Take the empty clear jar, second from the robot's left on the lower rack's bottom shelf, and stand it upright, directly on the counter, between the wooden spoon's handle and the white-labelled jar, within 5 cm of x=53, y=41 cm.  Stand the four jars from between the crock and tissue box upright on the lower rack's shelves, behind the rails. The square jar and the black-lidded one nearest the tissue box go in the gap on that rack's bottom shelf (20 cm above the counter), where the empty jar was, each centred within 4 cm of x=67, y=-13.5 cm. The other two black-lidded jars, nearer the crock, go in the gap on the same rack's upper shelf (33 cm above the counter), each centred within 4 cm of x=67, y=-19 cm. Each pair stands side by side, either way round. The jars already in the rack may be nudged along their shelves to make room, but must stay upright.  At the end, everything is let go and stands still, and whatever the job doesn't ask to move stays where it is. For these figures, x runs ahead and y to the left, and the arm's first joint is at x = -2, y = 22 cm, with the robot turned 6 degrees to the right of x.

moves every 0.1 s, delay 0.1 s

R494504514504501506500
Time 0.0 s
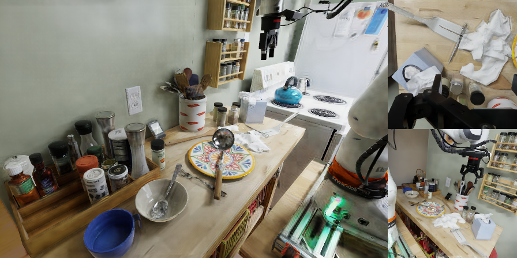C527 R582523467512599497437505423089e620453358

R489508528509502512500
R489509528509502512500
R489513531510502515500
R486514535511501517500
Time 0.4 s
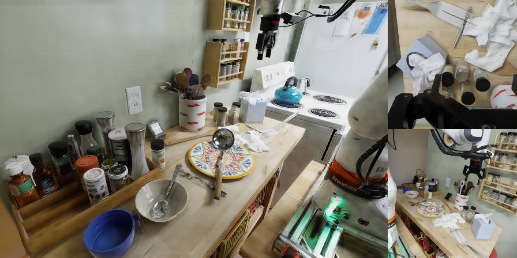C527 R580525475502600506434506425089e620453358

R488512528509500515500
R488512531511501515500
R486512535512501517500
R488511528510501514500
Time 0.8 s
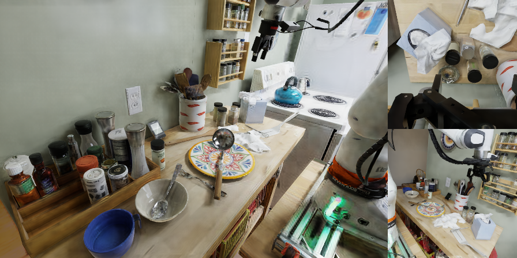C527 R575527485487598518432504427089e620453360

R488512530511501515500
R485512534513501516500
R487510528511501513500
R487512531512501514500
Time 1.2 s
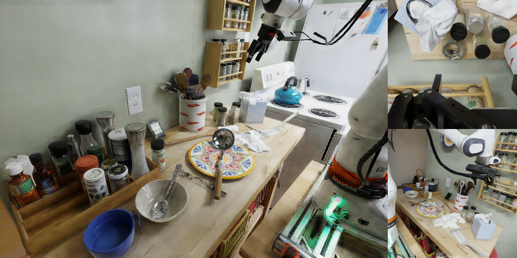C527 R572530495473592529429502429089e619453362

R484512535514502515500
R486510529512501513500
R487512531513501512500
R486512535514502514500
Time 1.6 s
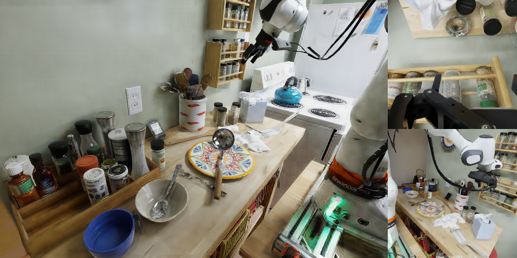C527 R568533505462583540428500431089e617454367

R489509530512502511500
R489513531512502509473
R487511531512501508473
R485509532512501507477
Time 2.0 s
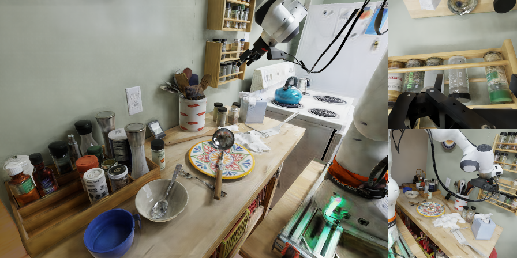C527 R564537513452572550426497433076e612455372

R489505526509500504486
R490505523507500502495
R490503521506500502500
R490502520506500502500
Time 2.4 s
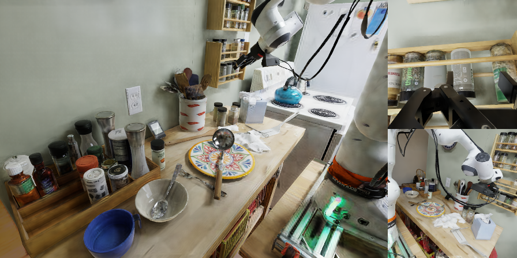C527 R561540518448566555426498433061e607457377

R491502518506500501500
R492503516505500501500
R492502514505500501500
R492502513504500501500
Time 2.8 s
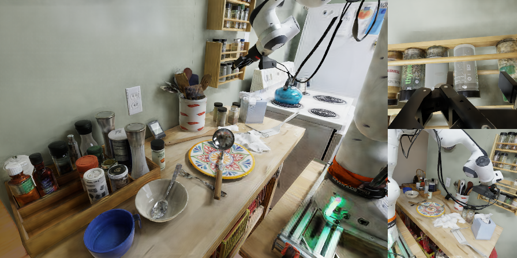C527 R559541522447563557425498433061e604458380

R492502512504499501500
R492501511504499501500
R494500509503499500500
R495499506
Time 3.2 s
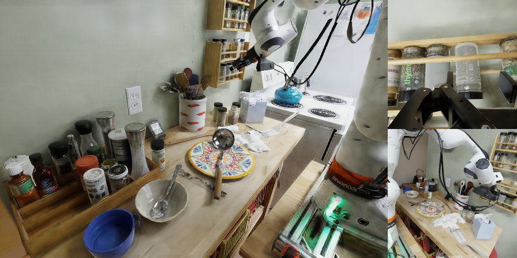C527 R558542524447561559425499434061e602459382

R496498505
R497497504
R498497503
R498498503
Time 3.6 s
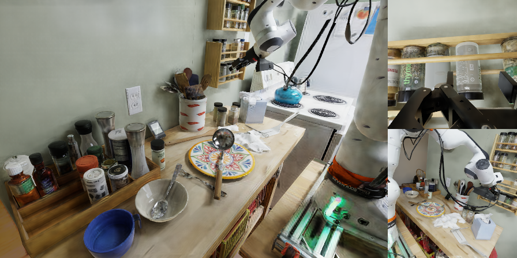C527 R557542525447561559425499433061e601460382

R498498503
R499499502
hold
hold
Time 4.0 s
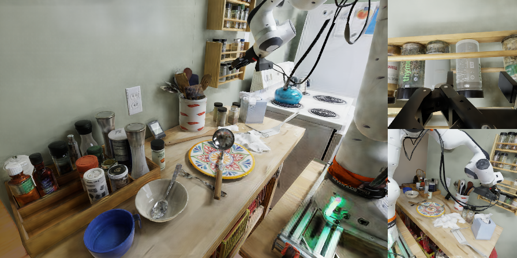C527 R557542525447560559426500433061e601460383

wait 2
R494503506
R487505512
R480508518
R477511521
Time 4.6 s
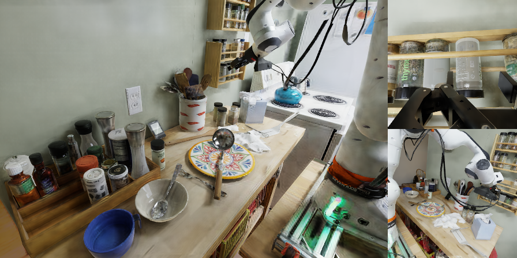C527 R554542527446560559426500433061e599461385

R477512522
R479511522
R486507517
R488505515
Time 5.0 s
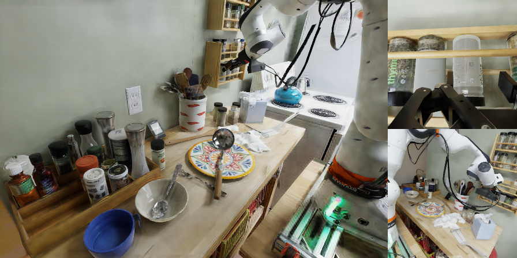C527 R548546532447560559427502432061e594465389

R490503513
R492501509499501502500
R491500507499501502500
R491500506498501502500
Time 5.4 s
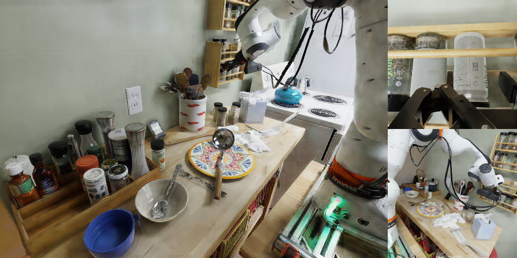C527 R546547535447560560427502432061e592467392

R491499506
R491499506498501502500
R491500506
R491500505
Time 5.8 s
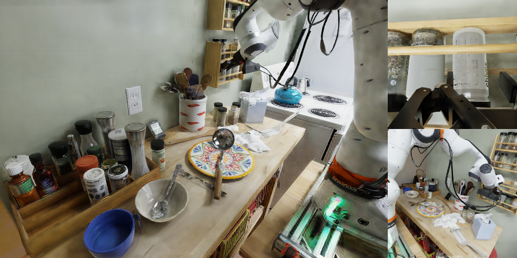C527 R543547537447560560426502432061e590468393

R493500504
R495500502
R497500501
R497500500
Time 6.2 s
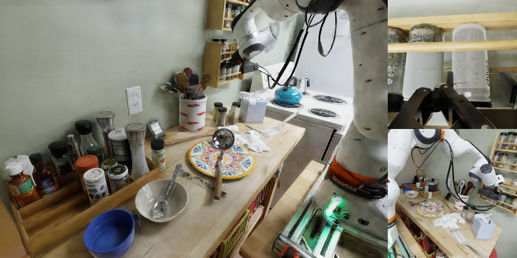C527 R542547538447560560426502432061e590469394

R498500500
R498500499
R498500499
hold
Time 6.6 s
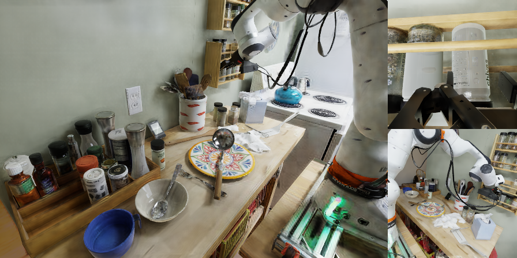C527 R542546538446559560426500433061e589469394

hold
hold
hold
hold
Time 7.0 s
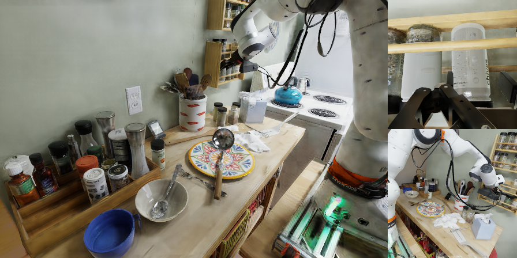C527 R542546538446560559426500433061e589469394

R500501499500500500460
R500501499500500500460
R500501500500500500460
R501500500500500500460
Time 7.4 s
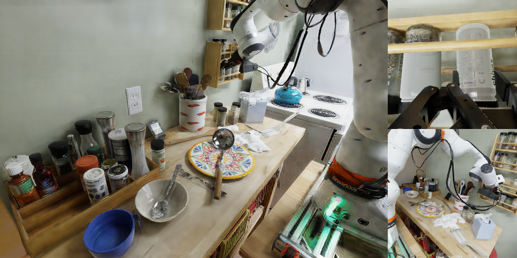C527 R541546538446560559426500433045e589469394

R501500500500500500460
R501501500500500500460
R501501500500500500460
hold
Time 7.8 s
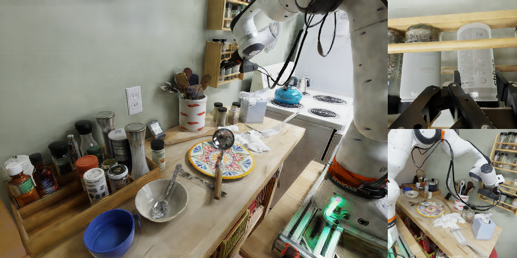C527 R541546538446560559426500433045e590469394

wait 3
R504497497503499503490
R506493495507497506490
R506493493510496509490
R506492491512494511490
R505492489513494512490
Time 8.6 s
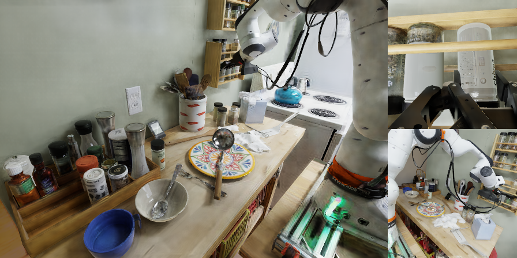C527 R542546539440552561428499431045e591469395

R505492487514494512490
R505493487514495513490
R505493486514495513490
R505494487514496513490
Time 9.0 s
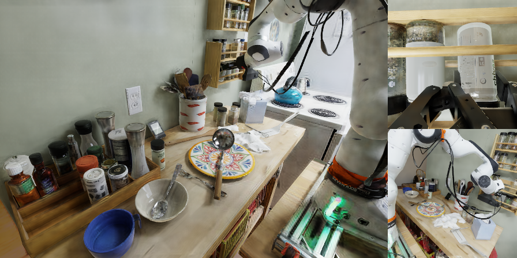C527 R543545538431535563432498426045e594468396

R505495487514497513490
R505496487514498513490
R505496488513499513490
R507493489512501511490
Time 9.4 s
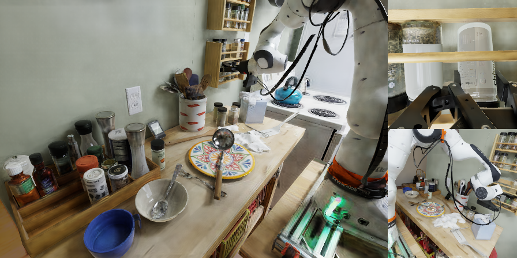C527 R544545535424517563436498423045e596468397

R509489490510501509490
R511482489509502508490
R512476488509502507490
R514471486509503507490
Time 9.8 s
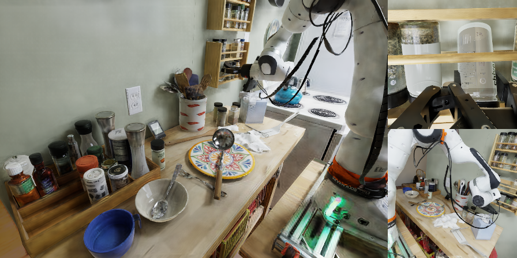C527 R546543534423507563437498423045e598468397

R516468484508503507490
R518463482507503506490
R520462480506503504490
R523460477505503503490
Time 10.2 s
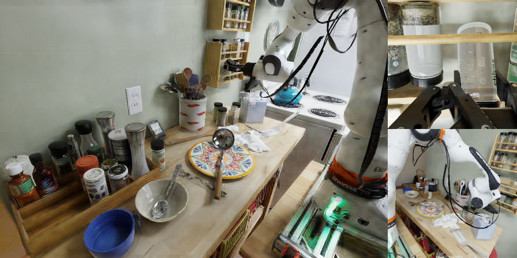C527 R550537532423500564436499423045e601465394

R524458474504502502490
R525461466502500500490
R526465459500498497490
R523478450496496495490
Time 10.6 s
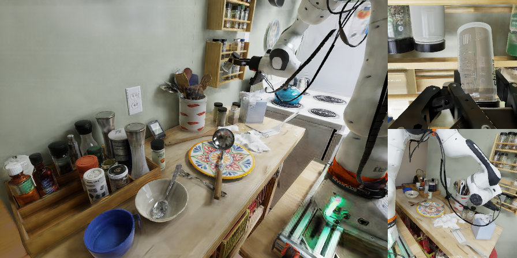C527 R555527526423498563437501423045e606461387

R519489444494495493490
R516498441492494491490
R513503440492493491490
R512504440492493490490
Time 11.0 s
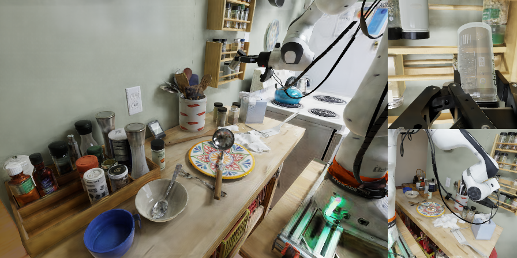C527 R559527512418509557443501418045e613456376

R512504442493493491490
R509505442493493491490
R506505443494493491490
R504506446494494491490
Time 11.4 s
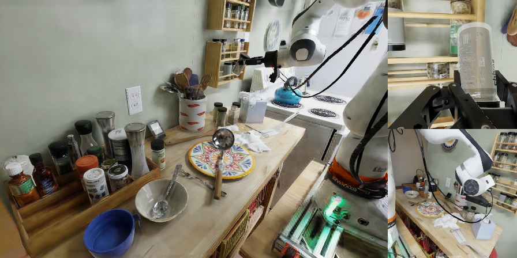C527 R560530497414521547452500412045e619454366

R498506447495495491490
R494507447496495491490
R492507450496495492490
R488509451497495492490
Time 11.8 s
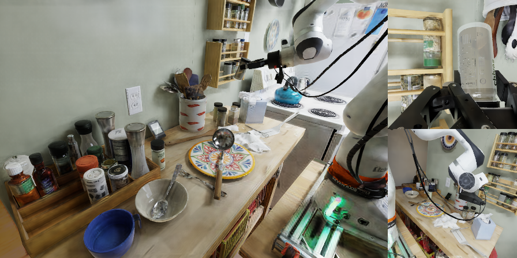C527 R558534484413532538460500409045e623453357

R485510453497495493490
R482510455497495493490
R480511456497495493490
R479511456498495493490
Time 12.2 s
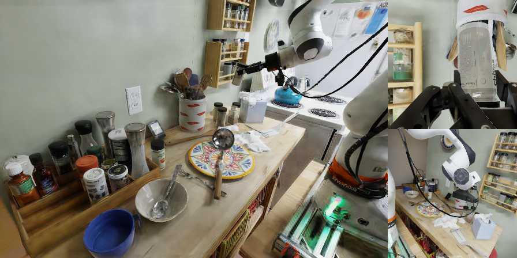C527 R551538471413539530467499406045e625453351

R477511456498496493490
R485506468499498495490
R485506468499498495490
R484506467499497494490
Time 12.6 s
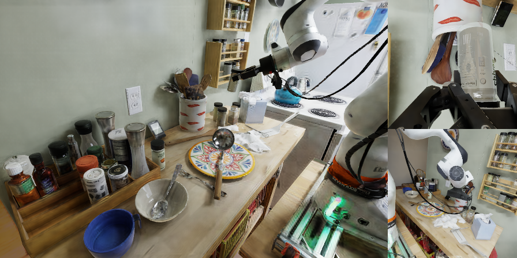C527 R544543461414545524473499404045e625454347

R480509462499496493490
R485505470500497495490
R484506469500497495490
R484507468500497494490
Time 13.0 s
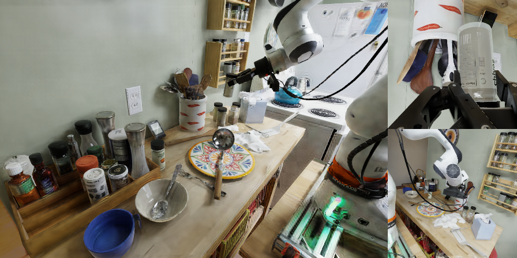C527 R538547452416550518478499402045e626454345

R481510463499496493490
R486506471500498495490
R484506471500498495490
R482507470500498495490
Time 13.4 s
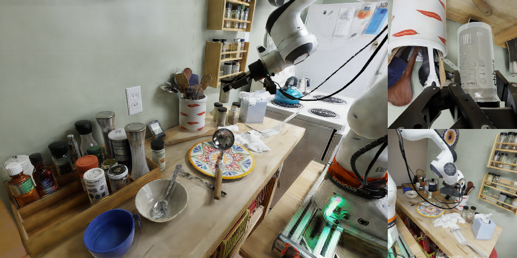C527 R532551444418556513484499401045e625454344

R478509467500497495490
R474512465501497495490
R472513466501497496490
R471514469500498497490
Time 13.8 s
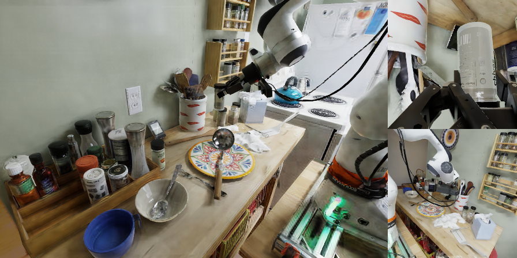C527 R524555433421560507491500400045e624454344

R469517472500498497490
R467519475500499498490
R465519478501499499490
R462518483502498500490
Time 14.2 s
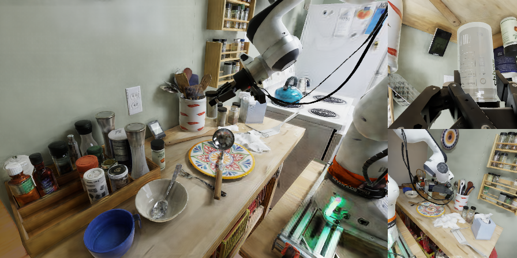C527 R515561423422562502495498400045e621453347

R460519486503498500490
R458520488503499501490
R457521489503499501490
R456522489503499501490
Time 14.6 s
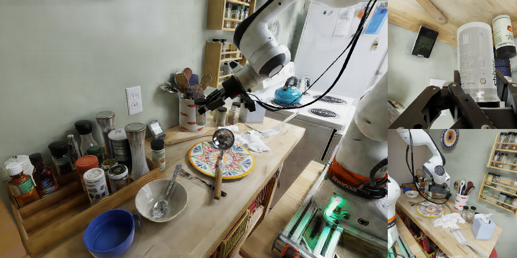C527 R504566416421561499499498400045e613453352

R456523490503499501490
R457526491503499501490
R459529492
R464528495502500499490
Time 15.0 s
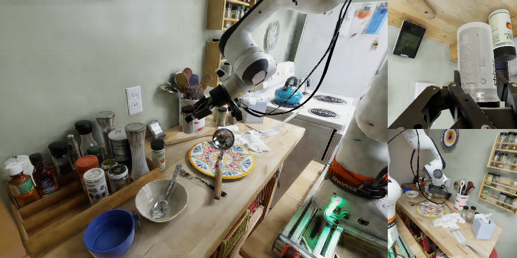C527 R492573411420559497503498400045e603455360

R468533497
R470536499503501499490
R476531501503502499490
R481532503503502499490
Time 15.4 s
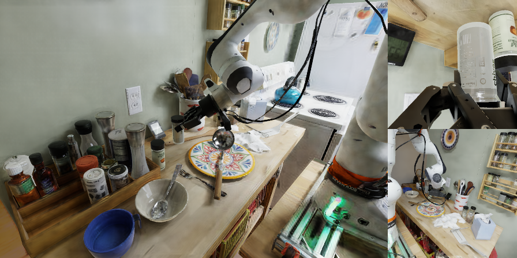C527 R484582409419559495504497400045e593458367

R484529504503502498490
R486525503503502499490
R488521503503501499490
R491517502503501499490
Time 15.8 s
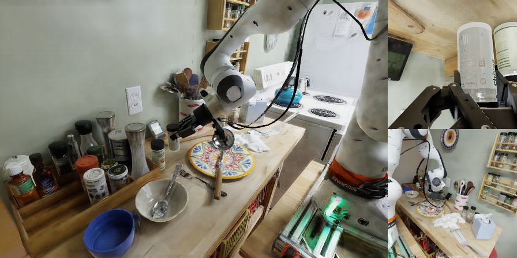C527 R480591409420559496504498400045e587461373

R493514503503501499490
R495511503503502499490
R496510503503502500490
R497507502503502500490
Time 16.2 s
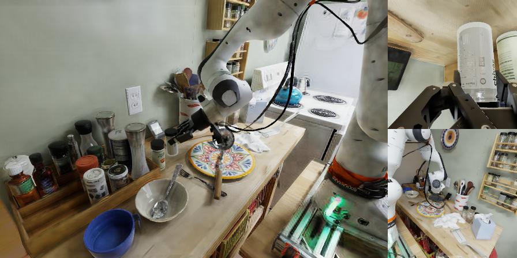C527 R479595409420560496503498400045e583463375

R498507502e491503495
R498507502e490503494
R498506502
R498503501
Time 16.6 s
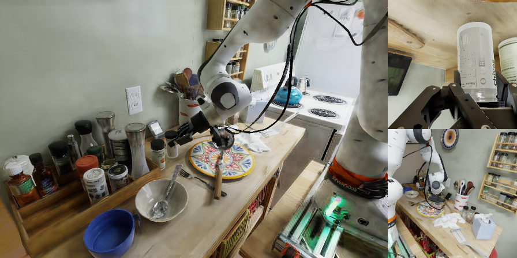C527 R479597409420560496503498400045e581464375

R498502502
R499502502
R499502502
R500502502
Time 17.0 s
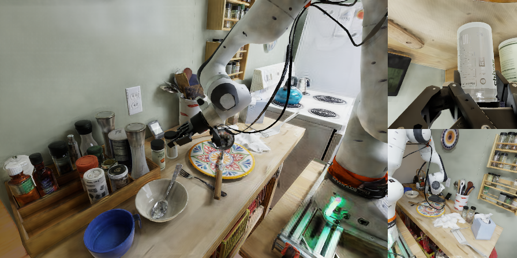C527 R478597409420560497503498400045e581465375

R500502502
R500501501
hold
hold
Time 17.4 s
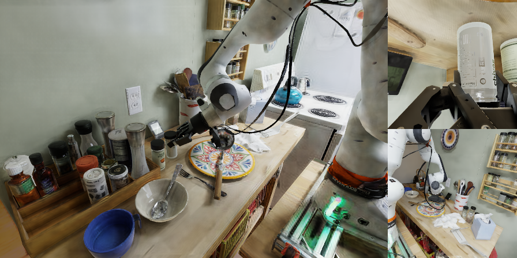C527 R478597409420560498502500400045e580465374

hold
hold
hold
R501501500500500499524
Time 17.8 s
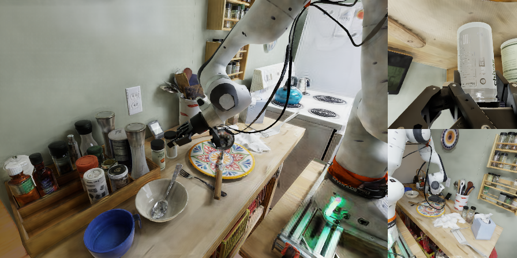C527 R478597409420560498502500400045e580465374

R501501500500500499524
R501501500500500499524
R501501500500500499518
R501500501500500499509
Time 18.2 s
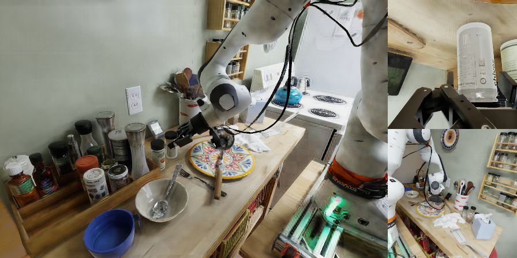C527 R478598409420560498502500400069e580465374

hold
hold
hold
hold
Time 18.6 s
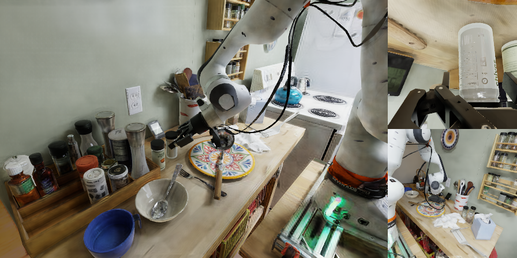C527 R478598410420560499502500400070e580465374

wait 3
R509490499
R518481499
R528471500
R538463501
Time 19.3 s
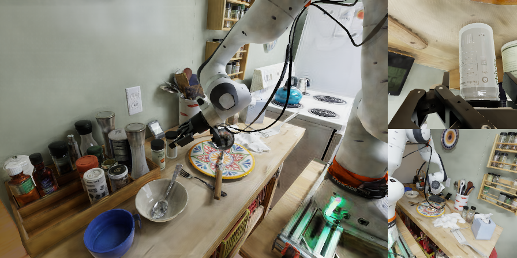C527 R480596410421561498503501400070e583463373

R550456504499503499500
R558452506499505498500
R565449508499507497500
R568447507499508496500
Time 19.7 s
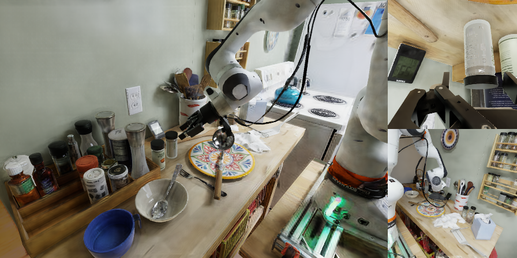C527 R492585414423564501499501400070e595458367

R564453509498509497500
R558460509498509499500
R550469508498508500500
R546478513498510501500
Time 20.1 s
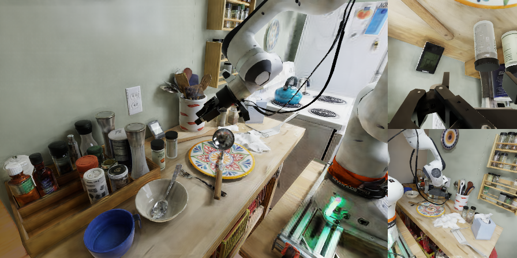C527 R507573419426567509490502400070e610453357

R544484518498511502500
R538488519498510502500
R535493524499512504491
R533496529499513505491
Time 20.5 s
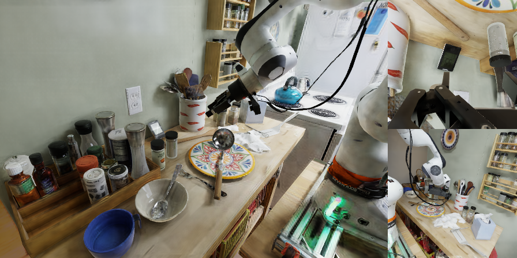C527 R517569427427566517479502402067e618453353

R530499531499514505495
R528502535501514506500
R526504538502515506500
R523507540502515506500
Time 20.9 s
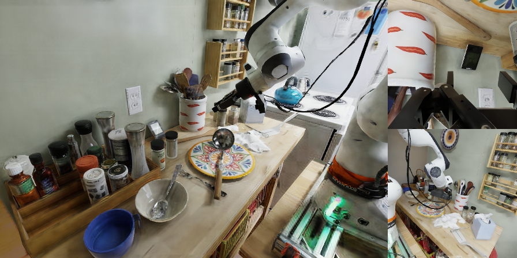C527 R526568437428563528464500407061e619453353

R521511543502515505500
R518513546502515504500
R515514545502514504500
R515517546501514502500
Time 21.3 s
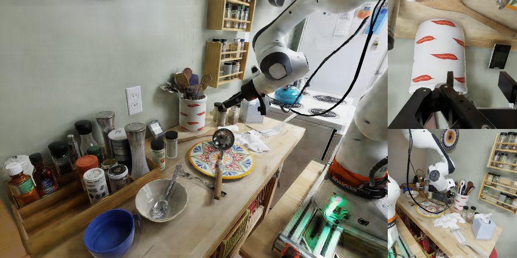C527 R533571448432561540450500413061e615453357

R515520546500514501500
R513520543500512500500
R514524543499512498500
R515525542498512497500
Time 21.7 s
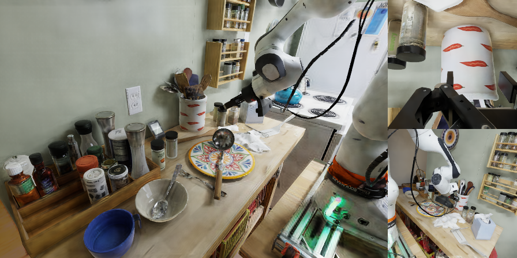C527 R538576459437562547439499420061e610454364

R515525539498512496500
R511520530498509496500
R509518526499508497500
R509515523499507497500
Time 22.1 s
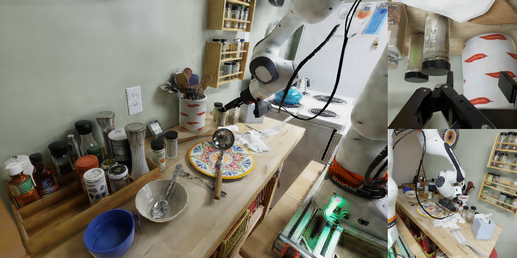C527 R542582467444566551432499426061e604456371

R509513522499507498500
R509511520499506498500
R508510518499506498500
R508509516499505498500
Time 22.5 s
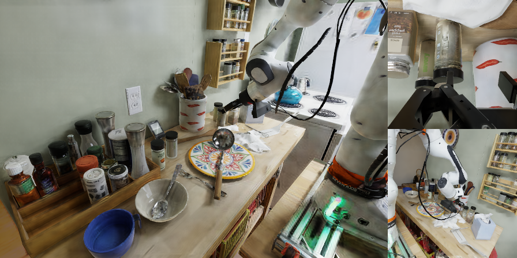C527 R544585472448568552429500430061e602457375

R507508514499505499500
R507508513499505499500
R507508513499505500500
R506506511500505500500
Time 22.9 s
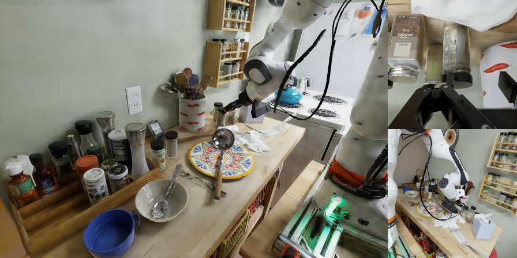C527 R545587474451569553427500431061e600458377

R504505509500504500500
R504503507500503500500
R503502506
R503501505
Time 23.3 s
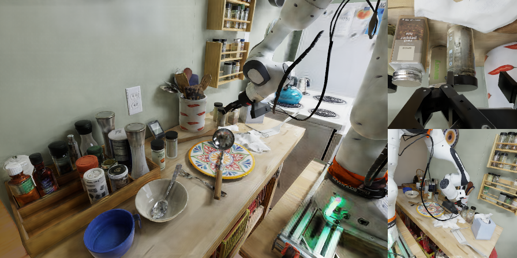C527 R545588475452570553426500433061e599459379

R503501504
R503501504
R502501503
R501501502
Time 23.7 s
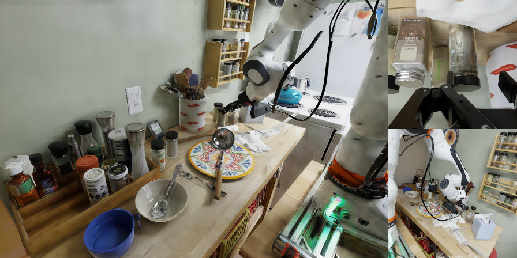C527 R546588476452569554425500434061e599459379

hold
hold
hold
hold
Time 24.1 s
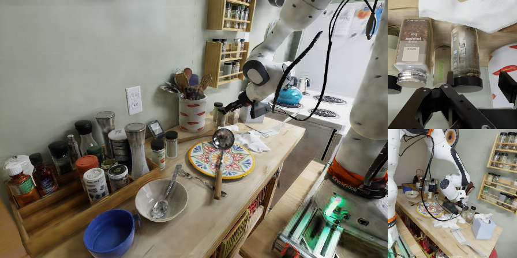C527 R546589477453569554425500434061e598460381

R495508507
R490516516500502500500
R486522521
R483527523
R484526520
R485522517
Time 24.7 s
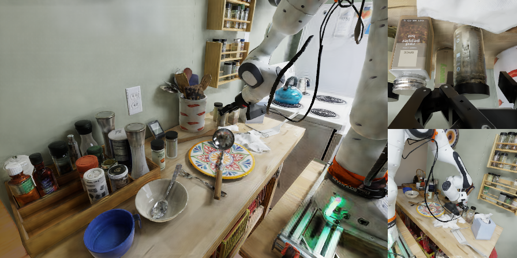C527 R543594482454570555423500436061e594463385

R489514511e480511508
R492507506e486506501
R493502502
R493499499
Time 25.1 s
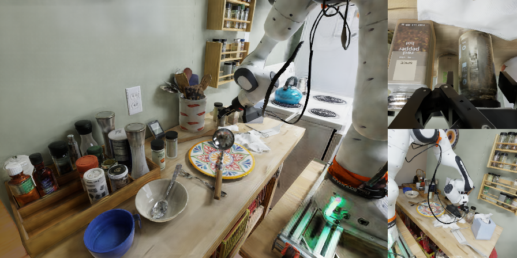C527 R542598485455570555424502435061e590466389

R494498499500500503500
R495498499500500503500
R496499498499500503460
R497500497499500502460
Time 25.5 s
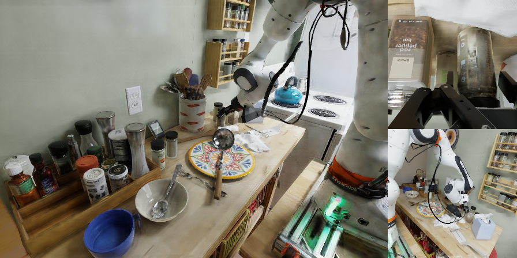C527 R541597485454569556423501436058e589466388

R499501497499499501460
R500501497500499500460
R501501497500498500460
R501501497500499500460
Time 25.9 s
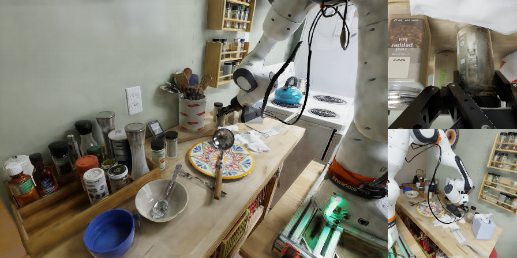C527 R540597485454569556423500436047e589466388

R501501497500499500460
R501501497
R501501497
R501501497
R501501497
R502488495
R504475494501500500490
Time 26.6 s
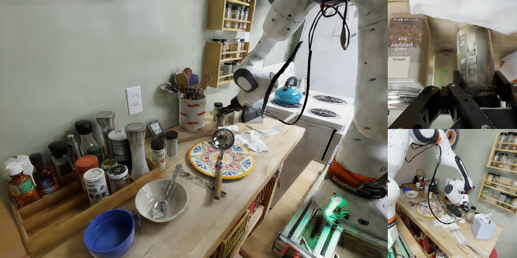C527 R540597485453569555424500435047e590465387

R506453492505499504490
R507432491509499508490
R509415493513499511490
R508429495511499509490
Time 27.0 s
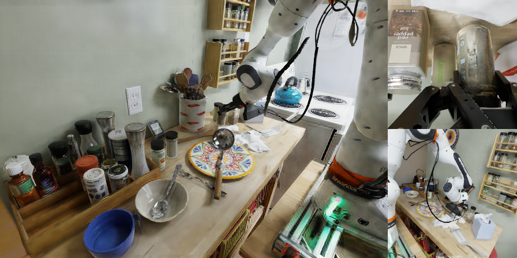C527 R541587483450565557424499435047e595462382

R510426495513499510490
R511426501513498510490
R513421508514498510490
R518418520513497509490
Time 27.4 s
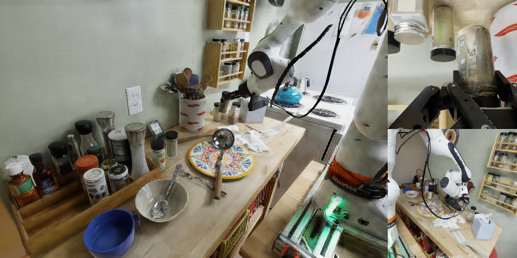C527 R543570482443554562426499433047e606456372

R521417529511498508490
R522419538509498508490
R522421543508498507490
R515440535506499505490
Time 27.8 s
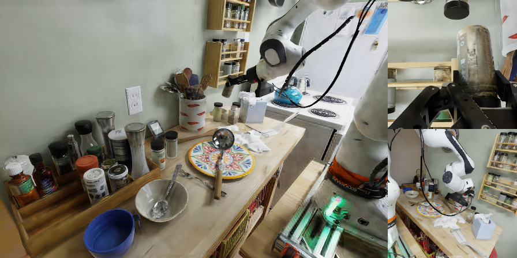C527 R549550490437545563429499430047e614454366

R515441539506500504490
R515439543506500504490
R518431550506499505490
R516442543505500504490
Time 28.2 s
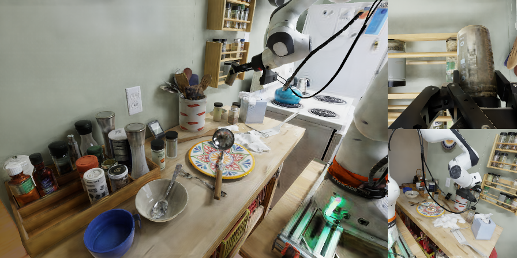C527 R552537498433541562431499427047e617454364

R518439544506501504490
R519436546506500504490
R520429552506499505490
R518442544506500504490
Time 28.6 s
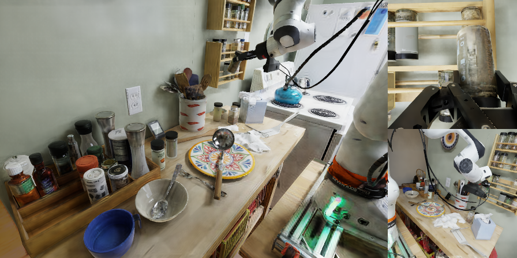C527 R557523507430537561433498425047e618454365

R519442547506501503490
R518440550506500503490
R516438554506500503490
R515436558506500503490
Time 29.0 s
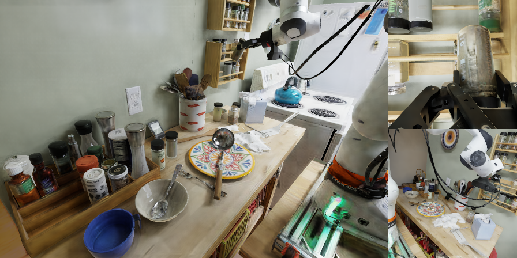C527 R561509516427532561435498424047e618454367

R507451554505501502490
R500464548505501501490
R495476541504501500490
R493483535504501500490
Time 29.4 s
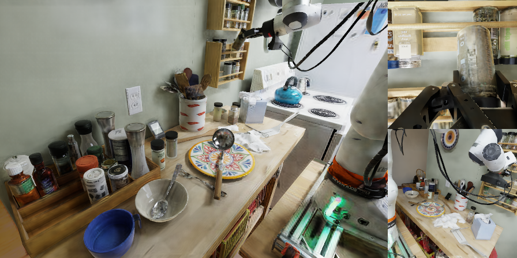C527 R562501526426529561436498423047e614455373

R495484530504502500490
R497484527504502501490
R497482524504502502490
R497480523504502502490
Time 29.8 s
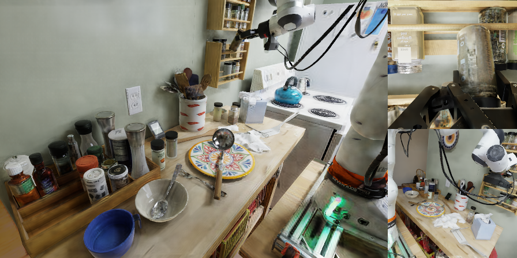C527 R559503530426531560437498423047e611456377

R497480523504503502490
R497480522505503503490
R498479520505503503490
R499479518505503503490
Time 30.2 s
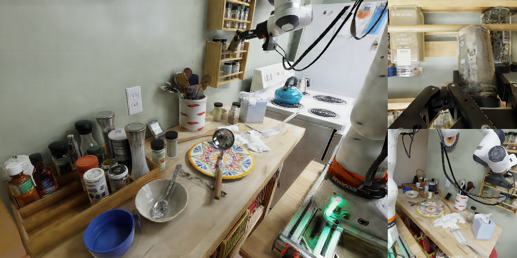C527 R558503531426531560437498423047e609457379

R500480517505502502490
R500480516505502502490
R500480516504502502490
R501480515504502502490
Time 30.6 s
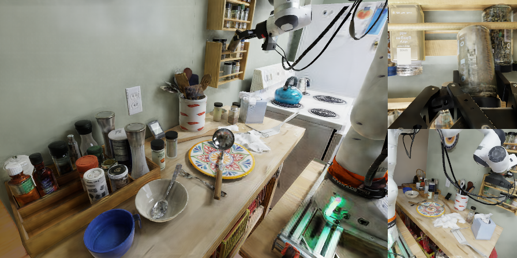C527 R557502532426531560436498423047e609457379

R501483514504502502490
R502488510503502501490
R502494506
R501498502
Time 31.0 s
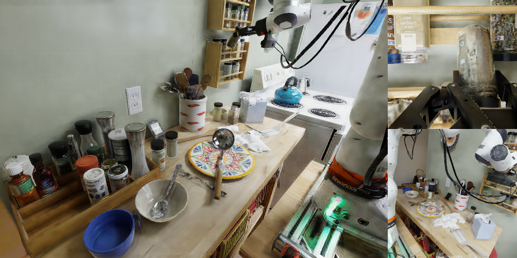C527 R558498536427527562435499424047e608458381

hold
hold
hold
R501501499
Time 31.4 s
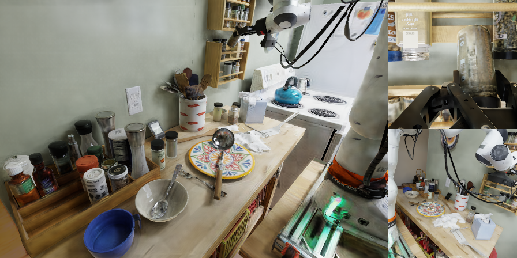C527 R557498536427527562435500424047e608458381

R502501499
R502501499
R501501498
R501501498
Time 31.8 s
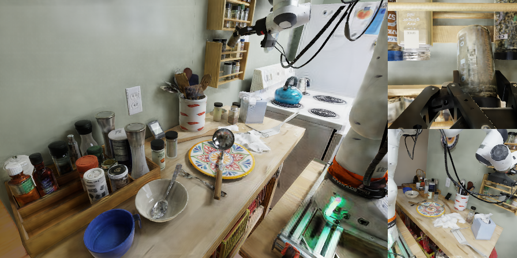C527 R558498536427527563435500424047e608458381

R500500498
R500500498
R500500498
R500500498
R500500498
R500500498
R500500498
R497505500
R494509503499500499490
R492513506498500498490
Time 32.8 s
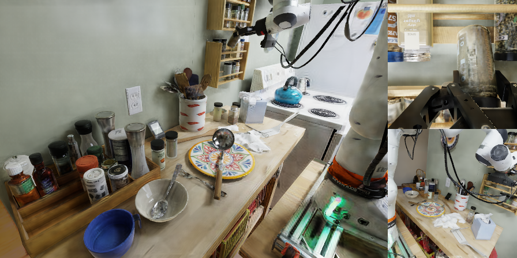C527 R557499536427528563435500424047e607458381

R490516510498499497490
R489518513496498495490
R489519515494496492490
R489517516493494490490
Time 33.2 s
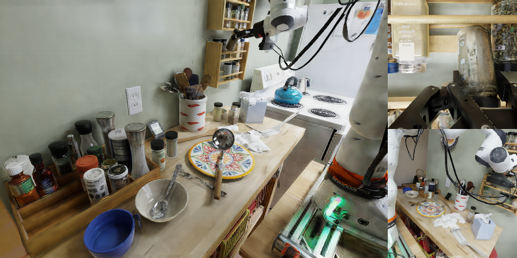C527 R555504537427531561436500423047e606459383

R488514517491492489490
R489513516491491489490
R492513516490490489490
R493514515490490489490
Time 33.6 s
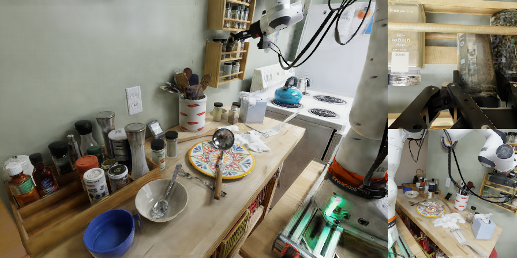C527 R552507538426542553442502418047e603461387

R494516514490490488490
R493517512490491487490
R493517511491491487490
R494514510492494490490
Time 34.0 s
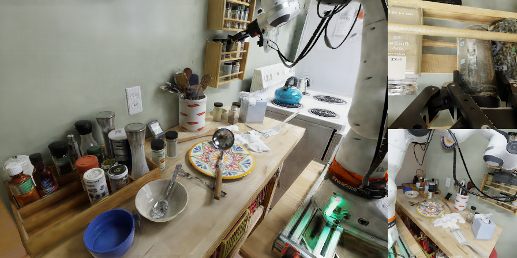C527 R550510540426552543451502413047e601464393

R495512508492494490490
R495511506492493489490
R496509505493494490490
R496510505493494489490
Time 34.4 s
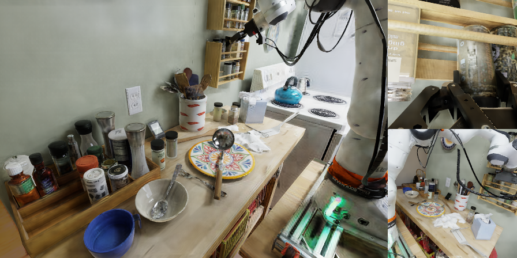C527 R547511540428559536456502410047e599467397

R495512505492494488490
R496512505492495489490
R498511505494497491490
R499511505495499493490
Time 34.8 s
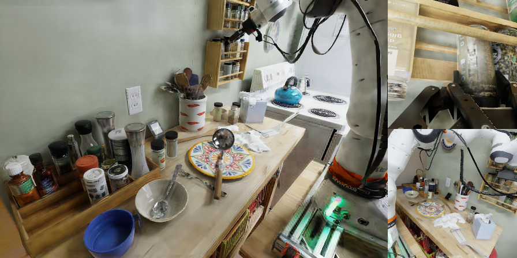C527 R546512540430564530462502408047e598470400

R500510504495500495490
R500509504495500495490
R500508503496500496490
R500506504497500496490
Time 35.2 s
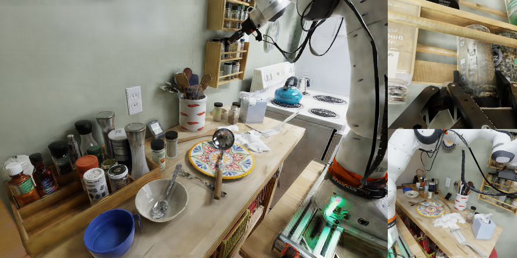C527 R546513540431567529462501407047e597471401

R500503503498501497490
hold
hold
hold
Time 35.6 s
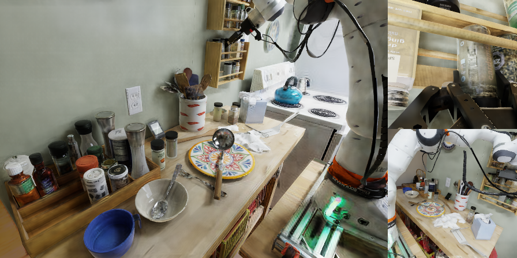C527 R546514541433569527462500408047e596472403

hold
hold
R500501500500500501514
R500501500500500501506
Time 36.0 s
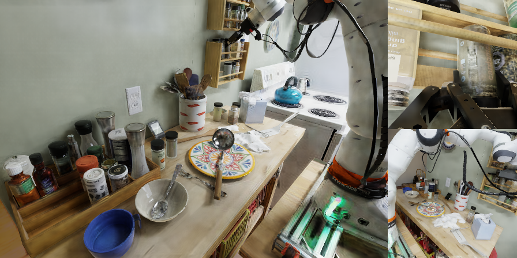C527 R546514541433569527462500408047e596473403

R500501500500500501506
hold
hold
R498499499
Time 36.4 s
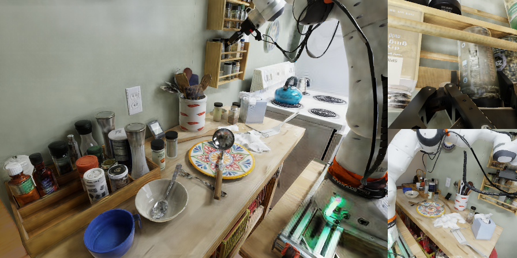C527 R546514541433569528461500408053e596473403

R498499499
R499499499
R499499499
hold
R503499497
R507498494
R511498491
R515498488
R523495480
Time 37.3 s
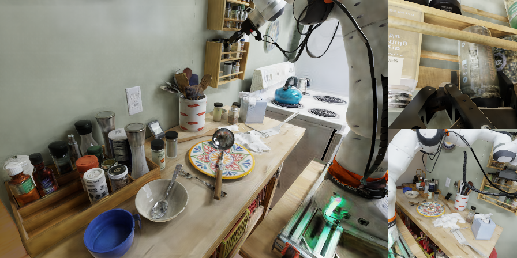C527 R547514541433569528461499408053e597472402

R530493474
R535492466
R538493460
R531507454501497499500
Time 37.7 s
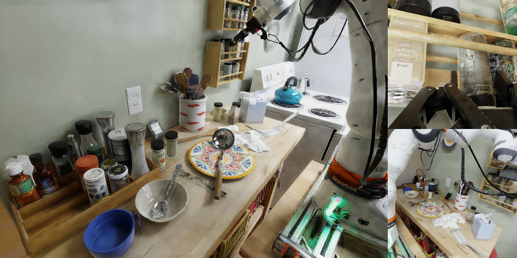C527 R555511537432568529460499408053e600468398

R522521451501496500500
R510536453501496501500
R502545457502497501500
R498547461502497501500
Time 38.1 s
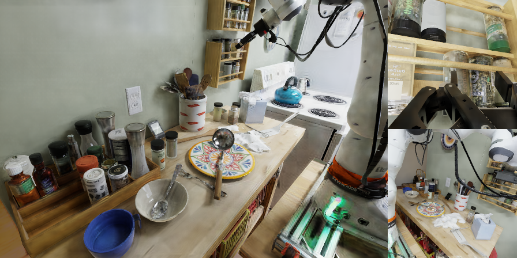C527 R560518527431567527463498407053e604463391

R494546464503497502518
R494543465503497503518
R495541466503497504514
R496540467503498504506
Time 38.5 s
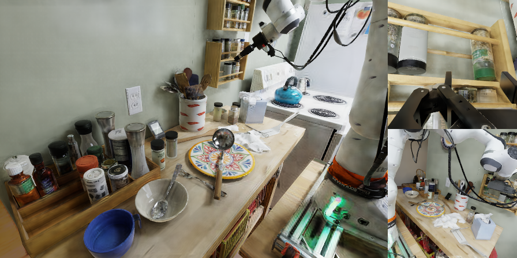C527 R557532519428565524466498406071e605461387

R496540468504499503500
R496539469504500503500
R495539469503501502500
R494539469503503501500
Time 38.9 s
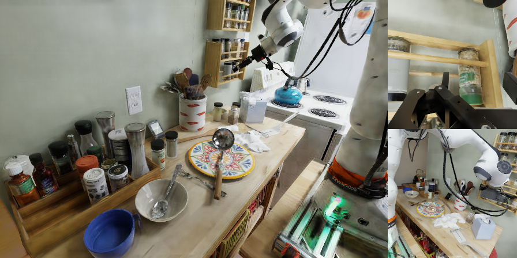C527 R555545513426562525467498406071e604460386

R495536471503504501500
R493536472503507500500
R493537472502509499500
R494534474502510499500
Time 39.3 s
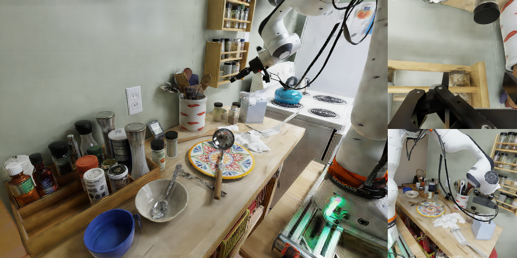C527 R552558507427561530461498408071e603460385

R493535474502512498500
R493534476501513497500
R494531477501513496500
R497521482501509497500
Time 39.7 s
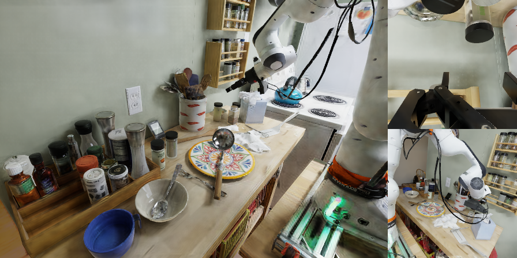C527 R548569502432561539449498414071e601460384

R499518485501508497500
R502516489501507497500
R502516491501507497500
R501516491501506496500
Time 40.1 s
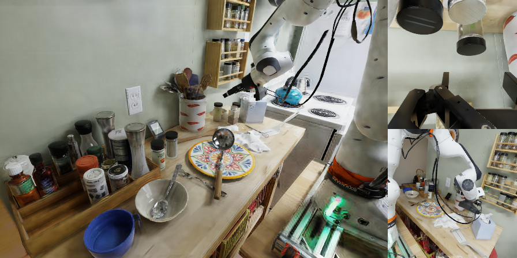C527 R547574498435562545441497419071e599460383

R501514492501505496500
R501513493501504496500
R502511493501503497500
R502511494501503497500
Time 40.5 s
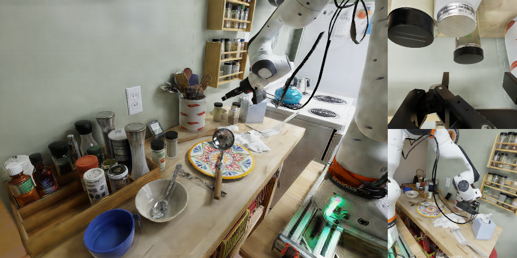C527 R546578497438562548437497422071e597461383

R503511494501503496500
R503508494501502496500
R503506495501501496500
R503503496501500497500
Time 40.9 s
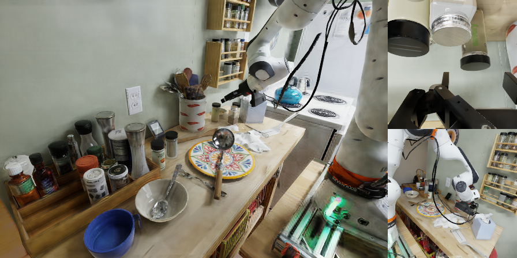C527 R545580496440563549435498424071e596462384

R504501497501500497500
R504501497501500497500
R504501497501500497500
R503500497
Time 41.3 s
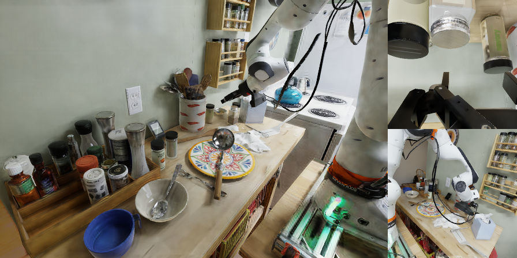C527 R546580496441564550435499424071e596462384

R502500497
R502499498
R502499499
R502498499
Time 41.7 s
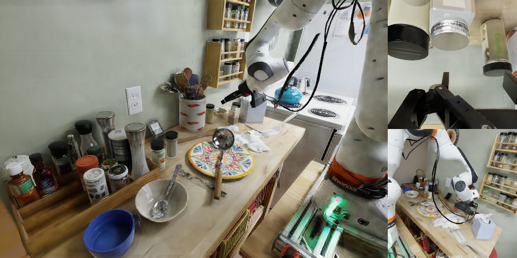C527 R546581495442565550435500424071e595462384

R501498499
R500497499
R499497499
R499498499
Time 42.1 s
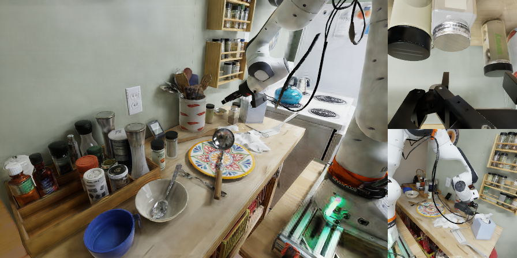C527 R546581495442565550435500424071e595462384

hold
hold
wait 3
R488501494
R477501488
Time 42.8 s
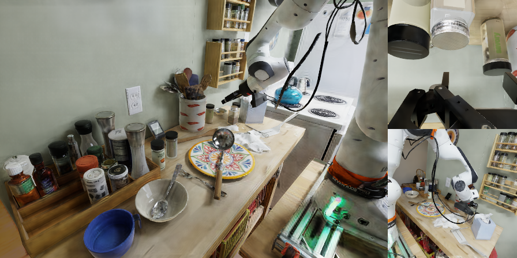C527 R546580495442564550435500424071e595461383

R467503483
R463504480
R465509490
R468514502
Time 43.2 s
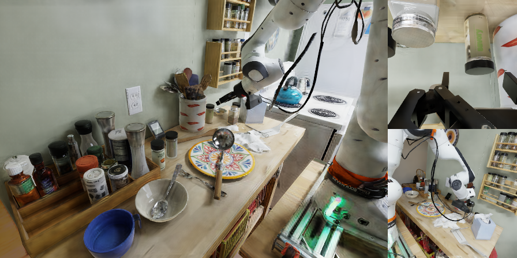C527 R535581489441564549435499424071e593462382

R474520516
R477526525
R480528526
R481527524
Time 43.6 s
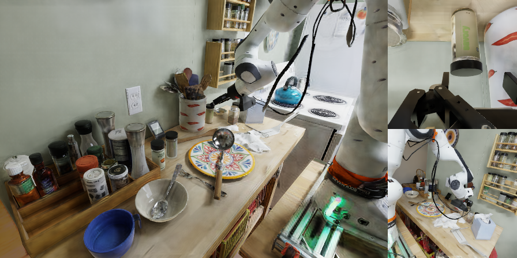C527 R529585490441564549435499424071e589464384

R485521519
R489515515
R492510512
R493506510
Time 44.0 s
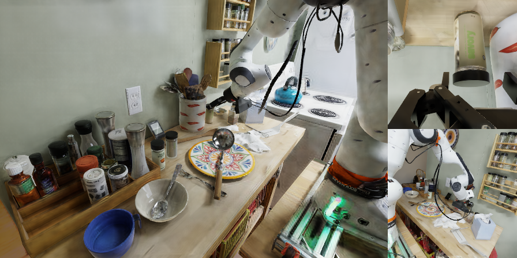C527 R527588493442564550435500424071e584467387

R495505508
R497505505
R499504503500501501460
R501502501500501501460
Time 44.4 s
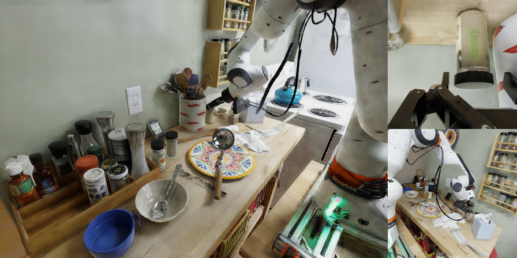C527 R525590495442564550435500424067e583469388

R502500501500500501460
R502498500500499500460
R501497499501499500460
R500497499501499500460
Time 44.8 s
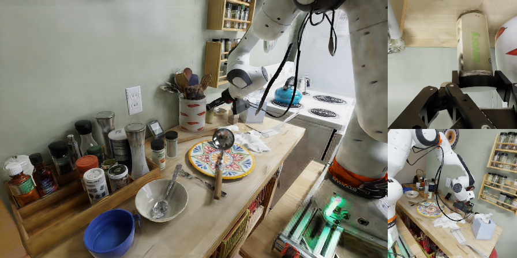C527 R526591496442564550434500425050e582469389

R499497498500499500460
R499497498
R499497498
R500497498
R500497498
R507487497
R514477495500499501490
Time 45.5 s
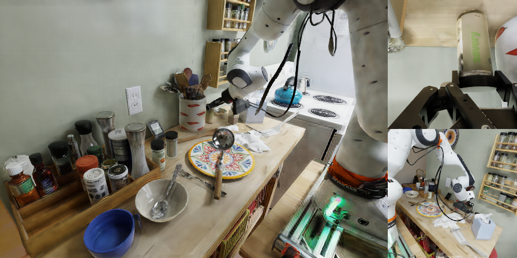C527 R526590496442564550435501424050e584468388

R525463492501496503490
R534454488502494504490
R541445484502490507490
R545439480502487509490
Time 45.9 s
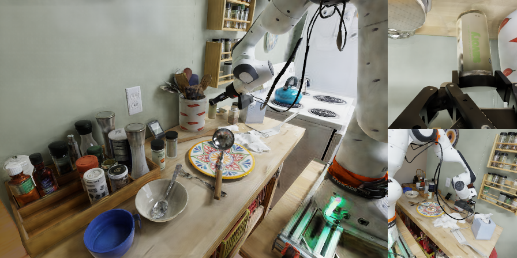C527 R532579496438562549440503420050e592464385

R546437479502487510490
R545437480502488511490
R540438485502491511490
R535439491501493511490
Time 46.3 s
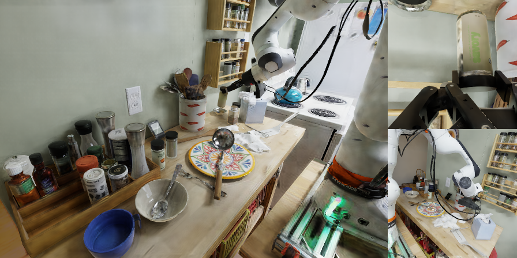C527 R546561495427554543451503413050e606457376

R530440502501496510490
R526441511501499510490
R523442520501503509490
R521442529501505509490
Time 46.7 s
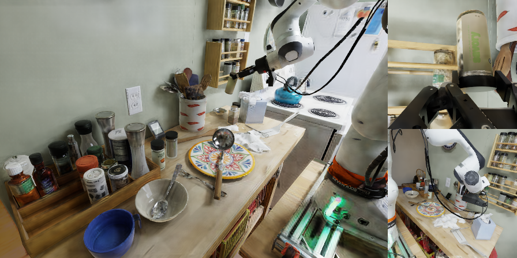C527 R556542497422545543453503412050e616454369

R519441536501506509490
R519441540501507509490
R519442542501507508490
R519442543501507508490
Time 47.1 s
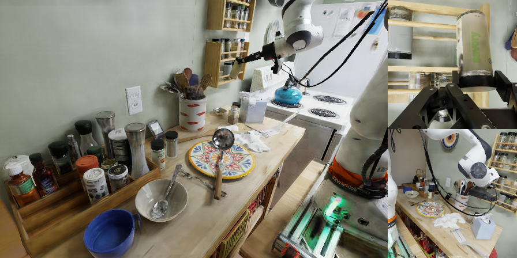C527 R562524507421536550447503415050e619454367

R519442544501507508490
R519443545501507507490
R519444546501507507490
R518446548501507507490
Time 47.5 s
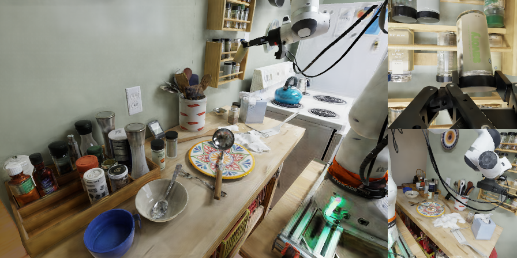C527 R569505518423528557441502419050e619454368

R513453548501507506490
R509460548501506506490
R498475544500505505490
R491487540499503504490
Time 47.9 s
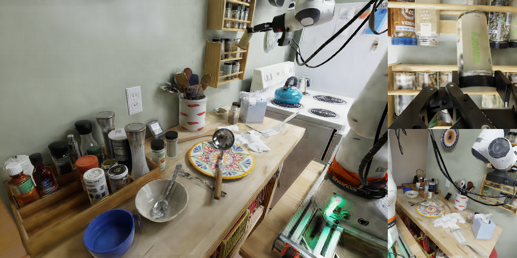C527 R574490527425522562436503423050e617455371

R488497534499502504490
R487502529498502503490
R488504525498502503490
R488504521498501503490
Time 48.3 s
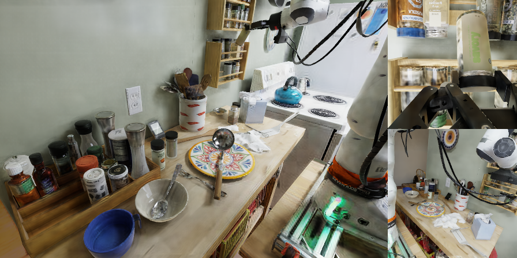C527 R571490533426521563435502424050e614456376

R488503518499501503490
R487502517499501503490
R487502516
R487502515
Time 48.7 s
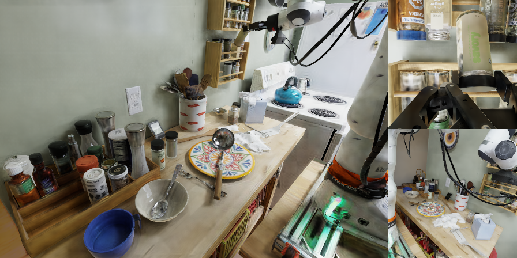C527 R569491536426521564435502424050e612457379

R490502513
R492501512
R493500511
R493500510
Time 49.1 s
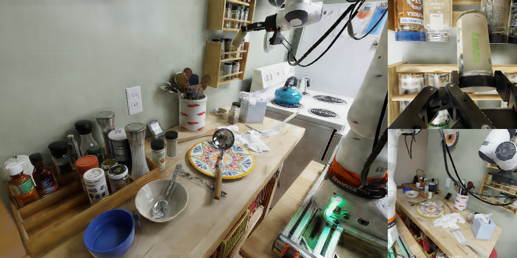C527 R568491537426521564435502424050e611457380

R494500509
R494500509
R494501508
R495501506
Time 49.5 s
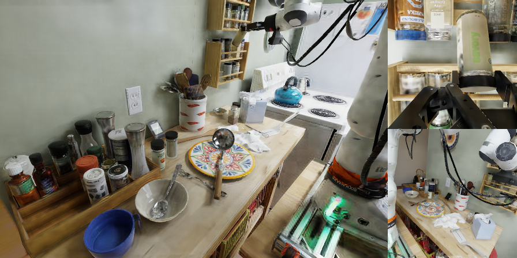C527 R568491538426520564435501424050e610458381

R497501503
hold
hold
R502498499
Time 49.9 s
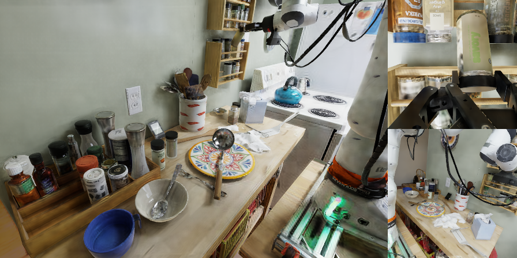C527 R566492540426520564435500424050e609458382

R501499498
R501499498
R500500498
R500500498
R500500498
R500500498
R500500498
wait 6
R498505500499500499490
R495511502498500498490
R493516504498500497490
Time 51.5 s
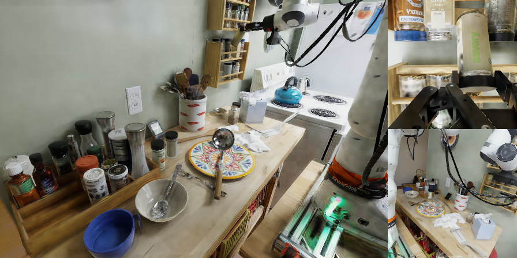C527 R566491540426520564435500424050e609458383

R492520506497500497490
R491522509496498495490
R491522512495497493490
R491521514494495491490
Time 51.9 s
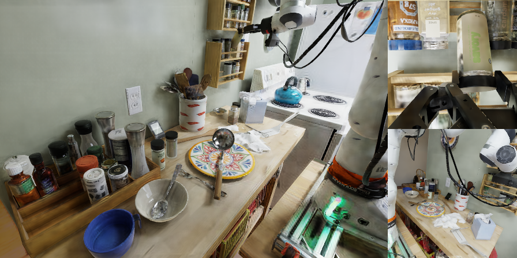C527 R564496540425523562436499423050e608459384

R490518516494493490490
R492516517494491489490
R492516517494489489490
R492517516493489489490
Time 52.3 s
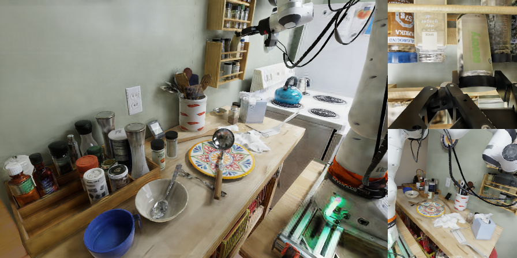C527 R562499541423532555442500418050e605461388

R492518515493489489490
R492518515493489489490
R492518514493490488490
R493516512494492491490
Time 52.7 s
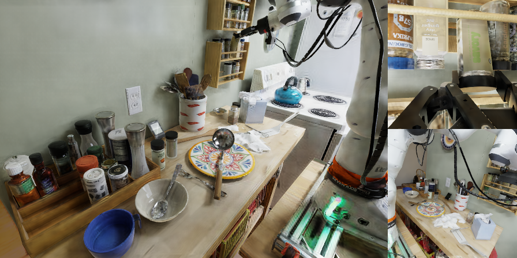C527 R560501543421541545451500413050e603465394

R494516511494493490490
R494517510494492489490
R494515510494491488490
R495514509494490487490
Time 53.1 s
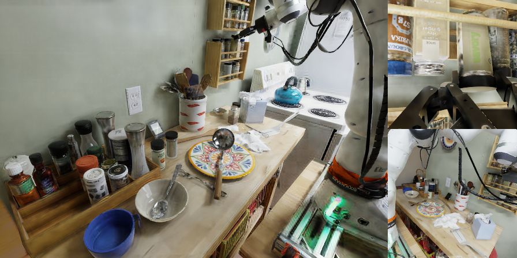C527 R558503544421549538458501409050e602469400

R495515509494490487490
R496515509493490487490
R498515508494493489490
R499515508495496492490
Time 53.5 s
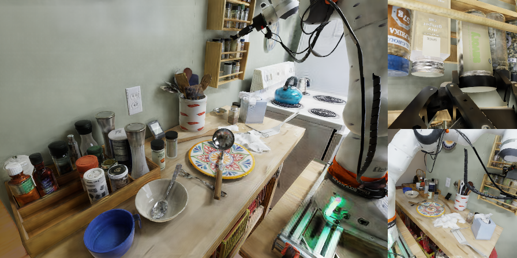C527 R557503544423557528466501406050e601473405

R501514507497498494490
R501514506497498495490
R501513506498499496490
R502513506498499496490
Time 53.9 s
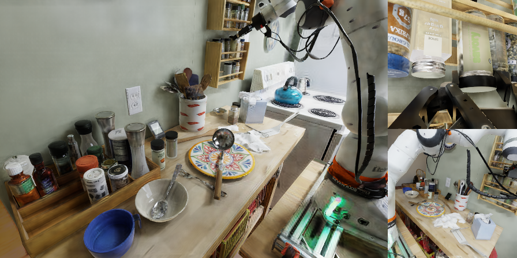C527 R557504545424559526468500405050e601475408

R502512505498500497490
R502511505
R502510505
R502510504
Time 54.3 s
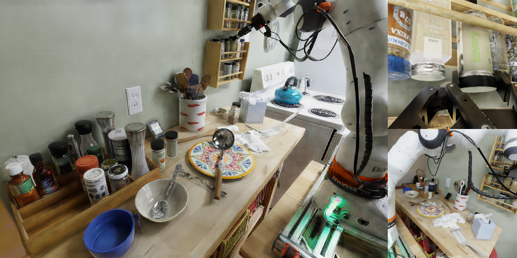C527 R556504545424561525468499405050e601476409

R502509503
R502509503
R503509503
R503504504500502499490
R503499504500504499490
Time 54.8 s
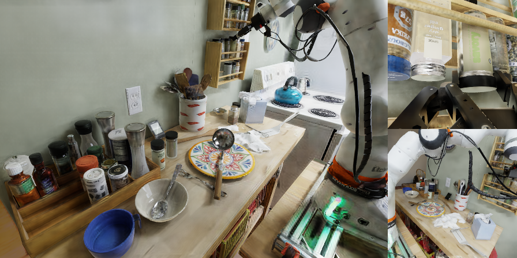C527 R556504545425561525468499405050e601477410

R503499504500504499490
R503499504501504499490
R503501504502503499490
R503503504502503499490
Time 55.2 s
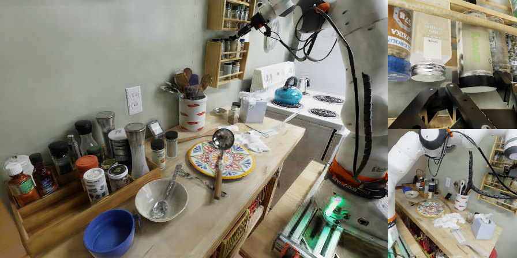C527 R556504545425562525467498406050e601477410

R503505503502503499490
R503507503502503499490
R502508503502503499490
R502510503502503499490
R502510503502503499490
R502510503502503499490
R502510503502503499490
R502510503502503500490
R503510502502503500490
R503510502
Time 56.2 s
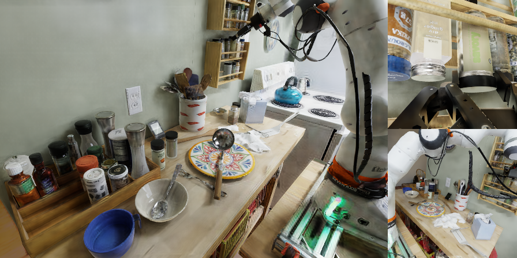C527 R556504546426562525467499406050e601477410

R503510502
R504510501
R504506502
R505502503
R506498504
R507494505
R507494505
R507494505
R507496505
R507499505
R506501505
R506504505
R506506504
R506508504
R506508504
R506508504
R505509503
R505509503
R504510502
R503510501
R503510501
R503510501
R504510500
R504510500
R504510500
R504510500
R504510500
R504510500
R504503500
R504496500
R508494500503502505490
R511492499504502509490
R511492499504502509490
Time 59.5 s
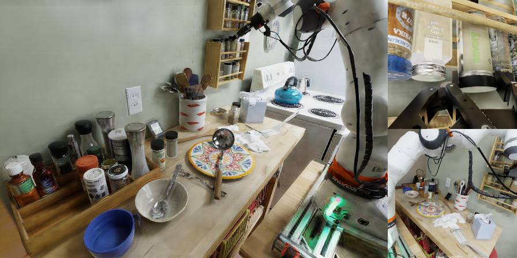C527 R556504546425561526466499406050e601477409

R510492500504502508490
R509492500504502507490
R507492501504501506490
R506495501504501505490
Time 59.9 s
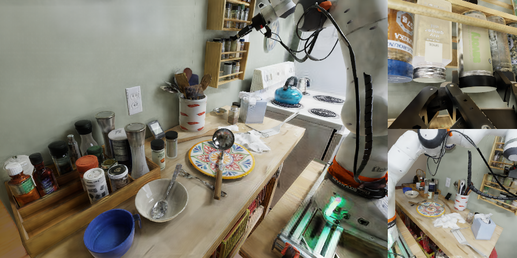C527 R558504546424559527466498406050e601476409

R504498500504501505490
R503500500503501505490
R502503500503501504490
R502505500502501504490
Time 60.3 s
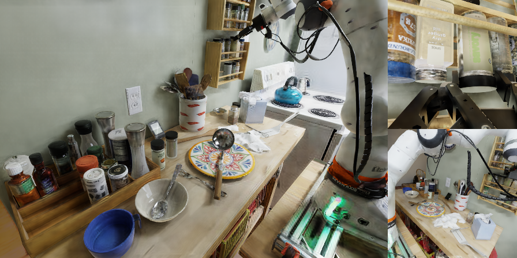C527 R558505546423557527466499406050e601475408

R501507501502501503490
R501505500502501503490
R501502500502501503490
R501501500502501503490
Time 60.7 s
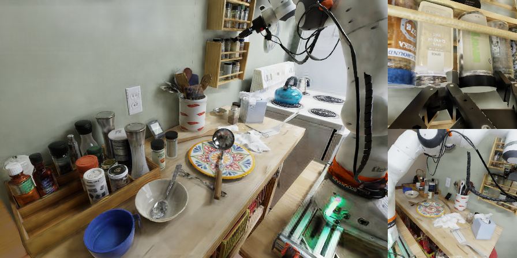C527 R558506546423557528466499406050e601475408

R501501500502501503490
R501501500502501503490
R501501500501501502490
hold
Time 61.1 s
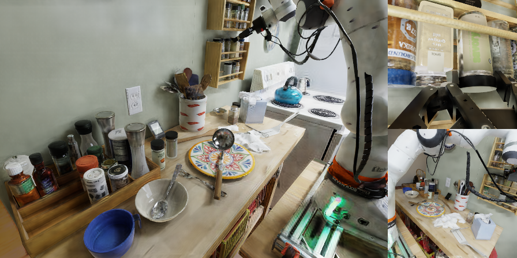C527 R558506546422555529466500406050e602475407

hold
hold
hold
hold
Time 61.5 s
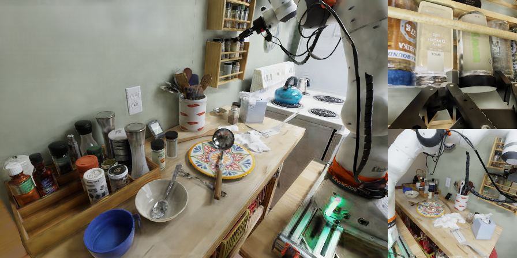C527 R558506546421555529465500406050e602474407

hold
R498501500499501498490
R496502500498501495490
R495502500498501493490
R494502499496500491490
R495502498496500492490
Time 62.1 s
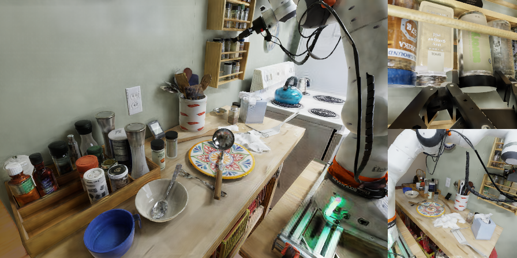C527 R558507546423556530465501406050e601474407

R495501499496500493490
R496501499497500495514
R497501500497500496506
R497500500497500496506
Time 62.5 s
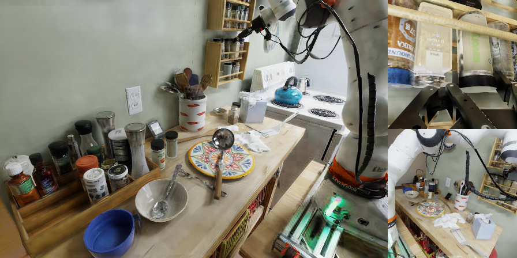C527 R557507546424558529465501406055e601474407

R498501500497500496500
R499501500497500496500
R499500500497500496500
R498500500498499497500
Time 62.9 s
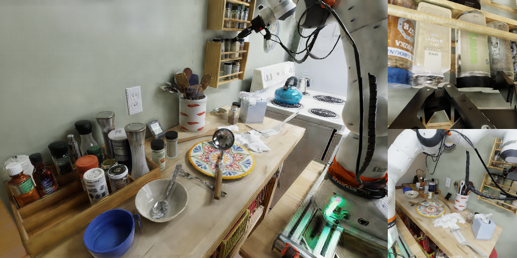C527 R557507546426560529464501407055e600474407

hold
hold
hold
R503498496
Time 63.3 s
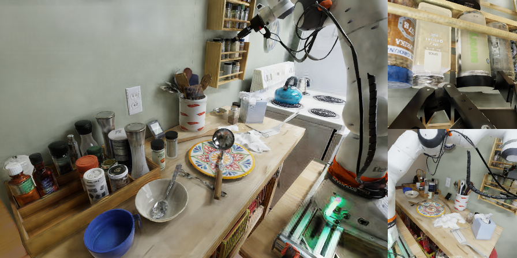C527 R557507546427562528465500406055e600475408

R506496494
R510493490
R513491488
R520487481
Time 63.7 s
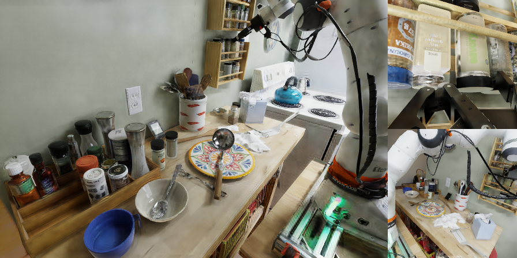C527 R558507546427563527465500406055e600475407

R526484474
R527486465499503501500
R524490457498504500500
R515502451497509497500
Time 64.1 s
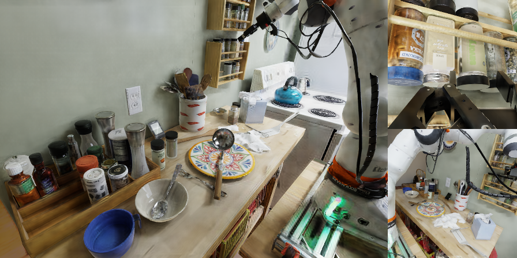C527 R567504542431566529462501407055e602471402

R506512450496514494500
R498521448494517492500
R494527445493518492500
R495529445492519492500
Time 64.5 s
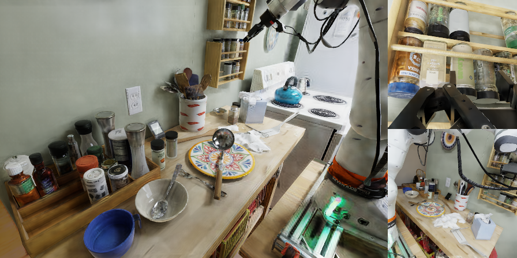C527 R571508533446576536447502415055e604463390

R497530444492519493500
R498530444491519494500
R498530445491518494500
R495530446491518495500
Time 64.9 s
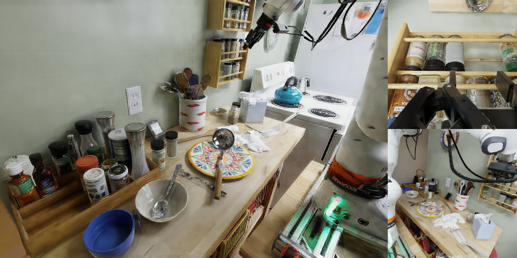C527 R573517522465586537429502429055e608457379

R493529447491518495500
R489531448492519497500
R486532449493520498500
R482534451495520500500
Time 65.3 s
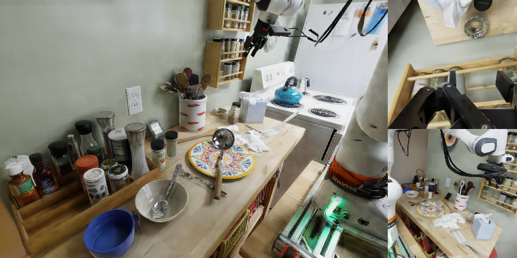C527 R573526511482592533415502447055e612455373

R480536452497520501500
R483527461499513502500
R482527463500513503500
R482528463501514504500
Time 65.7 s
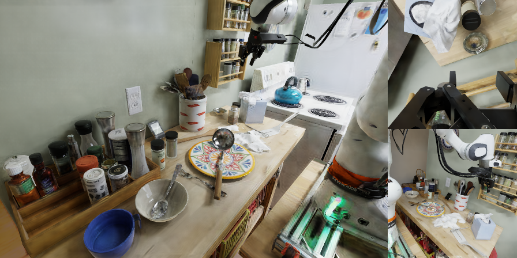C527 R569536503491594532406503465055e614455370

R483525466502513504500
R480529464503513504500
R479532463504515504500
R481529466504513504500
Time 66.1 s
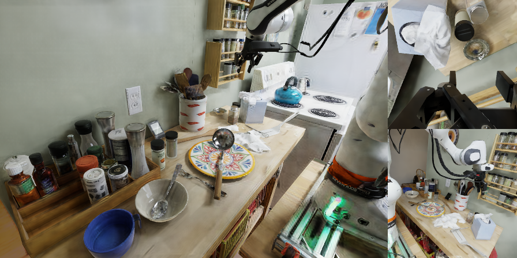C527 R565544497496594535402503483055e614454369

R482533467506513504500
R483535469508513504500
R487530472507510503500
R488536474509509503500
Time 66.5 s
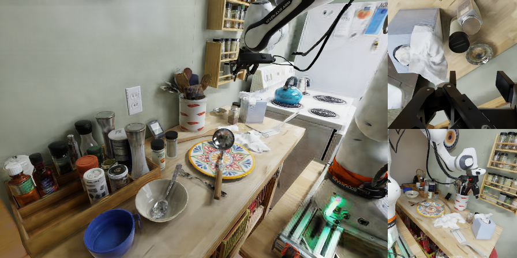C527 R561554492502591541400503499055e612454368

R489540478512510503500
R490535481510507503500
R491539482511506503500
R492537485512505503500
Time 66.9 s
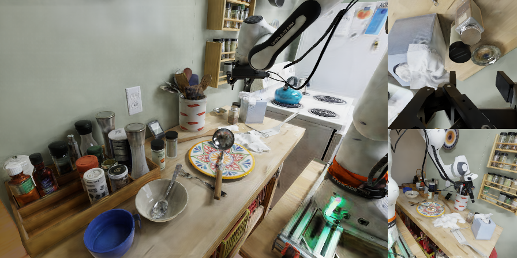C527 R560564490508586551401503511055e609455370

R492535486512505502500
R492527485507503503500
R490524485506502503500
R490519486506501503500
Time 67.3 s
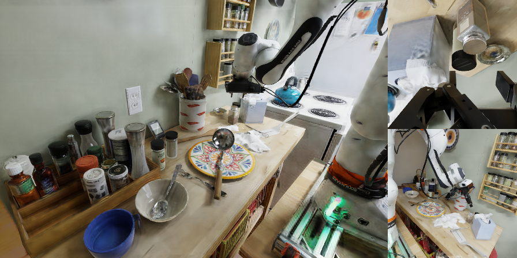C527 R561573490513579560402503518055e606456374

R491517487506500502500
R492516487504500501500
R492514488503500501500
R493512489503500500500
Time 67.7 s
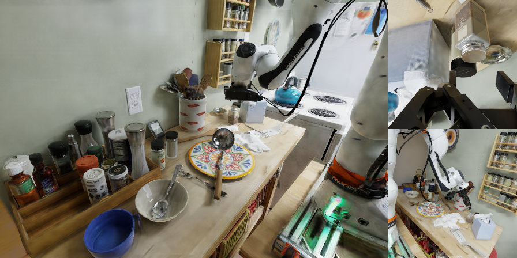C527 R560578489514575565402500521055e603457377

R493511489503500500500
R492511489503500499500
R492510489503500499500
R491507488
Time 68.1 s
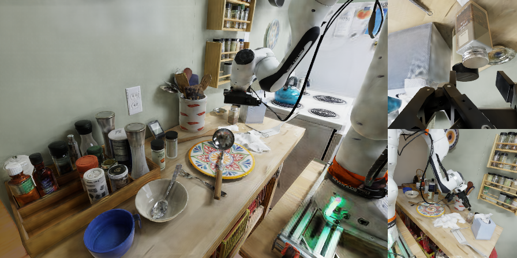C527 R561580489516572567403500523055e602458378

R491504488
R491502488
R491501487
R492501487499497500500
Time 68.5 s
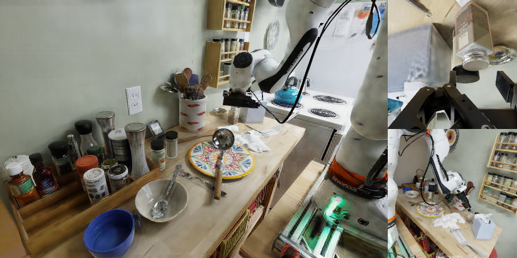C527 R560581490517571568403500524055e601459379

R493501487
R497501489
R501500491
R503499494
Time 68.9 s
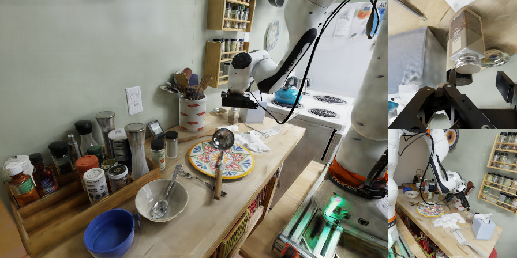C527 R558582487515572568402500522055e601458379

R504497496
R503497498
R502497499
R502498500
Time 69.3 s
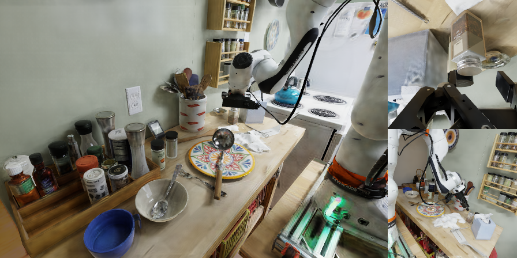C527 R558582486515572568402500522055e601458378

hold
hold
R501501502
R501501502
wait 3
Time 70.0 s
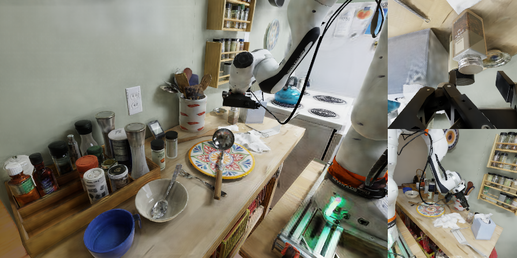C527 R559581486515572568402500522055e601458378

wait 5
R501509509
R502516517
R503522522
R500525526
R497523523
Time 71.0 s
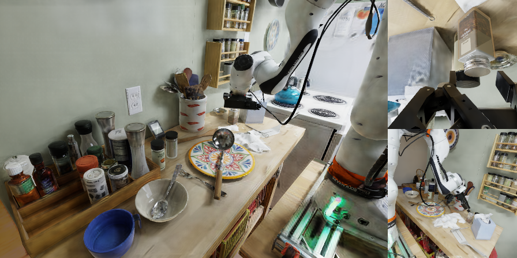C527 R562585490517571568402503522055e600460381

R494520520
R492514514500500503500
R492509509500500503500
R492506505500500504500
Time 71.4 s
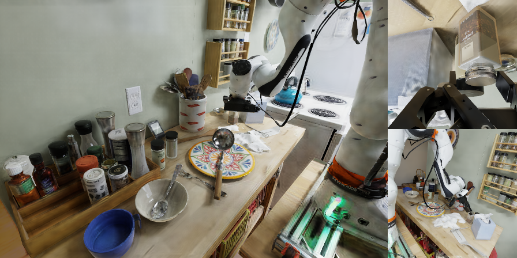C527 R562589494518571568403504522055e597462385

R492503504500500504500
R493502503500500504500
R493502503500500504500
R495503502500500503460
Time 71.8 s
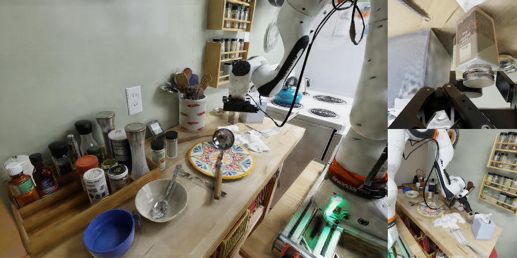C527 R561589494517572568402502522055e596462386

R497503502500500502460
R498502501500500501460
R499501501500500500460
R500502498500500500460
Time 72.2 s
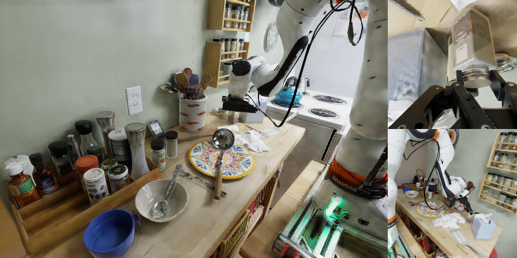C527 R560589495515572568402500522040e596463387

R501502498500500500460
R501502498500500500460
R501502498
R501502498
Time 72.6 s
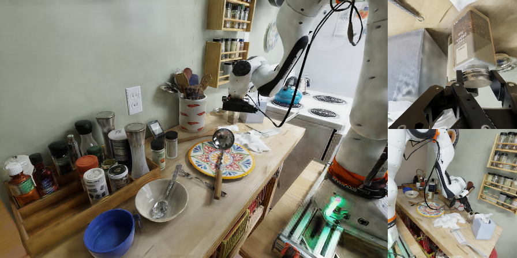C527 R560589495515571568402500522040e596463387

R501502498
R501502498
R498493499
R496483499
R487478497499497499490
R479473496499494499490
R467473493500488499490
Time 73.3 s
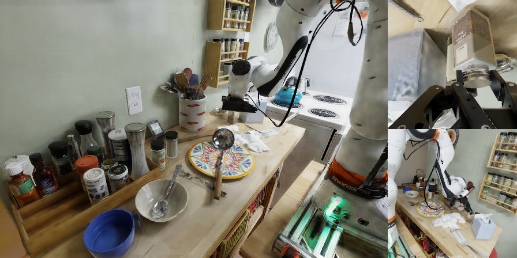C527 R558589495514572567402500520040e596463386

R459474491501485499490
R457480487502483499490
R460484486502483499490
R469486488503486499490
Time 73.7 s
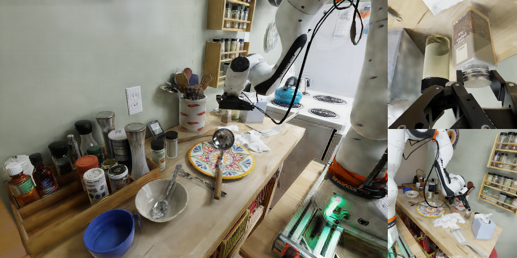C527 R547587491503573568400500505040e596462385

R475489491503489500490
R479491493503492500490
R480493494503493500490
R484493497502495500490
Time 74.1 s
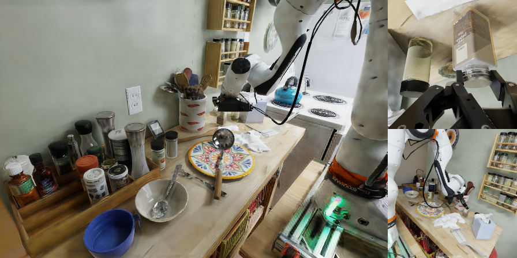C527 R542588487497573568400501495040e595462385

R487494499502497501490
R490495502502498501490
R491496504503499501490
R491497504503499501490
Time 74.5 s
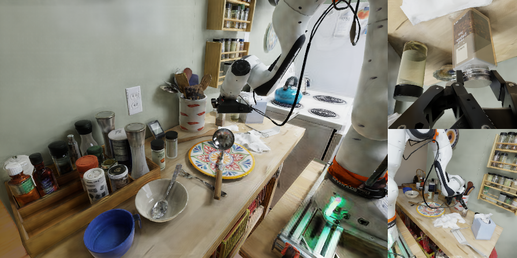C527 R540589486496573568400501493040e594463385

R491500504
R492503503
R492503503
R493503502
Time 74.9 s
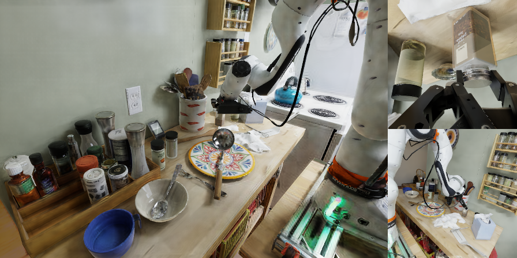C527 R540589487495572569400500492040e594463386

R493503501
R494503501
R494503501
R494503501
R494503500
R494503500
R496502500
R498501500
R498501500501500500524
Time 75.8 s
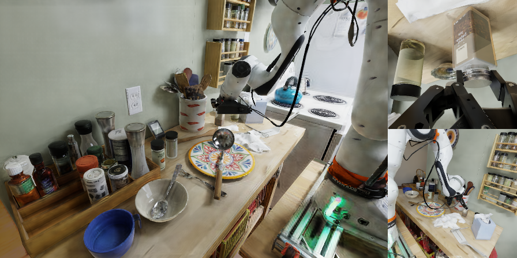C527 R540589487495572569400500492040e594463386

R498502500500500499524
R498501500500500499524
R497500500501500500517
R496495501501500500509
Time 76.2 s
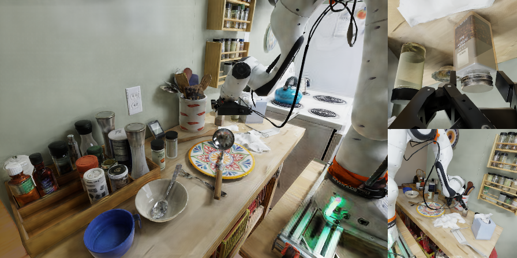C527 R540592486495573568400501492063e593464387

R495492502
R495492502
R496493501
R498494500
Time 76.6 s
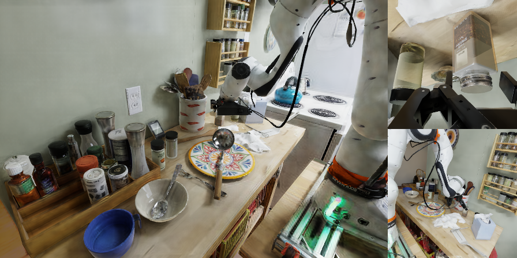C527 R539591487495572569400500492063e593464387

R500496500
R501497500
R502498500
R503490492
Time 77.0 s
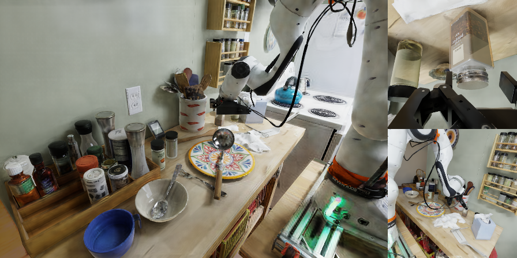C527 R539590487494572569400500492063e593463386

R504482485
R511475486501505499500
R519471489502509499500
R529472499503515498500
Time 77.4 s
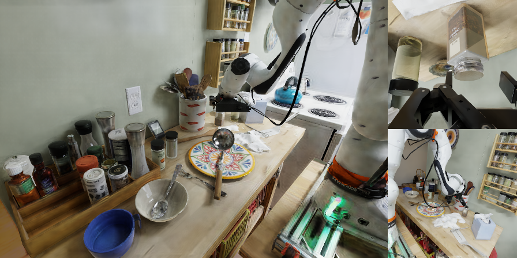C527 R539584486496571570400499496063e596461383

R535475506504519498500
R537486511504521498500
R537496513504522498500
R534511513503521497500
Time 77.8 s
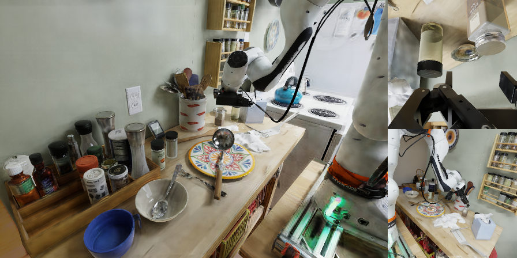C527 R549577489511568572401499516064e598459379

R528519513503519498500
R521524512502516499500
R515525513502513500500
R510522514502511500500
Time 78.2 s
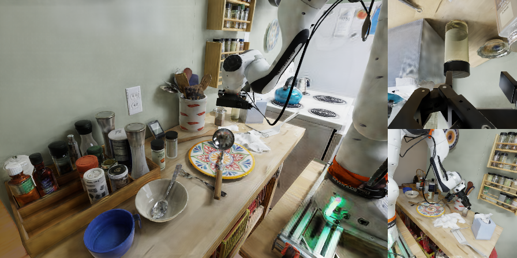C527 R557582491524567571405501532064e597460381

R507519513503509500500
R505516512502508500500
R504514511502507500500
R504513511502507500500
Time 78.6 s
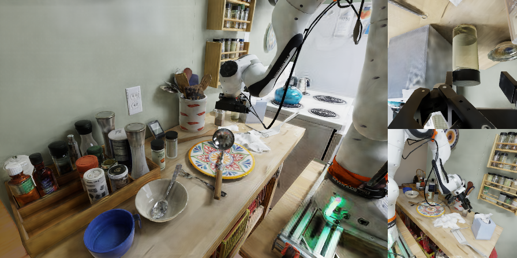C527 R559586493530566569408501539064e594462384

R504512510502506499500
R504512510502506499500
R503511509502505500500
R501509508502504500500
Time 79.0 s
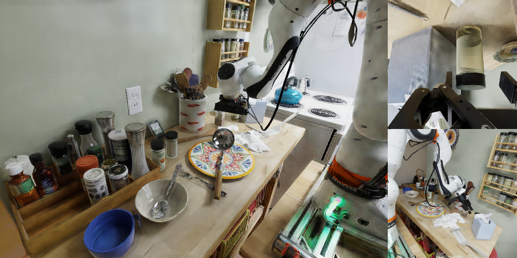C527 R561588494533565568410501543064e592464386

R500507507502503500500
R500505506
R499504505
R499504505
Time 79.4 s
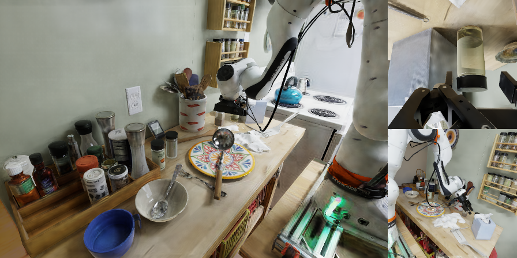C527 R561588495534565569410501544064e591464387

R499504504
R499504503
R500503502
hold
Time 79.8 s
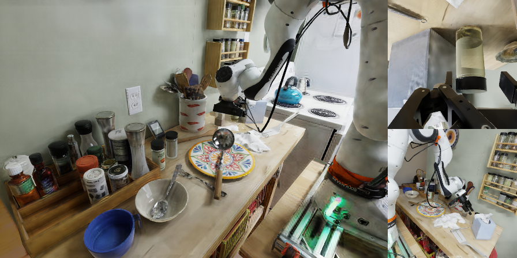C527 R561590496535564569411500545064e590465387

hold
hold
R500498499
hold
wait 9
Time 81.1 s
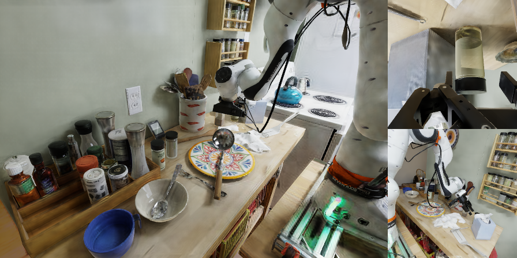C527 R561589496535564569411500545064e590465388

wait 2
R501501498
R501501498
R506509507499497500500
R510516517499494500500
R512523524499494500500
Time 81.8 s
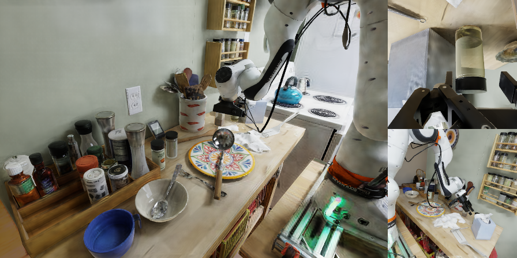C527 R562589497534563569410501544064e590466389

R513529529499495501500
R509529528499497502500
R503526527499498502500
R498520522
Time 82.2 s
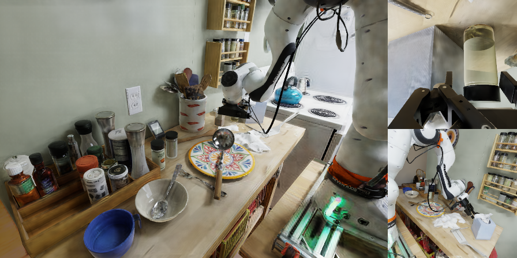C527 R567595502533563570409502541064e589468392

R495515517500498502500
R494511513500498503500
R495509511500498503500
R495508510500498503500
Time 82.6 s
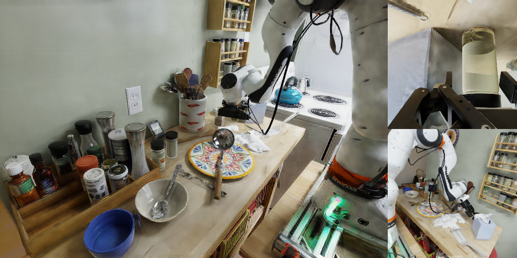C527 R567596504533563570409503541064e588470394

R496508510500498503500
R498508509500499502460
R499507506500500501460
R499504504500500500460
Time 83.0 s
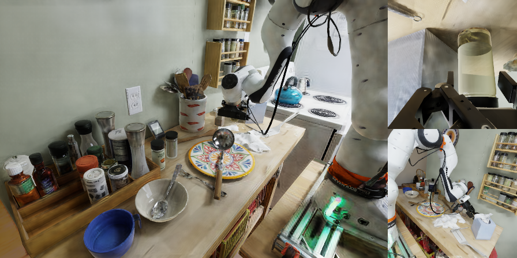C527 R566598506531564570408501540051e587471395

R498501501500500500460
R499500499500500500460
R500500498499500500460
R500500498499500500460
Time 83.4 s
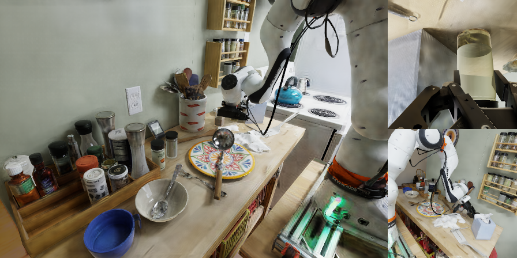C527 R566598507531564570408500540046e587471396

R500500498
R500500498
R500500498
R500500498
R497490492
R495479486498499500490
R491469476494496502490
R490458467490493503490
R491451459485489504490
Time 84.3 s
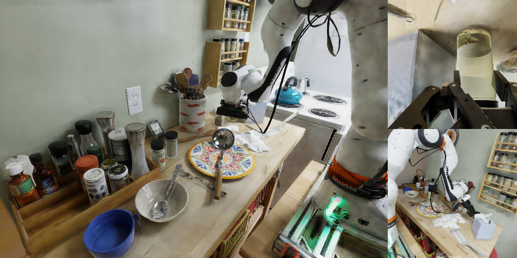C527 R562595504527568568407500537046e590468393

R493448454482487505490
R496449455481485504490
R499452456481484504490
R501458461483481502490
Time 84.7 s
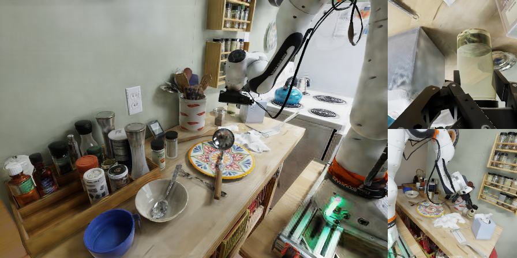C527 R557582495513581557403499524046e598461384

R502463465484480501490
R505469472487477499490
R506473478489476499490
R508476484491474499490
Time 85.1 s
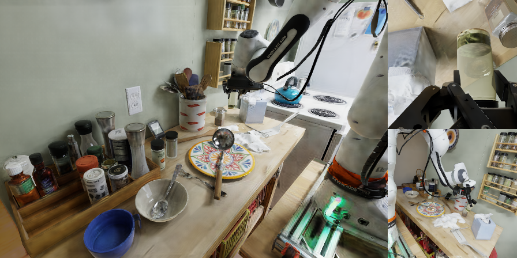C527 R556572490501589546400500503046e605457375

R509479489492473498490
R510479492493472498490
R510480493493472498490
R508480492492472497490
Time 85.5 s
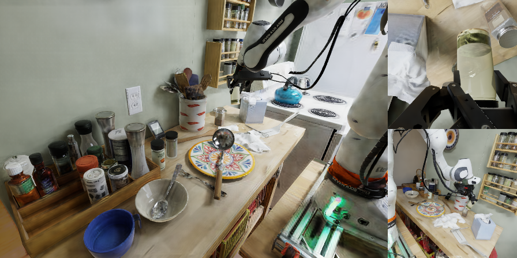C527 R558566491490591540403500476046e609455372

R504479491492472496490
R501478492492471496490
R499477493491471497490
R499477494491471497490
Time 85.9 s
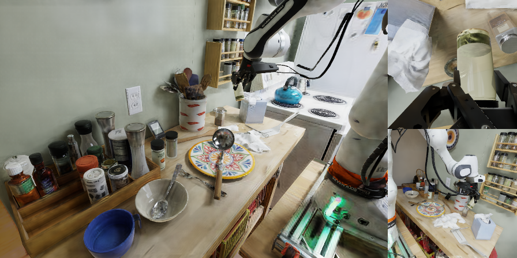C527 R562561492485593532413502451046e611455370

R498477495492471497490
R498477495492471497490
R497478495492471496490
R497478496492471496490
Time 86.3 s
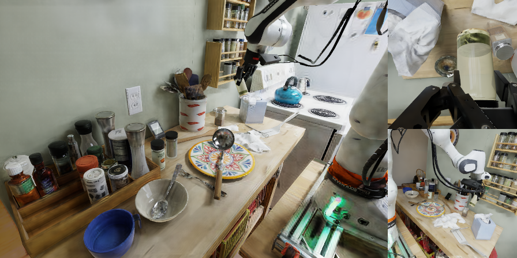C527 R564554492481596522430503429046e611455371

R496479498493471496490
R495481500494473497490
R495482502495475499490
R495483503496479502490
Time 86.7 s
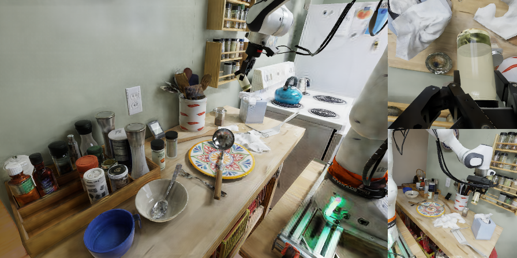C527 R565548494481597515451504413046e611455372

R495484503498482504490
R494485504499486508490
R494485503500490512490
R493486504502495516490
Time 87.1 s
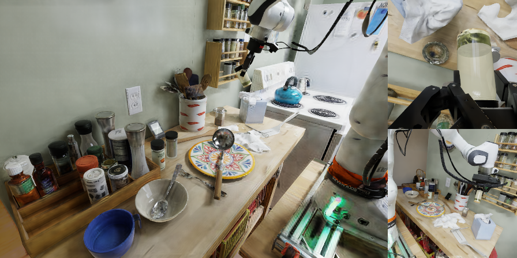C527 R565544497473595514463503407046e611456374

R493486505503498519490
R492486507506502522490
R492488506508504524490
R492489504509505525490
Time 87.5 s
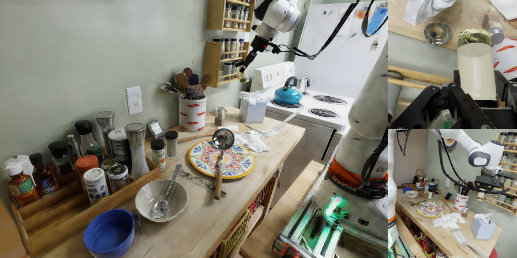C527 R564540502455587520461501408046e612456374

R492489500510505525490
R492487499510505525490
R492486498511506525490
R491485499512506525490
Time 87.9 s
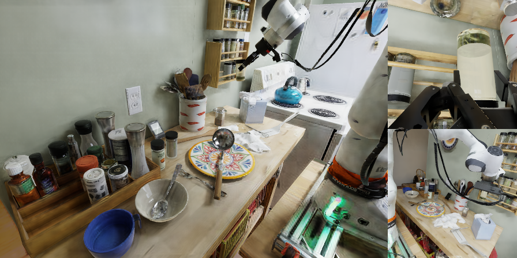C527 R563538507438571533453501412046e613455373

R491484499513506524490
R490484499513505524490
R490483500514505523490
R489482501515505523490
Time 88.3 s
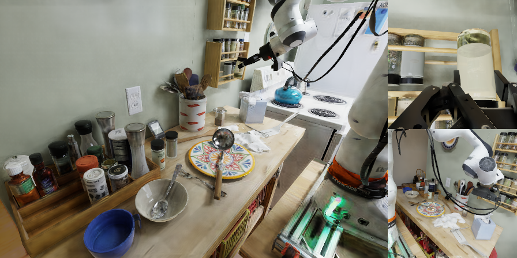C527 R563535511428550548445501416046e614455373

R487481501515505524490
R486480502516504524490
R486480504517504523490
R485482507517504521490
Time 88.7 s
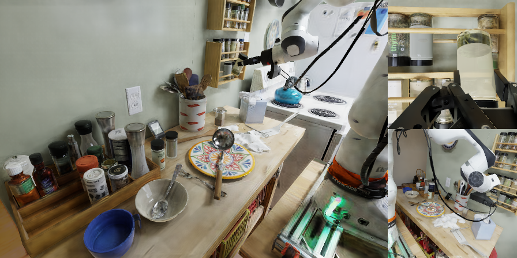C527 R563532513424526560438500422046e613456374

R483483509516503519490
R479488511513502514490
R477490512510500510490
R478491511507499508490
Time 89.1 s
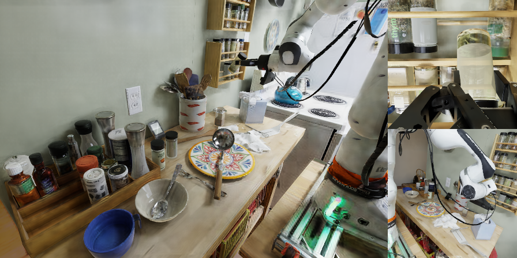C527 R560532517425509566434500425046e611457378

R477489511506498506490
R478488510505498504490
R479488509505498503490
R479488508505498503490
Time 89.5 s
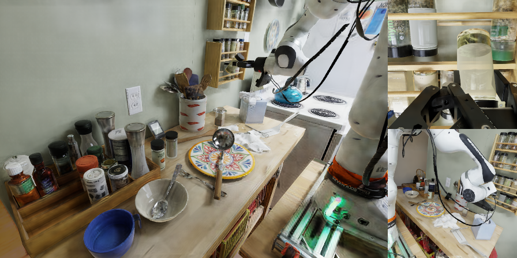C527 R557533520425506566434499425046e608458381

R480489507504498503490
R480490507504498504490
R481490506504498504490
R483489505504498503490
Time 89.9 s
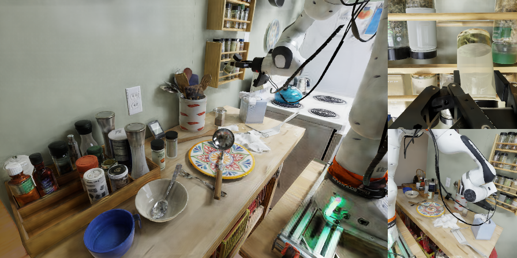C527 R555533521425506566433500425046e606459383

R485488503504498503490
R487486501504498503490
R487486500504498504490
R488486500504498504490
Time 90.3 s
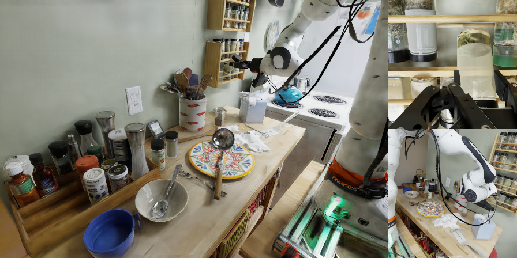C527 R554534522425506566434500425046e605459384

R488486499504498504490
R489488499503498503490
R493493500
R497496500
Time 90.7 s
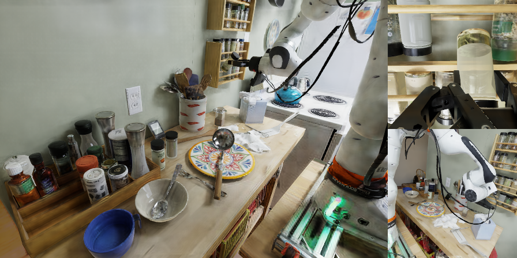C527 R551531522424502565435500424046e605460384

hold
hold
R502501500
hold
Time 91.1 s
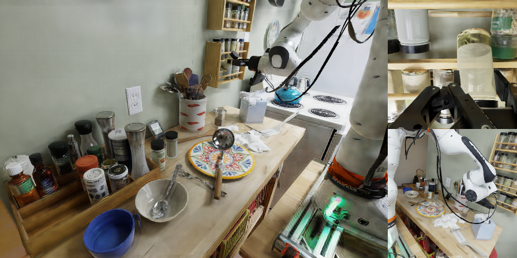C527 R551530522424502565435500424046e605460384

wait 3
R497504502
R494509504
R492513507
R490516509
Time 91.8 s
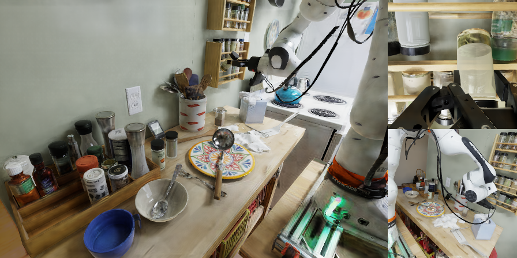C527 R550532523424501565435500424046e604460385

R489517511
R489516512500500499490
R489516512499500497490
R489516511498500496490
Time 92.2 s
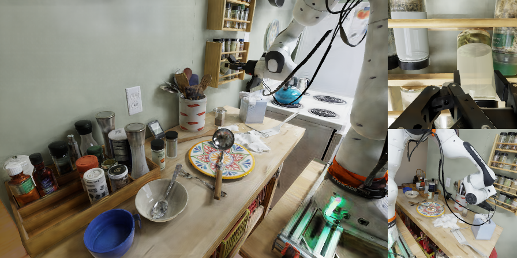C527 R548537525424502565435500424046e601462389

R489516511496500495490
R490517511495501494490
R490518511494501494490
R490519511494501495490
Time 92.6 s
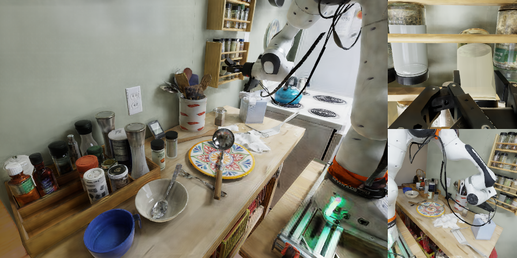C527 R545541527424506565435502424046e598465391

R491518510493501495490
R491518510493500495490
R493513508494500496490
R495509506492499494490
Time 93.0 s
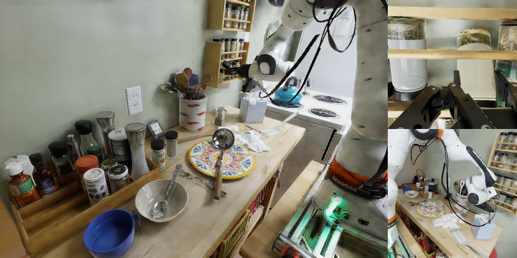C527 R543545529424510565435502424046e596466393

R496505505490498492490
R497502504489496490490
R498500504489495489490
R500500504489494489490
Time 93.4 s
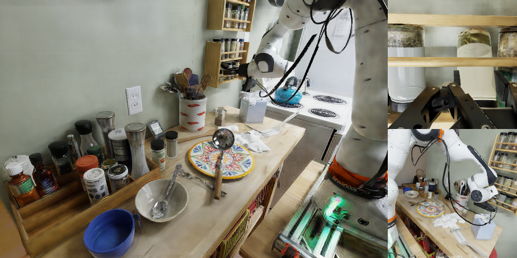C527 R541546530423520560439502421046e595467394

R501500503489494488490
R502501504490494488490
R502501505491494488490
R502501505491494488490
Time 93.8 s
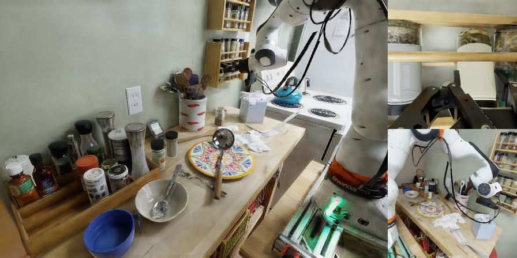C527 R541546530421533551446502416046e595467394

R502502506491494488490
R501502505492494488490
R500503505492493488490
R500504504492493488490
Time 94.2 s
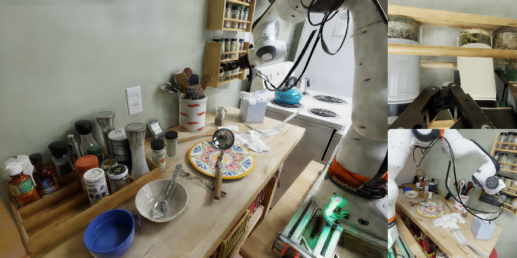C527 R540546530421544543453502412046e594468395

R499504504492492488490
R499505503493492488490
R499505503493492488490
R498505503493492488490
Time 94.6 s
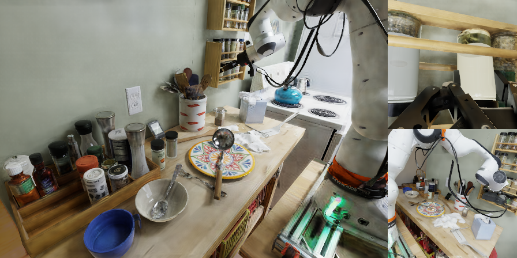C527 R540546530423555533462502408046e593470397

R498504503493492487490
R498504503495495490490
R499503503496498494490
R500503502496500496490
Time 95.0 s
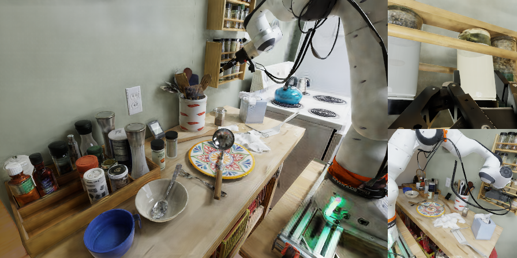C527 R539547531426562526469502405046e592471399

R501503501497501497490
R502501501497501497490
R503501501497501498490
R503501501498501498490
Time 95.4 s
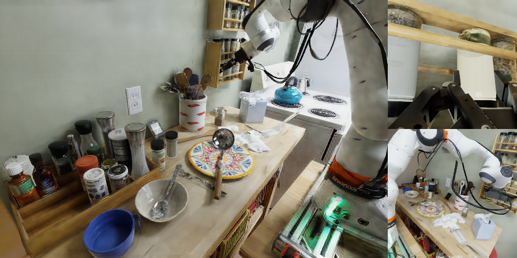C527 R538547530427563525469501405046e591472400

R502501502
R502501502
R502501502
R502501502
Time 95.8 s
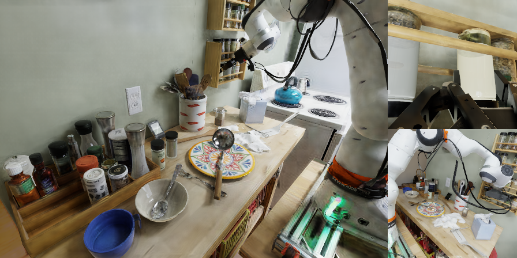C527 R539547530427564524468500405046e591472400

R502501502
R502501502500500500514
R502501502500500500506
R502501502500500500506
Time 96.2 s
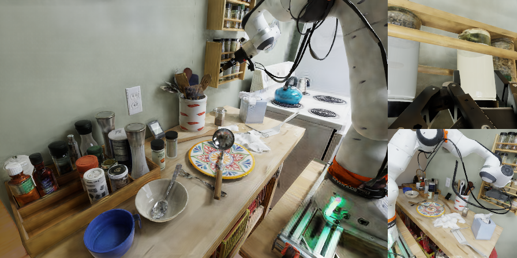C527 R539547531428565524468500405052e591472400

hold
hold
R499499498
R499499498
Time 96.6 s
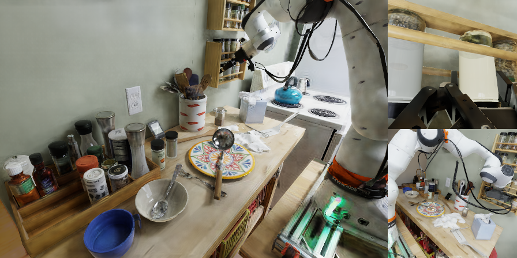C527 R539548531428565524468500405052e591472400

R499499498
R499499498
R499499498
R502499494
R505498491
R508497486
R511497482
R520494474
R527490468
R533491460
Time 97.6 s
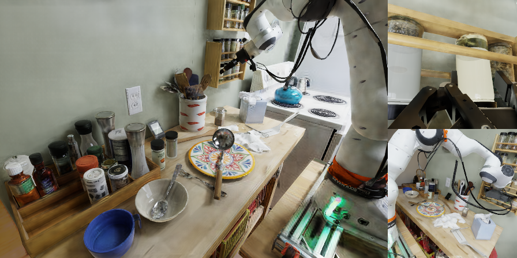C527 R543547529428565524468499405052e593470398

R534492453502500500500
R525503447502502501500
R516513444502503500500
R508520446502504500500
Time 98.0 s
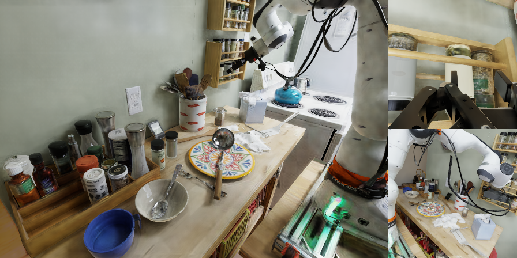C527 R551546519428565525466498406052e599464391

R503526446502504499500
R501528447503505500500
R500528447503506500500
R501520458503505501500
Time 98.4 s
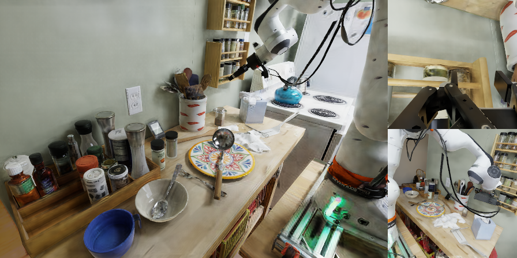C527 R551555507430566527463498407052e603460384

R502519458503506501514
R503520458503506501514
R504524454503507501510
R504519461503505500500
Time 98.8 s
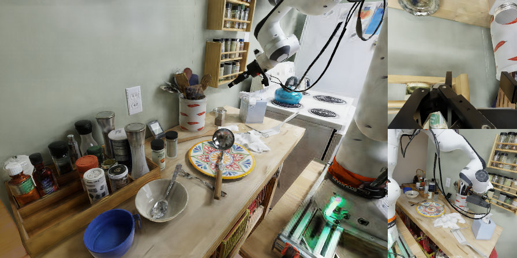C527 R550561497430565530458498409066e606458379

R504521461503505499500
R505523460503506499500
R505527457503507499500
R505535459502506499500
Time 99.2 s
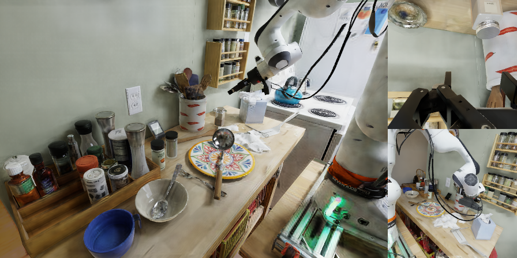C527 R550568488431564534454498411066e607457376

R506539465502505499500
R507538472502505498500
R508529481502504497500
R507527488501503497500
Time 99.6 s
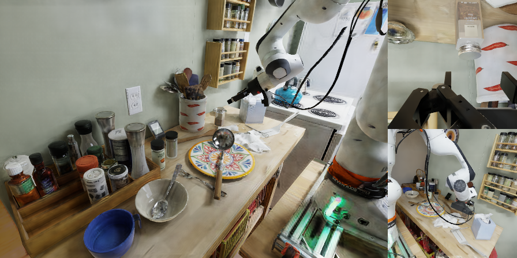C527 R549577481432563537451498413066e606457376

R506525492501503497500
R506525494501502497500
R505525494501502497500
R504522494
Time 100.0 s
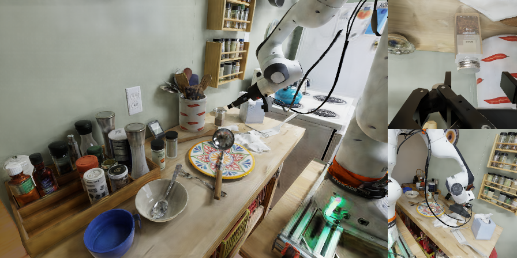C527 R550583480433564538449498414066e603458378

R503519495
R502516496
R502515497
R502515498
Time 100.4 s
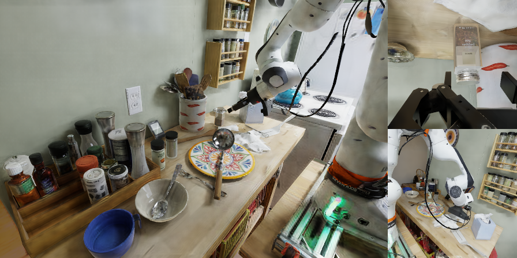C527 R550587479433564538449498414066e601459380

R502513499
R503510499
R503507500
R503505500
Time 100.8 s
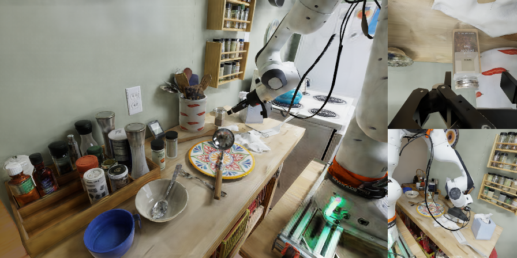C527 R550589479434564538449498414066e600459381

R503504499
R503504499
R503504498
R503503498
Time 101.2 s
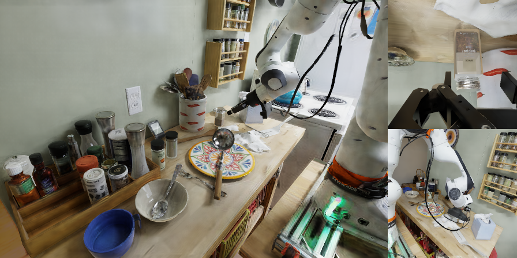C527 R550590479434564539449500414066e599460381

R502502498
R502501498
R502500498
R502500498
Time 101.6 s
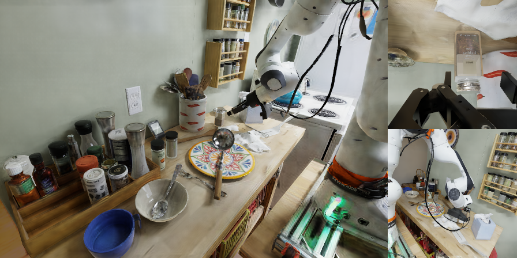C527 R550590479434564540449500414066e599460381

R502500498
R502500498
R501499498
hold
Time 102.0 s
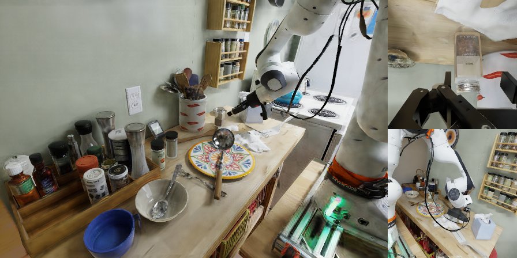C527 R551591479435564540448500414066e599460381

R500498499
R500498499
R500498500
R500498500
R500498500
R500498500
hold
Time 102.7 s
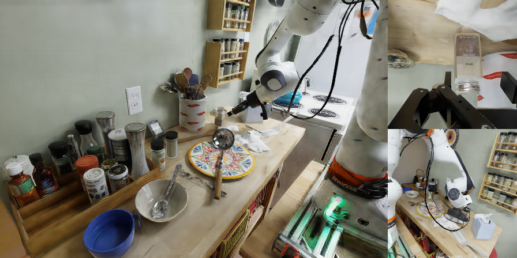C527 R551590479435564540448500414066e599460381

hold
hold
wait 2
R492508506500501500500
R484517511
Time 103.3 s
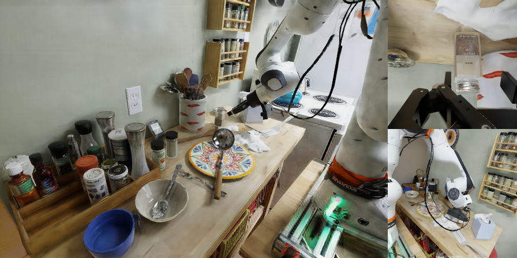C527 R551590479435564540448500415066e598460381

R477524516
R472530520
R473530520
R476529520
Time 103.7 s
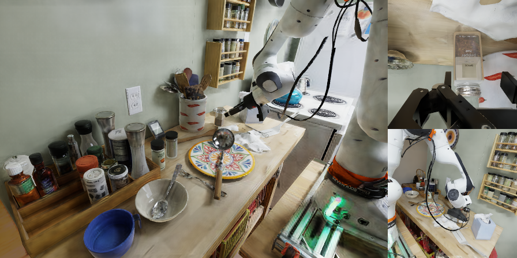C527 R546594481435564541446500416066e594462384

R483522516
R488515513
R491510510
R492507509
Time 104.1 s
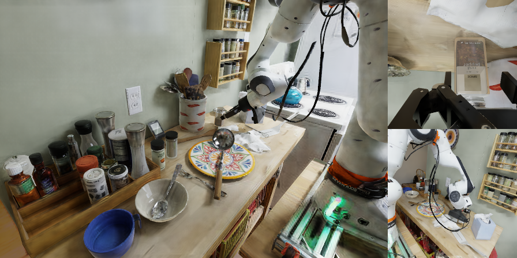C527 R544598483436565541447501415066e590465387

R493506507
R493506507
R495507506500500501460
R497506505500500501460
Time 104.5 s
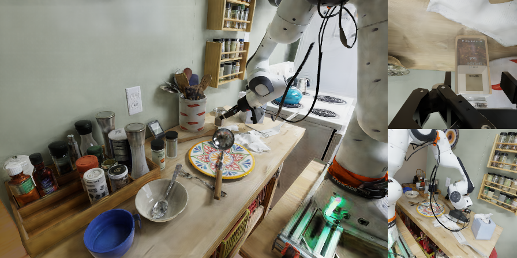C527 R542599484435564541447500415062e589466388

R499504503500500500460
R500501501500500500460
R501499500500500500460
R501499499500500500460
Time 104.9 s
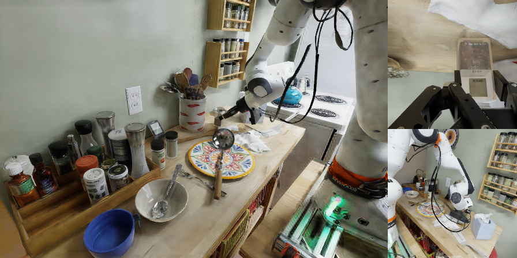C527 R541600485435564541447500415045e587467389

R501499499500500500460
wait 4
R503486502500501501490
R505473504501501501490
R508452508504501506490
R509434510507501511490
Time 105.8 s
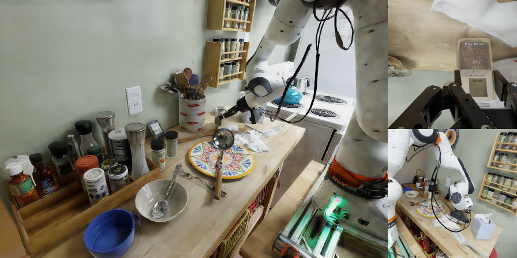C527 R542597487435563542446501416045e590466388

R512420511509501516490
R515414508511501519490
R518416509511501520490
R520419510511501519490
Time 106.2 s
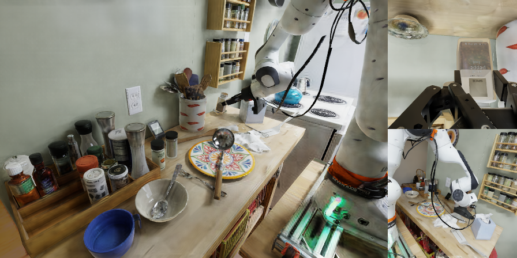C527 R546576494428548550443501418045e599461383

R521425516511501518490
R523431522511501517490
R525436528510502516490
R526440533510502515490
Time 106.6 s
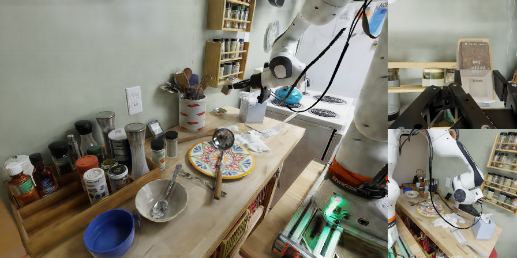C527 R554556502424529558440501420045e607458379

R526441538510503515490
R525441542510503515490
R520447542508503514490
R514456543507503512490
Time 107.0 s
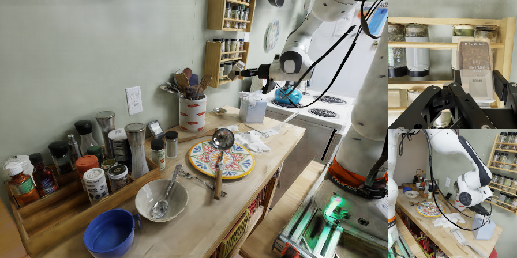C527 R564539514424511564436503423045e610458380

R501472538504502509490
R490485532502500507490
R485494526500499505490
R483499520499499504490
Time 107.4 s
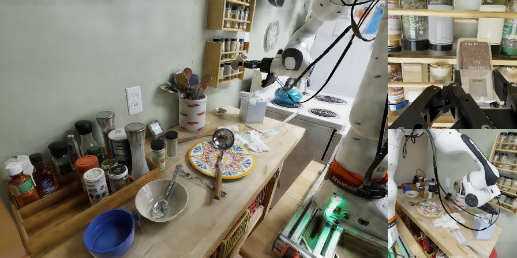C527 R566532523425503566434503425045e608459384

R483500516498498503490
R483500513498498503490
R484498511498498503490
R485498510498499503490
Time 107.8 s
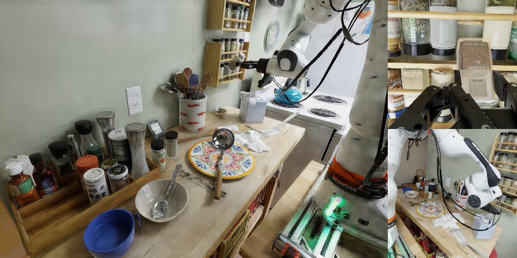C527 R563534526425503566434503425045e605461387

R485498509498499503490
R486498508498498503490
R487498507498498503490
R489497505498498503490
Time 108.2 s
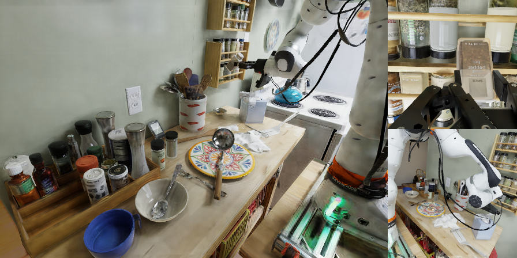C527 R561534528425502566434503425045e604462389

R491496504498499503490
R491495503498499503490
R491495502498499503490
R491495502498498503490
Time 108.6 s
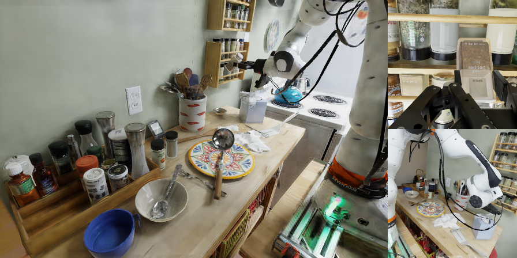C527 R561534529425502566434503425045e603462389

R492496501498498502490
R494498501
R497500500
hold
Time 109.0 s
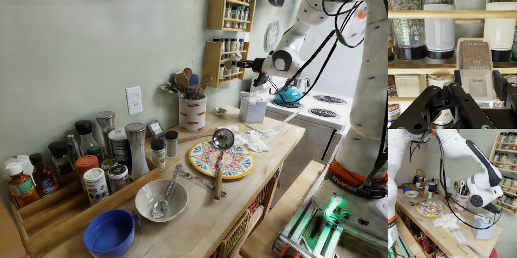C527 R558533529424502565435500424045e602463390

R502501500
R502500499
hold
hold
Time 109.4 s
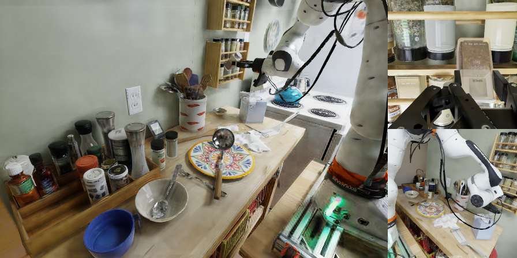C527 R559533529424502565435500424045e602463390

hold
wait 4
R498505501
R496510504
R493514507
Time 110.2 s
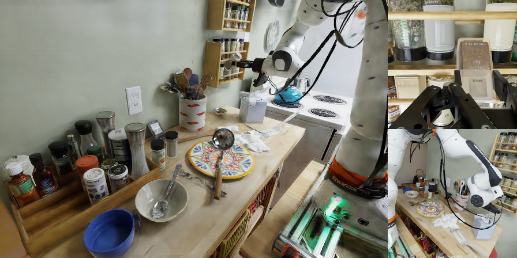C527 R559534529424502565435500424045e602463390

R492518510
R490518512
R489518514
R489517515499502499490
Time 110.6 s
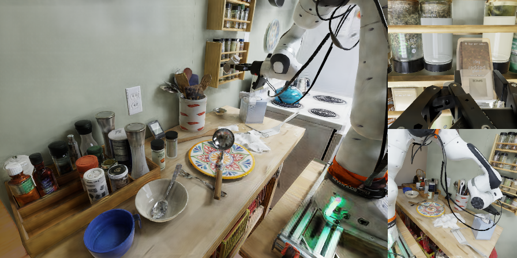C527 R556539530423503564436500423045e599465393

R489517515498502498490
R490517515496503496490
R489518515494503494490
R492514512495503495490
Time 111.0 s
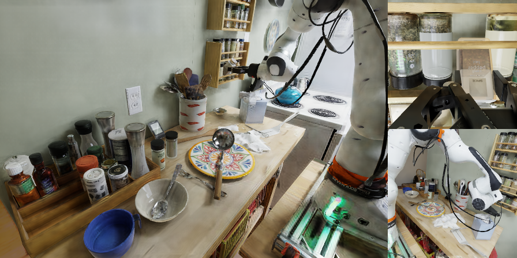C527 R554543533423507563436500423045e597467396

R493513511495503495490
R495513510496502495490
R496514509496502494490
R497512508496502495490
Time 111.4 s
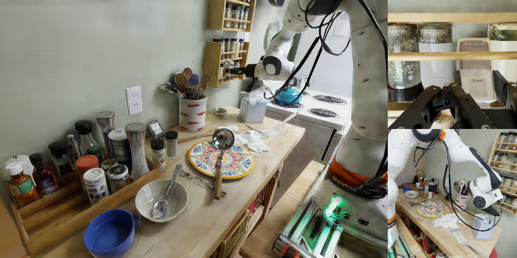C527 R552546534424512563436500423045e595469397

R496512508495502494490
R496511508493502492490
R497508507491502490490
R497505506490502488490
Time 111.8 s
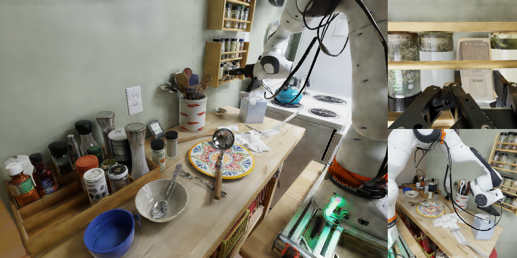C527 R551548536425520562436500423045e594469397

R499502505490502488490
R500500504490502488490
R502499503490503488490
R503499502490503487490
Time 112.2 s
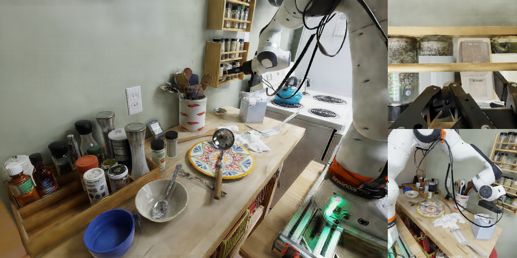C527 R549549537427535559437500422045e593469396

R503500501490503487490
R503500501491503487490
R503501501491503488490
R503501501491504488490
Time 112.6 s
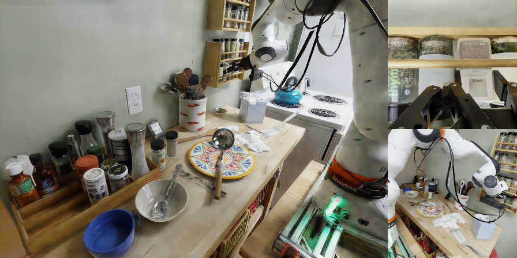C527 R549549537432550554437500422045e592469395

R503501502494504491490
R503501502497504495490
R503501503499503497490
R503501503500503498490
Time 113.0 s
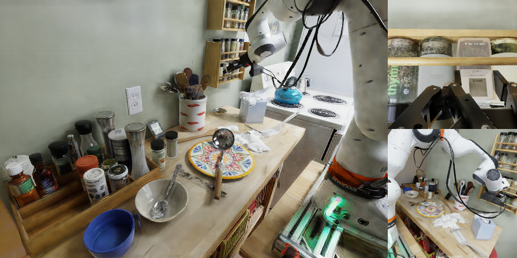C527 R549549536436557552437499423045e591469394

R503501503
R502501503
R501501502
hold
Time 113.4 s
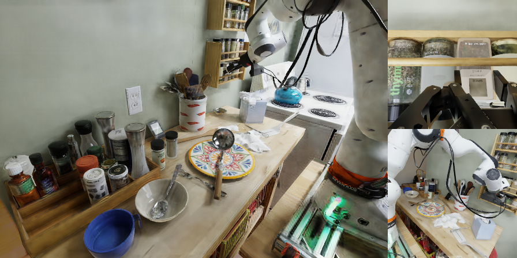C527 R550549537438557553435500424045e591469394

hold
hold
hold
hold
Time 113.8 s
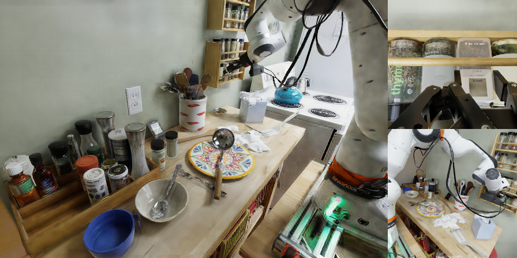C527 R550549537438557554435501424045e590469394

hold
R500500500499500500514
R500500500499499501506
R500500500500499501506
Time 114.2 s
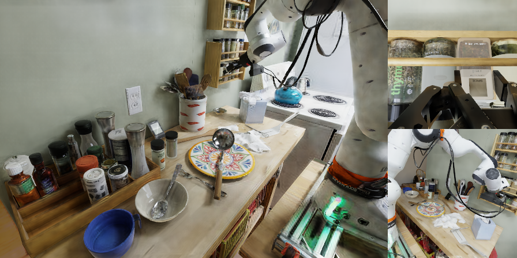C527 R550549537439558554434501424050e590469394

hold
hold
hold
hold
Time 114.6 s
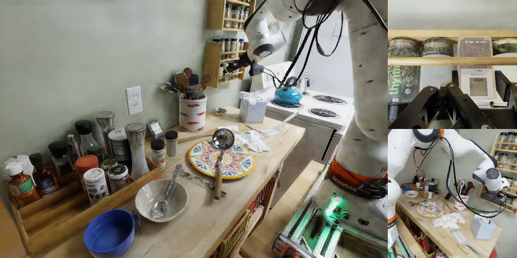C527 R550549537438558554434500425050e590469394

hold
hold
hold
R502500496
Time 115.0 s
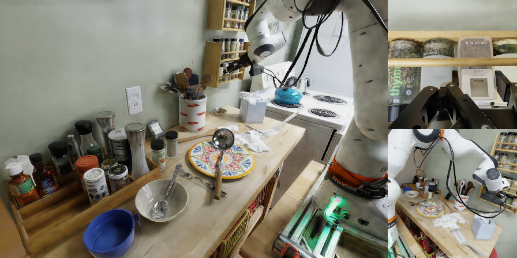C527 R550549537438557553435500424050e591469394

R505499493
R508499489
R511498485
R518494478
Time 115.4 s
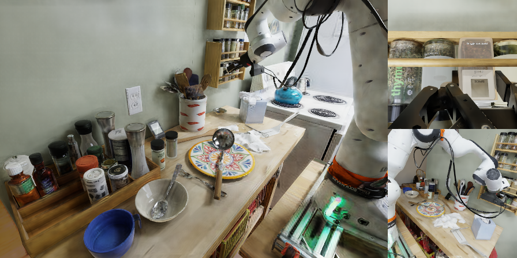C527 R551549537438558553435501424050e592468394

R524489472
R531483465
R536480460
R529483463
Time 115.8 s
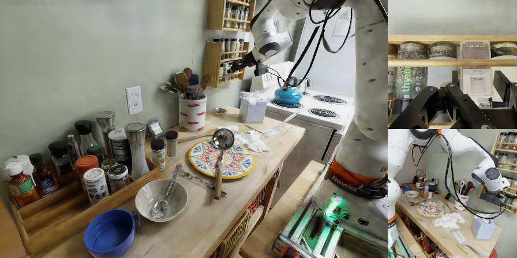C527 R558546533438557554435501424050e596465390

R530478461
R531475460
R529463465500500501500
R526453472501501503500
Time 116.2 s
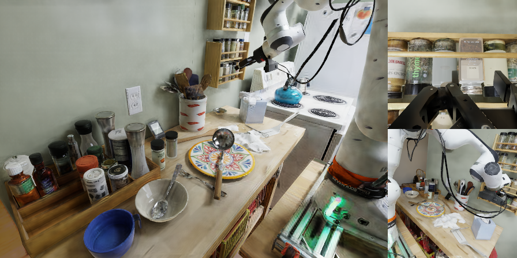C527 R566538525437556553436502423050e605459382

R521444479502502504538
R518441484502502505538
R516442487501502505535
R516443489501502505526
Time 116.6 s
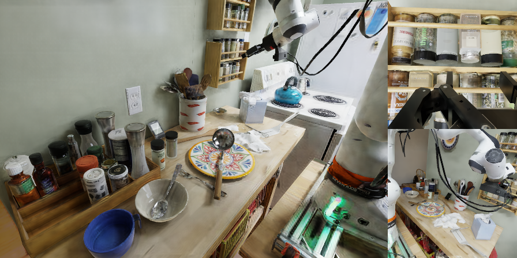C527 R572520523435551556436502423071e614456374

R515443491501502505517
R514441493501502505509
R509459494500501504500
R505478495
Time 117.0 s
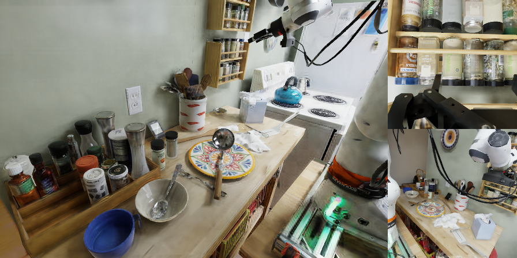C527 R576502521433546558435502424089e620454368

R501495496
R500503497497501500500
R499505497497501500500
R500505498497501500500
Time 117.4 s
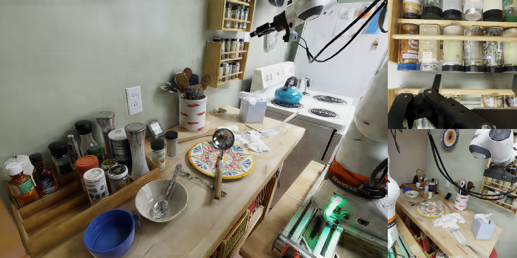C527 R576500521433545558435502424089e622454367

R500505498
R501504498
R500504498
R500502499
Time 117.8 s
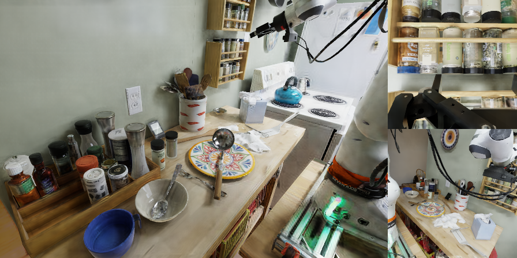C527 R576500521433546558435500424089e622454367

hold
hold
hold
hold
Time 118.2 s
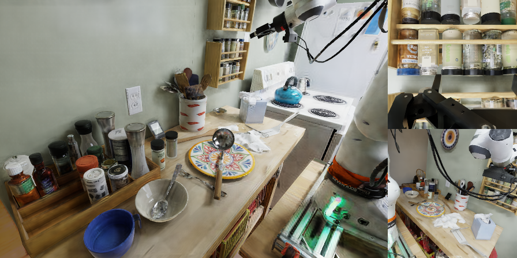C527 R576501520433547558435500424089e622454367

hold
hold
hold
hold
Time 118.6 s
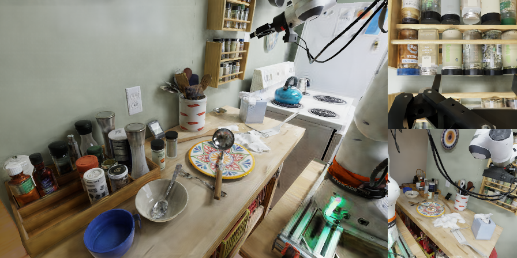C527 R576501520433547558435500424089e622454367

hold
hold
hold
hold
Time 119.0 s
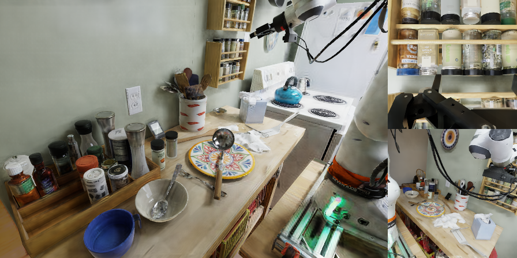C527 R576501520433547558435500424089e622454367

hold
hold
hold
hold
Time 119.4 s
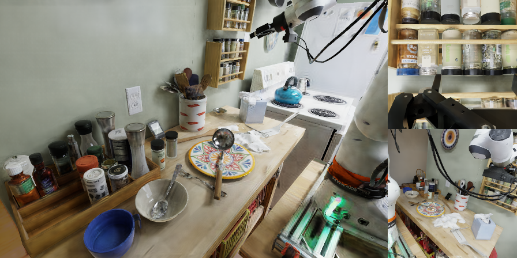C527 R576501520433547558435500424089e622454367

done
